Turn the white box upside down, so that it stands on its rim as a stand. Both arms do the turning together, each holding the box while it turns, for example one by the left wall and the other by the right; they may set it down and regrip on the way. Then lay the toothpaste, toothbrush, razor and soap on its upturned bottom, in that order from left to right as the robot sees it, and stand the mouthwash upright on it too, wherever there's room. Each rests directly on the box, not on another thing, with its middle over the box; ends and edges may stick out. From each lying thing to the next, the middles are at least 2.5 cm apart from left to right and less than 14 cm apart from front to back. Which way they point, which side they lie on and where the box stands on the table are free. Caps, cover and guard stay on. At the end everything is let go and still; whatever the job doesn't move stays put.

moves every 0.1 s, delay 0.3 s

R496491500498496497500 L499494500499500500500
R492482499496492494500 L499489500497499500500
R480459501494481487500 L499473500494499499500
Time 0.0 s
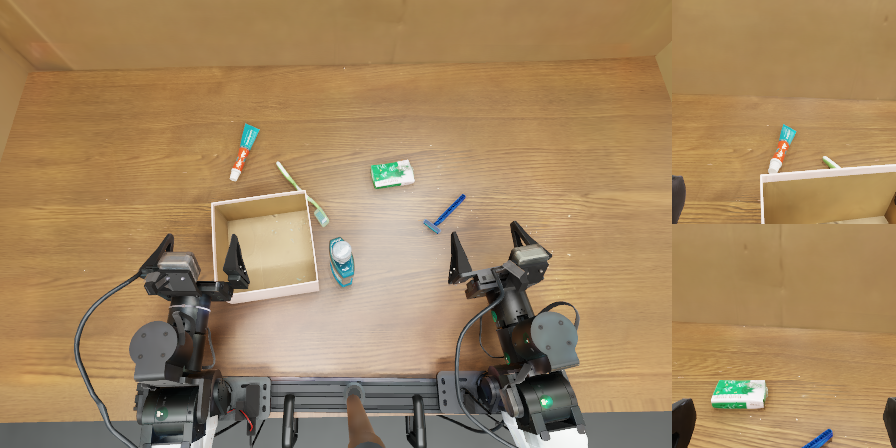C571 R558653298484506598599502516101 L445652297504508600600496497100

R468436502495471482500 L498454501494498498500
R451433511495460479500 L498444506492498497500
R438440517496453478500 L499444510489498497500
R431464527497450479491 L503453520484498496490
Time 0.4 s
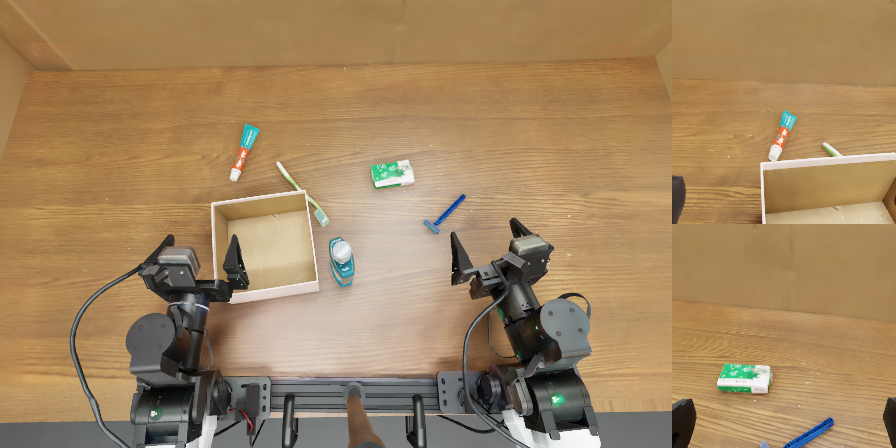C571 R556649299477519595597497524101 L445651297504518598600495497100

R428480532499448481491 L505459527480498495490
R428501534498446484483 L505477534473497495482
R430511534499445487486 L505489538469497494487
R432518531500445492481 L504505535463497495481
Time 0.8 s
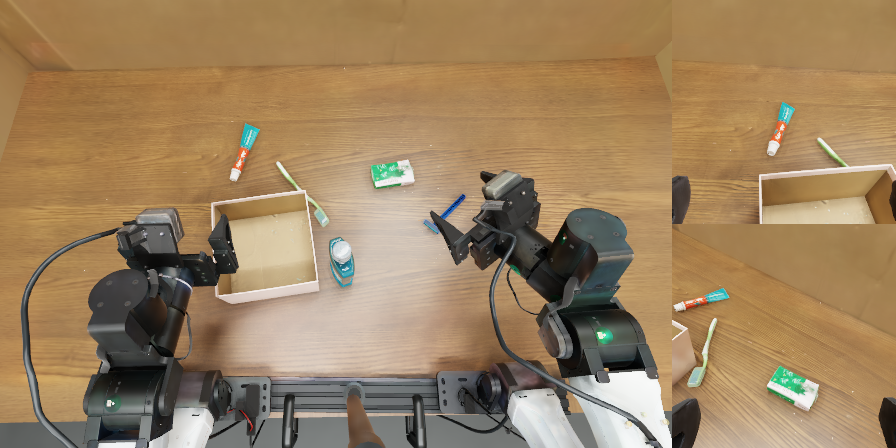C571 R540636307446540574576487563095 L446638301504538592600492499094

R432519529502444497487 L502514532459498495487
R431520527503451502481 L500522525460498497481
R430523526505458505486 L497523523463498497487
R428523517505472506481 L492527515468498498481
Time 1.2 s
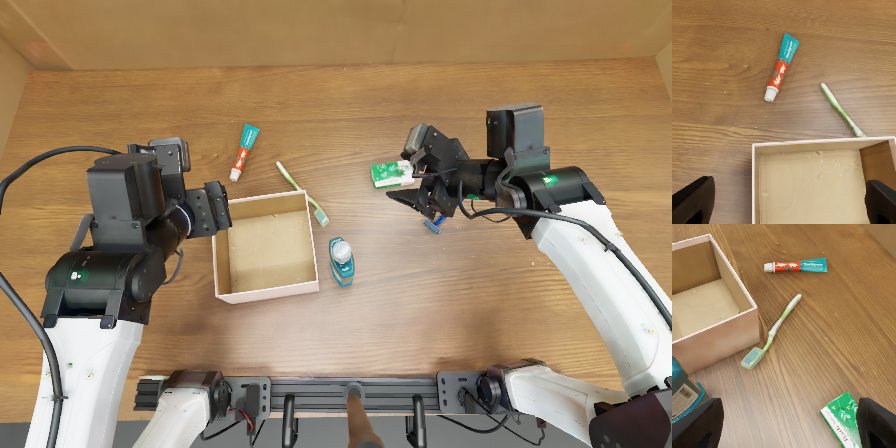C571 R521648319425560527532497595070 L447641311504578562599490506069

R426524513504482505487 L487531511472498499487
R427520501500491503494 L484531503474499500494
R429517495497497501500 L483530500474500500500
R445511493495500499500 L485522500480501499500
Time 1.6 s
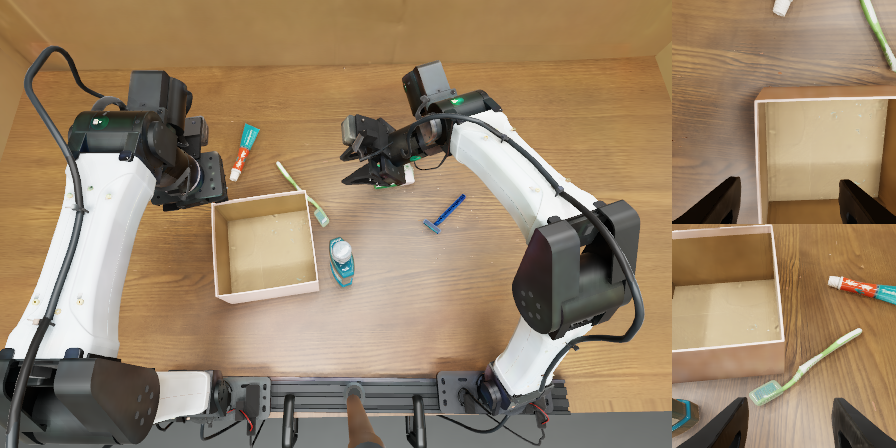C571 R500660327421561494493500600044 L446654314504599516599494512044

R459507494495502498500 L487516502486501499500
R478502501497503499500 L491505504494501500500
R489500505498503500500 L494500505
R493498506 L496498505
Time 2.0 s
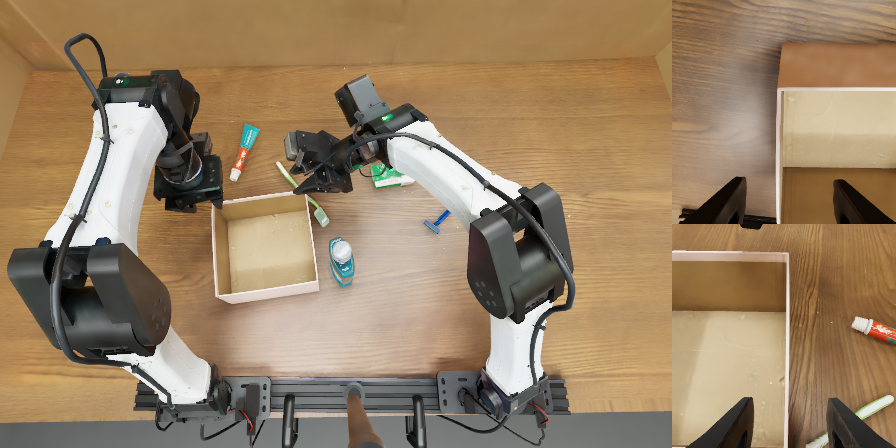C571 R479667324421561487485501599041 L441665312504599484599498514041

R493498506 L496498504
R493498505 L496498504
R493498505 L496498504
R495499503 L496498503
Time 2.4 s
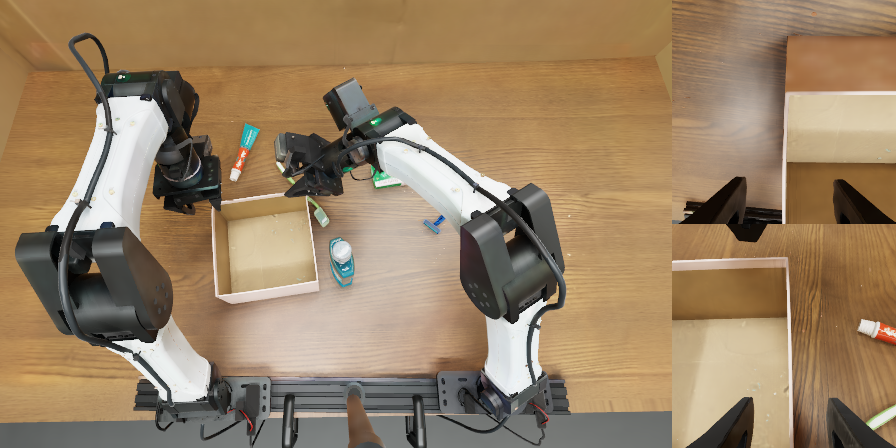C571 R476667323422561487487504599041 L441666312505598480599498514041

R496499501 L497500502
R497499500
R498499499
hold
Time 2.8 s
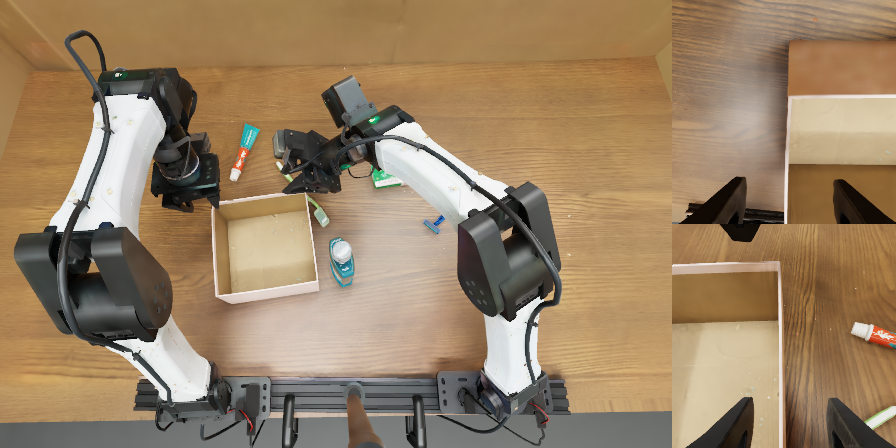C571 R475667325422561488488504599041 L440665313504598481599498514041

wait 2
R496504497501499500500 L501505499
R492509493501499499500 L501511497499499499500
R489519490 L501521493497499499500
R489530488498499497500 L502531489495499499500
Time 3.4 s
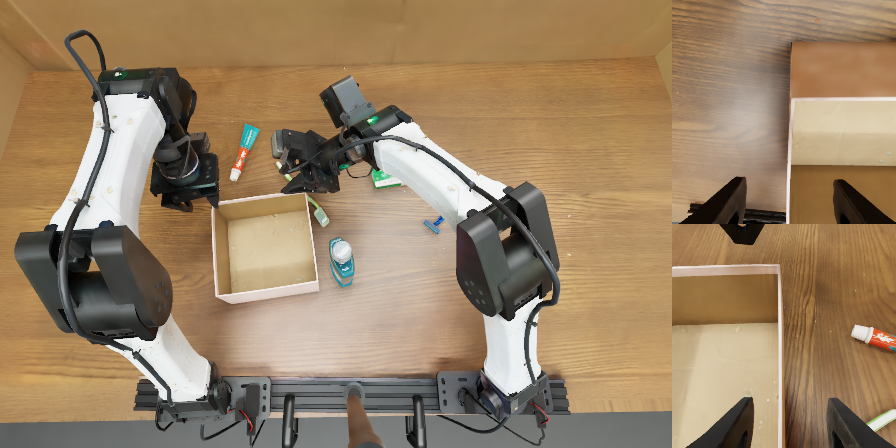C571 R474667325421561488487503599041 L440666313504598481599499514041

R493540488496500495500 L502535486494499498500
R496544490495501495500 L503535486494499498500
R498538492495501495500 L503531487495499498500
R499532493496501496500 L503527489496499499500
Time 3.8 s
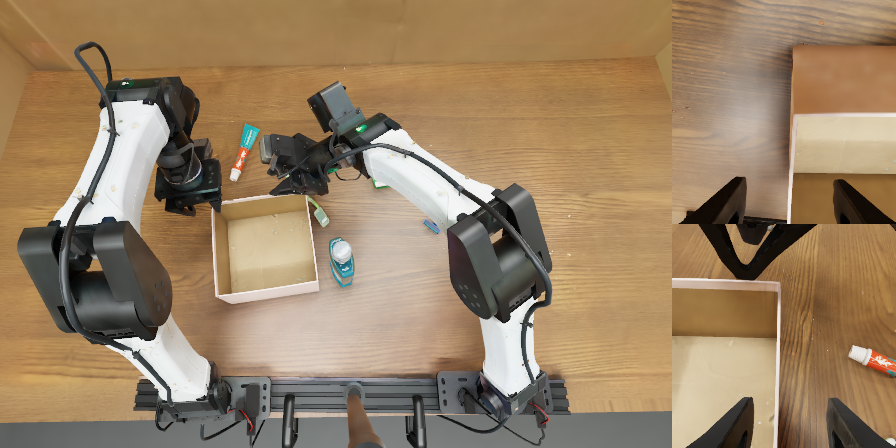C571 R468669324420559489485498599041 L439671312504598480599499514041

R501524493497501497500 L503522490497499499500
R503520493497501497500 L503519491497499499500
R505517493496501496500 L503514492497499499500
R506515494496501496500 L503510493
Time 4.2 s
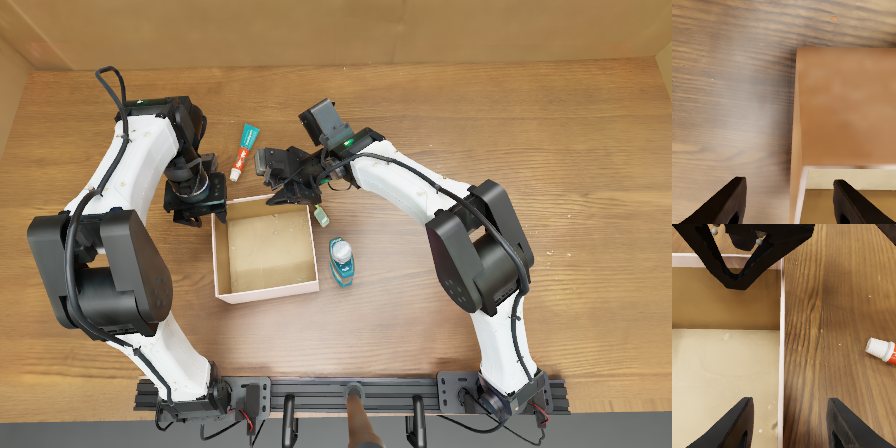C571 R465677323421560488485499599041 L439680310505597477599499514041

R506514494497501497500 L503507494
R505512494497501497500 L503507494
R506512494497501497500 L503507494
R506512494497500497500 L503507494
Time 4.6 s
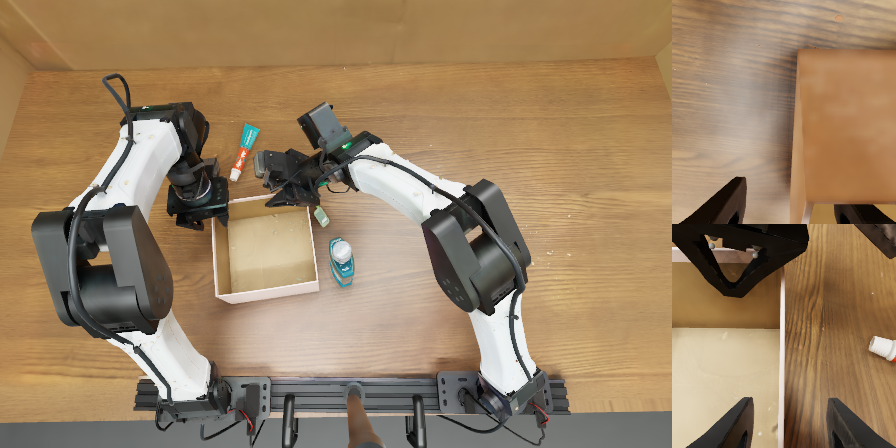C571 R465679323421560488485500599041 L439682310505597476599499514041

R506511494497500497500 L503505495
R505511494498500497500 L502503497
R505511494498500497460 L501501499500499499460
R505511494498500497460 L501500500500499499460
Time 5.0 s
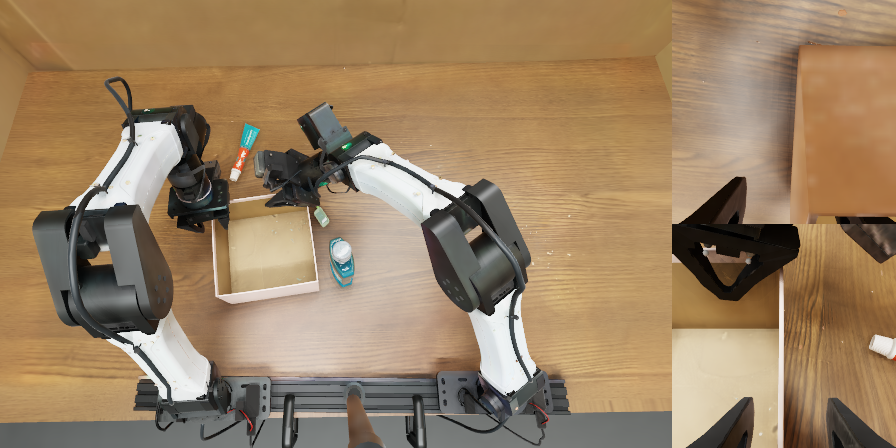C571 R465679323421560488486501599041 L439684309505597475599499514041

R506510500500501497486 L500500500500500500485
R509511501500501496500 L497499500
R508510500500501497500 L497499500
R507510500500501497500 L498499500
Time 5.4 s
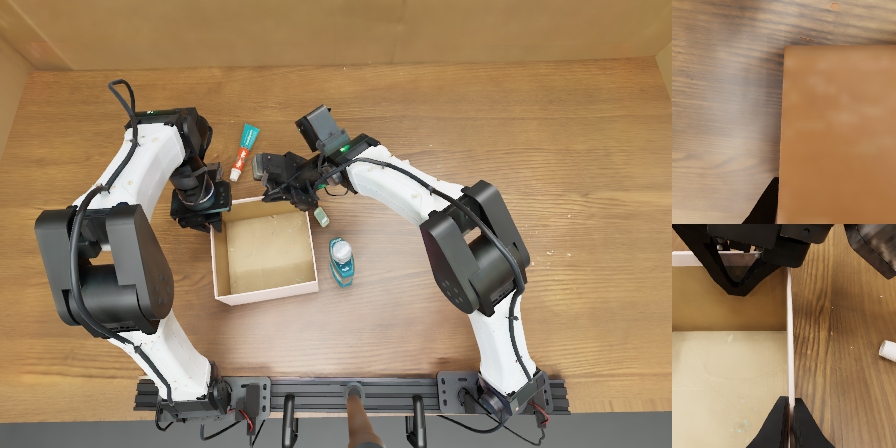C571 R464679321421559486485502599005 L441684308506596474599497514005

R507510499499501497496 L498499500
R507510499499501497496 L498499500
R507505500499501497496 L498495500
R507499500 L498490500
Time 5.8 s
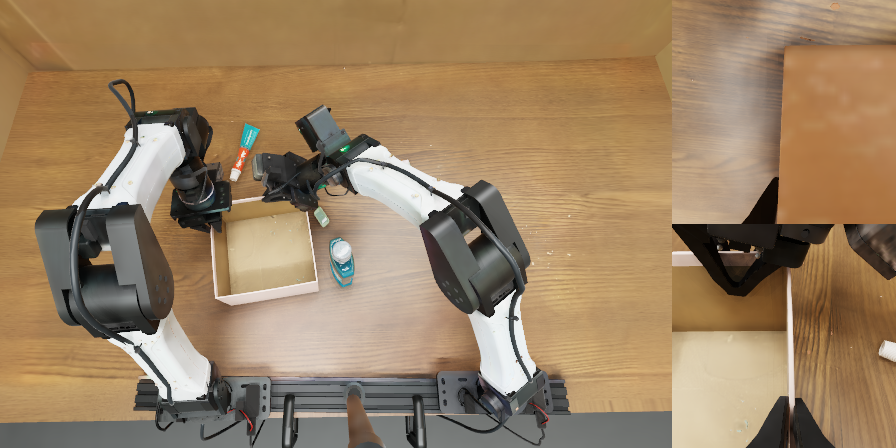C571 R464679321421559487485502599005 L441684308506596474599497514005

R505486500500500498496 L498480502
R505474500501500499496 L498469503502499501496
R501459504509501500496 L494457509510500502496
R498449507516502502496 L490450514518501503496
R494439506526503503496 L484443514529501505496
R490434503534505504496 L479439514536502506496
R489438499538506504496 L477443508540502506496
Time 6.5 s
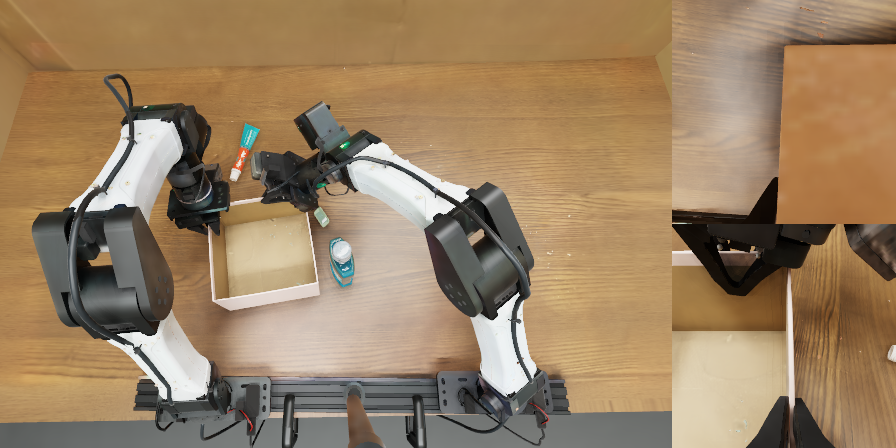C571 R464674319421560485484504599005 L441679306507596472599497515005

R491447494538506503496 L478450503539503505496
R492456492537507502496 L480458500539503504496
R493460491538507502496 L481461500540503504496
R493466490538508502496 L482466499540504503496
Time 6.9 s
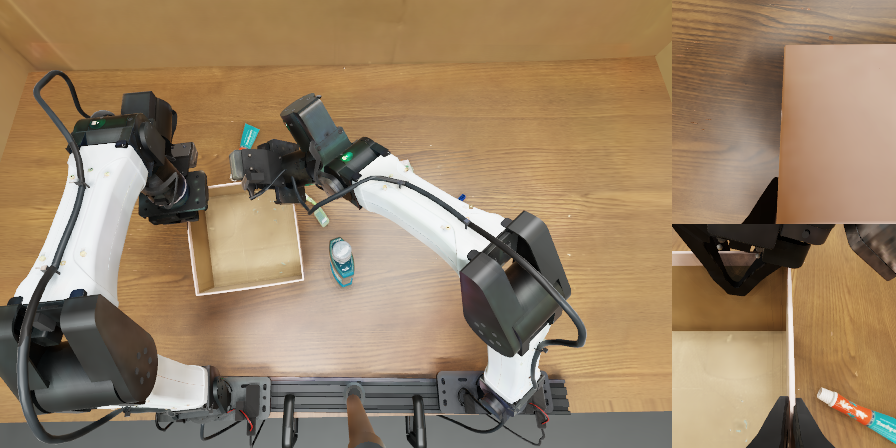C571 R459656320417556508488468594005 L435664310501600507599499511005

R494470490538509502496 L483470499540504503496
R495478490537509501496 L484476498539505502496
R495482490538510501496 L485480498539506501496
R495488490537510501496 L486485498539506501496
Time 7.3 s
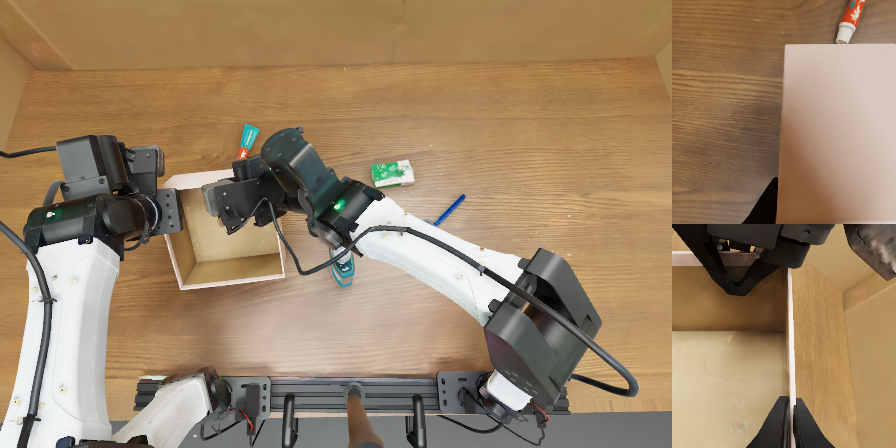C571 R451646315415542532493431572005 L427656309496587549600500508005

R495493491536510501496 L487490498538506500496
R494501493532509500496 L488498497533505499496
R494507494528508500496 L488503496528505499496
R496509497523507499496 L491506496523504498496
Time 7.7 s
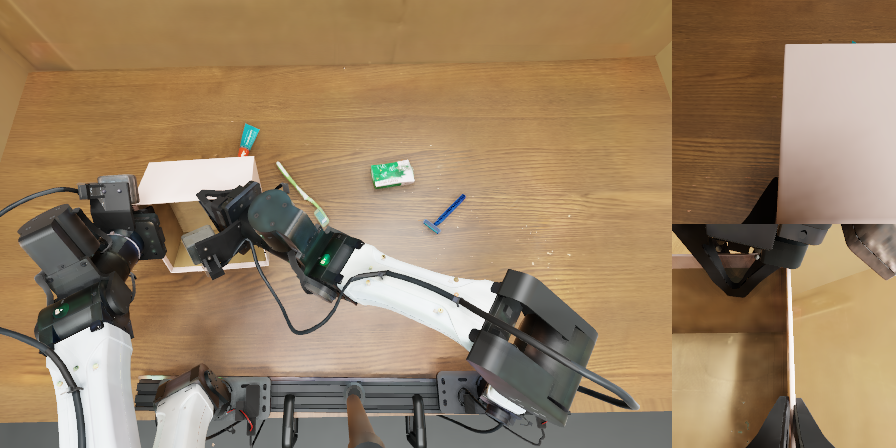C571 R445642309416521550499407536005 L420653309497557582600501503005

R497509499519506499496 L493507497518504498496
R501513503512506500496 L496513498511503498496
R503517506508505500496 L499516499507502498496
R505518508504504500496 L500518500503501498496
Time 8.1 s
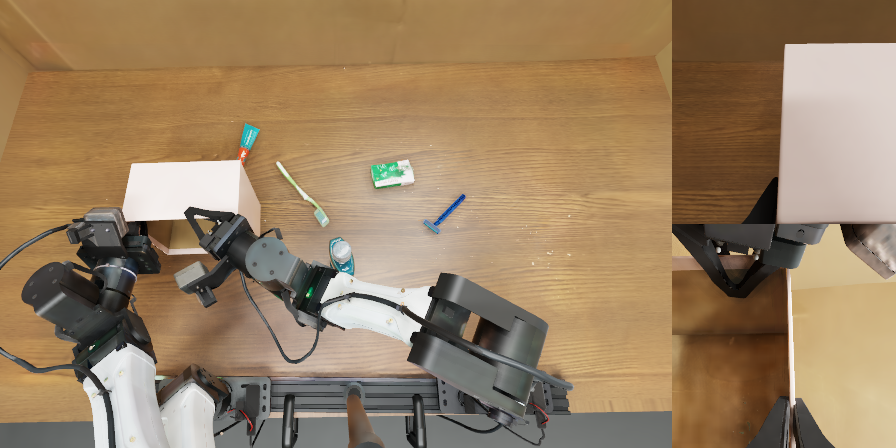C571 R440646304417503556500400505005 L415656308500528596600501500005

R506517509502504500496 L500517500
R506515509501504500496 L500514500
R506515510501504499496 L500512500501500497496
R506510510501504499496 L500507500
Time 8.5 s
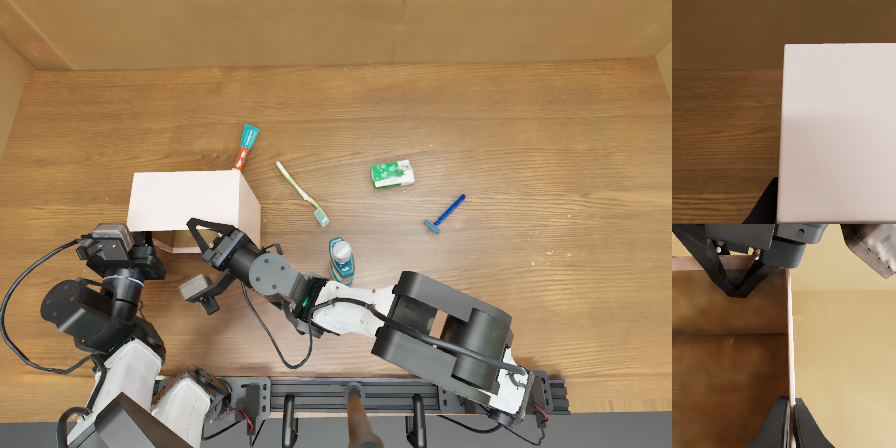C571 R439654303418499557500400498005 L414663308501521598600501499005

R506511509500504499496 L500508499499500497496
R506511509500503499496 L500508498498500496496
R506511509499503498496 L500508498497499496496
R506511509499503498496 L500508498497499496496
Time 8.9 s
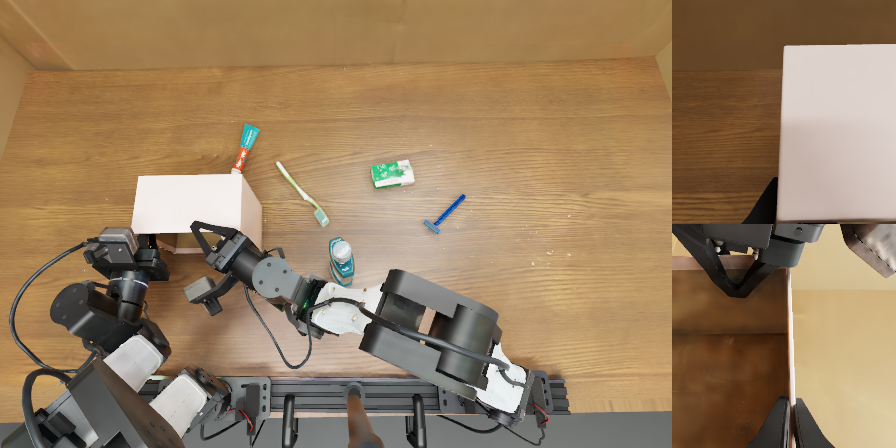C571 R439656303418498558500400496005 L414665308502518598600502498005

R506510509499503498496 L500508498497499496496
R506510509499503498496 L500507498498499496496
R506510509499503498496 L500507498498499496496
R506510509499503498496 L500508498497499496496
R506510509499503498496 L500508498497499496496
R506510509499503498540 L500508498497499496540
R506510509499503498540 L500508498497499496540
R505507509499503499534 L501504499499500498534
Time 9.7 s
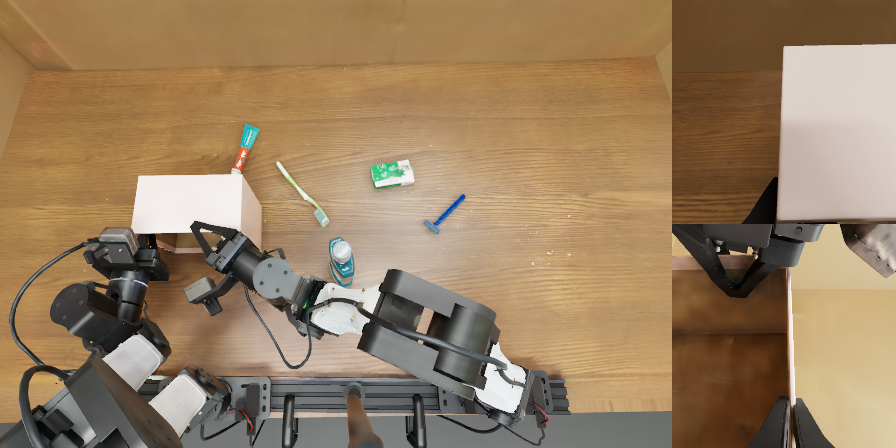C571 R439656303418497558500400495005 L414665308502518598600502497005

R502496507500502501512 L502500500500501500512
R501492505501501502506 L502500500500501501505
R499492502 L502498501
R498493500 L502498501
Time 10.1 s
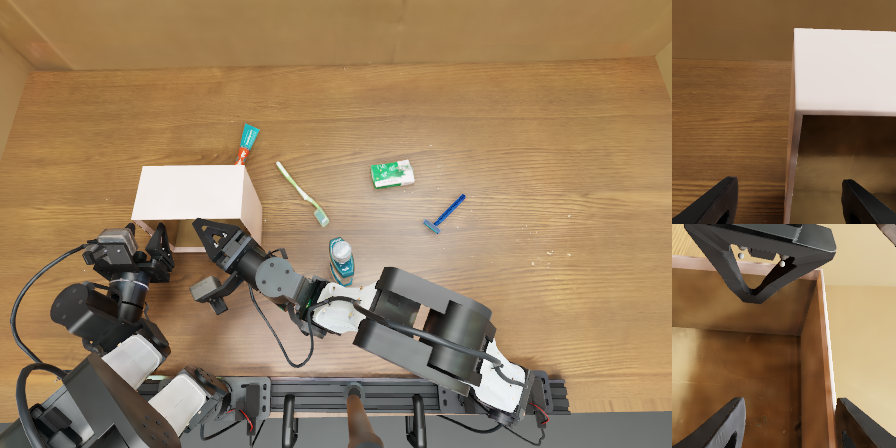C571 R441661304420501559497400497052 L413668308501521598600497499052

R498493500 L502498501
R498493500 L502498501
R498493500 L501498500
R498493498 L501498498
R499492496500500501500 L501498497
R499491490499500501500 L501499493
R500490485498500501500 L501498490499501500500
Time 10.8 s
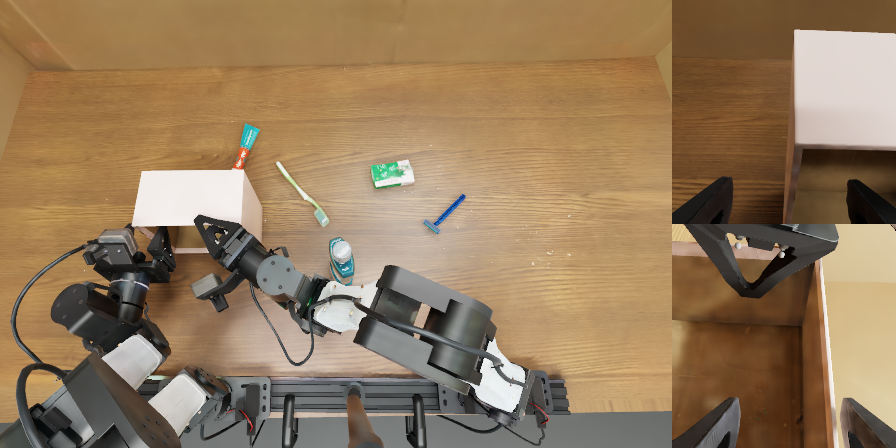C571 R442661305420501560497400497055 L414668308501521598600497499054

R502487479497500502500 L501498487498501500500
R503485473496499502500 L502494487
R510484472488496499500 L501494486500502503500
R516484475481494496500 L503496486500502502500
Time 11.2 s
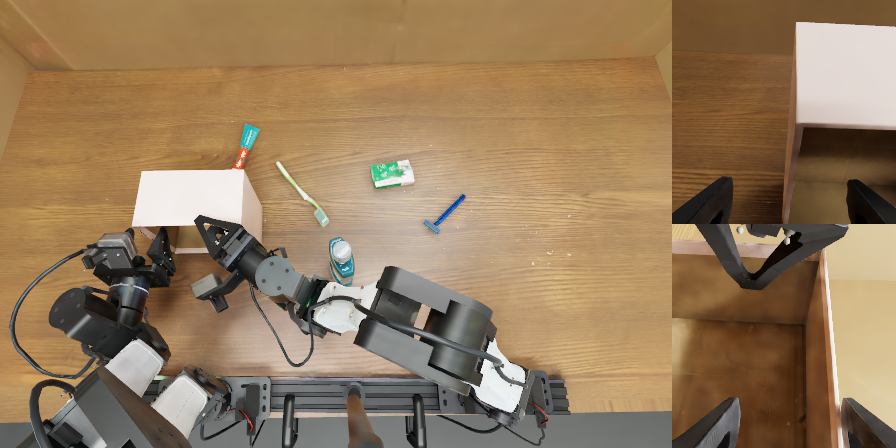C571 R442661304421502561496400498055 L414668305500523597600496501054

R525474480470491497500 L503495487500503503500
R528466481461488499500 L503495487500503502500
R531465484453489503500 L498494488500503500500
R530465486448491506500 L493491489500503499500
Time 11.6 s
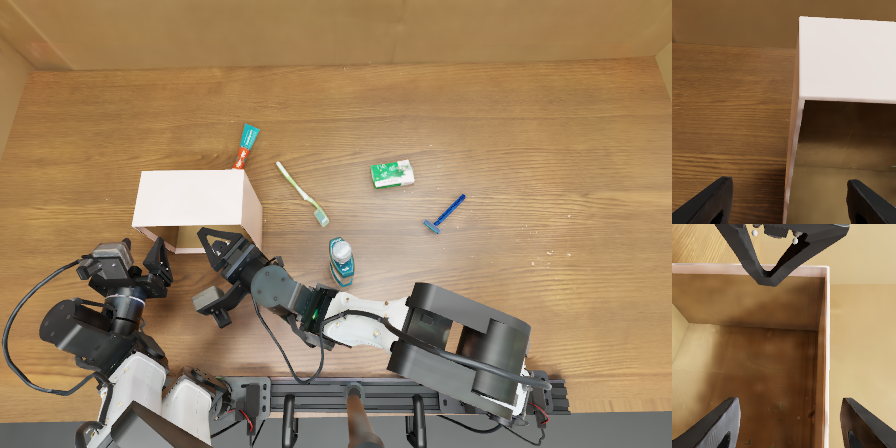C571 R445661297421518558486402512055 L413667300499525597600496502054

R525462486445493509500 L481487493498502491500
R523459485444494510500 L471480496498501485500
R522460488443496511495 L464478499495499477500
R522462490442497511495 L463483499492498470500
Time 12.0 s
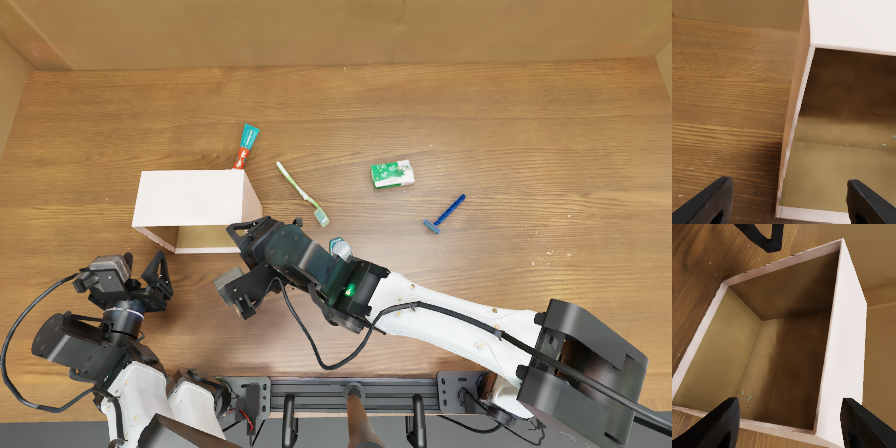C571 R459657295422550538477421557055 L413670294501531595599487504054

R521468495441499510490 L459485501488497470500
R519474500440500509492 L456488503486496470500
R513489507443500508489 L456497507482494471491
R509497512448501507492 L456506509478492471491
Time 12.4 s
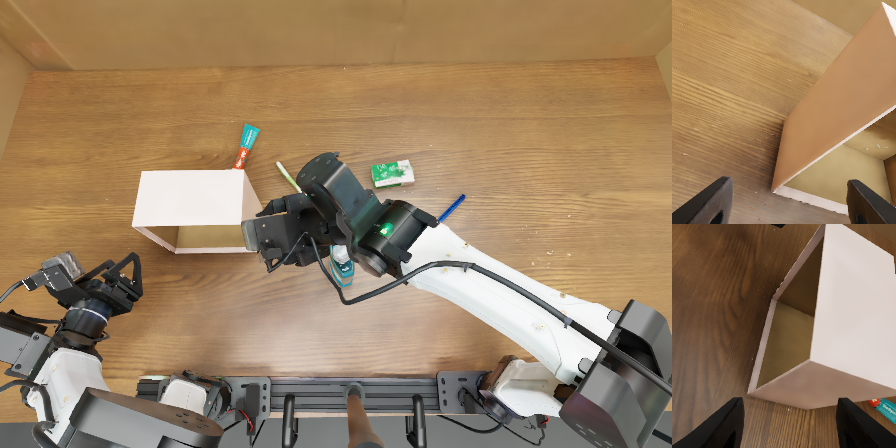C571 R471649296422561509484466592049 L403669292510543590587453513054

R502502516461500506489 L465515513473490469486
R497505519474499506492 L474522518469489468490
R492510519485498505489 L487525523465488466486
R490515519491497503492 L494526525462486466490
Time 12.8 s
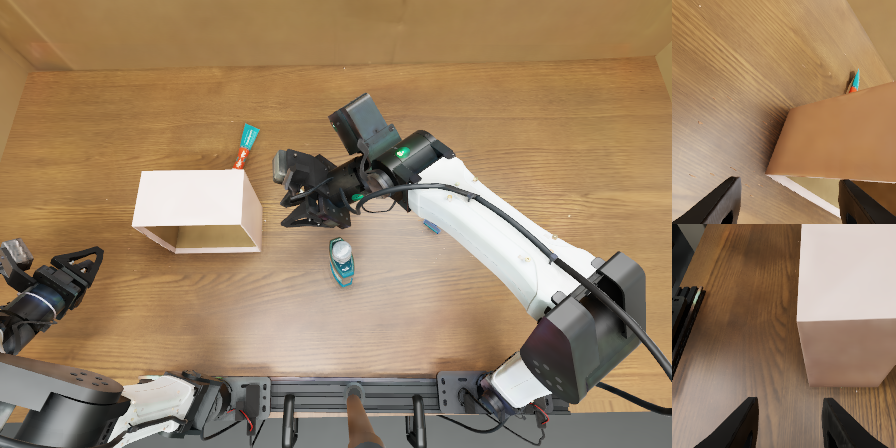C571 R479648302420557481493521597034 L392669294525556579562428531044

R488521517493497500489 L502525526458485467486
R487524517494497499492 L507522527455484469490
R485527514494498498491 L512518528458485474487
R485530513494498497495 L514516528461487479491
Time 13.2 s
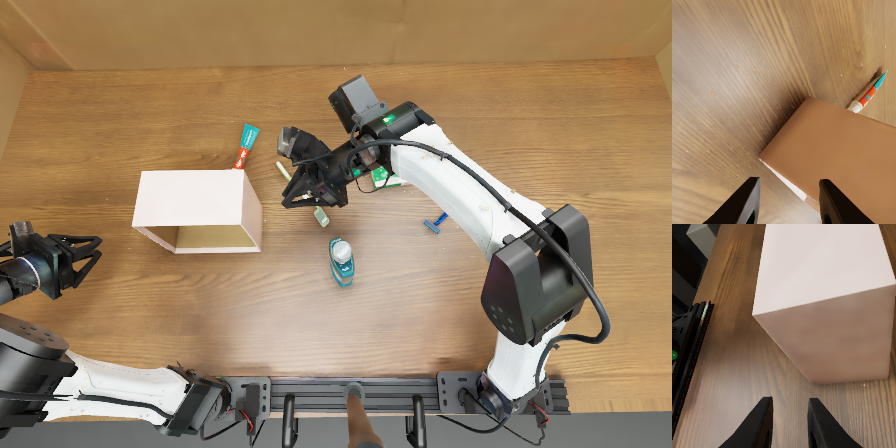C571 R477654311420553473495538592019 L390676300544569557531429563025

R484533508492498495500 L517510528471489485493
R483535506492498494500 L518507529479492490500
R482535502492498493500 L520500527486494494500
R479534497491498492500 L521496527489495495500
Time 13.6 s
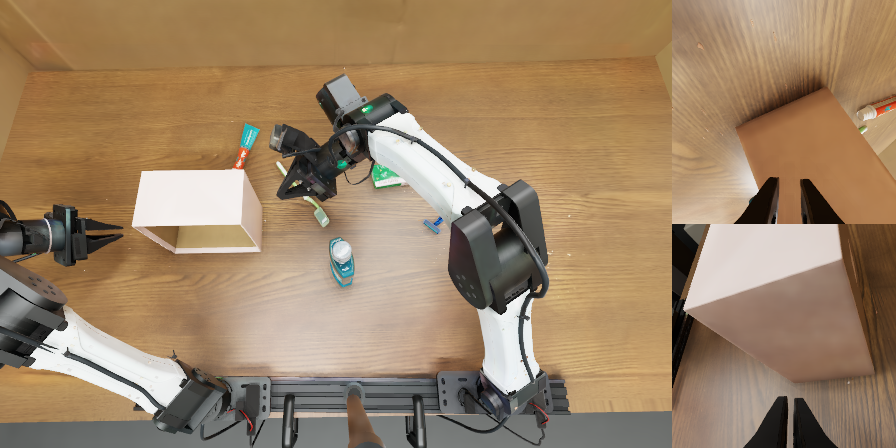C571 R474664317422555469496544589006 L397681309562573530507458590008

R479526493493498494500 L519495521491495496500
R480520493494499496500 L517497517493496496500
R484510493495499498500 L512499511495496496500
R487504493496499499500 L508500509498496497500
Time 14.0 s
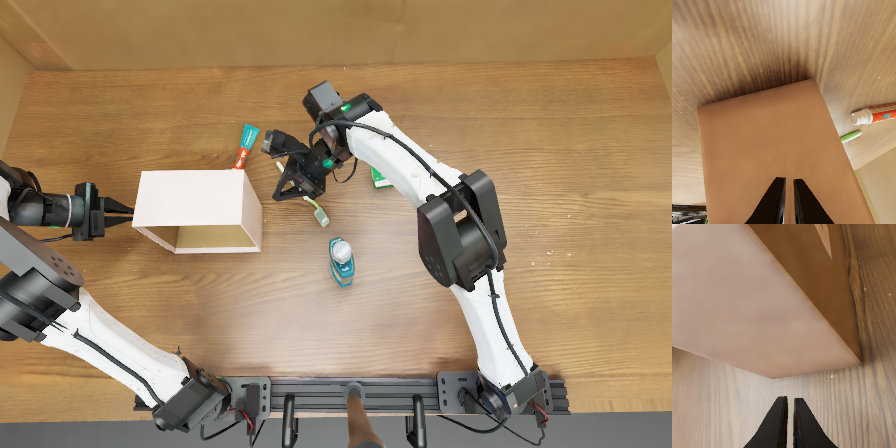C571 R469675320427559465500551586006 L404680316565573520502471596003

R491502493497499500500 L504500507499497498500
R493502492497499500500 L503500506500498498500
R495503491497499500500 L502501506
R495502491497499500500 L502501506
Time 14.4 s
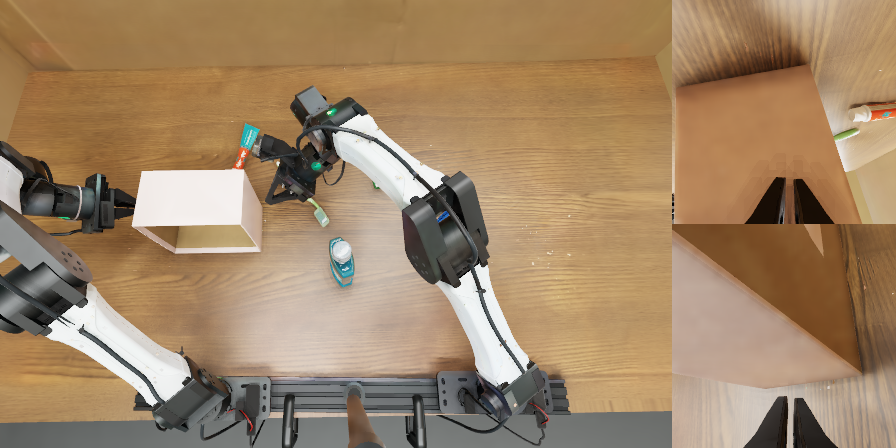C571 R466678320429560464502553585006 L408679318566573518500476597003

R495502491497498500500 L502501506
R495503492497498500500 L502501506
R497502495 L501501505
R498500498 L500501504
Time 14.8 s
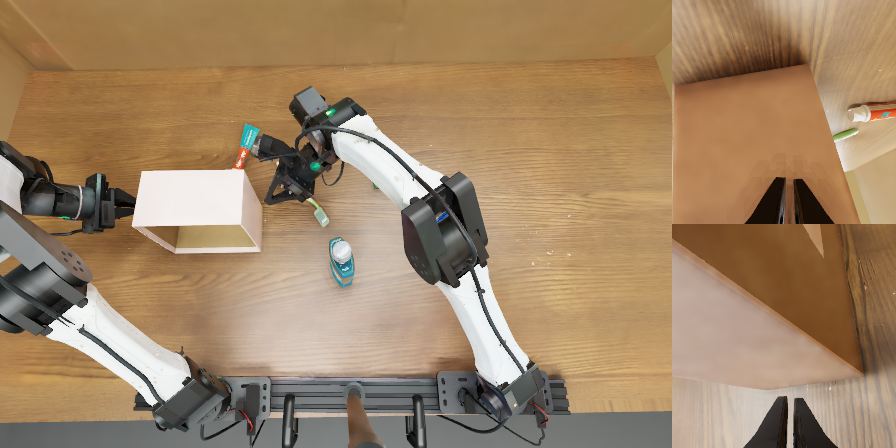C571 R465678320429560464502553584006 L408679318566573518500476597003

R499497500 L499502503
R499496500 L499502502
R499498500 L499502501
hold
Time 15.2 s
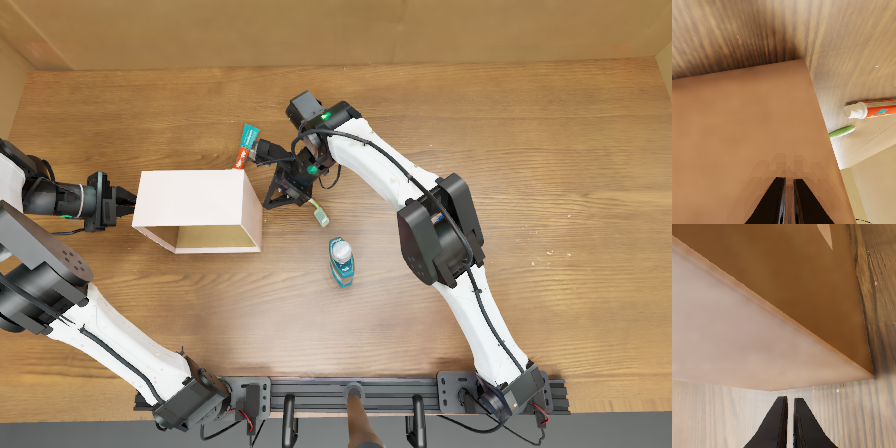C571 R464680318430560462502555584006 L409679319567572519498476597003

hold
hold
hold
R499500501 L501500500
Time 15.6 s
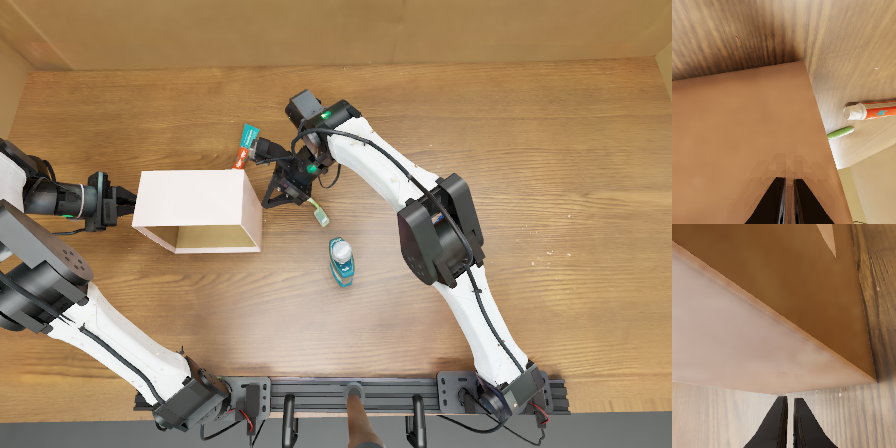C571 R464679318429559461501555583006 L409679319567572519498476597003

R498500501 L502500501
R494500502 L506499502
R490500503 L510498503
R485498499500499501500 L516497504500500498500
R482496495500498502500 L521495503500500496500
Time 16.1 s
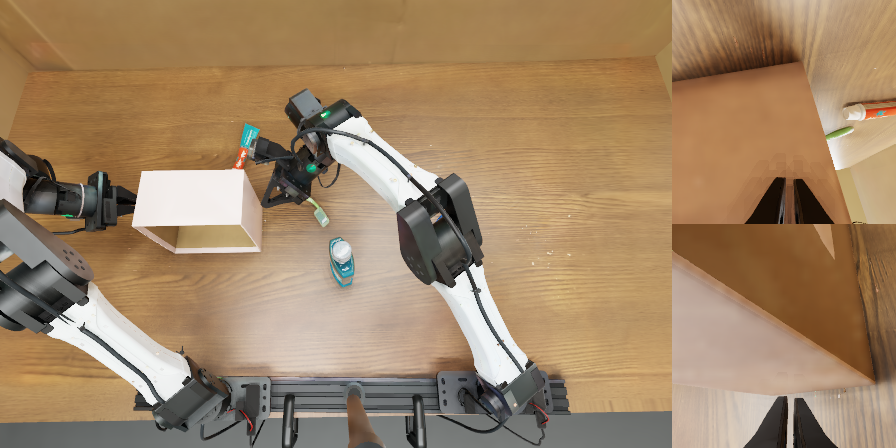C571 R464679319429559462501555583006 L409679320567572519498476597003

R482492490499497504500 L523493500500500494500
R483489488499497505500 L522490499500500494500
R484483486502497506500 L520486496502500494500
R484477483504497506500 L518483494505500494500
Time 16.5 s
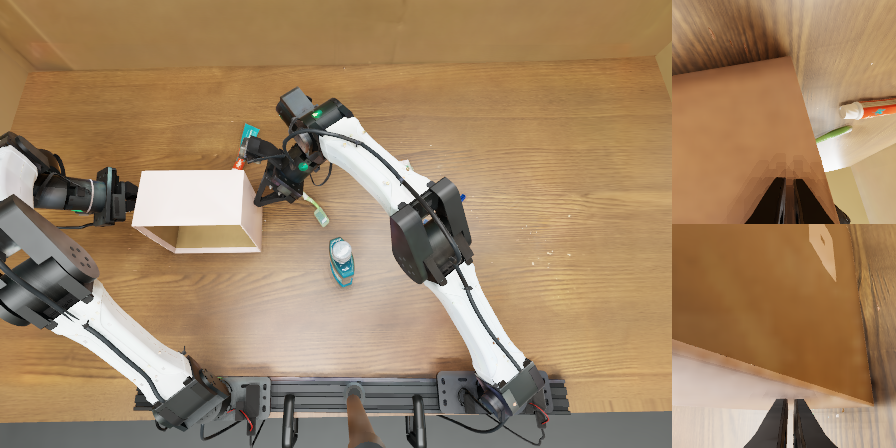C571 R460678319429559461499554584006 L412680322567572519499475597003

R485470479508497506500 L516477489509500494500
R487463475512497506500 L515470486513500494500
R487459472515497505500 L515467486517501495500
R488456471517497505500 L516466487520501496500
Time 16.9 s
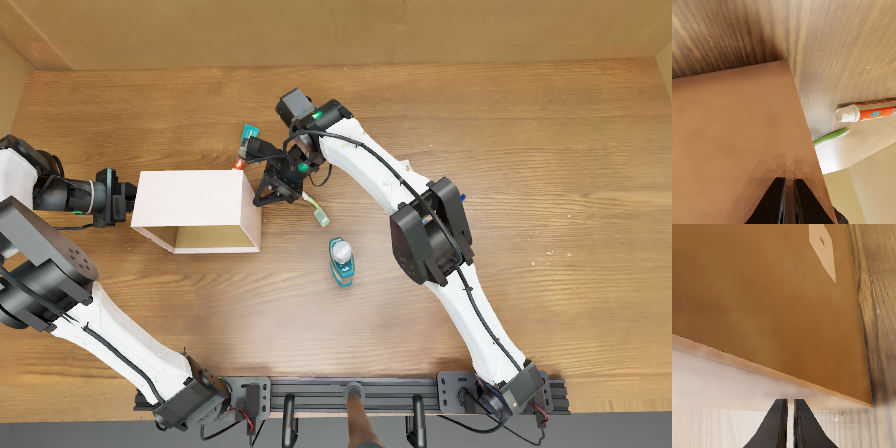C571 R460679319428558462498553585006 L412681321566572521498474596003

R490459472519498506500 L517471485522502496500
R492463472521499506500 L518474482523502495500
R493467469522499505500 L518477479524503495500
R494470468523499504500 L518478478526503496500
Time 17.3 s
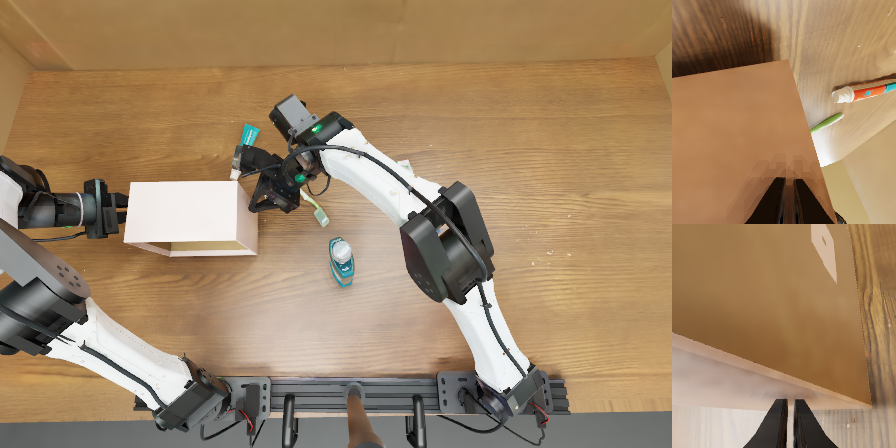C571 R459674314428563470496540592006 L411676317565569531497461592003

R494472467525499504500 L518479476528503497500
R494473468528499505500 L518480475529503498500
R495476468530499505500 L519485473530503497500
R495478467531499506500 L520490471530504497500
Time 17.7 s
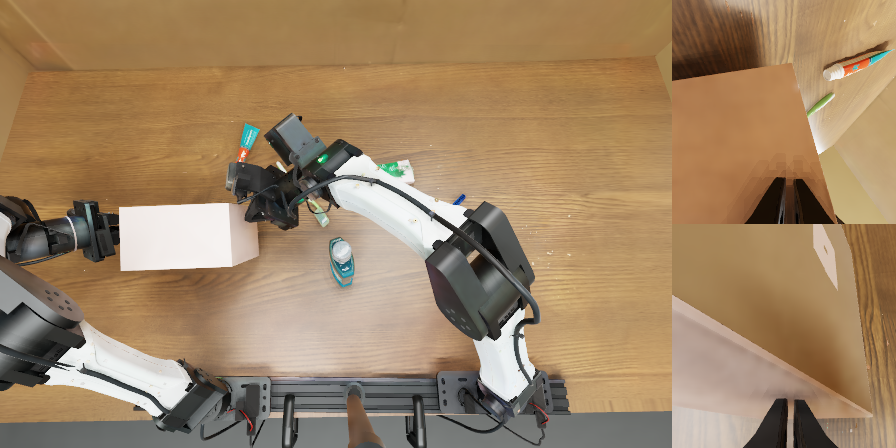C571 R458670307427567484495518598006 L411673310565561545496443582003

R495482468531499506500 L521497470530505497500
R496485469530500506500 L522501470530505497500
R495487470528500506500 L523507470527507498500
R494488469525500507500 L524512469524508499500
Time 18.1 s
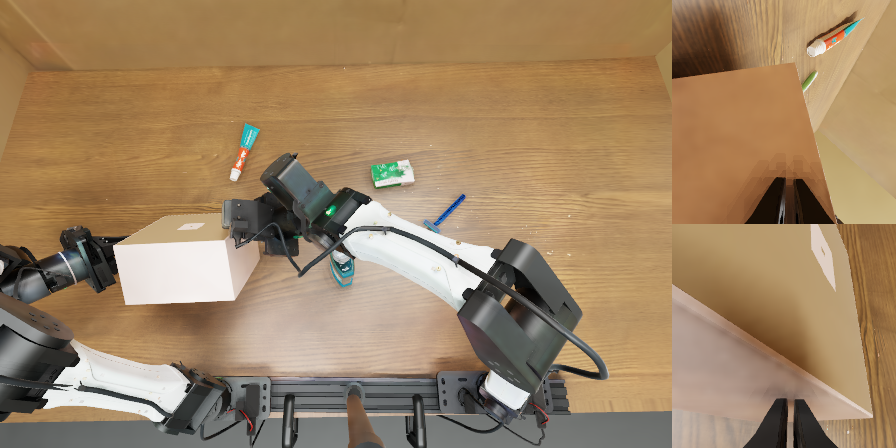C571 R458670298426567503494489599006 L411672300566546560494424565003

R493488469519500507500 L524516466517510502500
R494494468513501506500 L525520462511511504500
R495501470507501505500 L526523461506512504500
R496508471503501504500 L528525460502514503500
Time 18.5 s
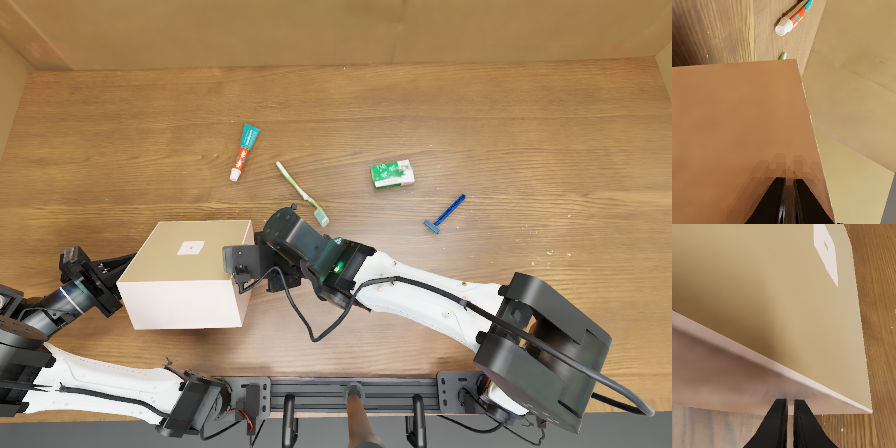C571 R459673290426564521495464593006 L411673293565526571489410543003

R498513474500501503500 L529525462500515502500
R498516478 L530525464498515501500
R497513483499501503500 L530521469497514500500
R497508487499501503500 L530515473497513498500
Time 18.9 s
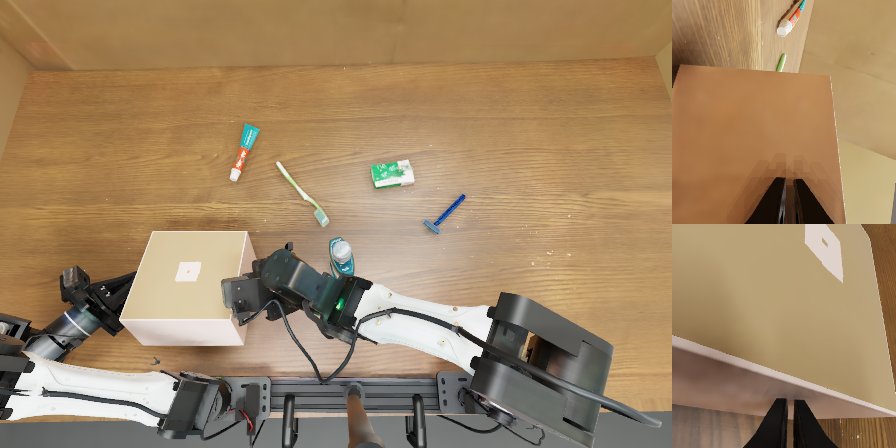C571 R458677282425561526495455589006 L410678286563521575492406533003

R496499492500502504500 L529508478496512496500
R496498492499501503500 L529507479496513496500
R497498492499500503500 L530506480495513496500
R496497492499500503500 L530506480495513496500
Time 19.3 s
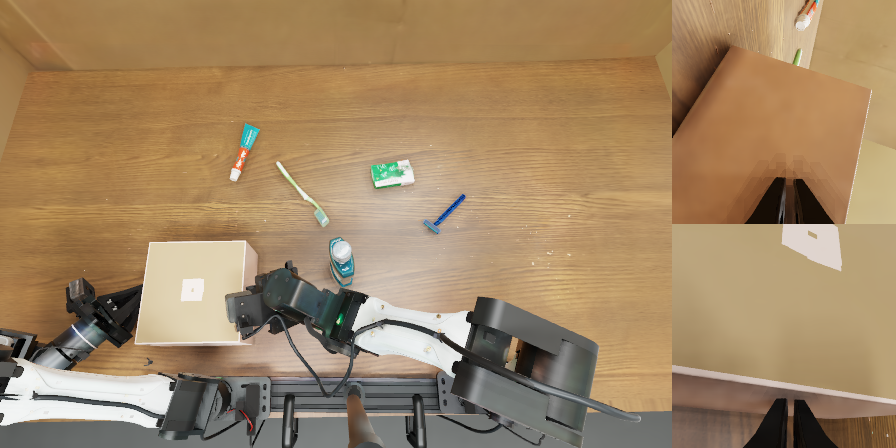C571 R458683278426561527495455589006 L410683281563522575496405531003

R497498492499499503500 L530505481495513496500
R496497492499499503500 L530505481495513496500
R497498492499499503500 L530505480495513496500
R496497492499499503500 L530505480495513496500
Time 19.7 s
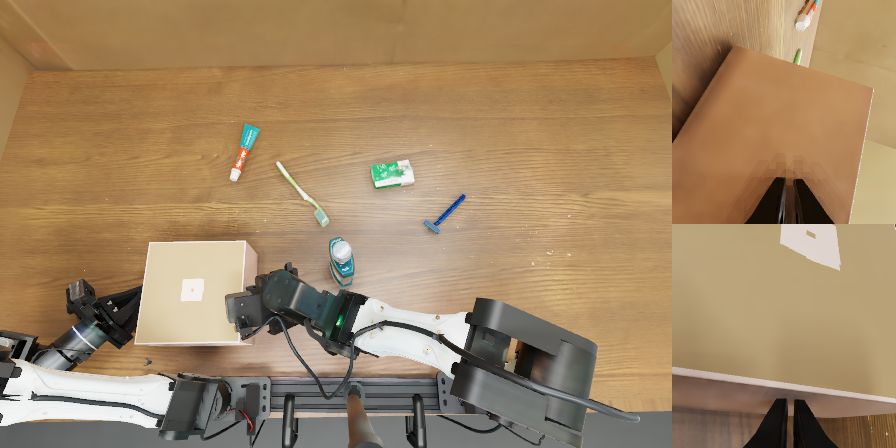C571 R458683278426561527496455589006 L410684281563521575496405530003

R496497492499499503500 L530505481495513496500
R496497492499499503500 L530505481495513496500
R501498493499501502500 L525504482495513496500
R505498494499503501500 L521502484495512496500
R513492497499506499500 L511499487496511497500
R522485500500509498500 L502495491497510498500
R525459505501509500500 L488492502501507503500
R527437513503510503500 L477490514505503507500
R526417518504508506500 L476489532512502511500
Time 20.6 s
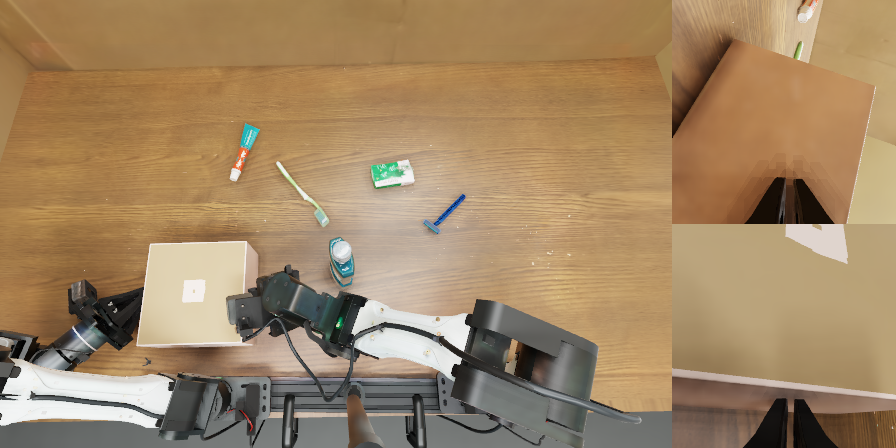C571 R460684277428564527495457590006 L411683280566521572495406533003

R523403522505507509500 L476488547518500514500
R527397524506506510500 L481488563522504519500
R531399519506504510500 L483487571523506522500
R540407515505506509500 L492489576519513529506
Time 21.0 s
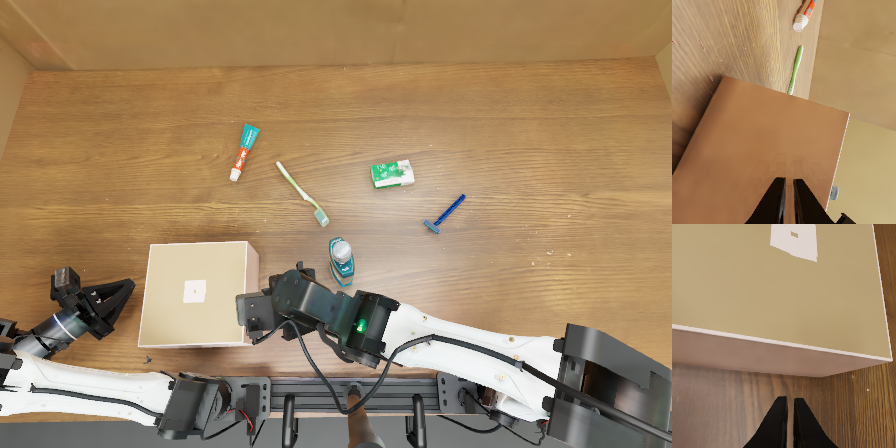C571 R469669276433568529497458591006 L404681286568523569505404528003

R545412512503509509500 L500490575512517532506
R555420510501518510500 L513489572502518533513
R562425509499525512500 L521487567496516535511
R573438508497533513500 L529486561491513536516
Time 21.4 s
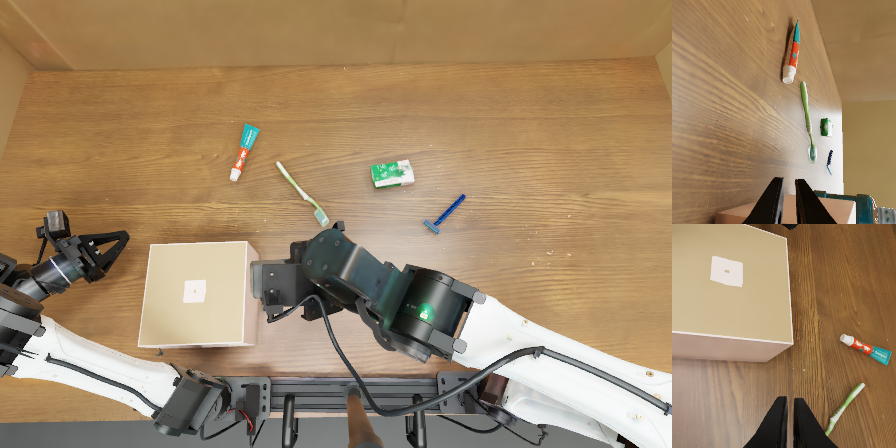C571 R480641281432565534504457590006 L399681311570530565538408501006

R581446510496539514500 L533490557488509537511
R588462510495542515500 L537496550486506538515
R592473510496544515500 L539499547486503540511
R594491508496544515500 L541500542488502542516
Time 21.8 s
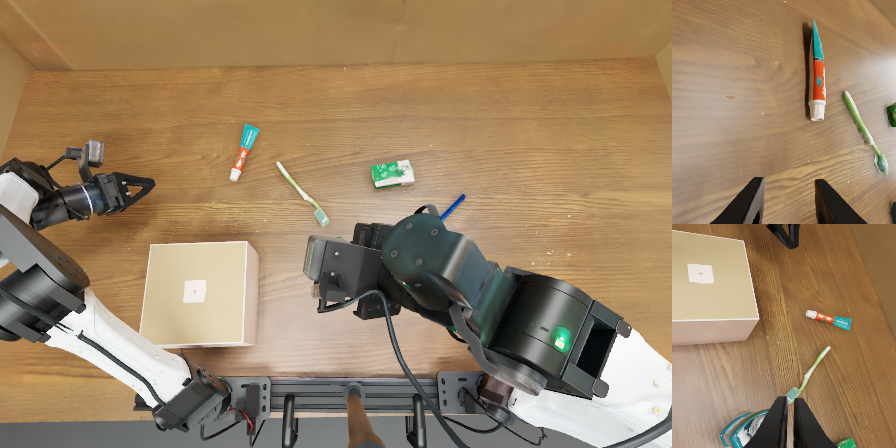C571 R499620280435562544524461589006 L409680336567555550570430484026

R593504506497543514500 L541499539492501543511
R590526504496542513500 L539505527494501540508
R584541502495540511500 L537512517496501537500
R572556500494537511500 L522518502495499529500
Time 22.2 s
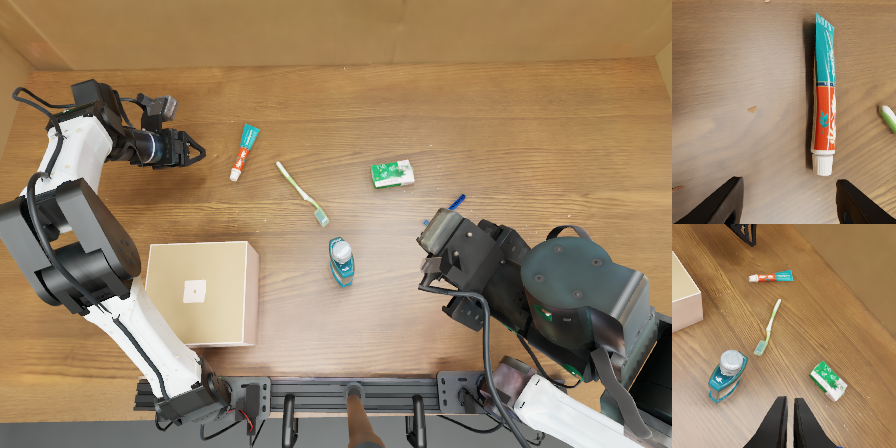C571 R528612281450557565562472573006 L430682353546582534589460479046

R561562498494533512500 L510519494494498522500
R547569501497530513500 L496514491495497514500
R537574505499528513500 L488511491496496509500
R526570506499524512500 L488508492497496506500
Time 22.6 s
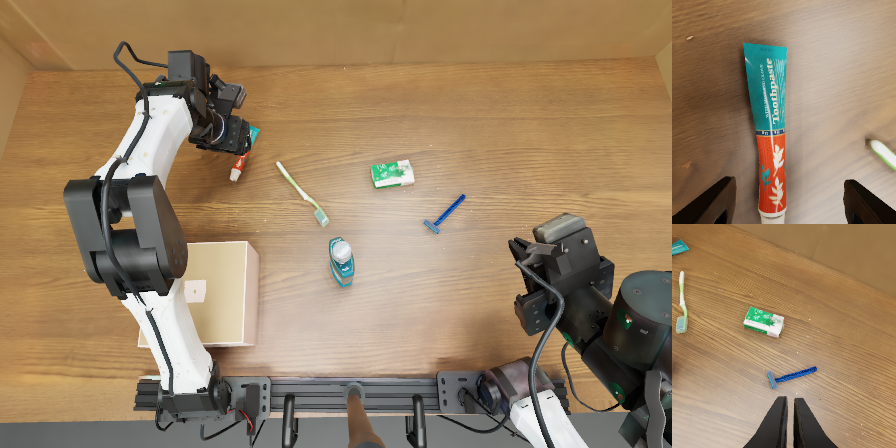C571 R557625282481556580593483533006 L448685358520594529595489471051

R524563506498525511500 L490508492497497504500
R519542504499521508500 L491508491497498504500
R517527501500518505500 L492508492497498503500
R514512501502513502500 L493508492497498503500
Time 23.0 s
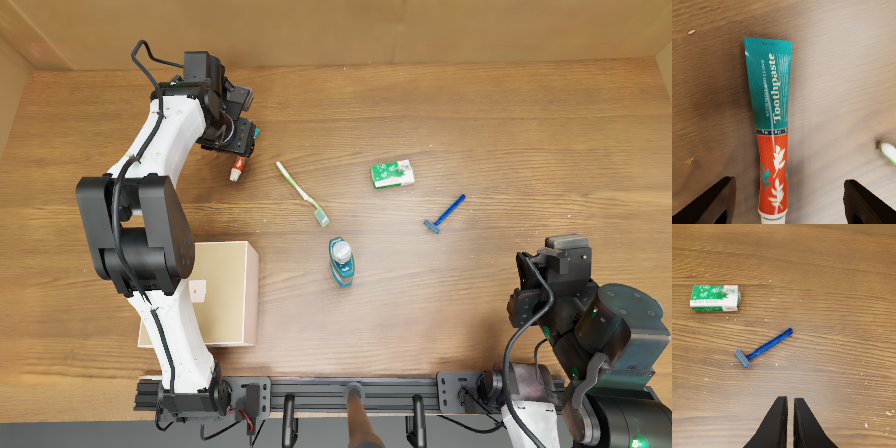C571 R568648285496557582600496508006 L448686358512595528596496473051

R512508500502510501500 L495505494498499502500
R510506500502507500500 L496503496
R509505500502506499500 L497500498
R508505500501506499500 L498499499
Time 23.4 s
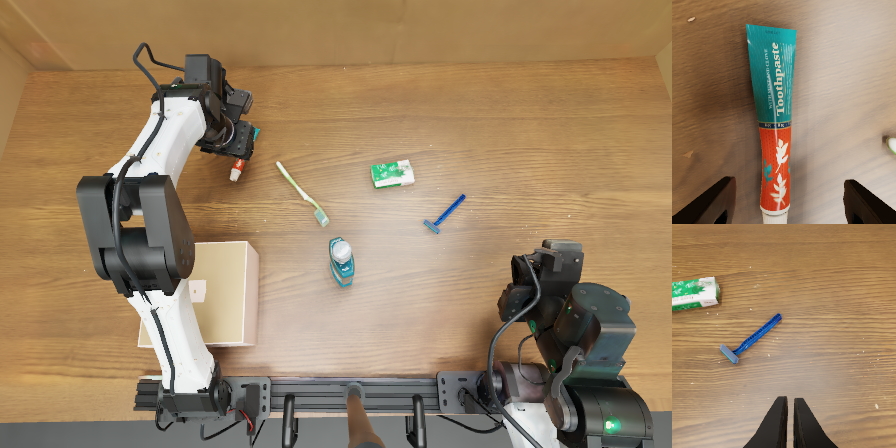C571 R570655286502559581600502496006 L447688357511596526596497474051

R508505500501506499500 L498499500
R507504499501505499500 L499498500
R504502500501503499500 L499498500
R502501500 L499498500
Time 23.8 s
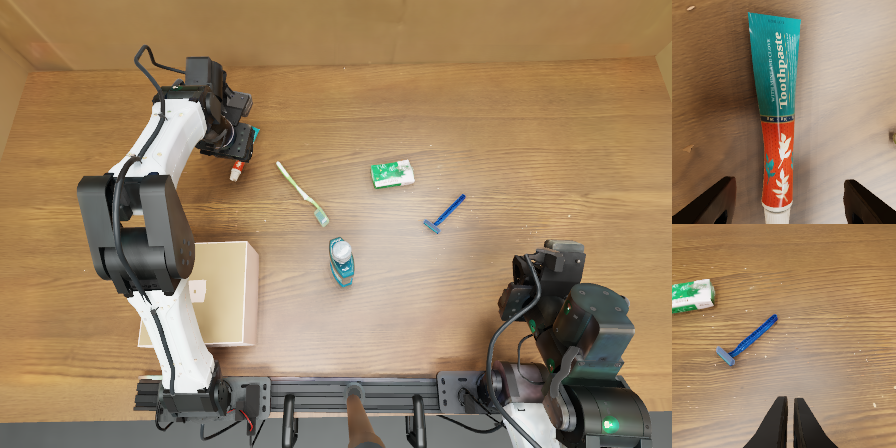C571 R571656286504558581600502494006 L447689356510596525597497474051

L499498500
hold
L500498500
hold
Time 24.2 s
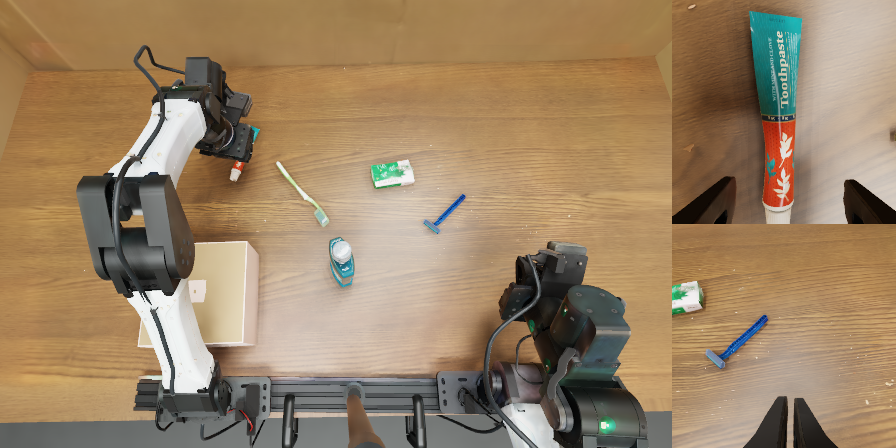C571 R573656286508558581599501490006 L447689356510596525597497474051

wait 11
L499501504
L498504508500499501500
L497513508
L497521509
L498528508
L498534503
L499534499496498500500
L499532499496498500500
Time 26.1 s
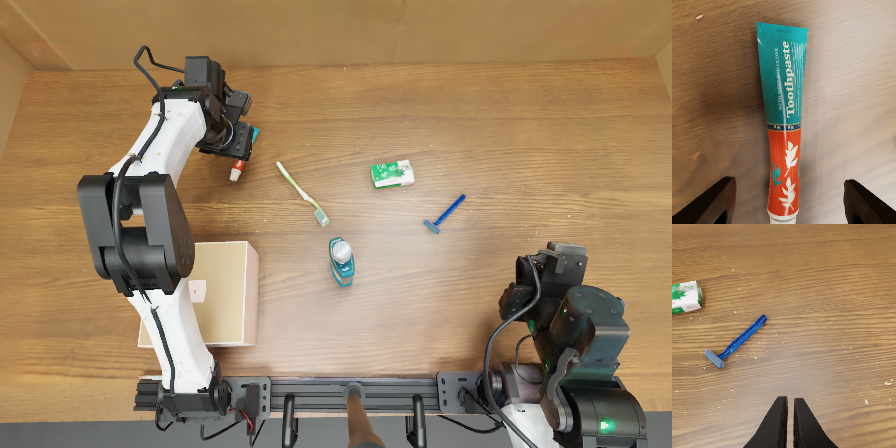C571 R573657286508558581599501490006 L446689358509596528597498474051

L499526500497499500500
L499521499497499500500
L499518499497499500500
L499518499497499500500
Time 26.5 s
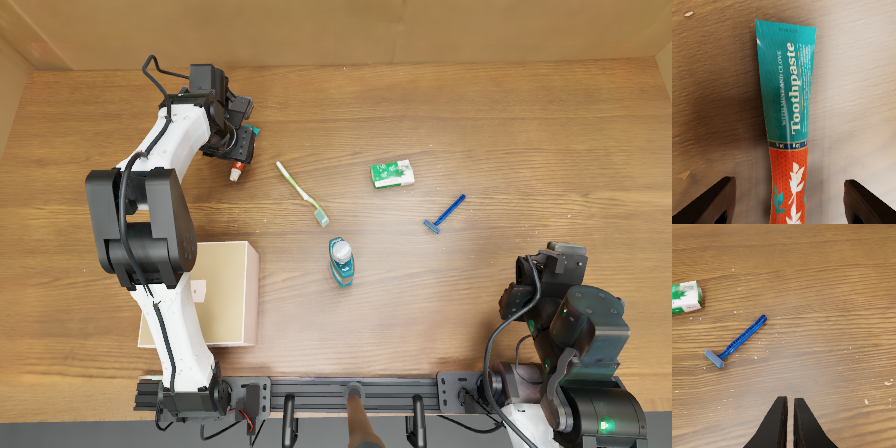C571 R573657286508558581599501490006 L446695359509596528597499475051

L499517499497499500500
L499517499
L499513500
L499506501
L500500502
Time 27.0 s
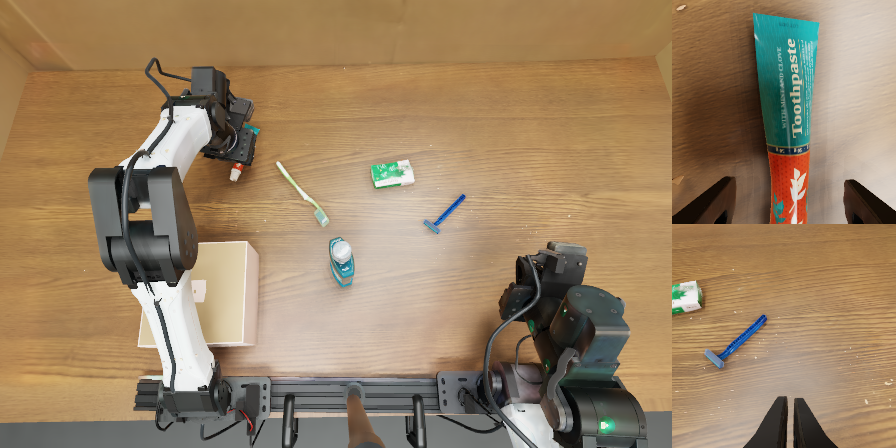C571 R573657286508558581599501490006 L446697359509596526597498475051

L500499502
L500499501501499500460
L500499501501499500460
L500499500500500500470
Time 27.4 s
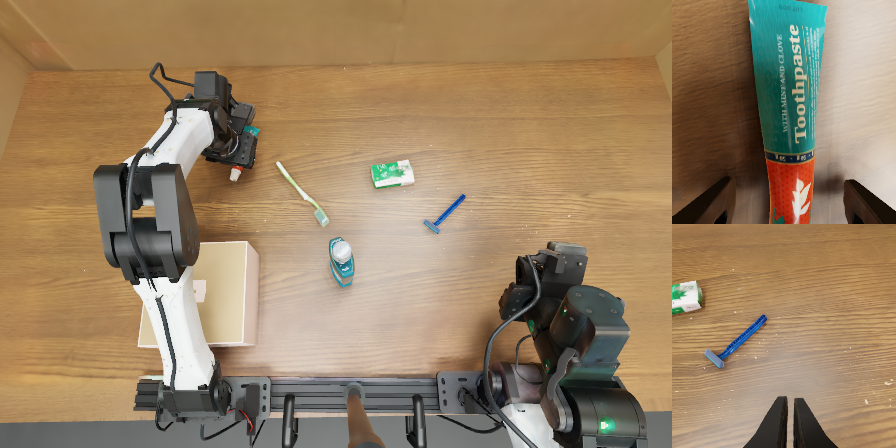C571 R573657286508558581599501490006 L446700358508596525597498475051

L501500499500500500480
L501499499500500499481
L501500499500500499481
hold
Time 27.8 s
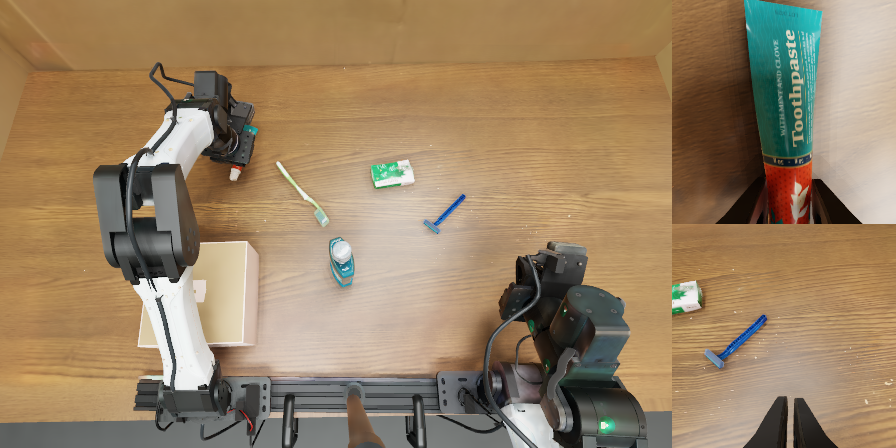C571 R573657286508558581599501490006 L446700359508596526597498476020

hold
L500494501501500500490
L500489502502500500490
L500474504505500500490
L499459507508500500490
L497437500508498500490
L495419493508497500490
L489412479508495500490
L485413468507494500490
L480427449505494500490
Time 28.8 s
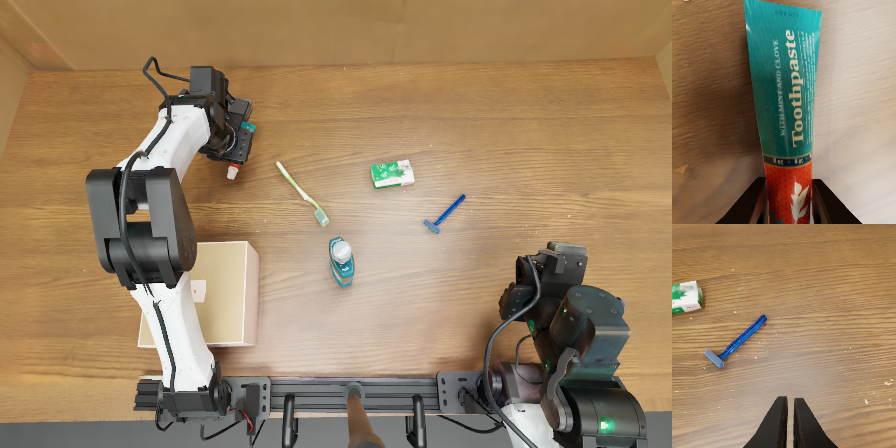C571 R573657286508558581599501490006 L445693357508596526597498477020

L478442436503494500490
L477457427501494500490
L477464425501495500490
L477472423501496500490
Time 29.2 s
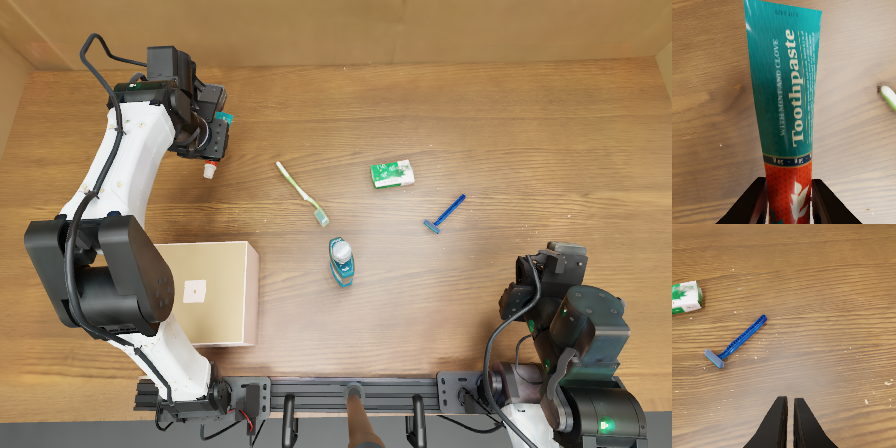C571 R573657286508558581599501490006 L439669344506595530599499483020

L478477422501497500490
L480485422501498500490
L480490422501499500490
L482501427501500500490
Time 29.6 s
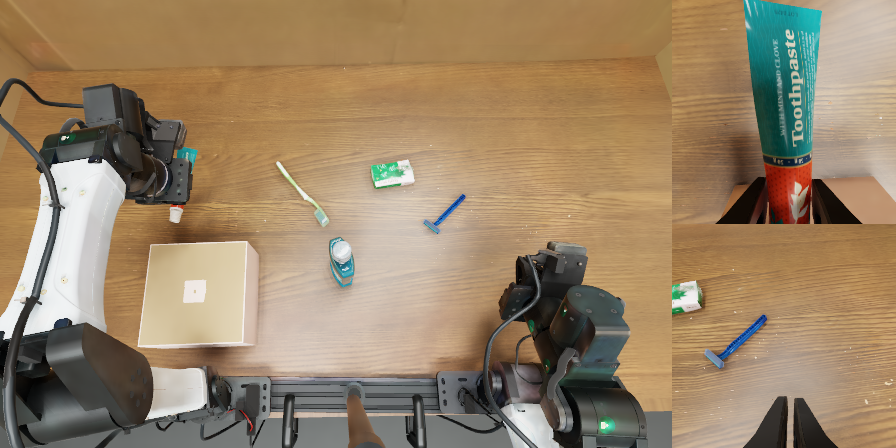C571 R573657286508558581599501490006 L429659317503596528600499494020

L484508433501502500490
L491513451501504499490
L496512467501507499490
L502506486502508499490
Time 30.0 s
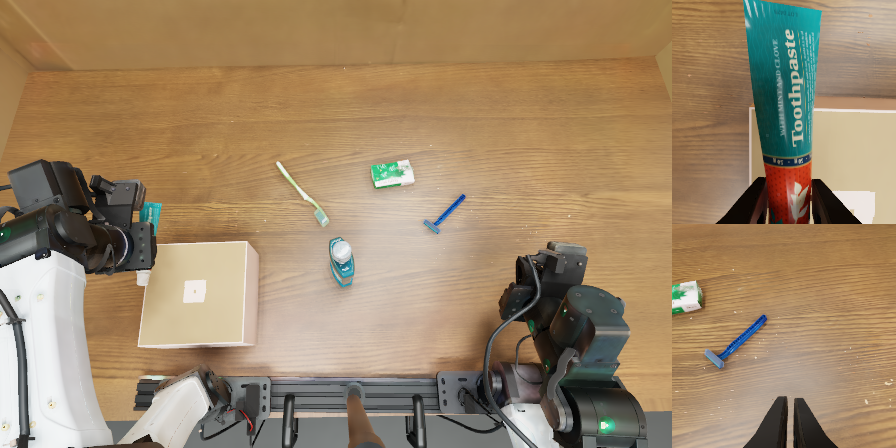C571 R573657286508558581599501490006 L420658290500596527600499505020

L504501496502507500490
L505497501503506500490
L505496501503504500490
L504496501503504500490
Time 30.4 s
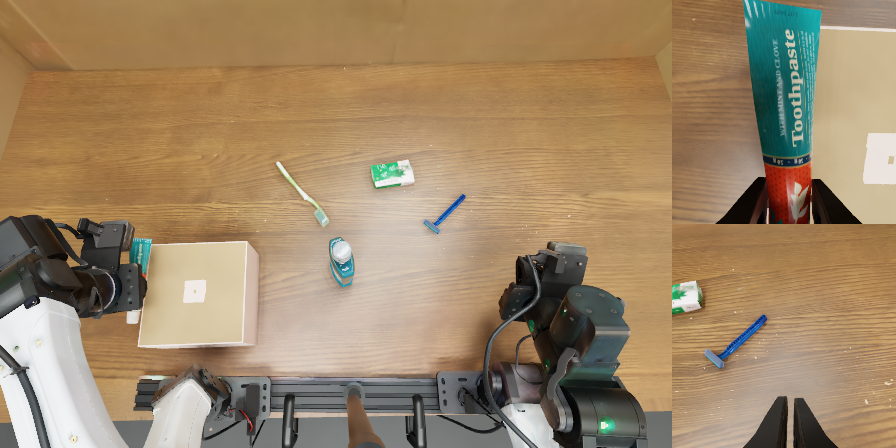C571 R573657286508557581599501490006 L417663278501597525600498505020

L504496501503503500490
L503497501502503499490
L503499501
hold
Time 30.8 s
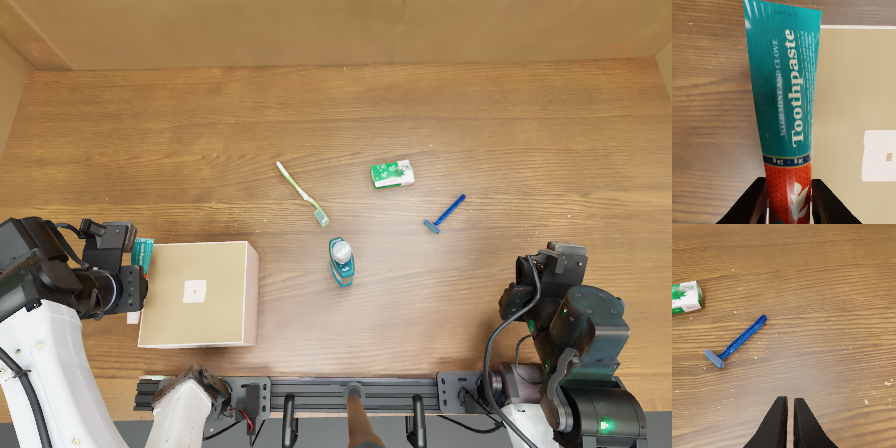C571 R573657286508557581599501490006 L417662278501596526600498502020

hold
hold
hold
hold
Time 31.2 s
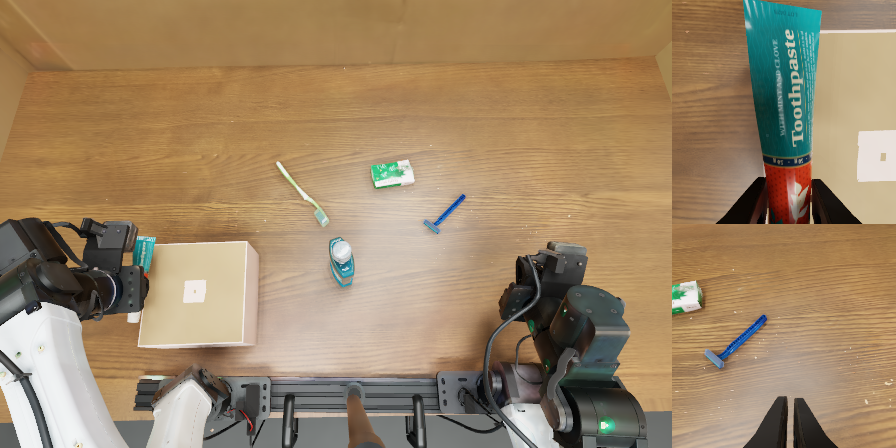C571 R573657286508557581599501490006 L418662278502596528600498500020

hold
L500504499
L501509499500499500490
L502517497
L501521498501498501490
L500520499
L499518500
L498513502
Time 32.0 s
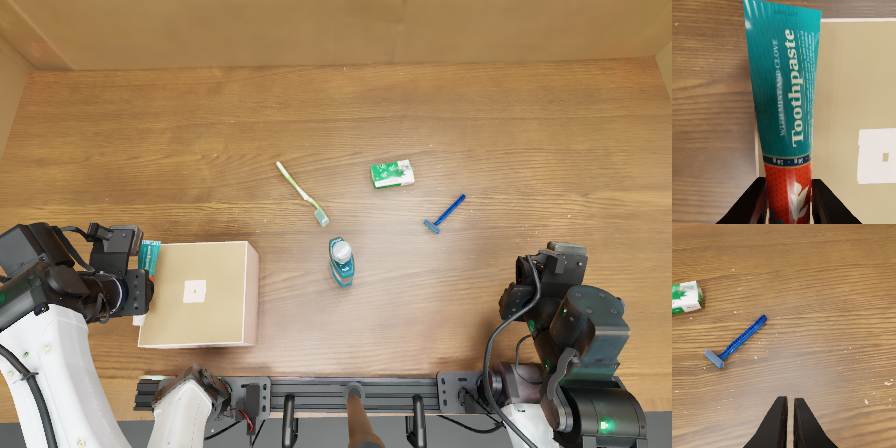C571 R573657286508557581599501490006 L419666277503596527600497500020

L498511502
L498507502
L498505501
L498503502
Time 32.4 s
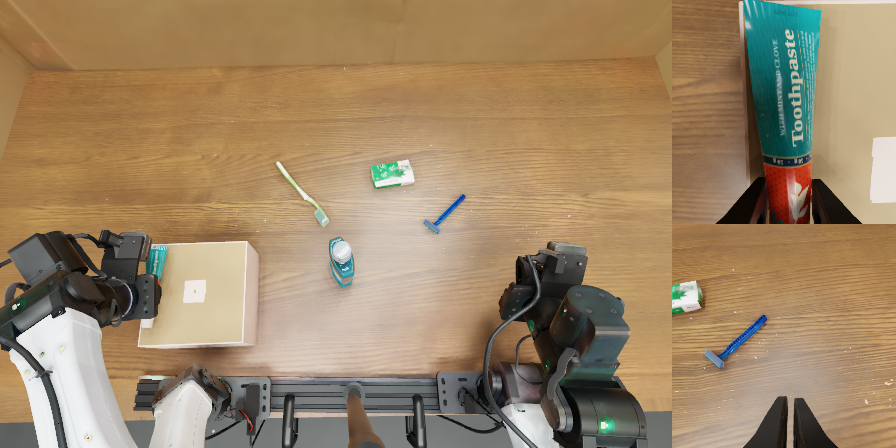C571 R573657286508557581599501490006 L419672277503596527600497500020

L498502502
L498502501500498500521
L498502501499498500521
L498502501499498500516
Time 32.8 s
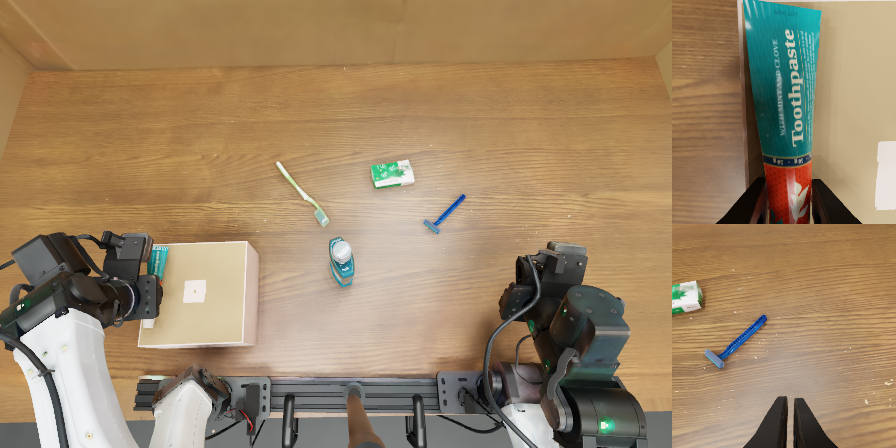C571 R573657286508557581599501490006 L419673277503596528600497500020

L499502500
hold
hold
hold
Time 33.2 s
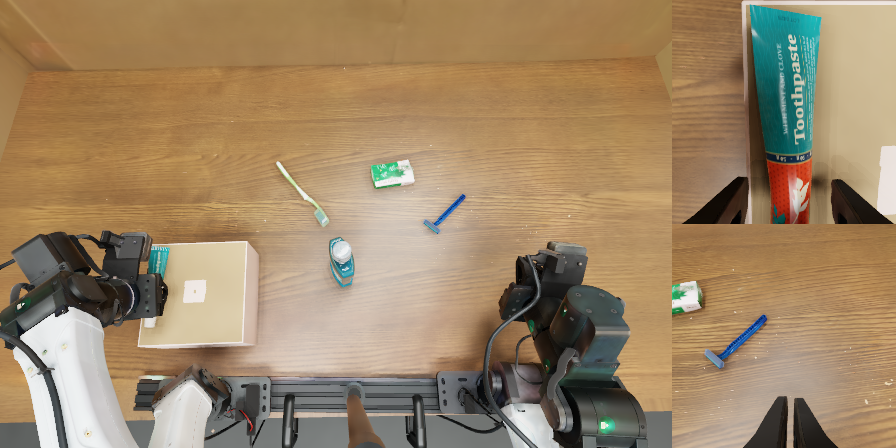C571 R573657286508557581599501490006 L419673278503596528600497501039

hold
L499494500503500503500
L499488501506500505500
L498473502513501510500
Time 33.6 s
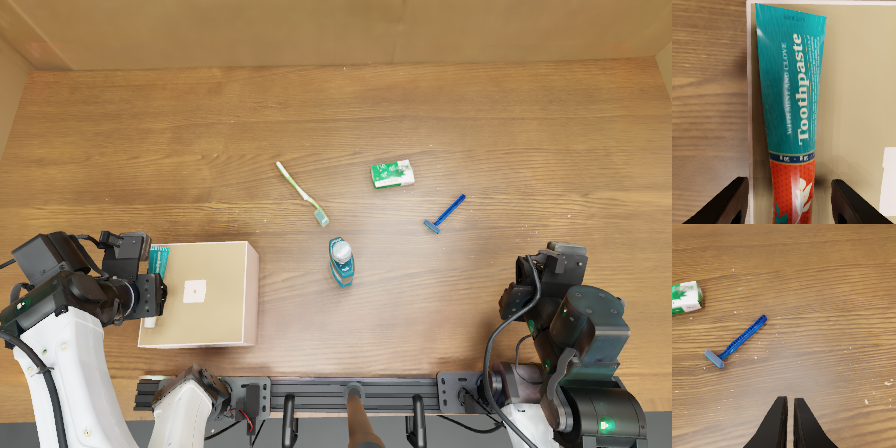C571 R573657286508557581599501490006 L418673278502596527600497502039

L497462503517501514500
L502462512517501514500
L506467520515501512500
L522477535509502507500
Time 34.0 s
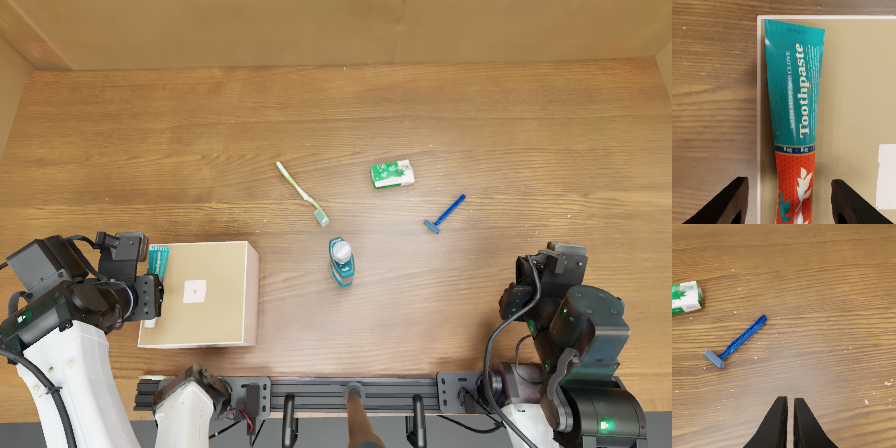C571 R573657286508557581599501490006 L418668278495593535600504502039

L535484545505501504500
L548486551503507502500
L552488552501511501500
L557488552501519501505
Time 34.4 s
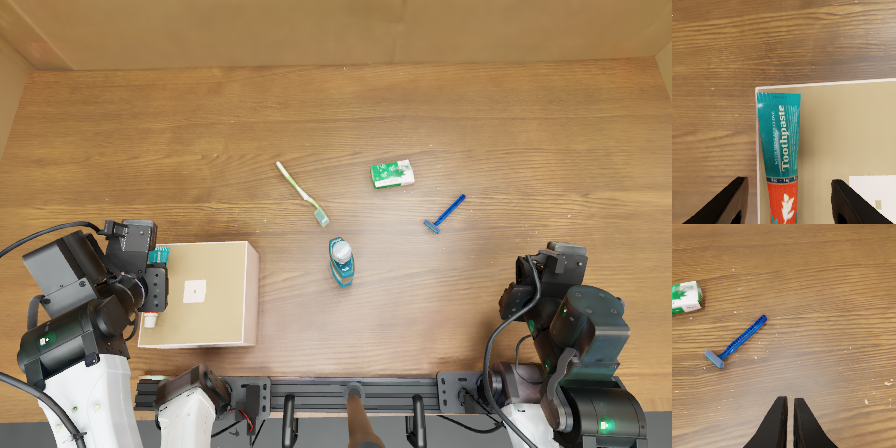C571 R573657286508557581599501490006 L424660286489586549599516495039

L562487553502527500505
L566488552502533500511
L571490551501537500509
L576493549500541499513
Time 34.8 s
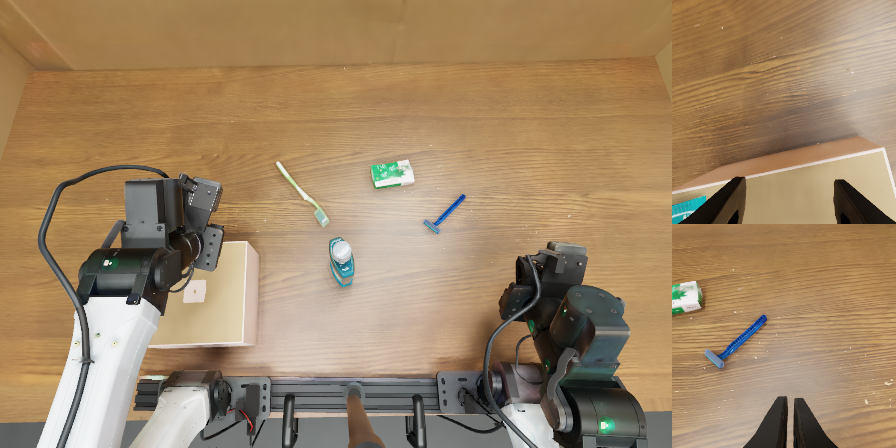C571 R573657286508557581599501490006 L445661303499588547595515474043

L578494548500543499510
L580496547501545499514
L582498545501546498510
L583503540500546499513
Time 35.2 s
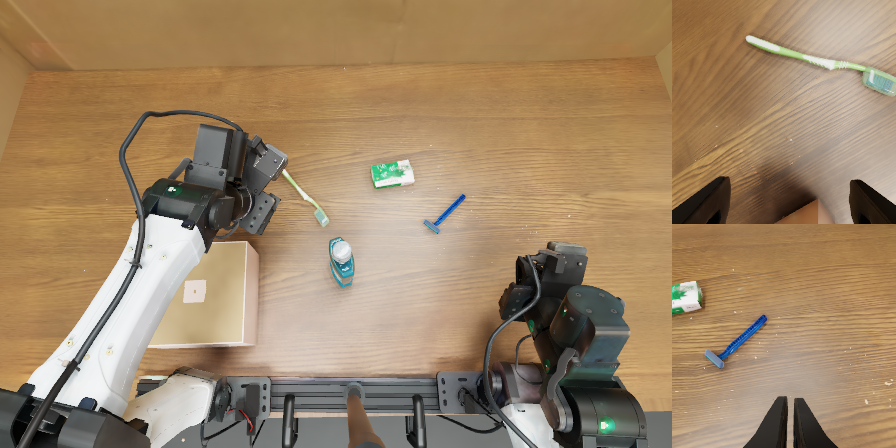C571 R573657286508557581599501490006 L467662319515590541579514441059

L583506537500545499509
L583512533501538498513
L582516530502532497510
L576527520502521497505
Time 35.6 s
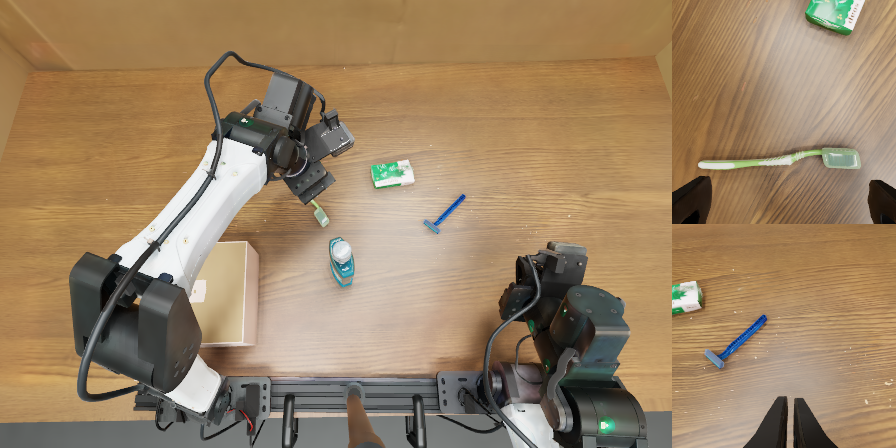C571 R573657286508557581599501490006 L493666334530591527547511412077

L570536512502513497500
L553535503502507497500
L539531499501503498500
L521516499
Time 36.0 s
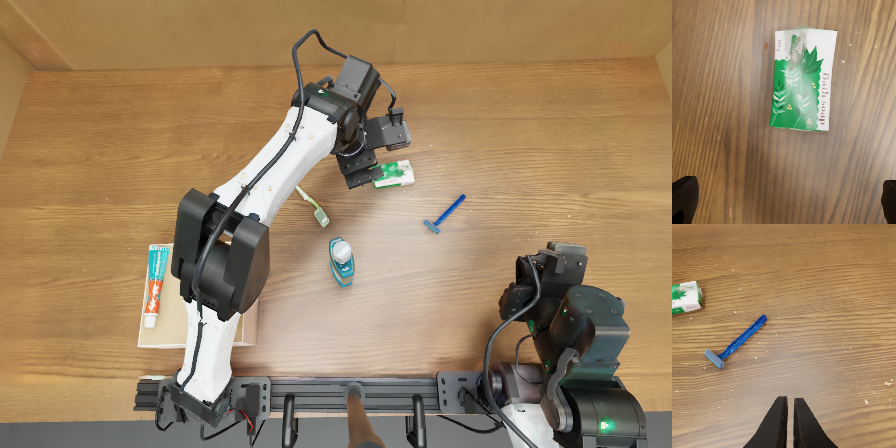C571 R573657286508557581599501490006 L519676343537591517519510402088

L509508500
L504503501
L503502501
L504502501
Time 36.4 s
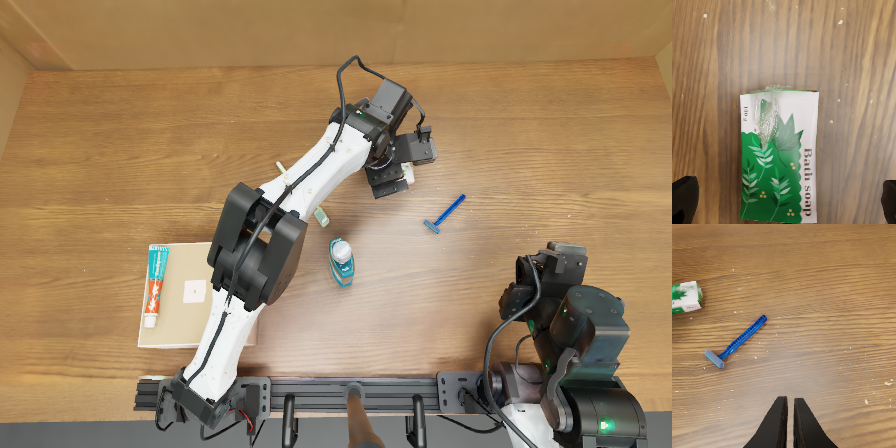C571 R573657286508557581599501490006 L530686342539590516515511402088

L503502501
L503502500
L503501501
L503499501
L503498501
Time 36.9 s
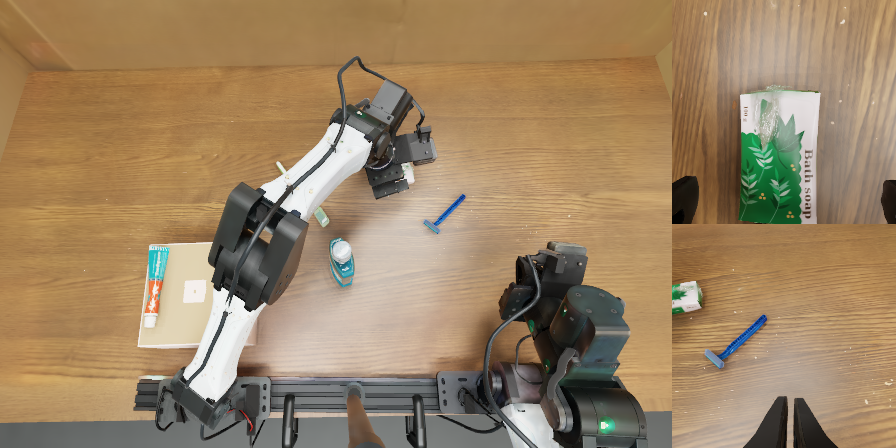C571 R573657286508557581599501490006 L530686342539591516515511402088

L503496502
L503496502
L502497501
hold
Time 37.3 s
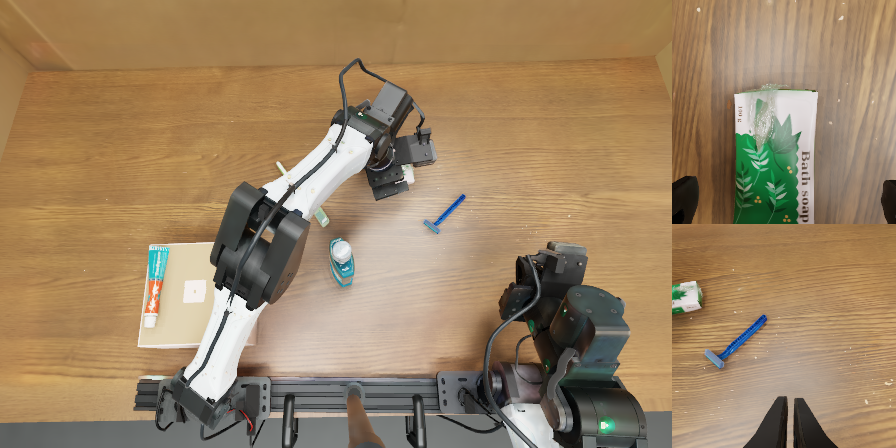C571 R573657286508557581599501490006 L531687342539591515515510402088

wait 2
L502501504
L504503508
L504511507
L501520503
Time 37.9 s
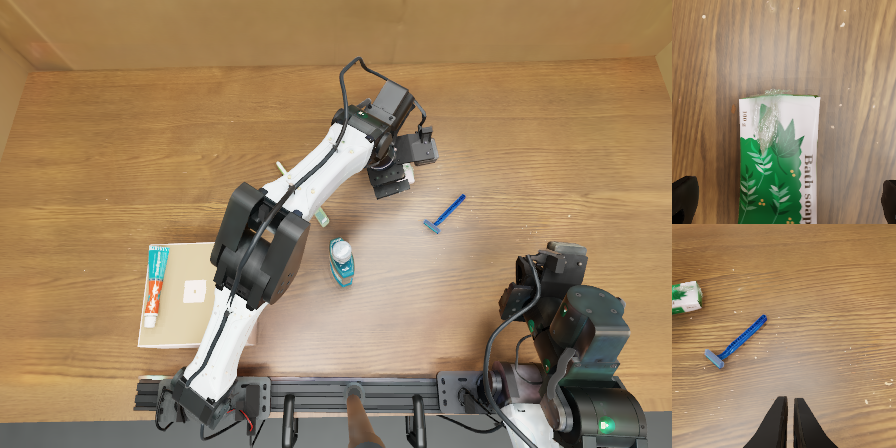C571 R573657286508557581599501490006 L531687343540590516515511402088

L499525500
L498526499
L497525497
L495527494496501502500
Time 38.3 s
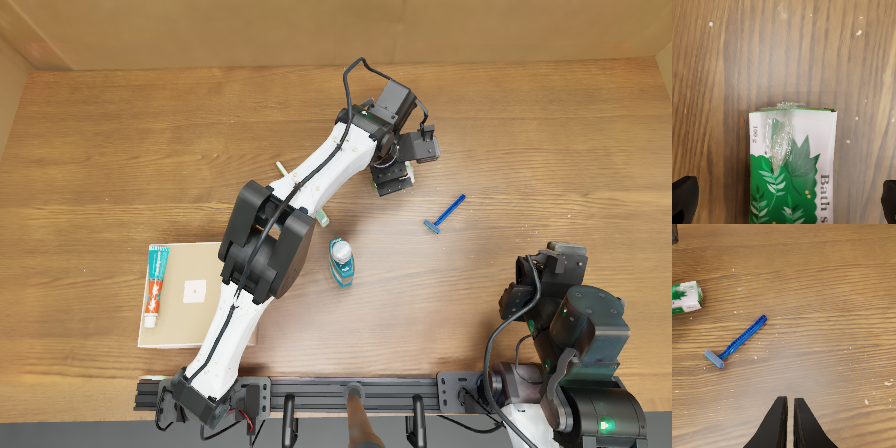C571 R573657286508557581599501490006 L533690346540590517515512402088

L494524494496501502500
L494519493497501501500
L494514493497501501500
L494511493497501502500
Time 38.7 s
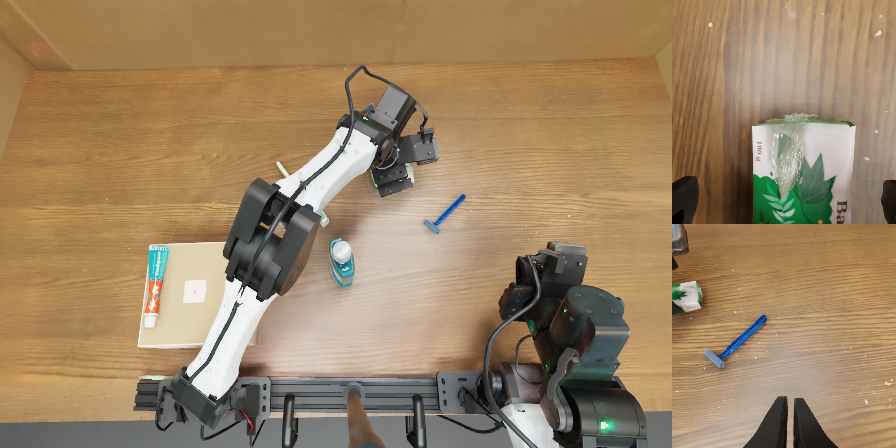C571 R573657286508557581599501490006 L534694347541589519515513402088

L494509493497501501500
L494509494497500501500
L494509493497501501500
L496506495
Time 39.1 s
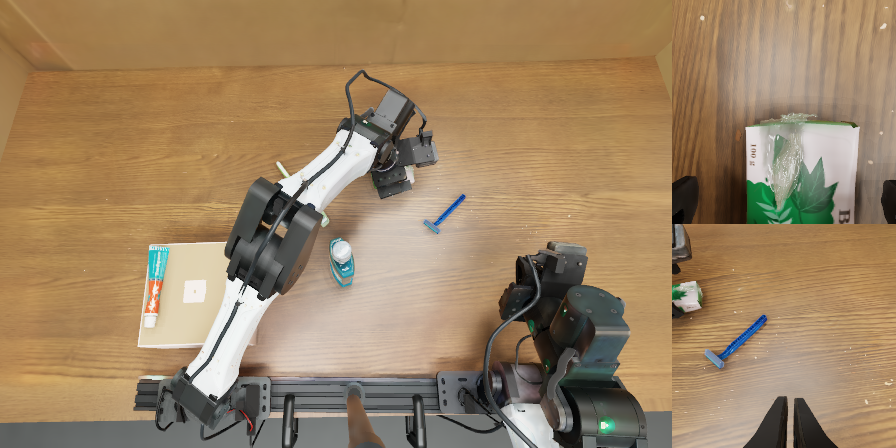C571 R573657286508557581599501490006 L535696347541589519515513402088

L498503497499501501460
L499501498499500501460
L498501499499500501460
L498501499499500500460
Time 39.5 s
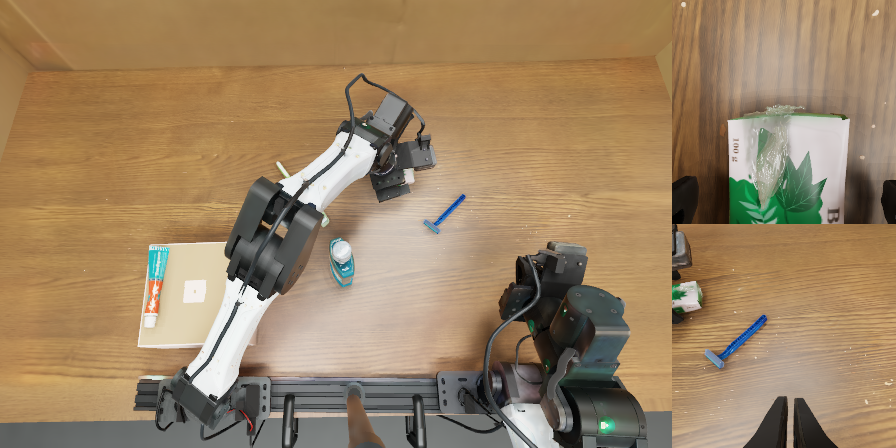C571 R573657286508557581599501490006 L534698346541590517515511402077

L499501499499500500460
L499501499499500501460
hold
hold
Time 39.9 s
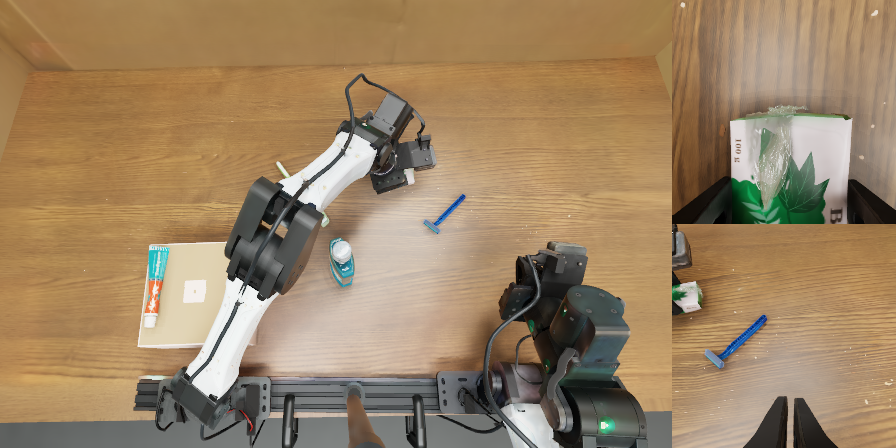C571 R573657286508557581599501490006 L534698345541590517515511402052

L501494501501500499490
L501488503502500499490
L501473504505500497490
L501458505507500496490
L491438500507499495490
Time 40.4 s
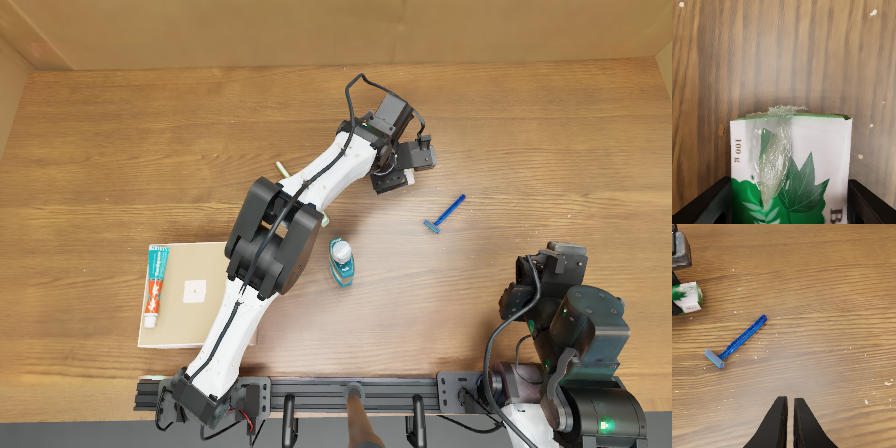C571 R573657286508557581599501490006 L534698345541590516515511402052

L483418499509497494490
L469404494509490494490
L458402488507484495490
L447415476503475497490
L441429470501468498490
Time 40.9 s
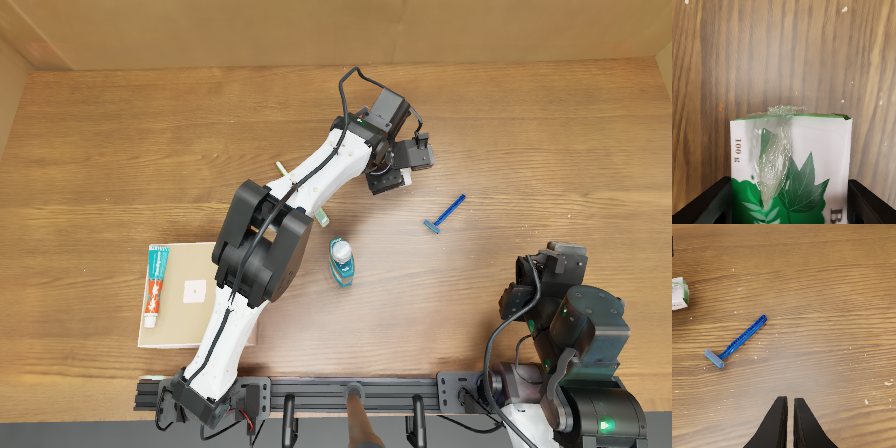C571 R573657286508557581599501490006 L530688342540590516515511402052

L436445463500463499490
L433454460500461500490
L431463456501459500490
L430469455502458500490
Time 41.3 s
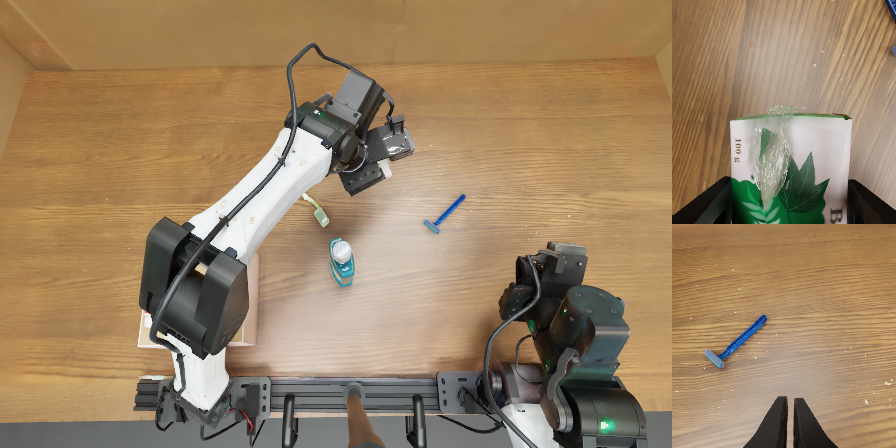C571 R573657286508557581599501490006 L513666331536590523535509407052

L430477452503458500490
L431483451504458501490
L433491449505457501490
L435495448506457501490
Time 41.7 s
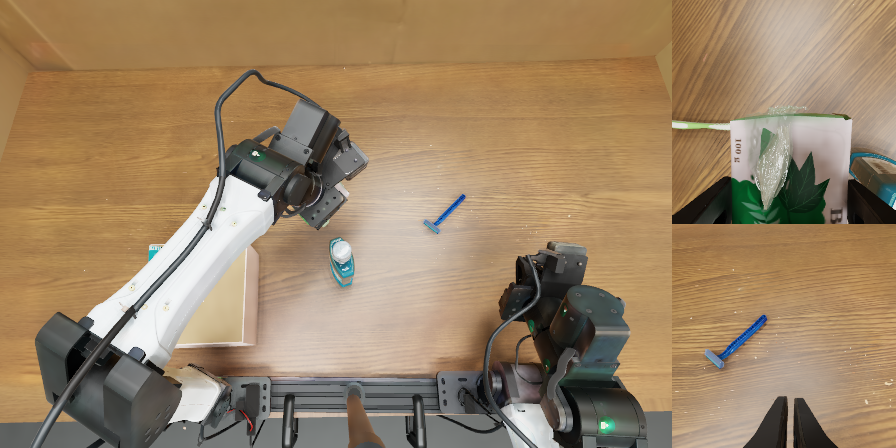C571 R573657286508557581599501490006 L492657313524593529566507425052

L437501446507457501490
L440505445508457501490
L450507451509461501490
L460507459510465501490
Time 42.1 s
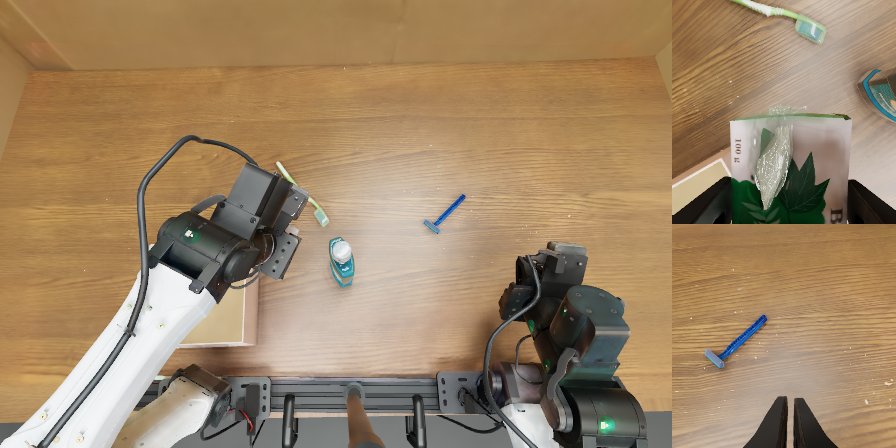C571 R573657286508557581599501490006 L471657293509594534589508454052

L475504477510474501490
L483501491509480501490
L490497501509486501490
L492497503507491501490
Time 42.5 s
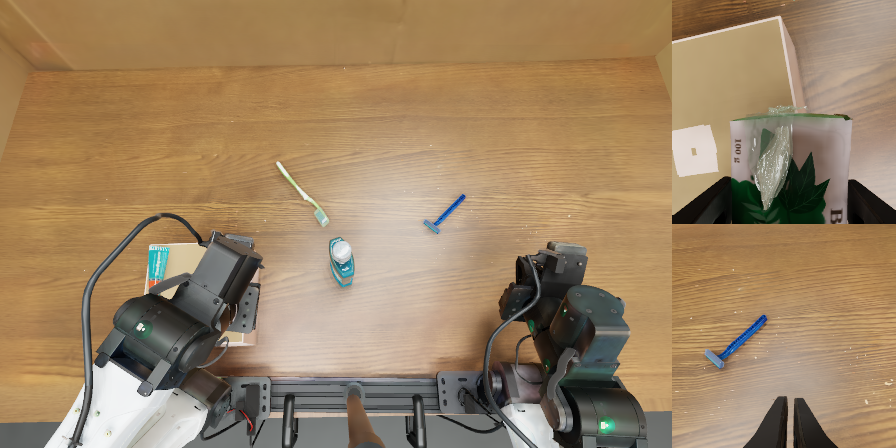C571 R573657286508557581599501490006 L456661273495593536598511486052

L493496504506494501490
L493496504506495502490
L493496504506496502490
L494496504506496502490
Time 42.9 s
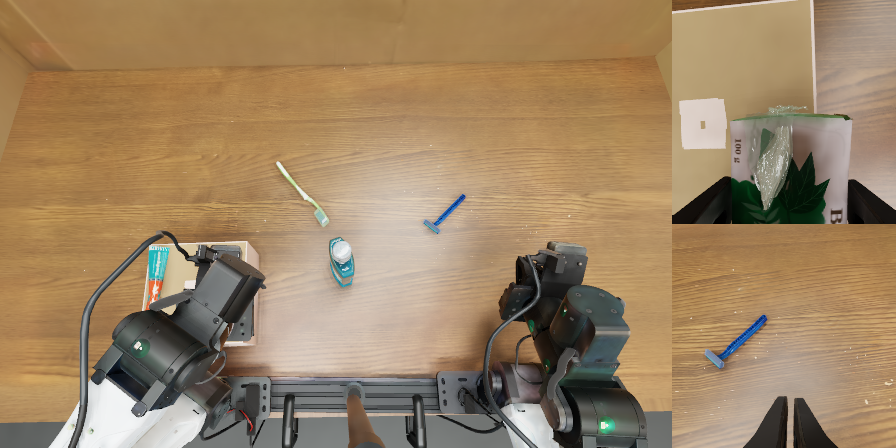C571 R573657286508557581599501490006 L454661271491592538599511497052

L495497504504497501490
L497498503503498501490
L499499502
hold
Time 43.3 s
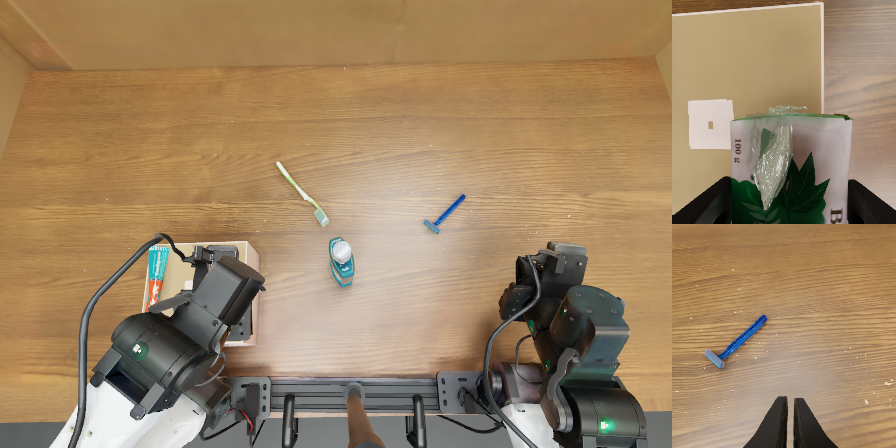C571 R573657286508557581599501490006 L453661272489591540599512500052

hold
hold
hold
hold
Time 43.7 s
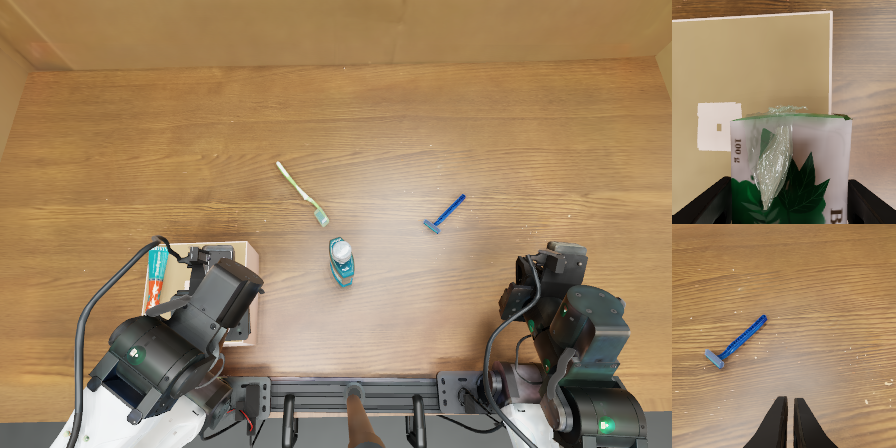C571 R573657286508557581599501490006 L452660272488590542599513502052

hold
L500505500
L499509499
L497517498499501500490
L496522498
L497522498
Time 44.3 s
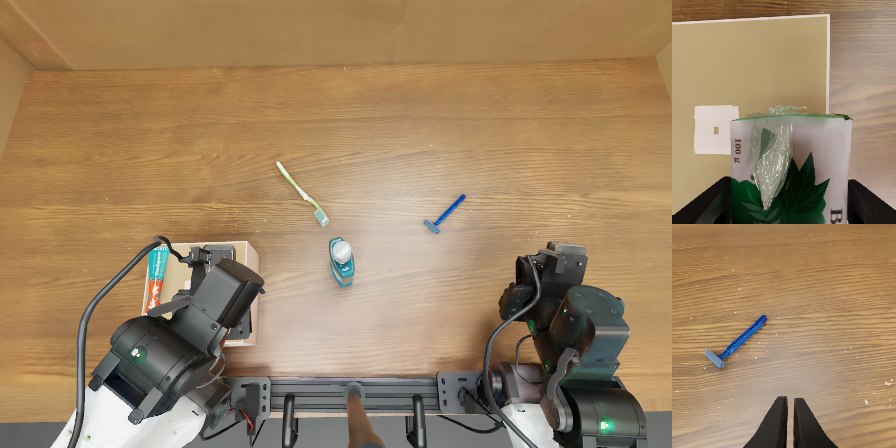C571 R573657286508557581599501490006 L452661273488590543599512502052

L498519498
L500514499
L500511500
L500506500
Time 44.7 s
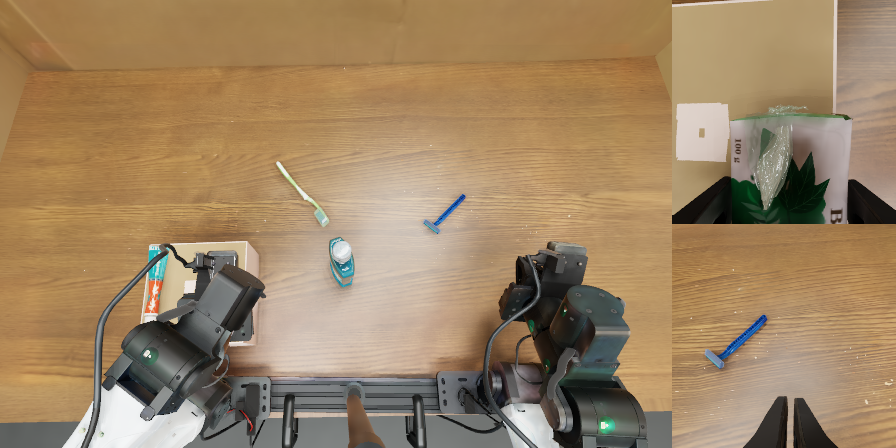C571 R573657286508557581599501490006 L452668272488589543599512502052

L500504499
L500502499
hold
L500501499499501499520
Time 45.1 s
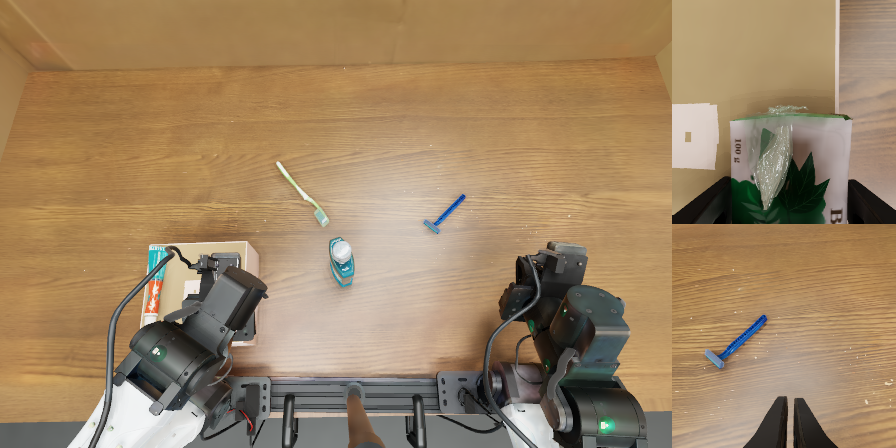C571 R573657286508557581599501490006 L452671273488589543599513502052

L501501499499501499520
L501501499499501499517
L501502499
hold
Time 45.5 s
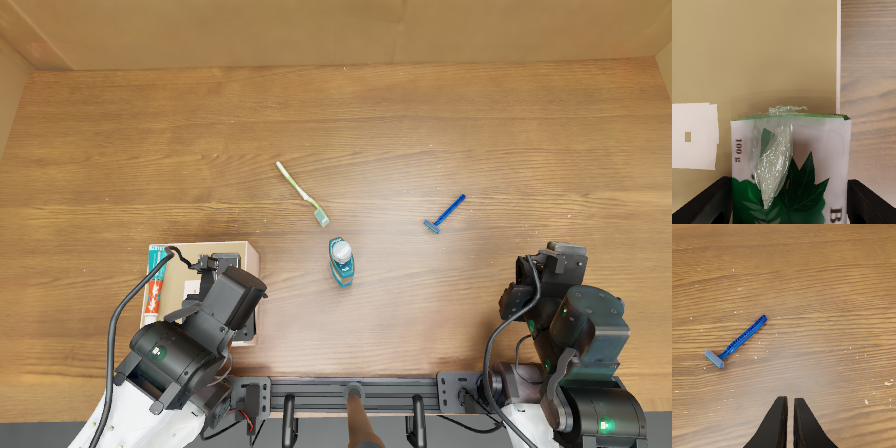C571 R573657286508557581599501490006 L452671273488589543599513501061

hold
hold
hold
L500496500503500498500
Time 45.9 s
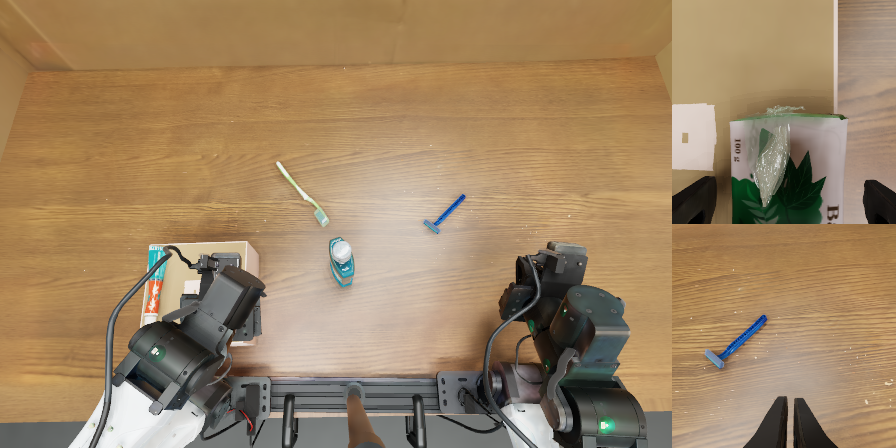C571 R573657286508557581599501490006 L452671273489590543599512501070

L500492501506500497500
L501483502512500492500
L501476502517500489500
L504468504520500488500
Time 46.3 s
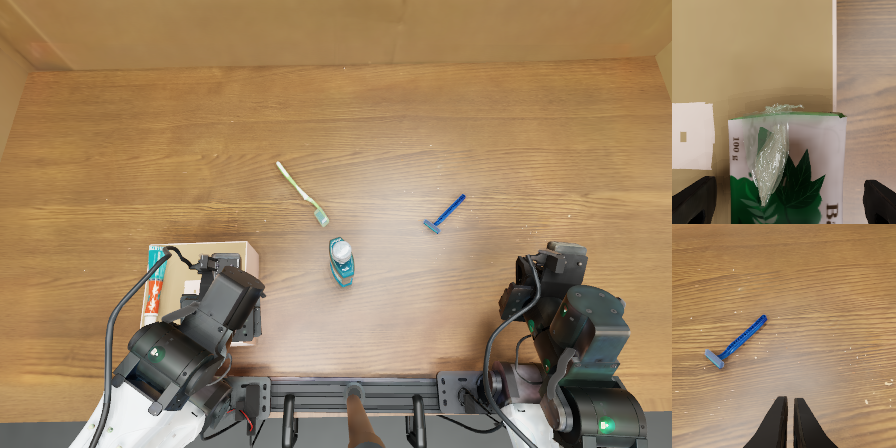C571 R573657286508557581599501490006 L452671273490590543599511501070

L507464505520500488500
L519455514518500490500
L531444523517499490500
L545440532515496491500
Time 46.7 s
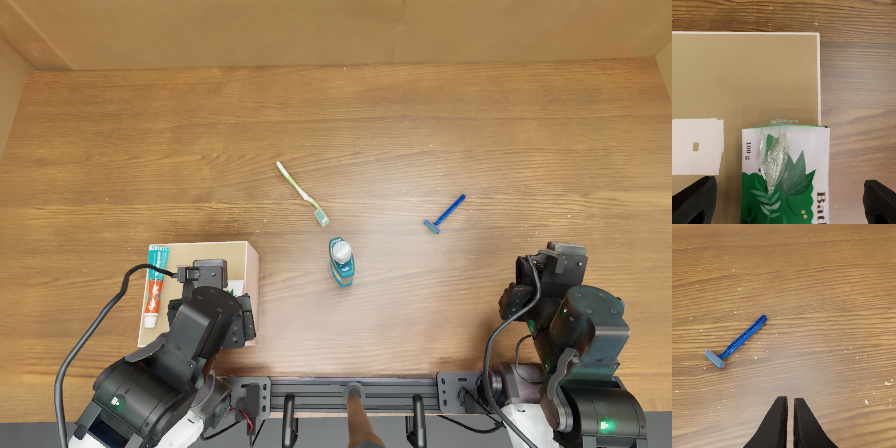C571 R573657286508557581599501490006 L453663273501580560600498501070

L552444536512494492500
L560453538510495493500
L564458539508498493500
L569468537504508497500
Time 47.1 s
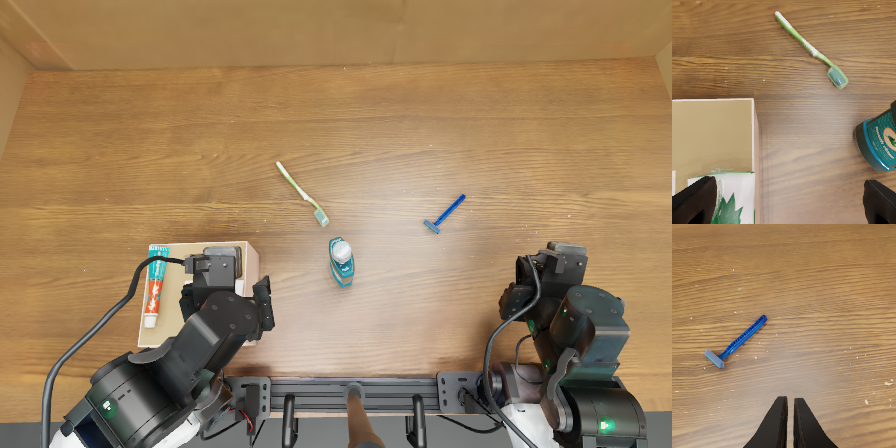C571 R573657286508557581599501490006 L466649280512570570599489494070

L573474534501518500500
L579484531497530506491
L583488528495538509491
L586498527494543511491
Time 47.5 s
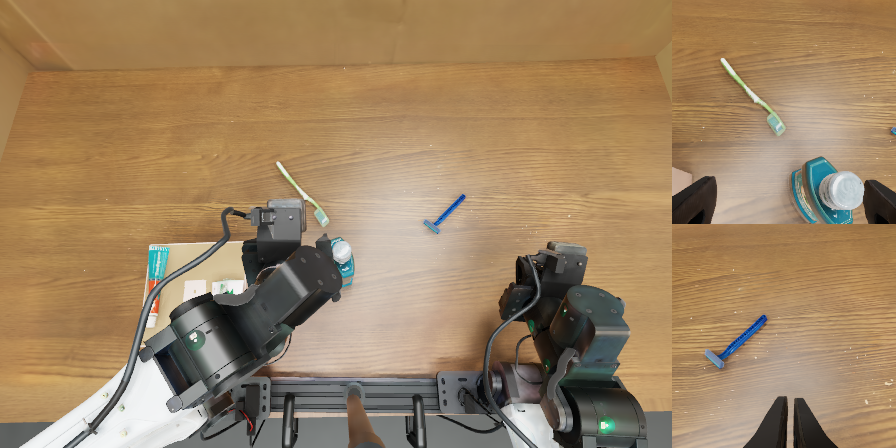C571 R573657286508557581599501490006 L489639294517566573598486490070

L588504525494546511495
L586512524494543510492
L584518522494539510494
L578530520494528508492
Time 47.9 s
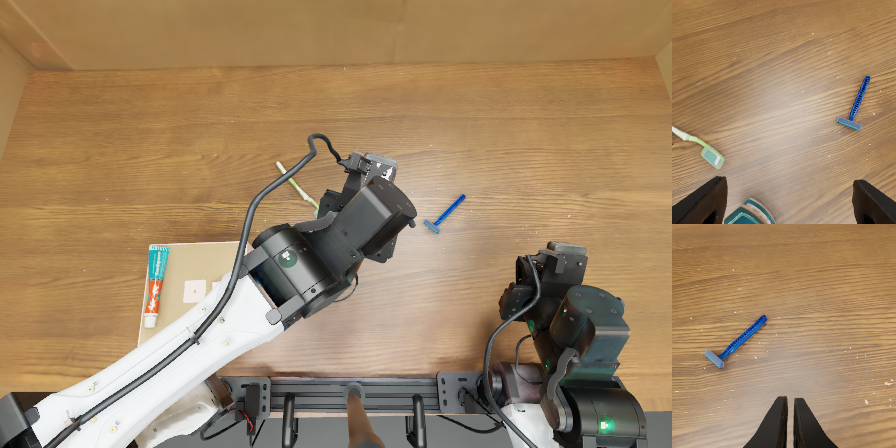C571 R573657286508557581599501490006 L516640304533574559591493458059

L574538519494519506494
L562550515494511505492
L556558511495507504495
L539566506494504505500
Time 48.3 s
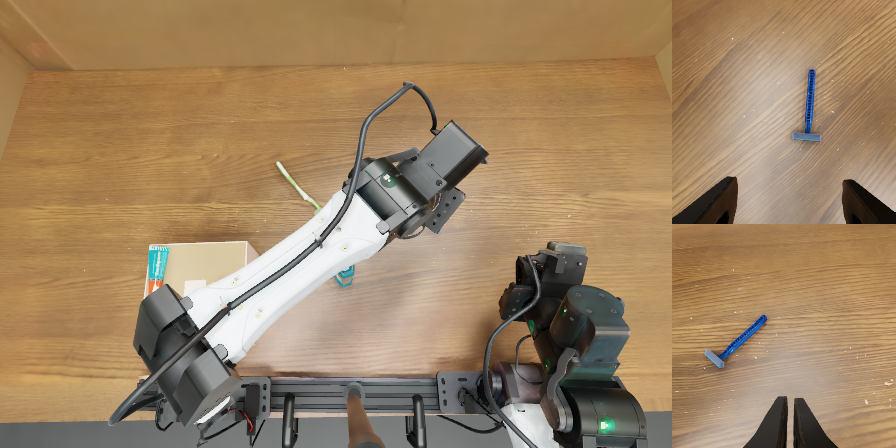C571 R573657286508557581599501490006 L541650315540582540572498431049

L529569505495503505500
L517558501496502504500
L512547499497502503500
L508525497
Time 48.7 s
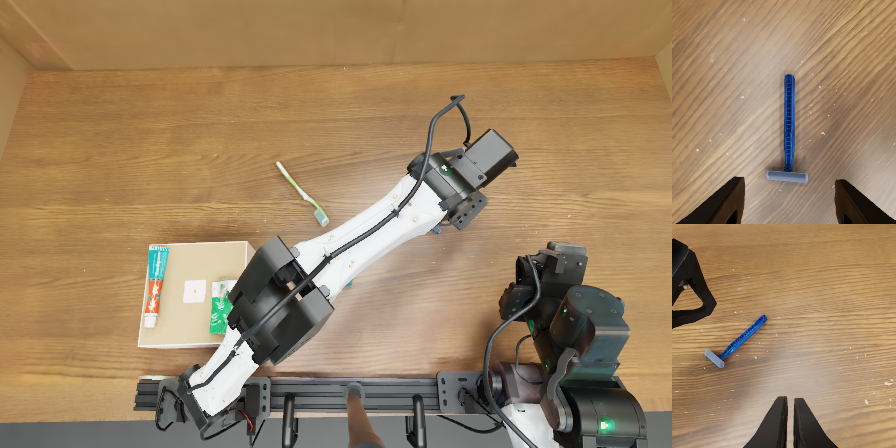C571 R573657286508557581599501490006 L555673319535588531568499427043

L506515495
L505510494
L504509494
L504510494
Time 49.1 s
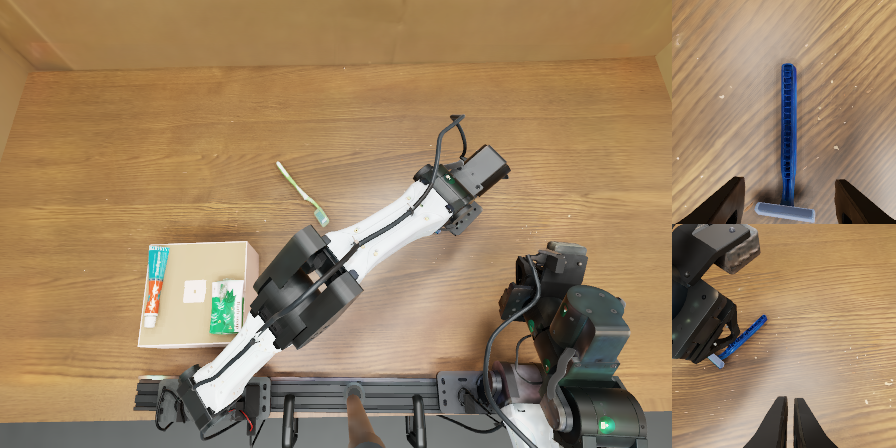C571 R573657286508557581599501490006 L558686321532590529568499426043

L504510493
L504509493
L503507494
L502503497
hold
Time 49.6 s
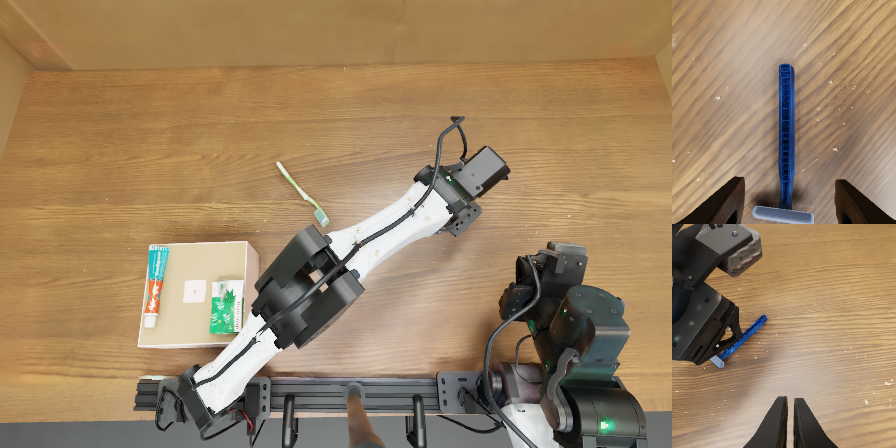C571 R573657286508557581599501490006 L558687320532590528567499426043

hold
hold
L501501505500499501500
L502503510
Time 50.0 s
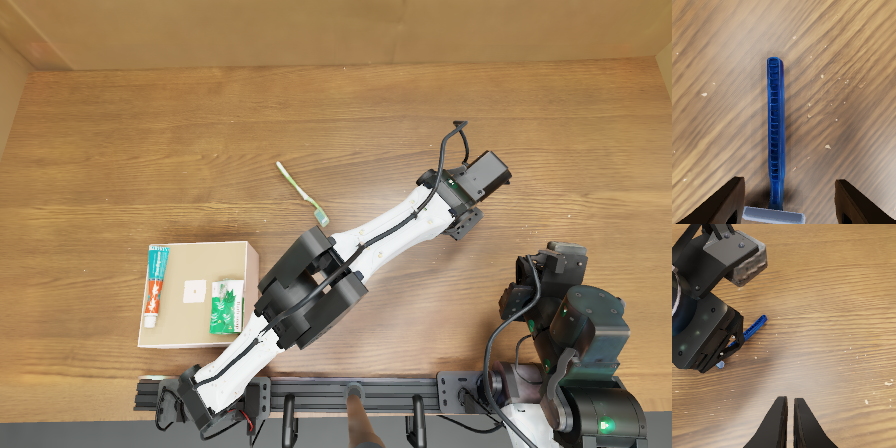C571 R573657286508557581599501490006 L559688319532591527567498425043

L502509513500498501500
L502511513
L501512511
L500513511502498498500
L498514509
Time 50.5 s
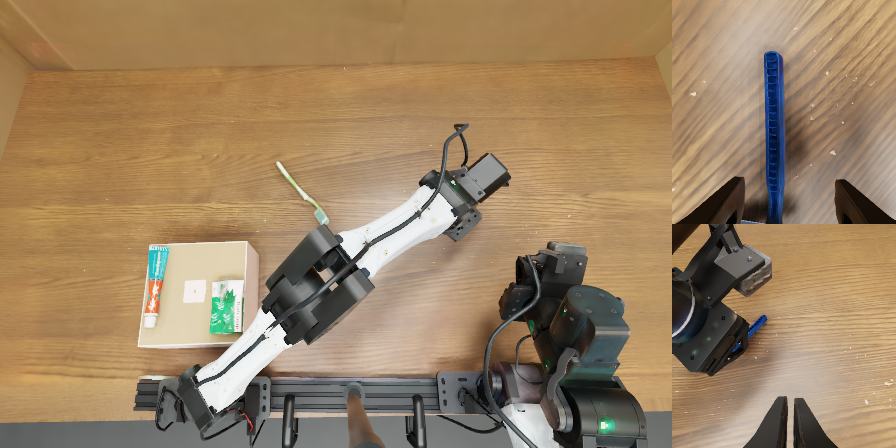C571 R573657286508557581599501490006 L559693319530592525567499425043

L495517507
L494513506
L494508506
L494503506
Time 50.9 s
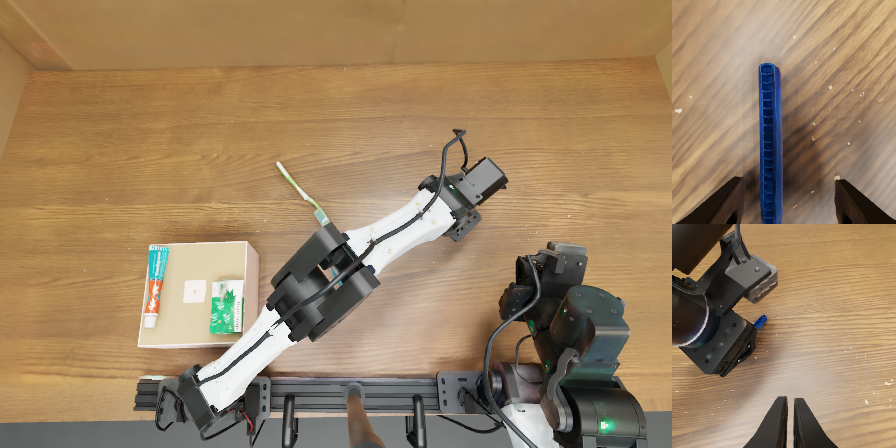C571 R573657286508557581599501490006 L561698321532591527567498425043

L494503506
L493503506
L493502506
L493503506
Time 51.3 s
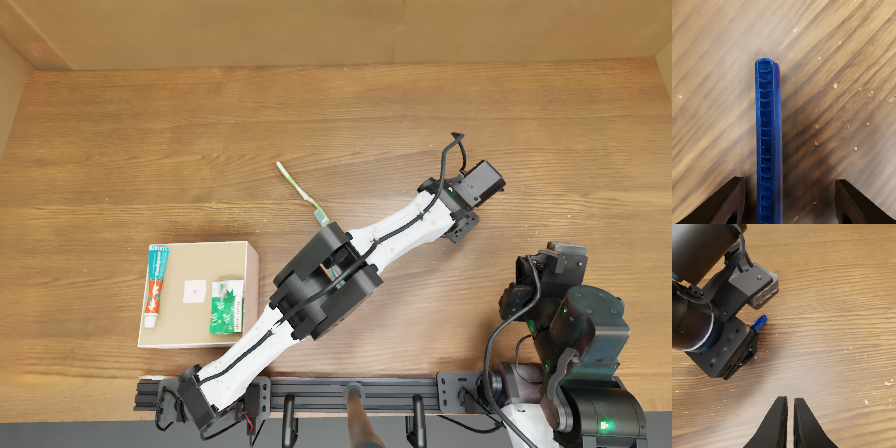C571 R573657286508557581599501490006 L561700321532591527567498425043

L493503506
L494502505
L495502503
L496502502500499501460
L497502502500499501460
L496503502500499502483
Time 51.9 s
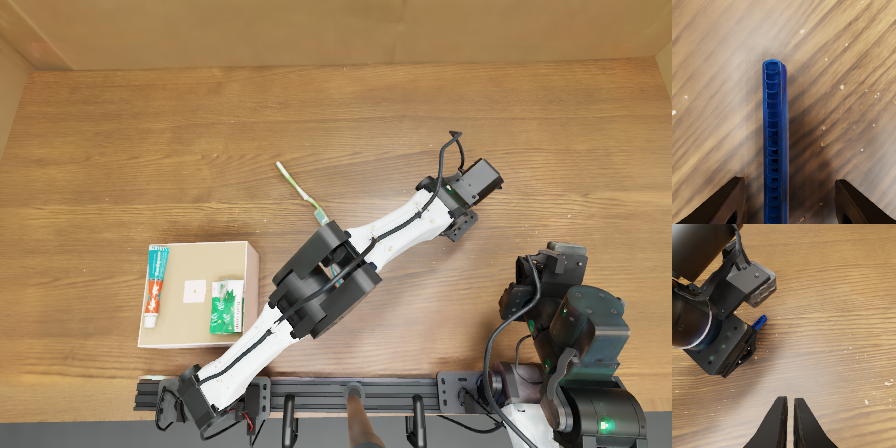C571 R573657286508557581599501490006 L561700321532591526567498426043

L495503502500499502490
L496503502500499502490
L495503502500499502490
L496503502
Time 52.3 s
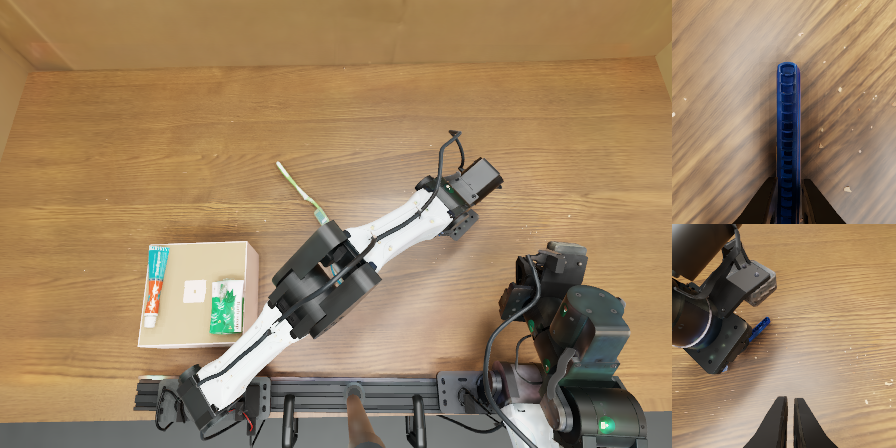C571 R573657286508557581599501490006 L561700321533591526567497426010

L495503502
L496497503501499501490
L498491503502499500490
L499475505503499498490
L500460506505499496490
L497436505506499495490
L494413502506499494490
L487392497507499492490
L481382494508500491490
L466389486508497492490
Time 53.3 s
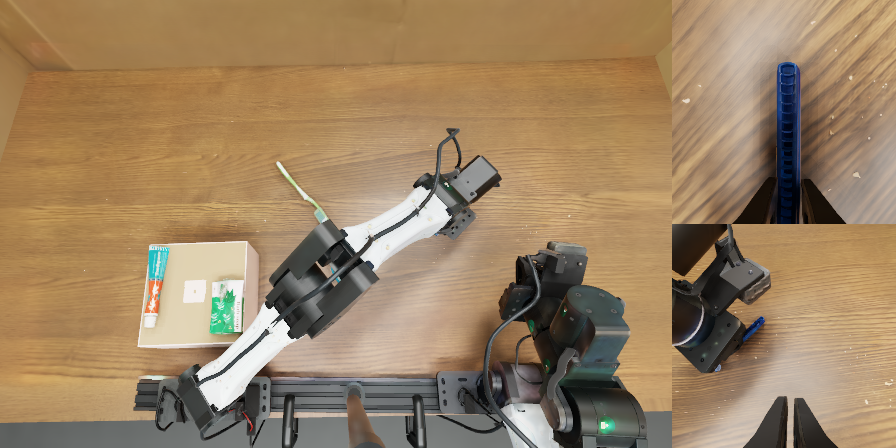C571 R573657286508557581599501490006 L558697321531592525568498426010

L454404479506495494490
L442423472504490497490
L437433470503486498490
L431441468503482498490
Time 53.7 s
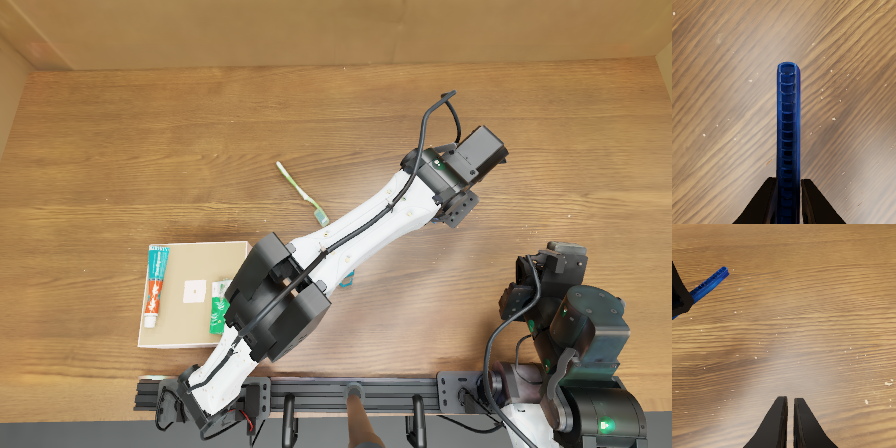C571 R573657286508557581599501490006 L549668318533590529569498428010

L429445468504481497490
L425453467504480497490
L424459467503479497490
L422467466503479497490
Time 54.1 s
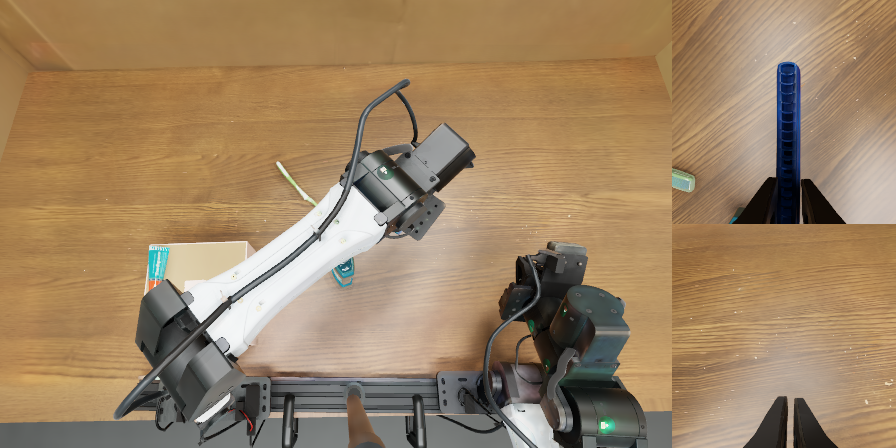C571 R573657286508557581599501490006 L527652307527591532577500437010

L423473466503479497490
L422480464503480497490
L422485464504480497490
L422493463503481497490
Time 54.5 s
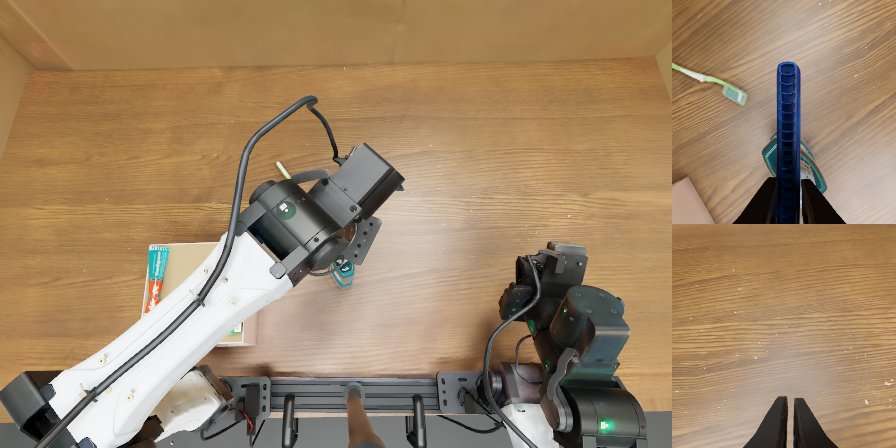C571 R573657286508557581599501490006 L500643296518592536589501454010

L423499463503481498490
L428510464503483498490
L432519464502486498490
L442534466501490498490
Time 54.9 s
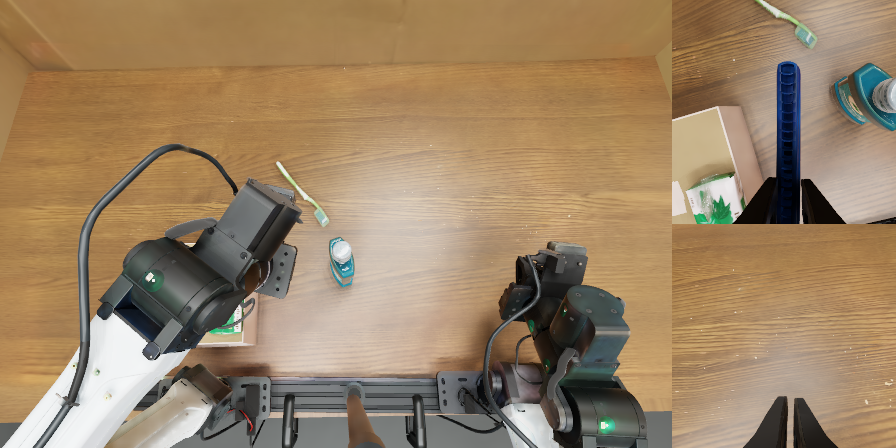C571 R573657286508557581599501490006 L471641284509592539597501476010

L453544469501494499490
L474542479
L488536488502507499490
L500519497504510499490
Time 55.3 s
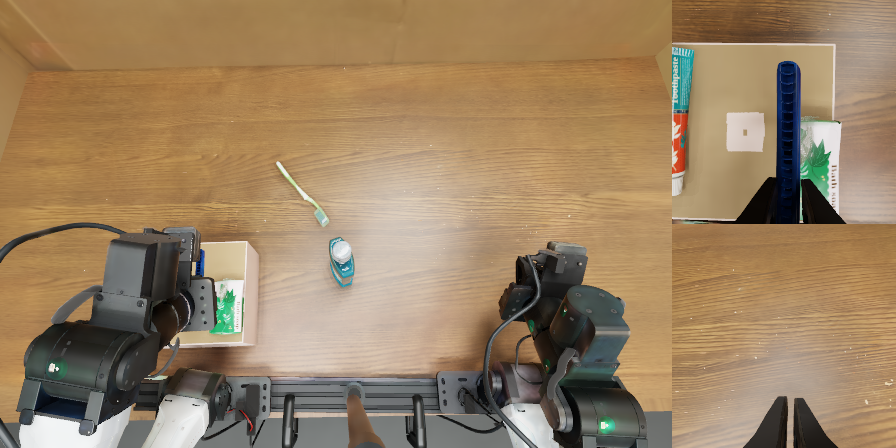C571 R573657286508557581599501490006 L444651273498591541600500505010

L505507500504509499490
L506497503505507500490
L505495503505505500490
L504494503505503500490
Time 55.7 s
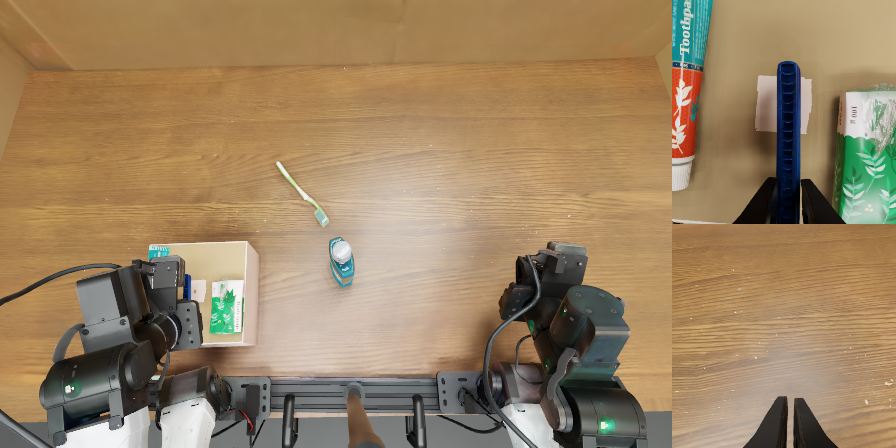C571 R573657286508557582599501490006 L438664268498592538600499507010

L504494503505503499490
L504494503505502499490
L504494503505502499490
L503495502504502500490
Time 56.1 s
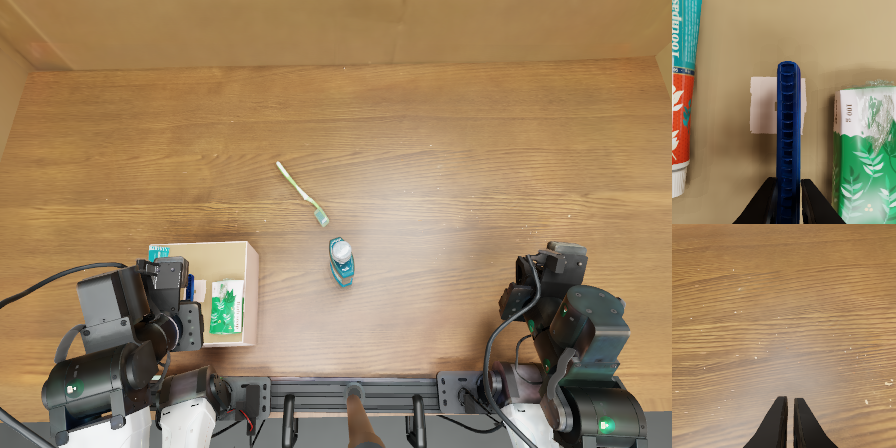C571 R573657286508557582599501490006 L438664268499592538600500504010

L502496501
L502497501
L501498501
hold
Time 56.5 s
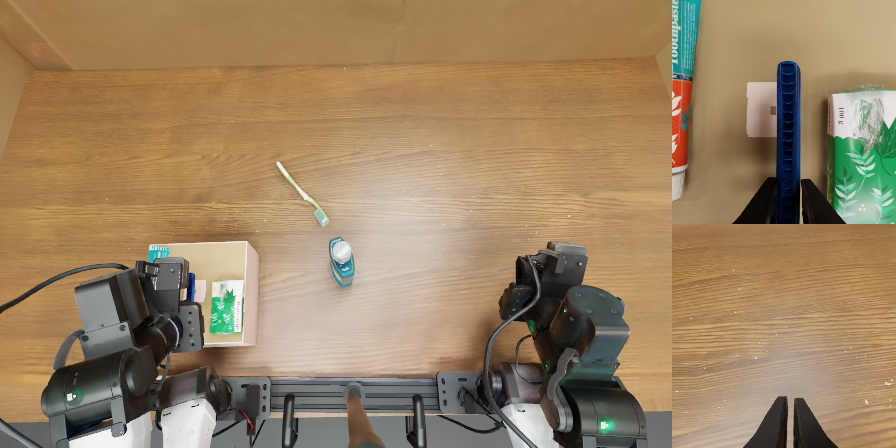C571 R573657286508557582599501490006 L439663268500591541600499502010

hold
L500503499
L500508498
L500518496
L501525493499500499490
L501525494
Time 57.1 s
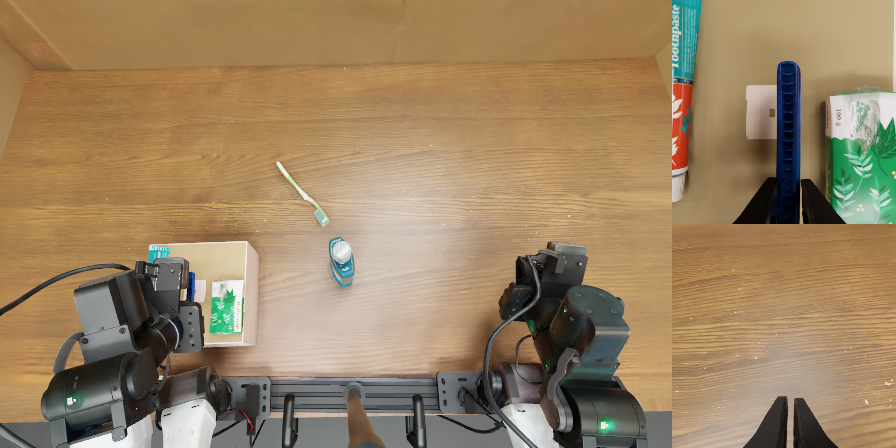C571 R573657286508557582599501490006 L439663269500590543600499502010

L500522496
L499517498
L499514499
L499510499
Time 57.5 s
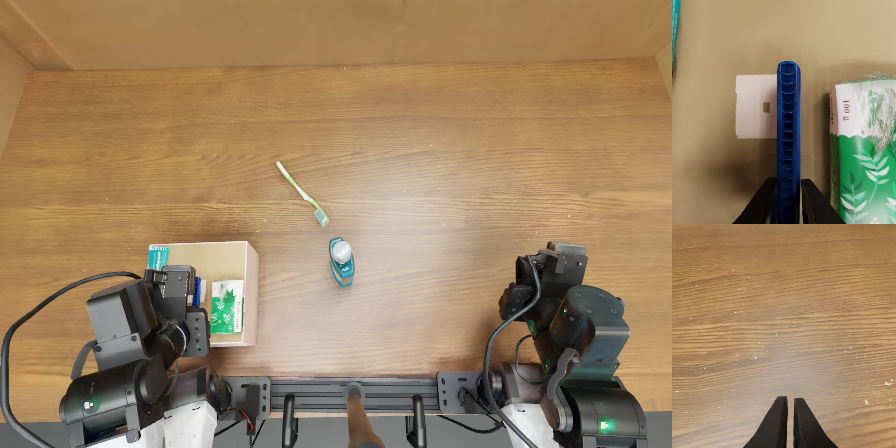C571 R573657286508557582599501490006 L439669268501590544600499501010

L499508498
L499505498
L499504498
L499504498499499500521
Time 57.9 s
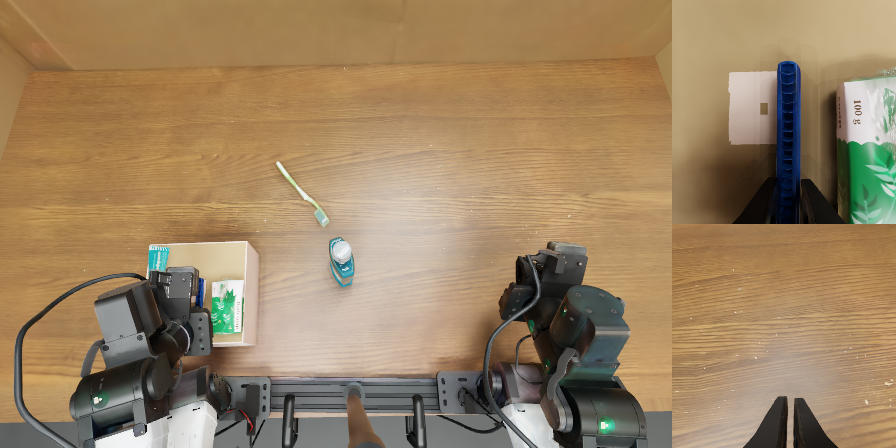C571 R573657286508557582599501490006 L439673268501590544600499501010

L499504498499499500521
L499503498499499500515
L499502499
hold
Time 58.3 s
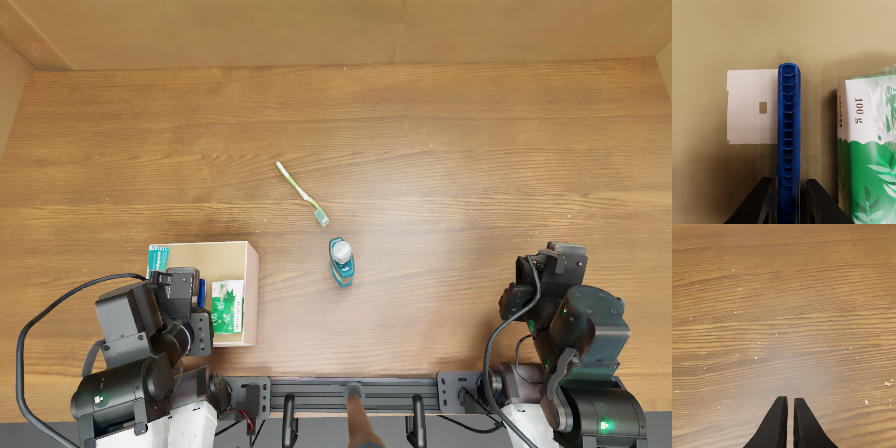C571 R573657286508557582599501490006 L439673268501590544600499501022

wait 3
L499496501503499501500
L499492502507499502500
L498482504515499505500
L497475505520499507500
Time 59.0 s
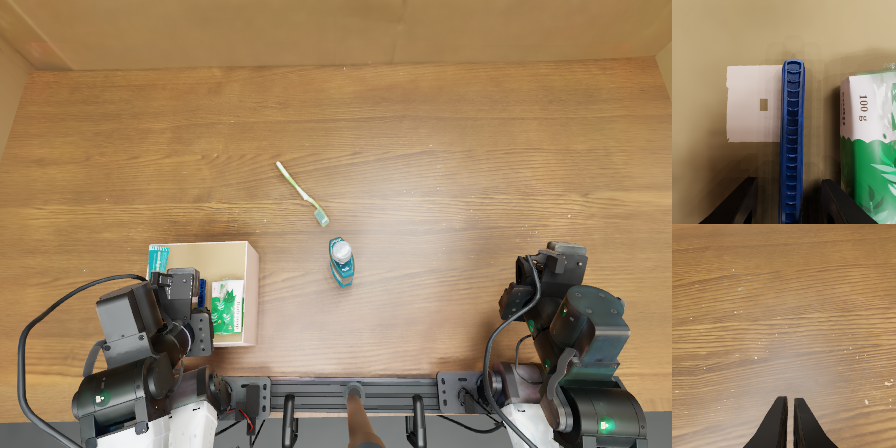C571 R573657286508557582599501490006 L439674268501590543600498501030

L495463510521499507500
L494453516519500506500
L495442531515499504500
L498434545513500502500
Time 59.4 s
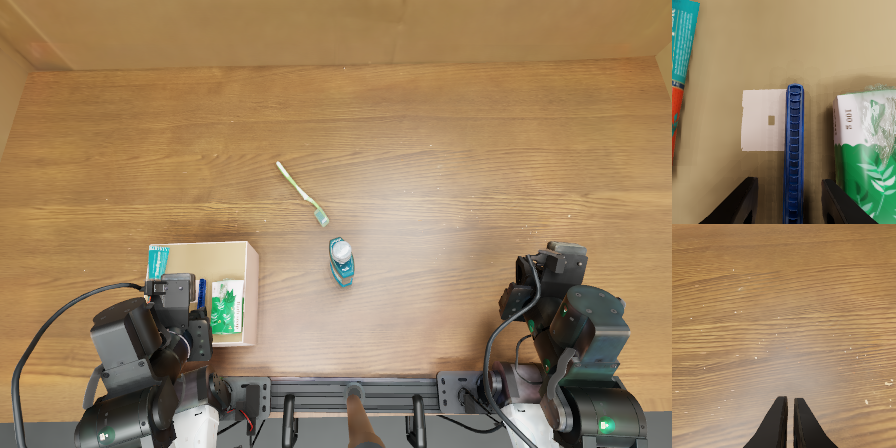C571 R573657286508557582599501490006 L439668269496581558600503502030

L506449558503497494500
L510463565498492489500
L520482570491488483500
L526493571488485479500
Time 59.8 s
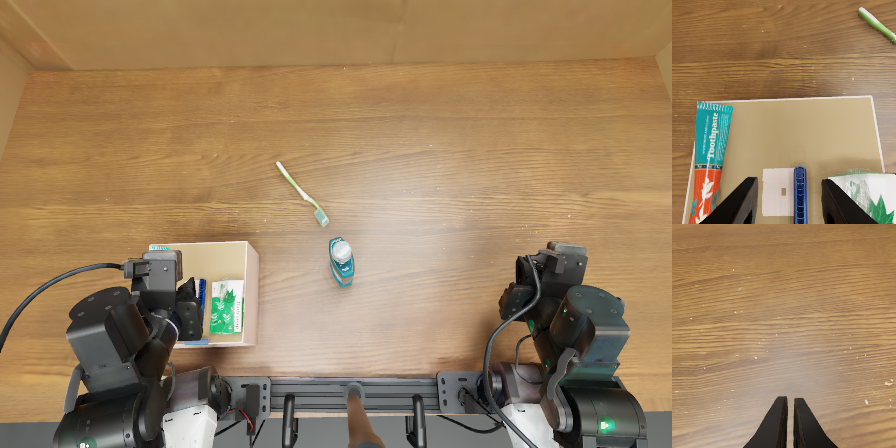C571 R573657286508557582599501490006 L438651281496570571600507500030

L532505571484481478506
L536513569482480478506
L541522564480478481506
L544529559477477484500
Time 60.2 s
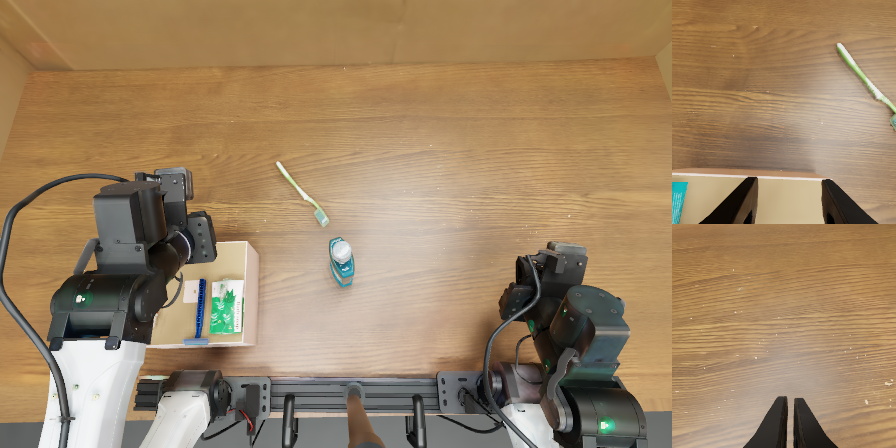C571 R573657286508557582599501490006 L446649304503580559599492506031

L548540549475475488500
L548547544474474492500
L548553531476475497500
L547557522478476501500
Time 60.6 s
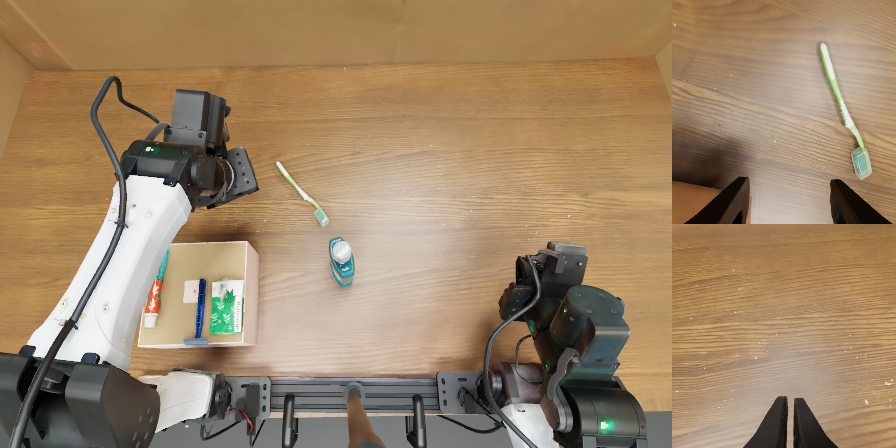C571 R573657286508557582599501490006 L458661325507593535594482530038

L539548511485482503500
L531540505490486503500
L518520502496491502500
L511507503499494501500
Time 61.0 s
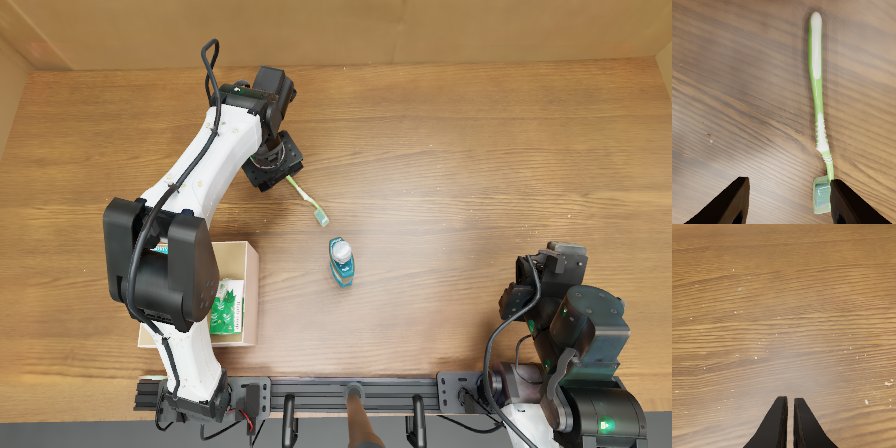C571 R573657286508557582599501490006 L473681334503600507585494552038

L507500504501496501500
L506499503
L505499503
L505499503
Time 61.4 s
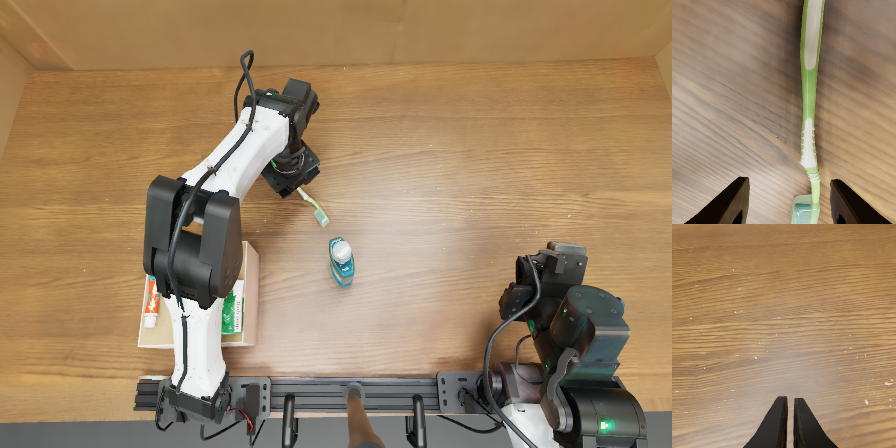C571 R573657286508557582599501490006 L478689333501600500580499560038

L505499503
L504500502
L502502501
hold
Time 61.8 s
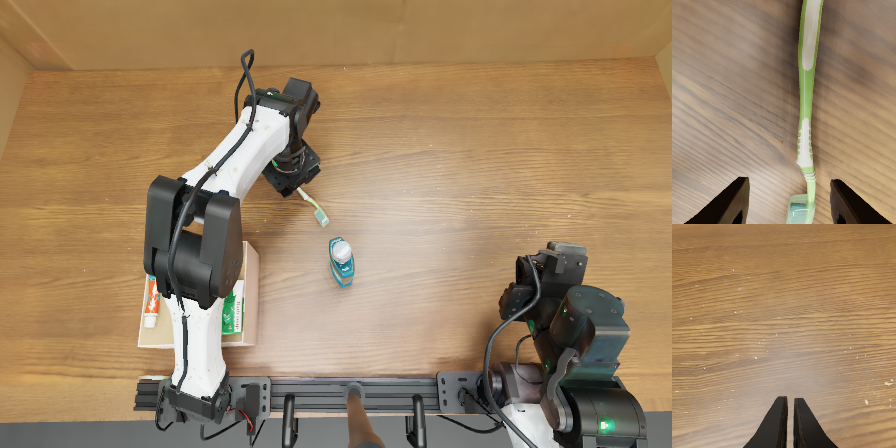C571 R573657286508557582599501490006 L478689334501600501579498561038

hold
hold
hold
hold
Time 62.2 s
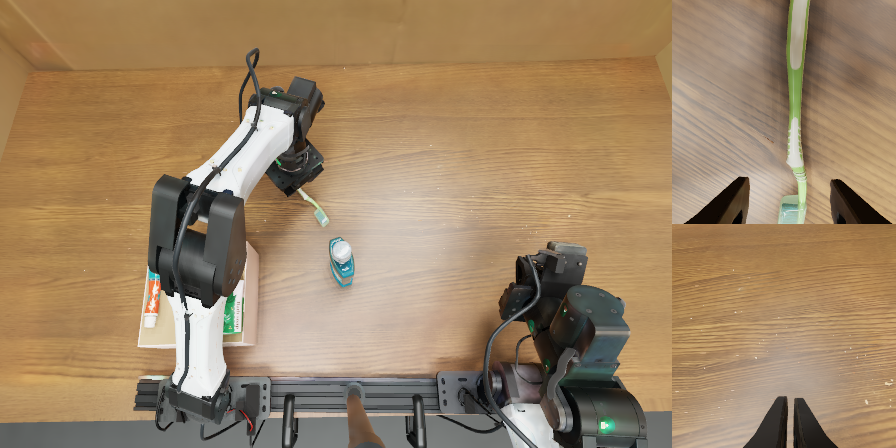C571 R573657286508557582599501490006 L479689334501600501579499561038

L500505499
L501510498
L500520495498500500500
L500529493
L499533491496500500500
L499530492496500500500
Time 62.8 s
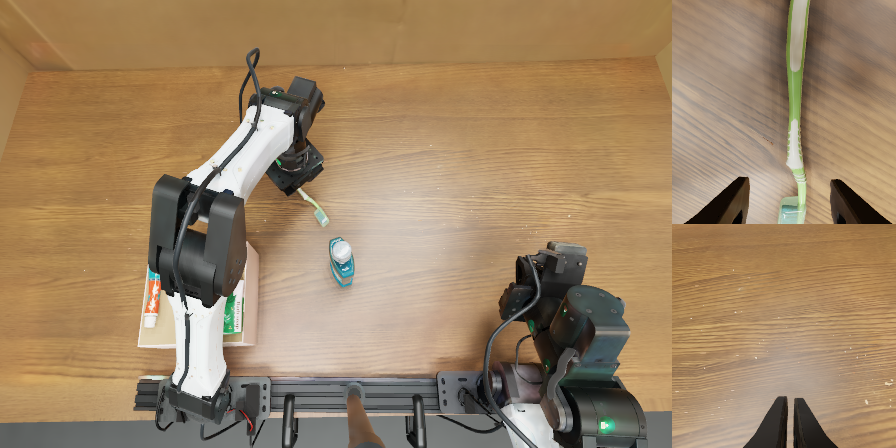C571 R573657286508557582599501490006 L480689335501600502579498561038

L500522494
L500518495
L500513494
L500510493
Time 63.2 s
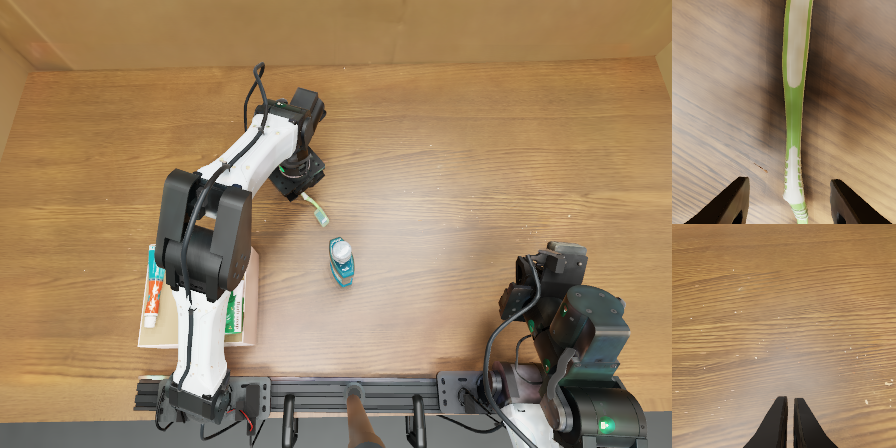C571 R573657286508557582599501490006 L480697335500600501579499561038

L499508493
L499508493
L499508493
L499508493
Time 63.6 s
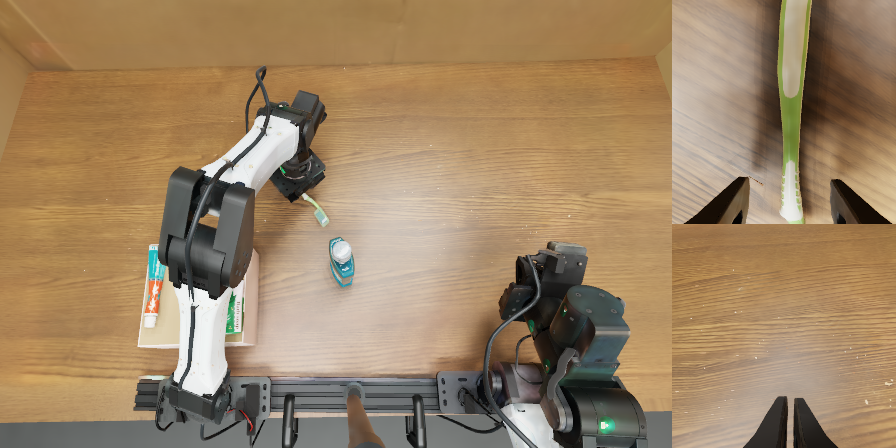C571 R573657286508557582599501490006 L480699335500600501579499561038

L500505494499500500462
L501503497499500500462
L500501498499500500486
L500501497499500500491
L500501497499500500491
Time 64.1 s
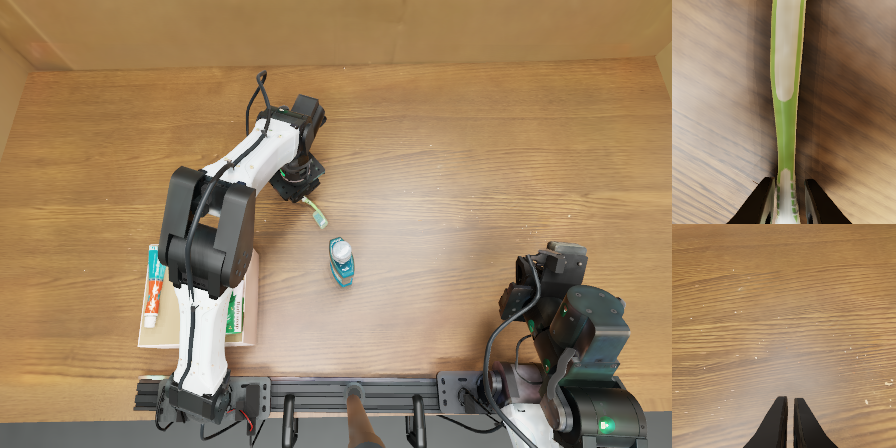C571 R573657286508557582599501490006 L480701334500600500579500561012

L500501497499500500491
L500501497
L500501497
L501495499501500499491
L502489501502500499491
L500472501505501498491
L499456502508502497491
L489437492509506497491
L479424483509510498491
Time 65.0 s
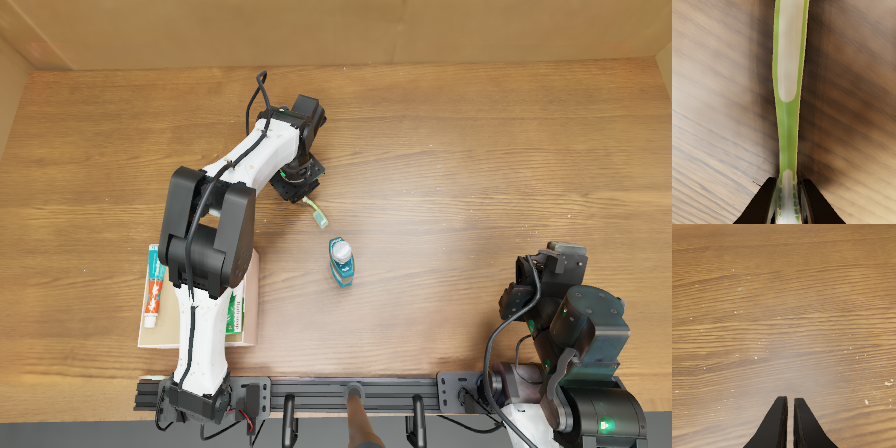C571 R573657286508557582599501490006 L480701334500600500579500561010

L467423469506515500491
L457429462504517501491
L451437455502519501491
L450441453502521501491
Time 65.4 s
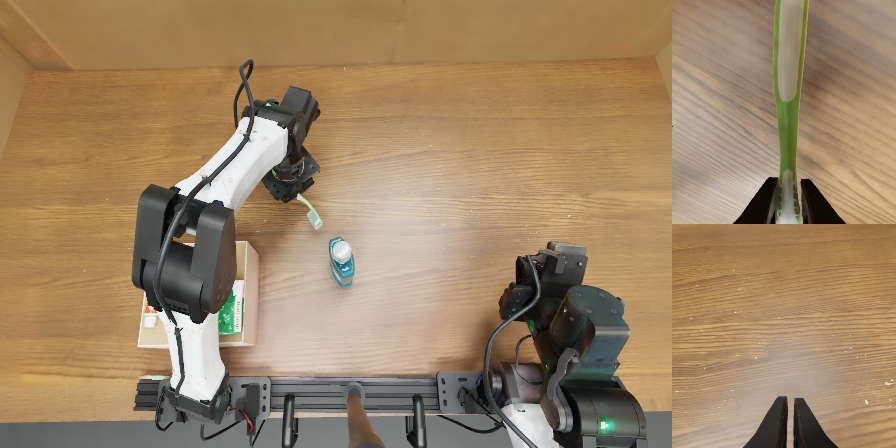C571 R573657286508557582599501490006 L477685329502600504582496557010

L449445450502522501491
L450449448502523501491
L448457446502523500491
L447464444502524500491
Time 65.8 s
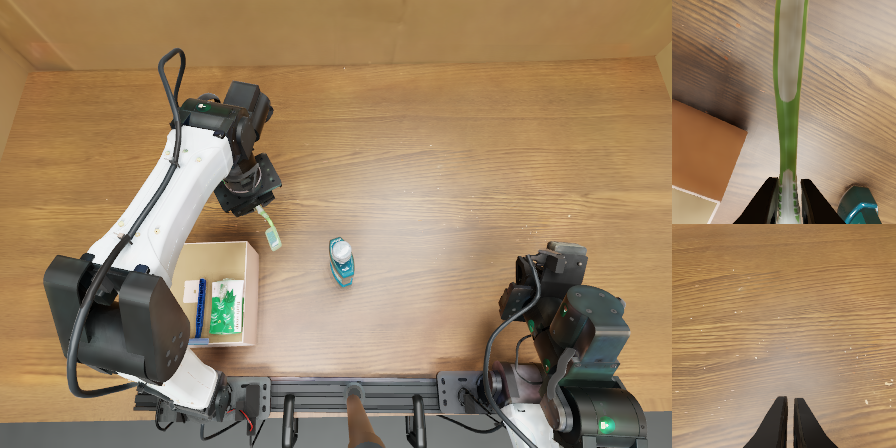C571 R573657286508557582599501490006 L461666313501600502590498544010

L448481443501525500491
L450496444501526500491
L460517453500524500491
L470531462500523499491
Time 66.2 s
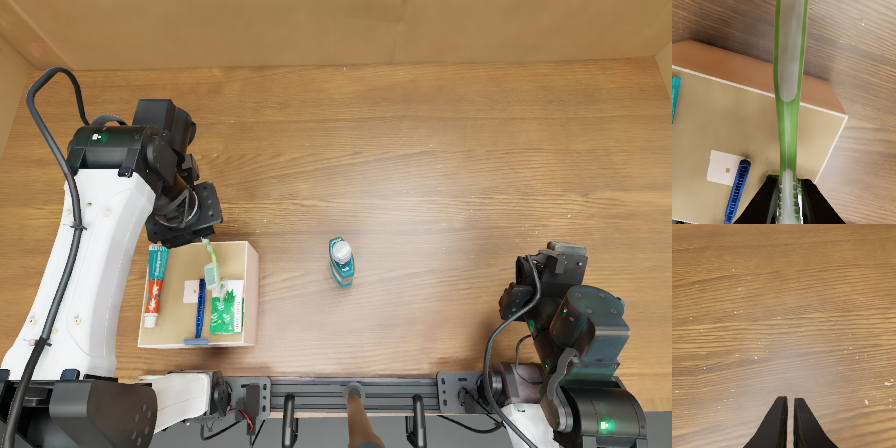C571 R573657286508557582599501490006 L443653295501600500596499528010

L483529478501518500491
L491520487501514500491
L496507495503509501491
L497500498503505501491
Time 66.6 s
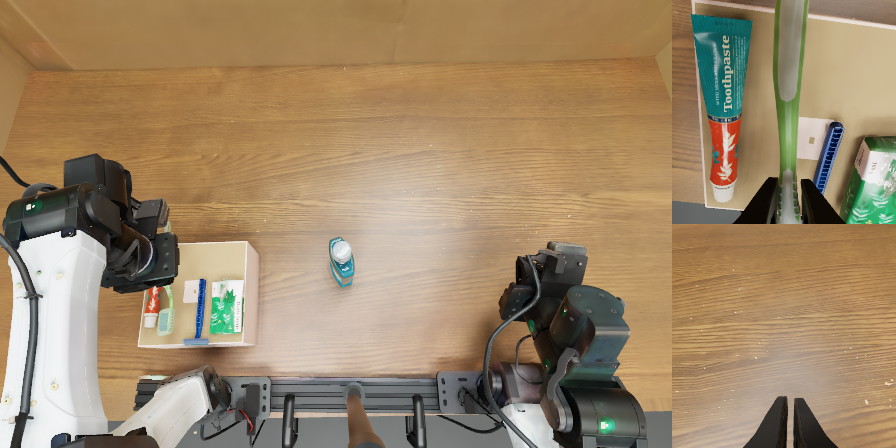C571 R573657286508557582599501490006 L430661280503600498599498512010

L497496499504503501491
L497495500504502501491
L497495500503501501491
L497495500503501501491
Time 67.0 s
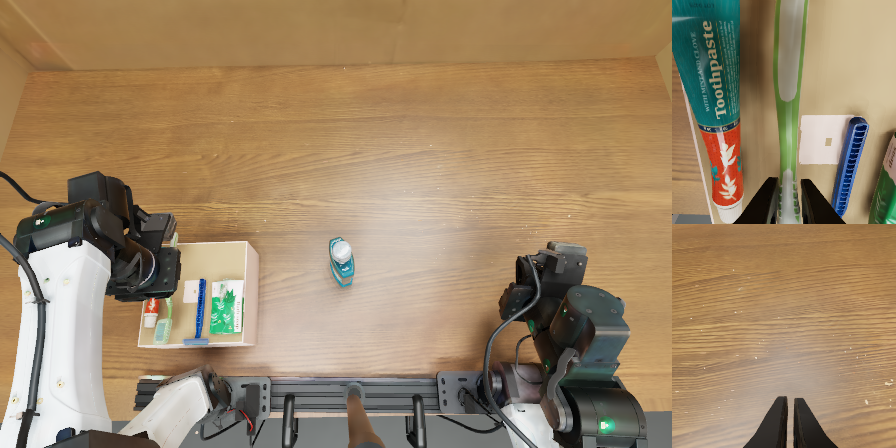C571 R573657286508557582599501490006 L429665277503600496600497503010

L498496500
L498497500
L499498501
hold
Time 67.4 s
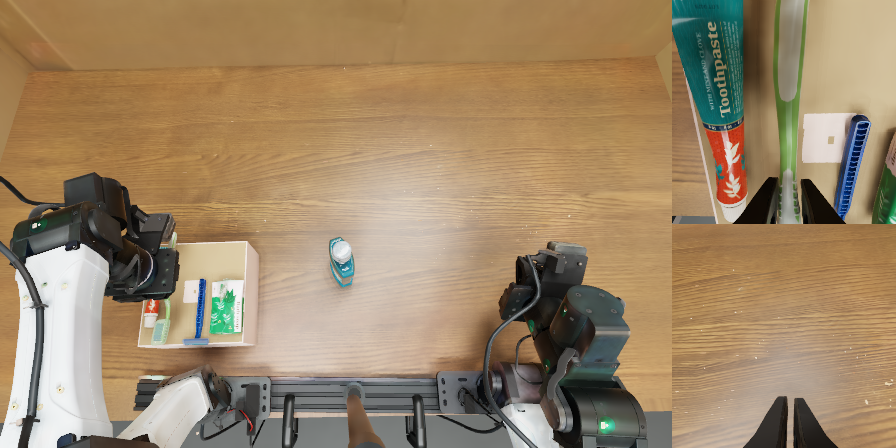C571 R573657286508557582599501490006 L428665277503600498600497502010

hold
hold
L500504500
L501509499
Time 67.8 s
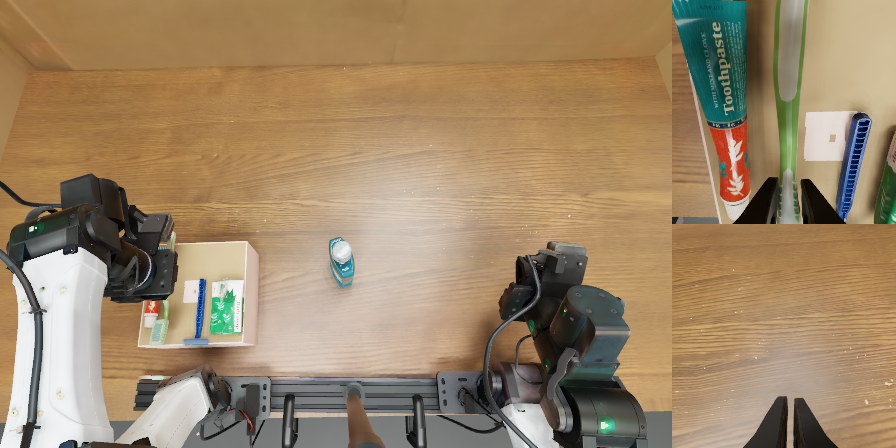C571 R573657286508557582599501490006 L428664277502600499600498502010

L502517495500499500491
L503523492
L503522493
L502520495
L501515497
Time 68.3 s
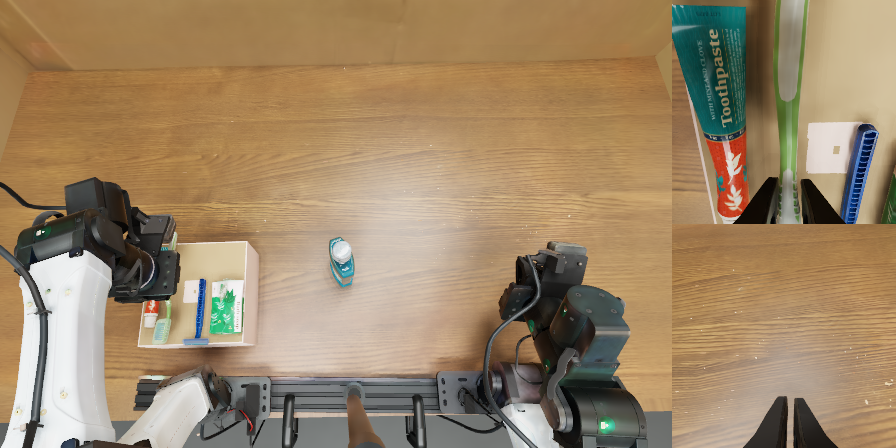C571 R573657286508557582599501490006 L428667278502600501600498502010

L501512497
L501509497
L501507497
L501506497
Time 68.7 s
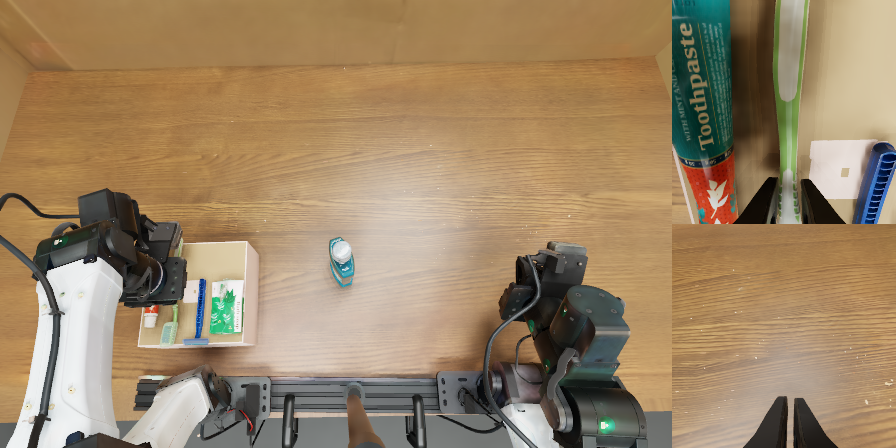C571 R573657286508557582599501490006 L428673277502600501600498502010

L501505497
L501505497498499500521
L501504497498499500521
L502504497498499499515
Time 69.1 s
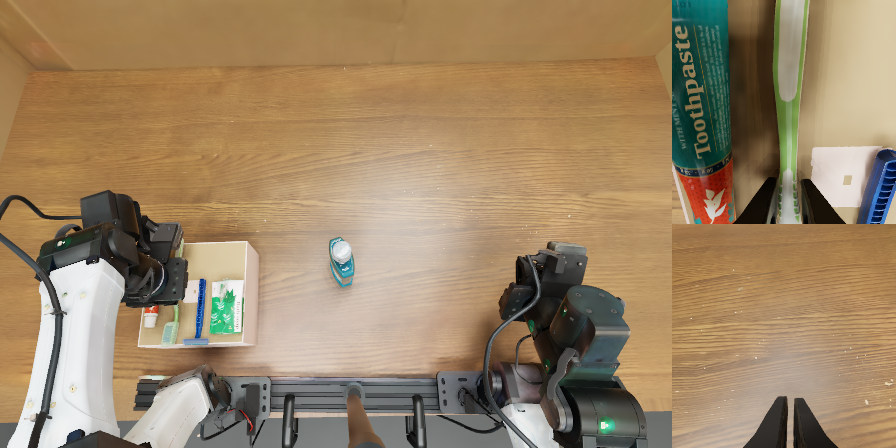C571 R573657286508557582599501490006 L428674277502600501600498502010

L502503497
L501503498
L501502499
hold
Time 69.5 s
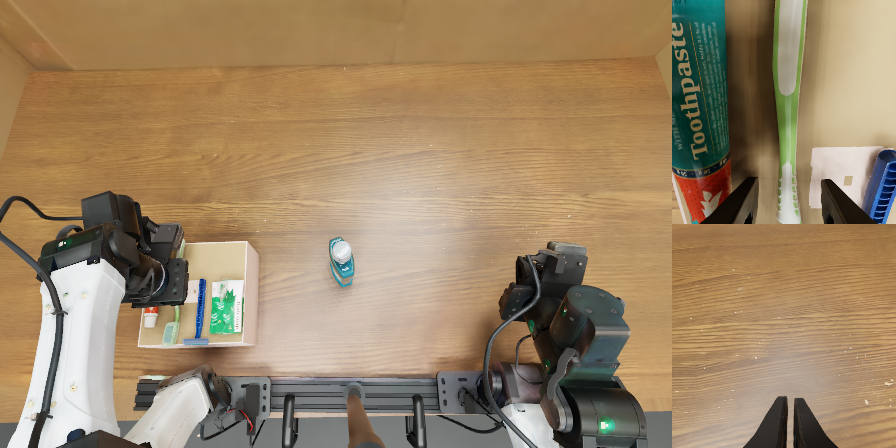C571 R573657286508557582599501490006 L428674277502600501600498502029

hold
L500495501503500501500
L500490502507500503500
L499477503514501505500
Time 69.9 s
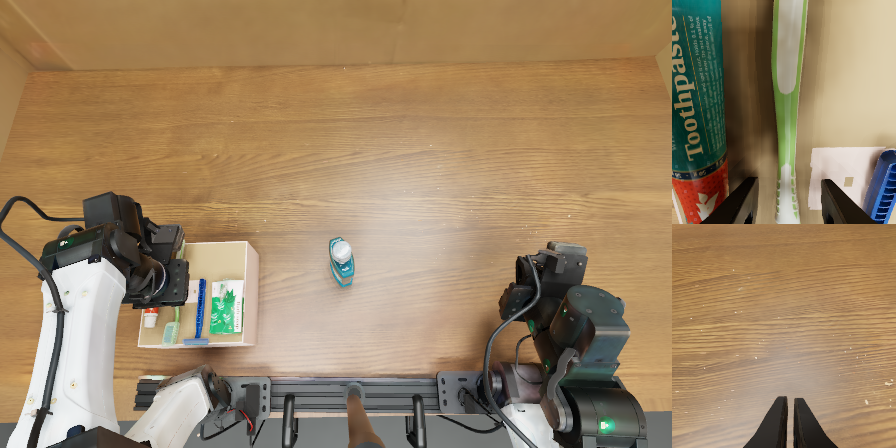C571 R573657286508557582599501490006 L428675277502600500600498502029

L499466505521501508500
L510461505523508504500
L522462504522515500500
L545470503519529493500
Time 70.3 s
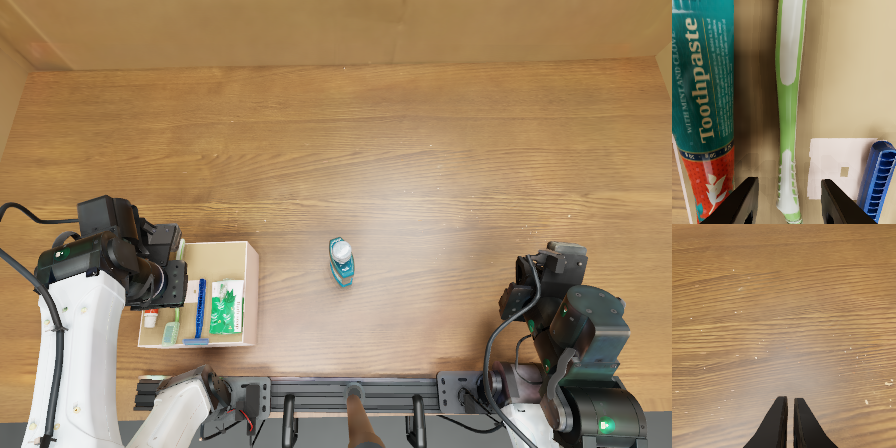C571 R573657286508557582599501490006 L428671277499600509600501503029

L564475505519540488500
L578483505518547485530
L585491502518550483530
L588498503518550482540
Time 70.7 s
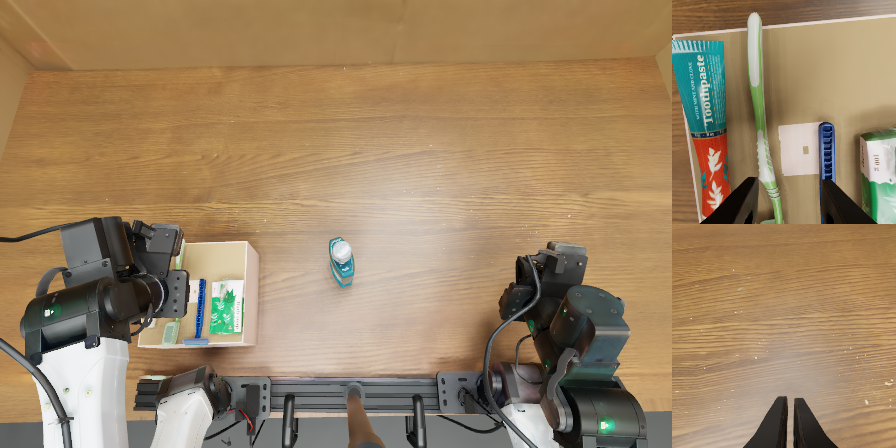C571 R573657286508557582599501490006 L435661278502595531599502488029

L588500504518550481528
L582504507517548481527
L576509509515547481515
L558510507511539485507
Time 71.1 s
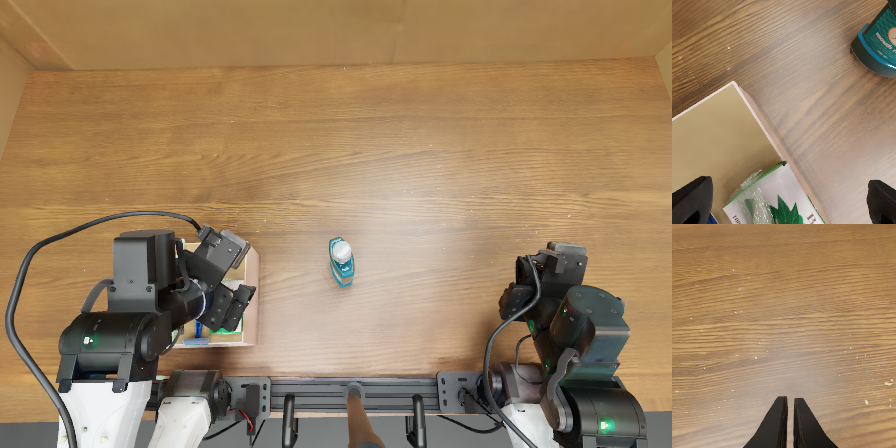C571 R573657286508557582599501490006 L461659281535584542580496440080

L543508502508532488500
L526500497506521492500
L516495494505514494500
L510494494504509496500
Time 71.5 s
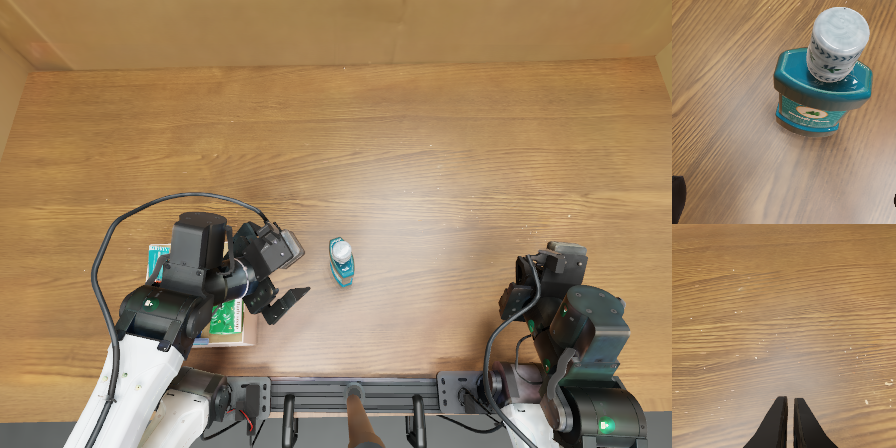C571 R573657286508557582599501490006 L483663287564570532548496413100

L508494496503507497500
L507495496503506498500
L506495497502505498500
L505495498502504498500
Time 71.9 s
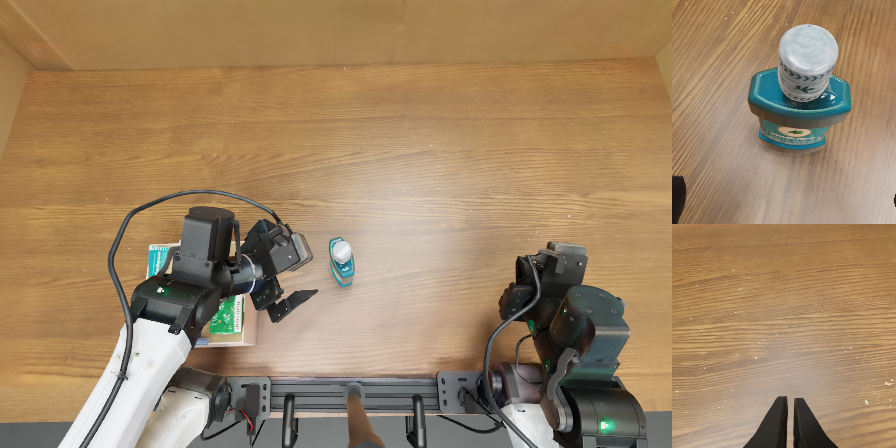C571 R573657286508557582599501490006 L486664287570566527539497408100

L503496499502502499500
L502497500
L501498500
L500498501
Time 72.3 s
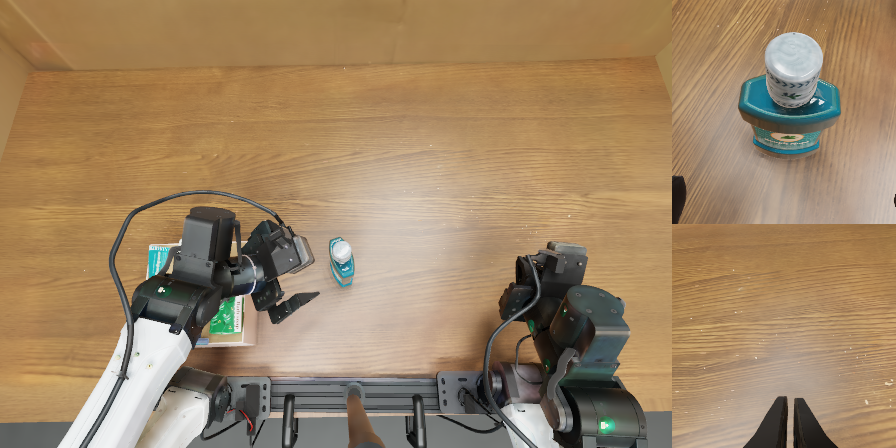C571 R573657286508557582599501490006 L488663286572565525535497406100

L500498501
L499498501
hold
hold
hold
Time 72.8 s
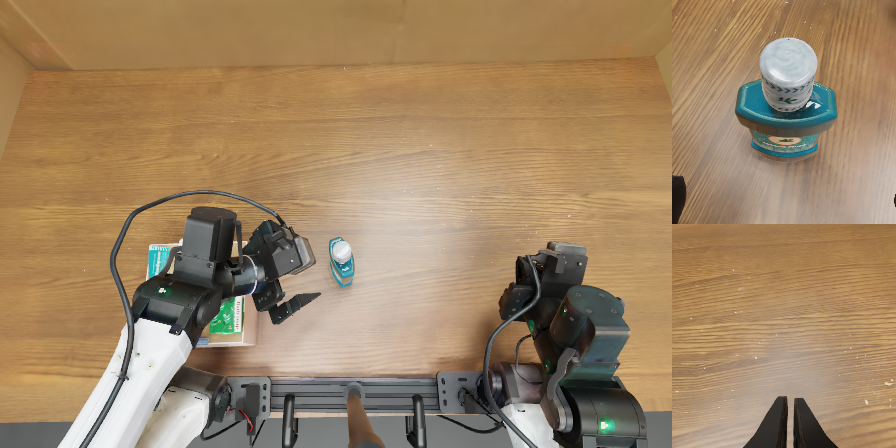C571 R573657286508557582599501490006 L488663286572565525534498406100

hold
L505504503
L510507505
L519517507497498500500
L523529507494497501500
L524535506492495502500
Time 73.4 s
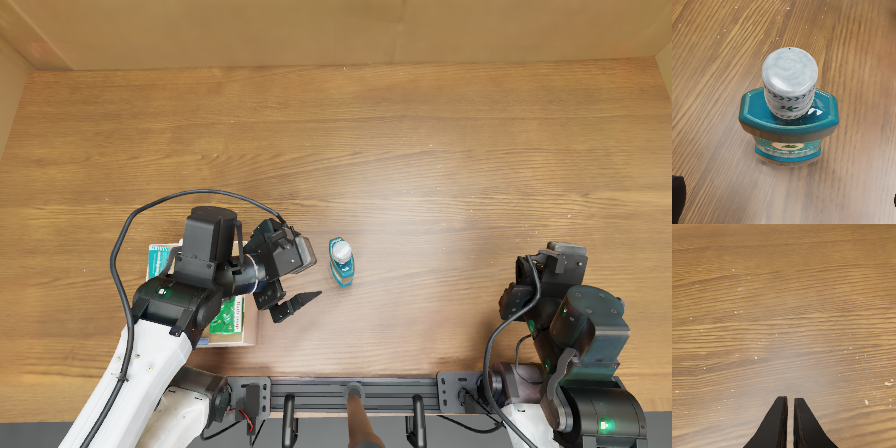C571 R573657286508557582599501490006 L489661287573563526533501406100

L522535507492494503500
L517531506492494503500
L511528505492494503500
L506523503494495503500
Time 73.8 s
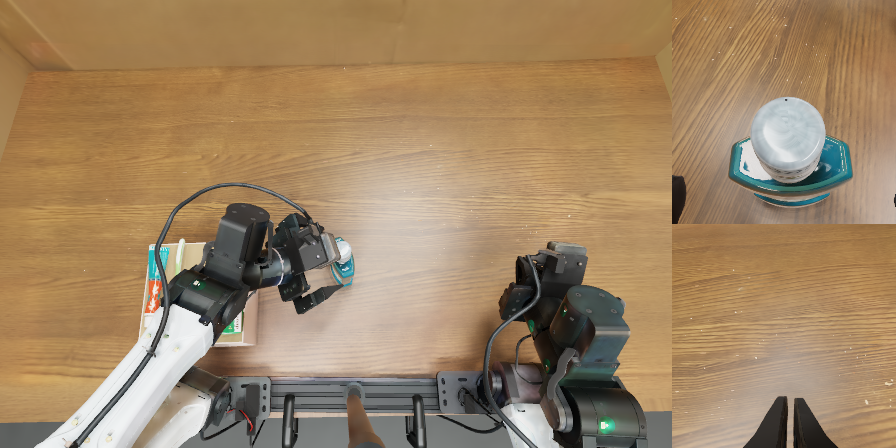C571 R573657286508557582599501490006 L499666290575561526531503405100

L503520501495495503500
L500516499496496503500
L497514499496497502500
L496512499496497502460
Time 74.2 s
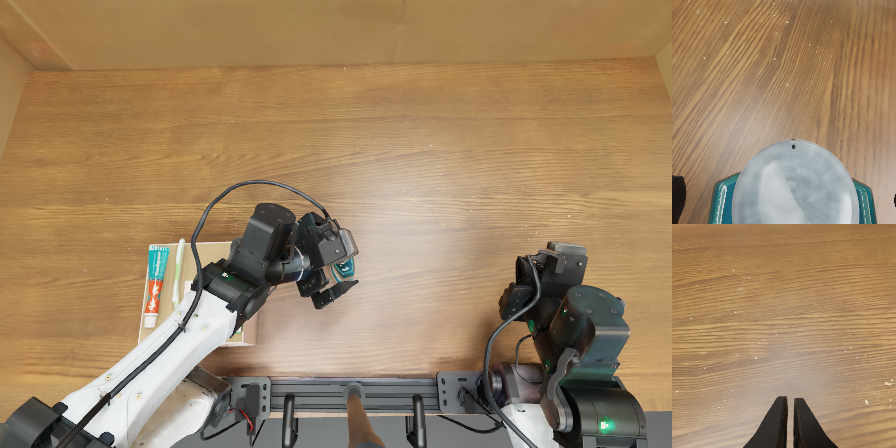C571 R573657286508557582599501490006 L505671293574562526533501405100

L496511498496498502460
L497511498496498502460
L496511498496498502460
L496511498496498502460
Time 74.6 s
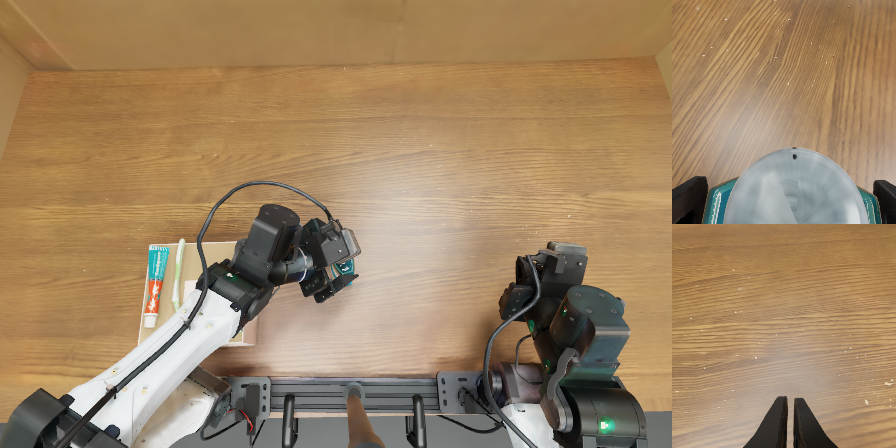C571 R573657286508557582599501490006 L505672293574562526534500406076

L496510498497498502460
L497510498496498502490
L497511497496498502490
L497505498498498501490
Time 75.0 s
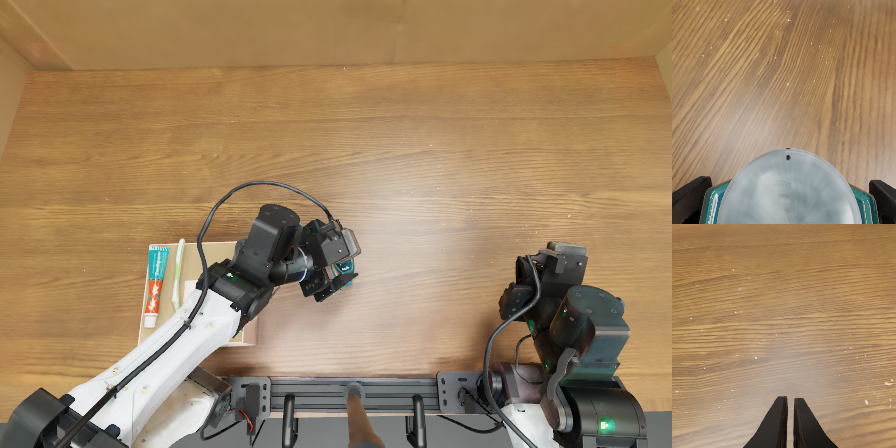C571 R573657286508557582599501490006 L505672293574562526534500406074

L497499499500498500490
L495485501504498498490
L494470503507498497490
L489451510508497496490
L485433520510495494490
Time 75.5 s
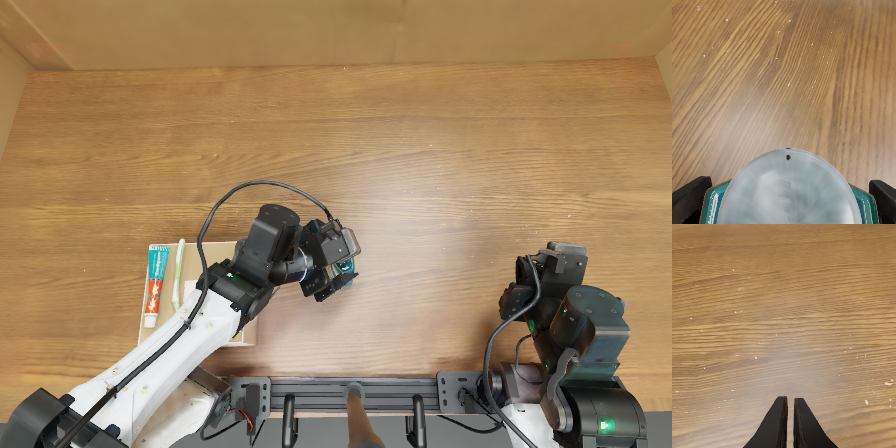C571 R573657286508557582599501490006 L505672293574562527534500406074

L479415530512488493490
L475403533513483493490
L463406527510475495490
L451412524507468496490
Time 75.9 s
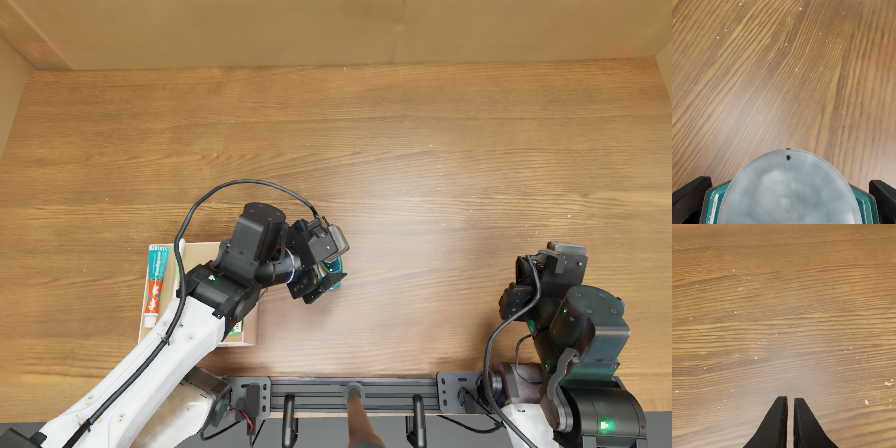C571 R573657286508557582599501490006 L499666293570565530541498409074

L438428513506463497490
L429439505506460498490
L424459493504460499490
L423471487504461499490
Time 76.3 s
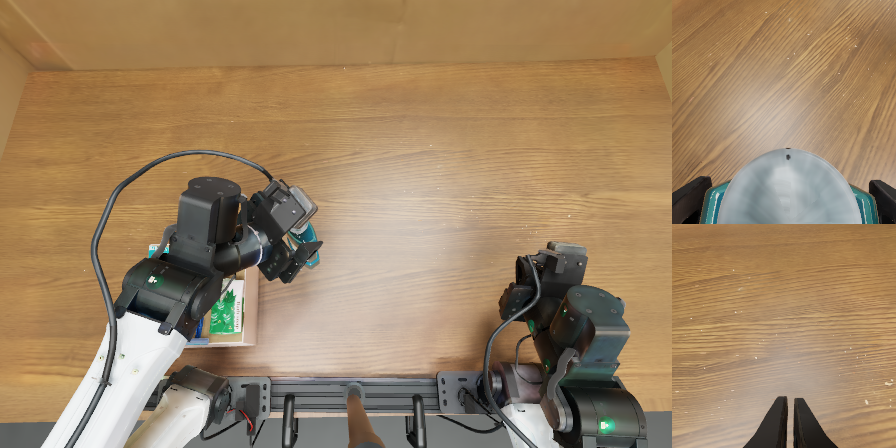C571 R573657286508557582599501490006 L485646300559565548564498423074

L436479486505467499490
L450484487506474500490
L472489491505485500490
L486493495503493500490
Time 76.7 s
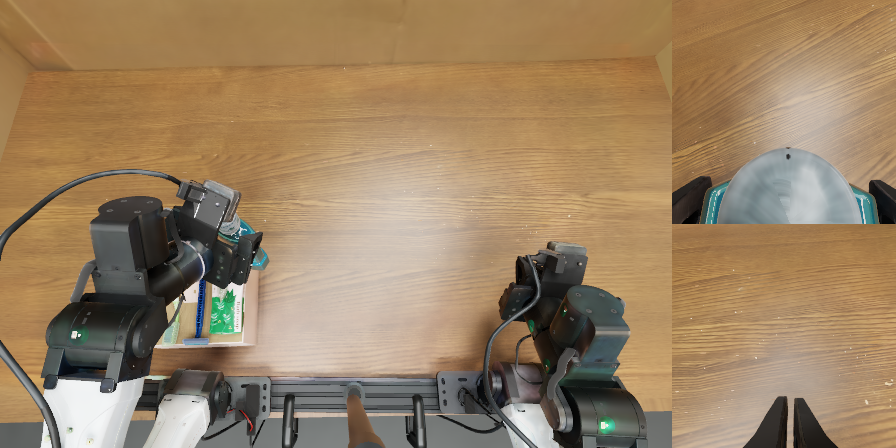C571 R573657286508557582599501490006 L460640297532568566591497458074

L496491498503498500490
L498490499504499500490
L499489500504499500490
L499489500504499500490
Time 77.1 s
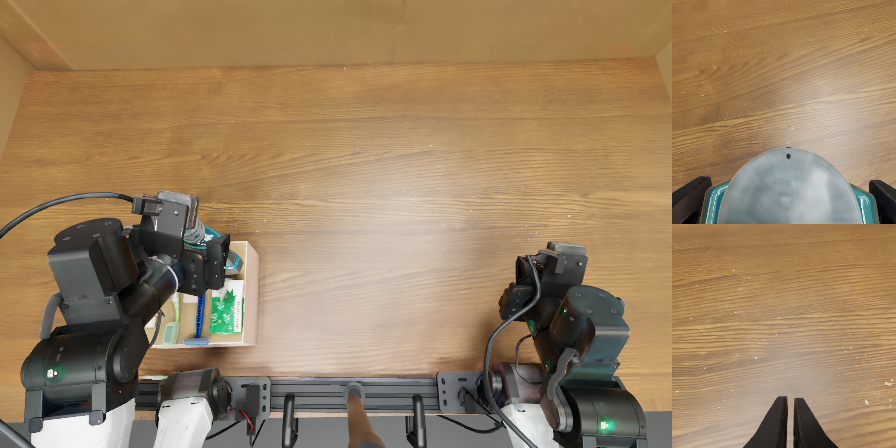C571 R573657286508557582599501490006 L450639294520567571597498475074

L499489500504500500490
L499489500504500500490
L500490500504500500490
L501491501503501500490
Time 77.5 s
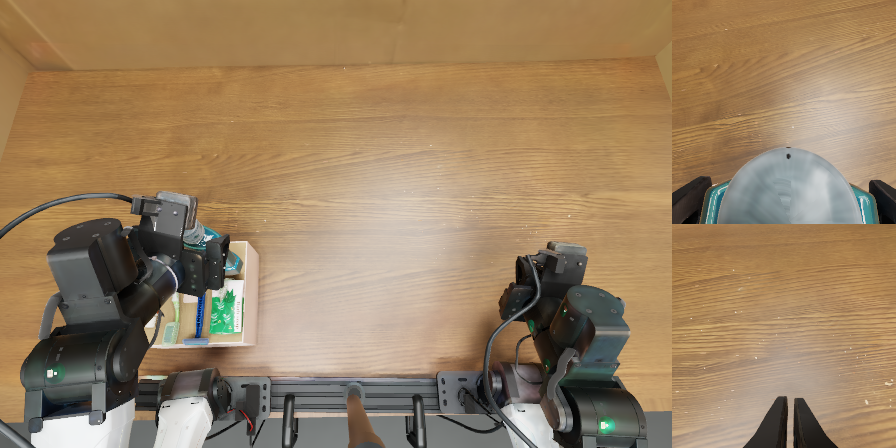C571 R573657286508557582599501490007 L450639294520567571597497476074

L501492501
L501493501
L501494501
L501496501
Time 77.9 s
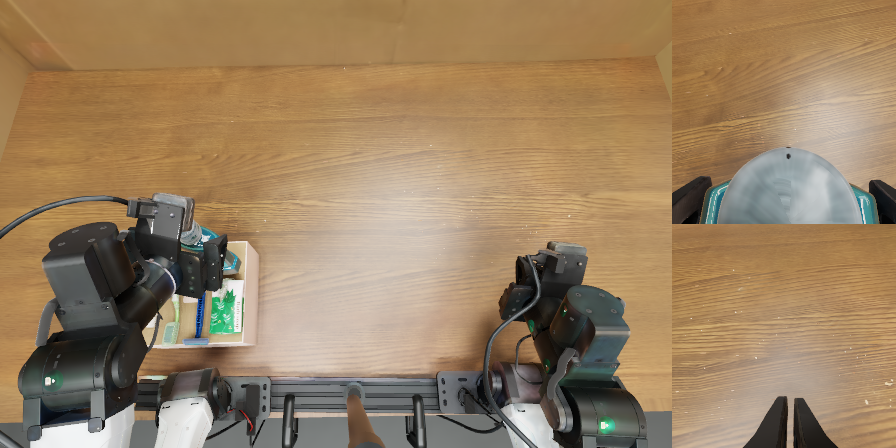C571 R573657286508557582599501490007 L449638293519566572597498476074

L500498501
hold
hold
hold
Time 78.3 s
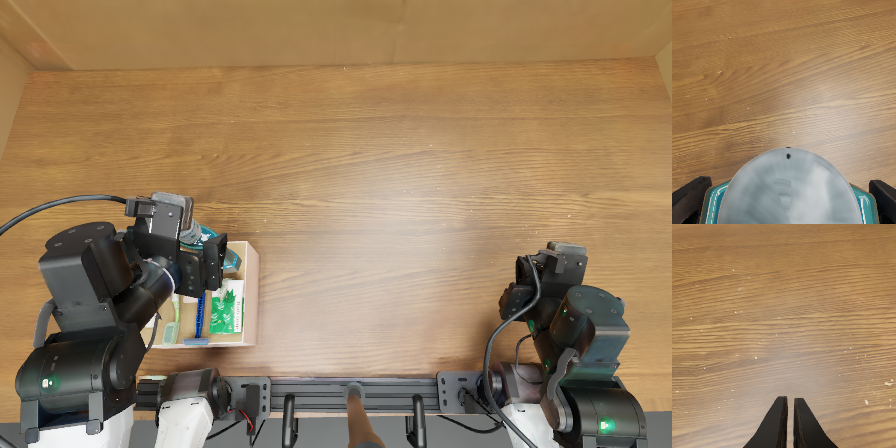C571 R573657286508557582599501490007 L450637294520565573597498476074

hold
L499505500
L499510500
L498519500501500501490
L498531498
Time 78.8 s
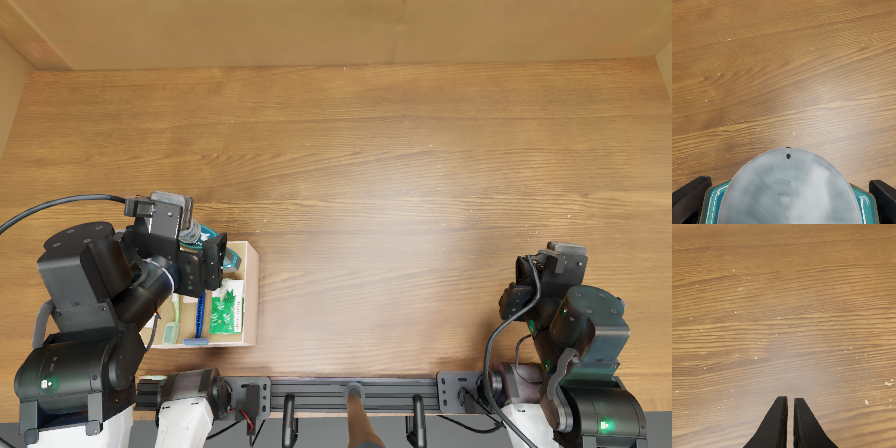C571 R573657286508557582599501490007 L449636294520565573597498476074

L498538496496501500490
L499536497496501500490
L501528499497501500490
L502524498497501500490
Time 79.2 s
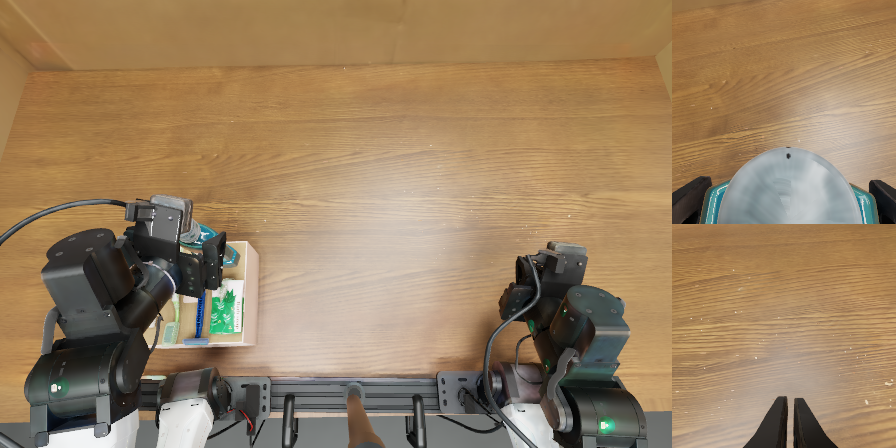C571 R573657286508557582599501490007 L449639294519562576597500476074

L501520498497501500490
L501518497497501500490
L502515497497501499490
L501514498
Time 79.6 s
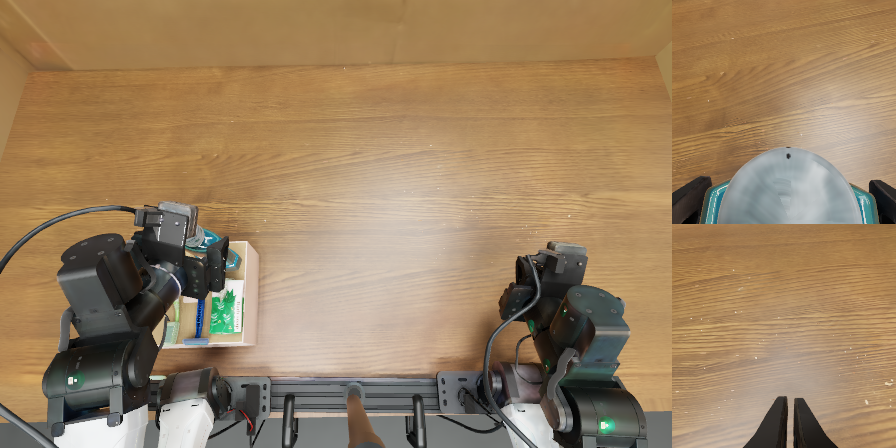C571 R573657286508557582599501490007 L448644295519563576597500476074

L501514498497500499490
L501514498497500500490
L501512497497500500527
L501506498498500500527
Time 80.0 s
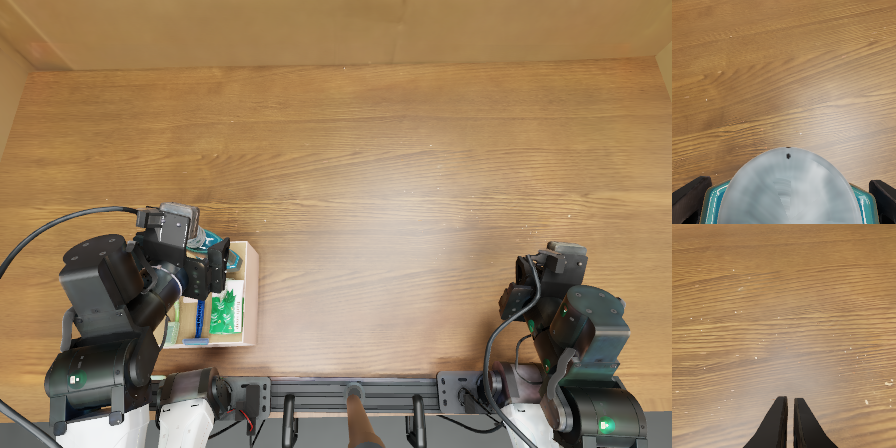C571 R573657286508557582599501490007 L448645295520563575597500475074

L500506499498500500522
L500508498
L500508498
L500506499
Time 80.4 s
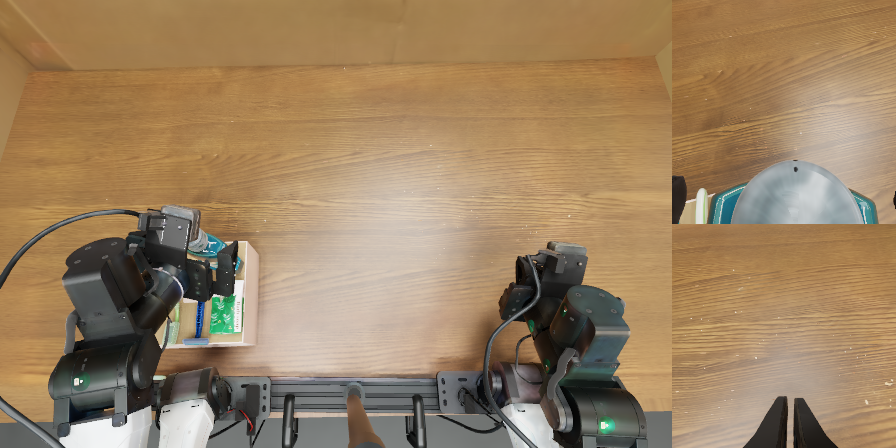C571 R573657286508557582599501490007 L448645294520562576597500475100

L500504499
L499504499
L499499495
L498495492
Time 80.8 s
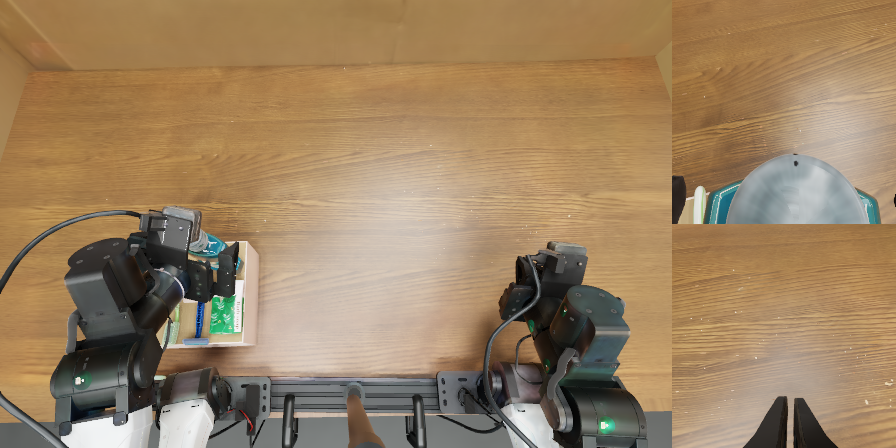C571 R573657286508557582599501490007 L448646294520563575597500475100

L496484484
L494472479504500500500
L493457477507501501500
L494451477508503502500
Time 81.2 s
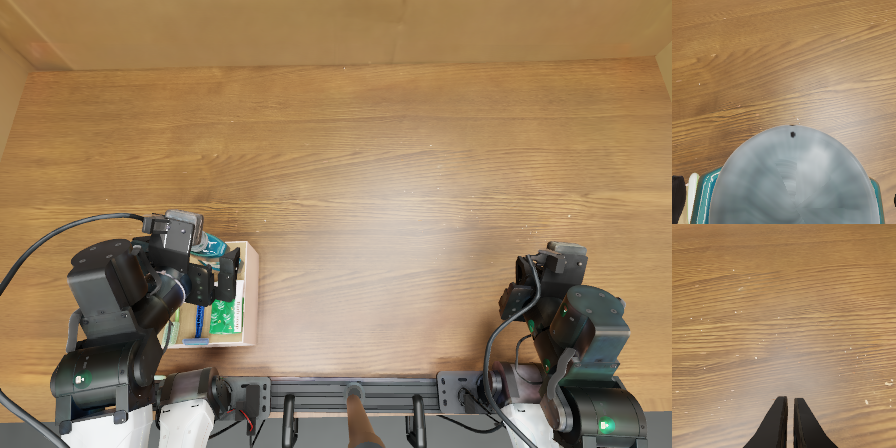C571 R573657286508557582599501490007 L448649291520567572597498475100

L485447483508502502500
L476444489509501503500
L458452506508494505500
L445460519508488507500
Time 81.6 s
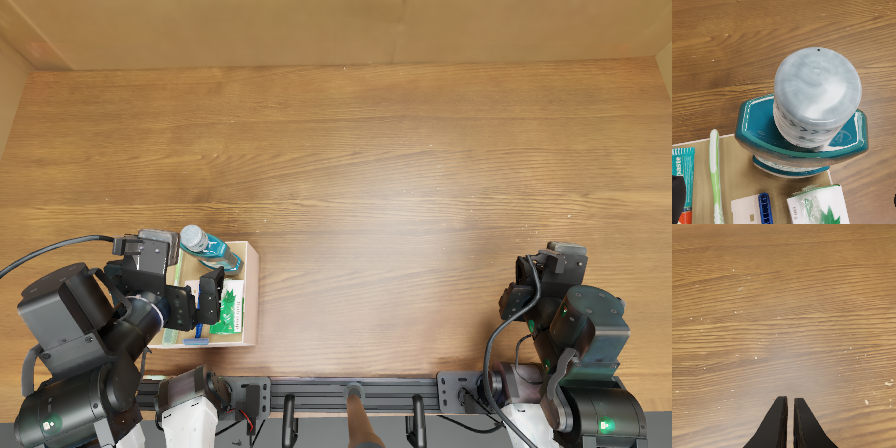C571 R573657286508557582599501490007 L443642282517569571598495482100

L435477527507475506500
L428490529506464504500
L427509526505455499500
L427529524504450494500
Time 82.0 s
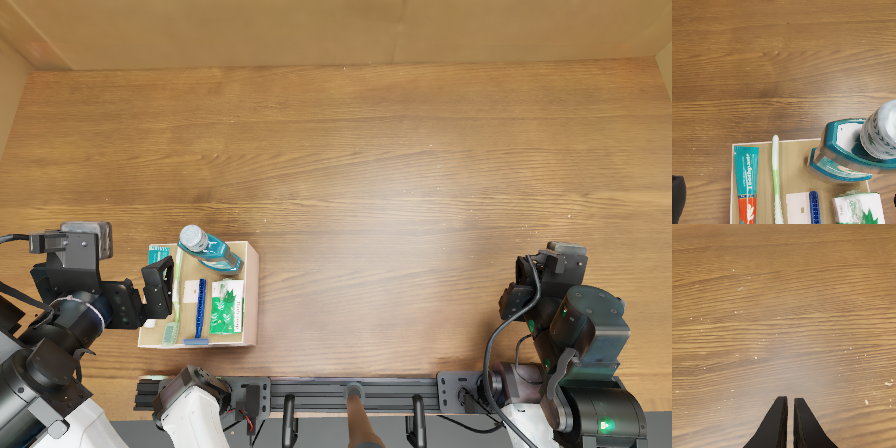C571 R573657286508557582599501490007 L427629284504565576600500495100

L437538517503453492500
L447539509503458493500
L464527500502470495500
L478514496502480498500
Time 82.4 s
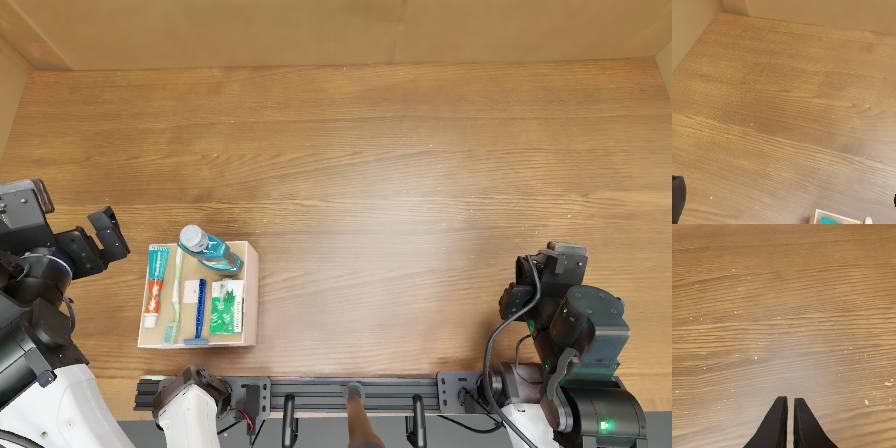C571 R573657286508557582599501490007 L404631297471557577595504532100

L488503495502488499500
L493499497502493500500
L496498498502495500500
L497498499501497500500
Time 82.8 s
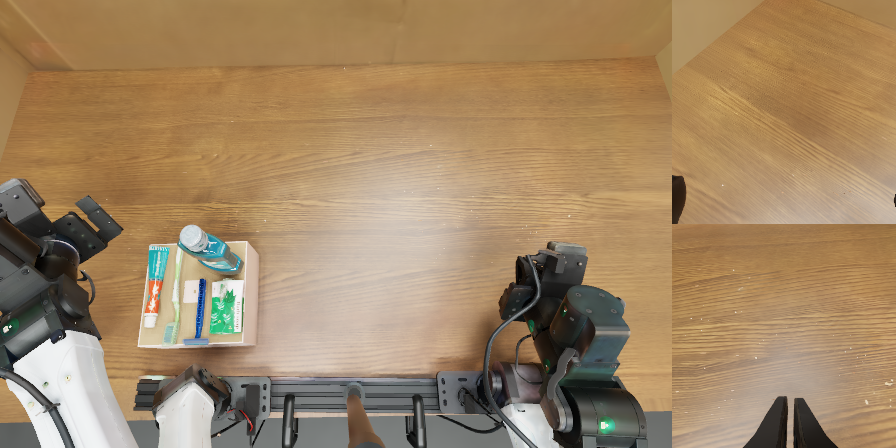C571 R573657286508557582599501490007 L394641299455558568583500556100

L497497500501497500500
L498496500
L498496500
L499496500
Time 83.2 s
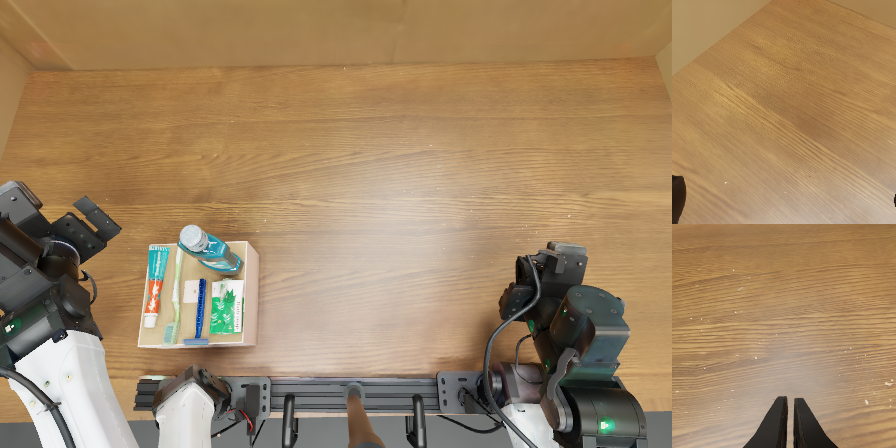C571 R573657286508557582599501490007 L393641299453558566581499558100

L499496501
L499496501
L500496501
L500496501
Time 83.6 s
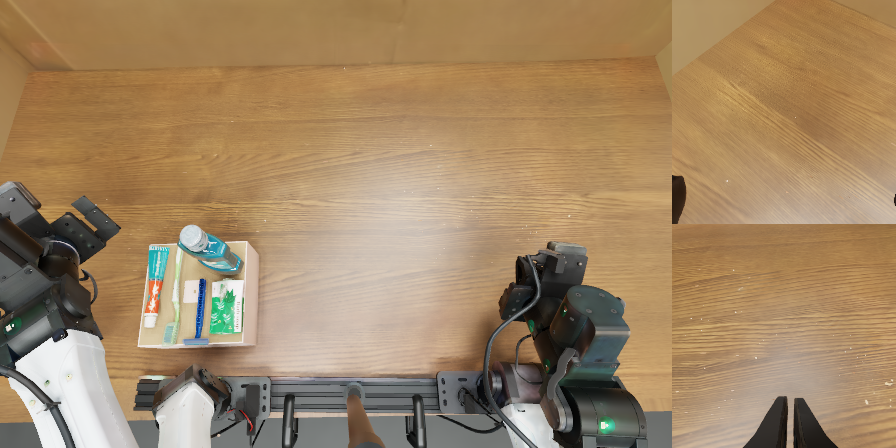C571 R573657286508557582599501490007 L392642298452559565580499560100

L500496501
L499496501
L499496501
L499496501
L499497501
L500498500
L500499500
hold
R500500500500500500540
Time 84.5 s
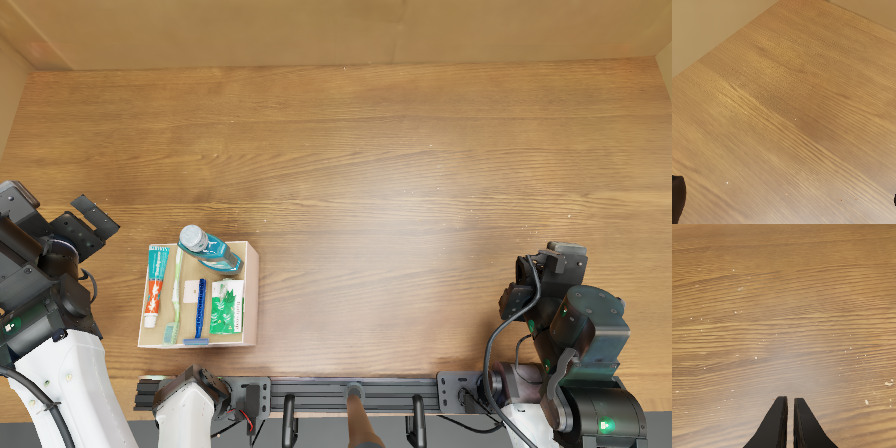C571 R573657286508557582599501490007 L392641299451558565580499560100

R500500500500500500540
R500500500500500500540
R500500500500500500534
R500500500500500500522
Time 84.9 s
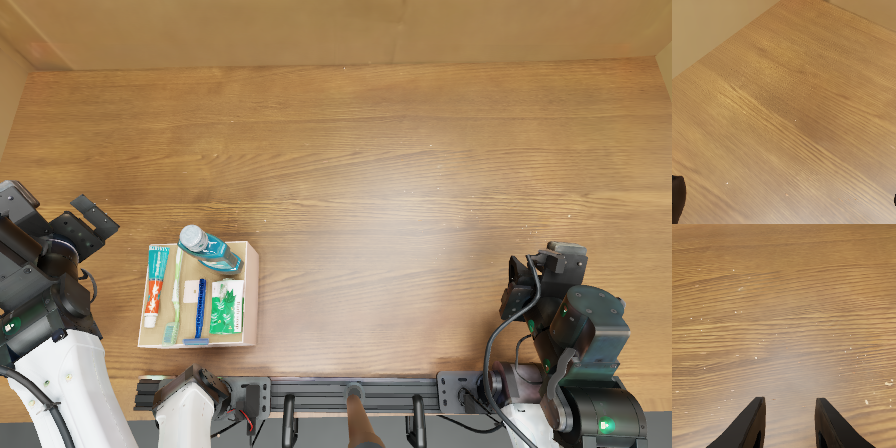C571 R573657286508557582599501490037 L392641299451558566580499560100

R500500500500500500505
hold
hold
hold
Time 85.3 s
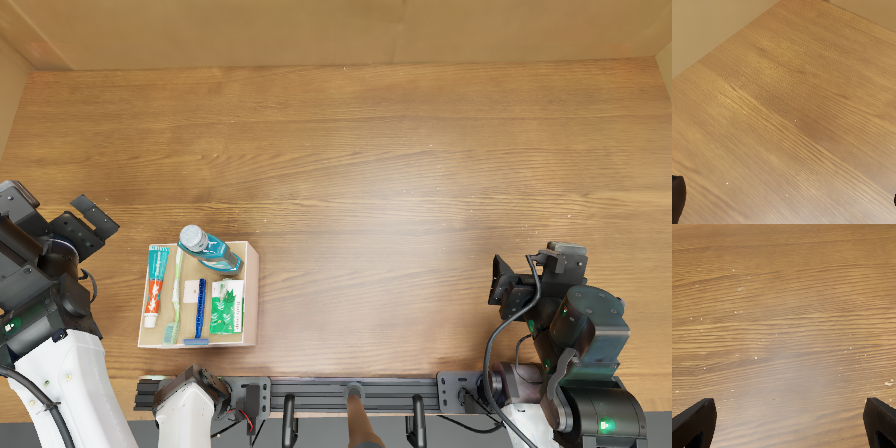C571 R573657286508557582599501490080 L392641299451558566580499560100

hold
hold
hold
hold
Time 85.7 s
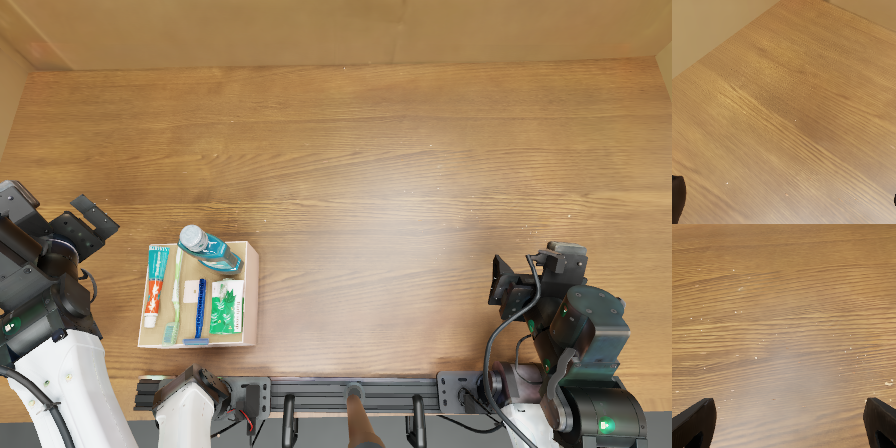C571 R573657286508557582599501490080 L392641299451558566580499560100

hold
hold
hold
hold
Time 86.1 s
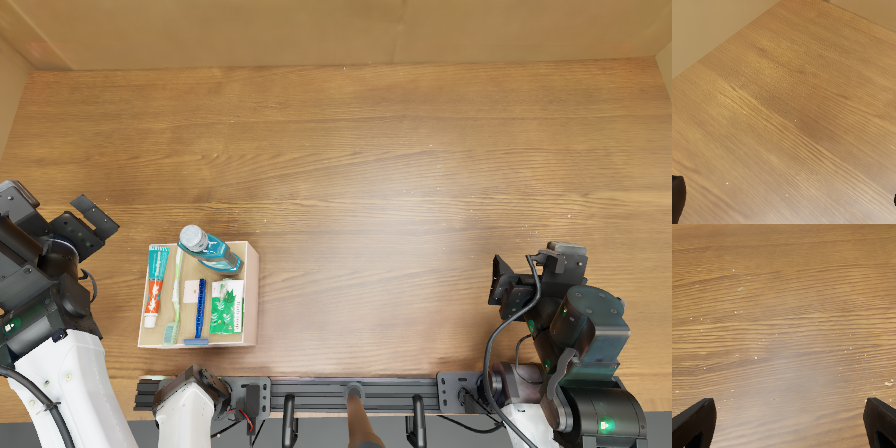C571 R573657286508557582599501490080 L392641299451558566580499560100

hold
hold
hold
hold
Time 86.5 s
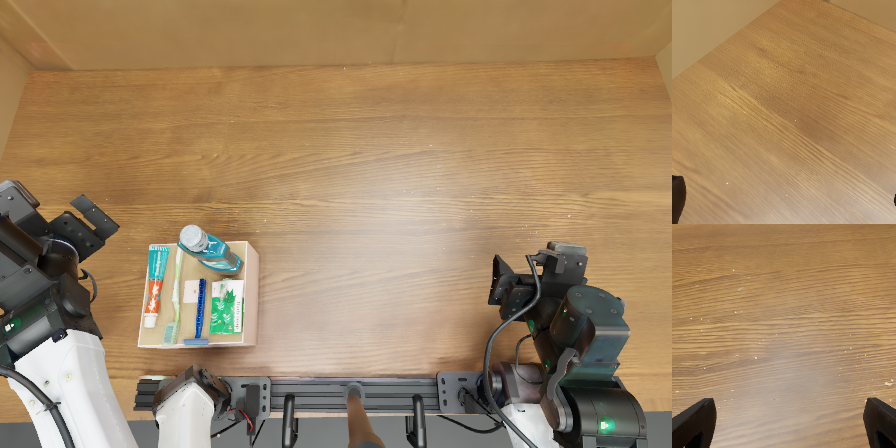C571 R573657286508557582599501490080 L392641299451558566580499560100

done
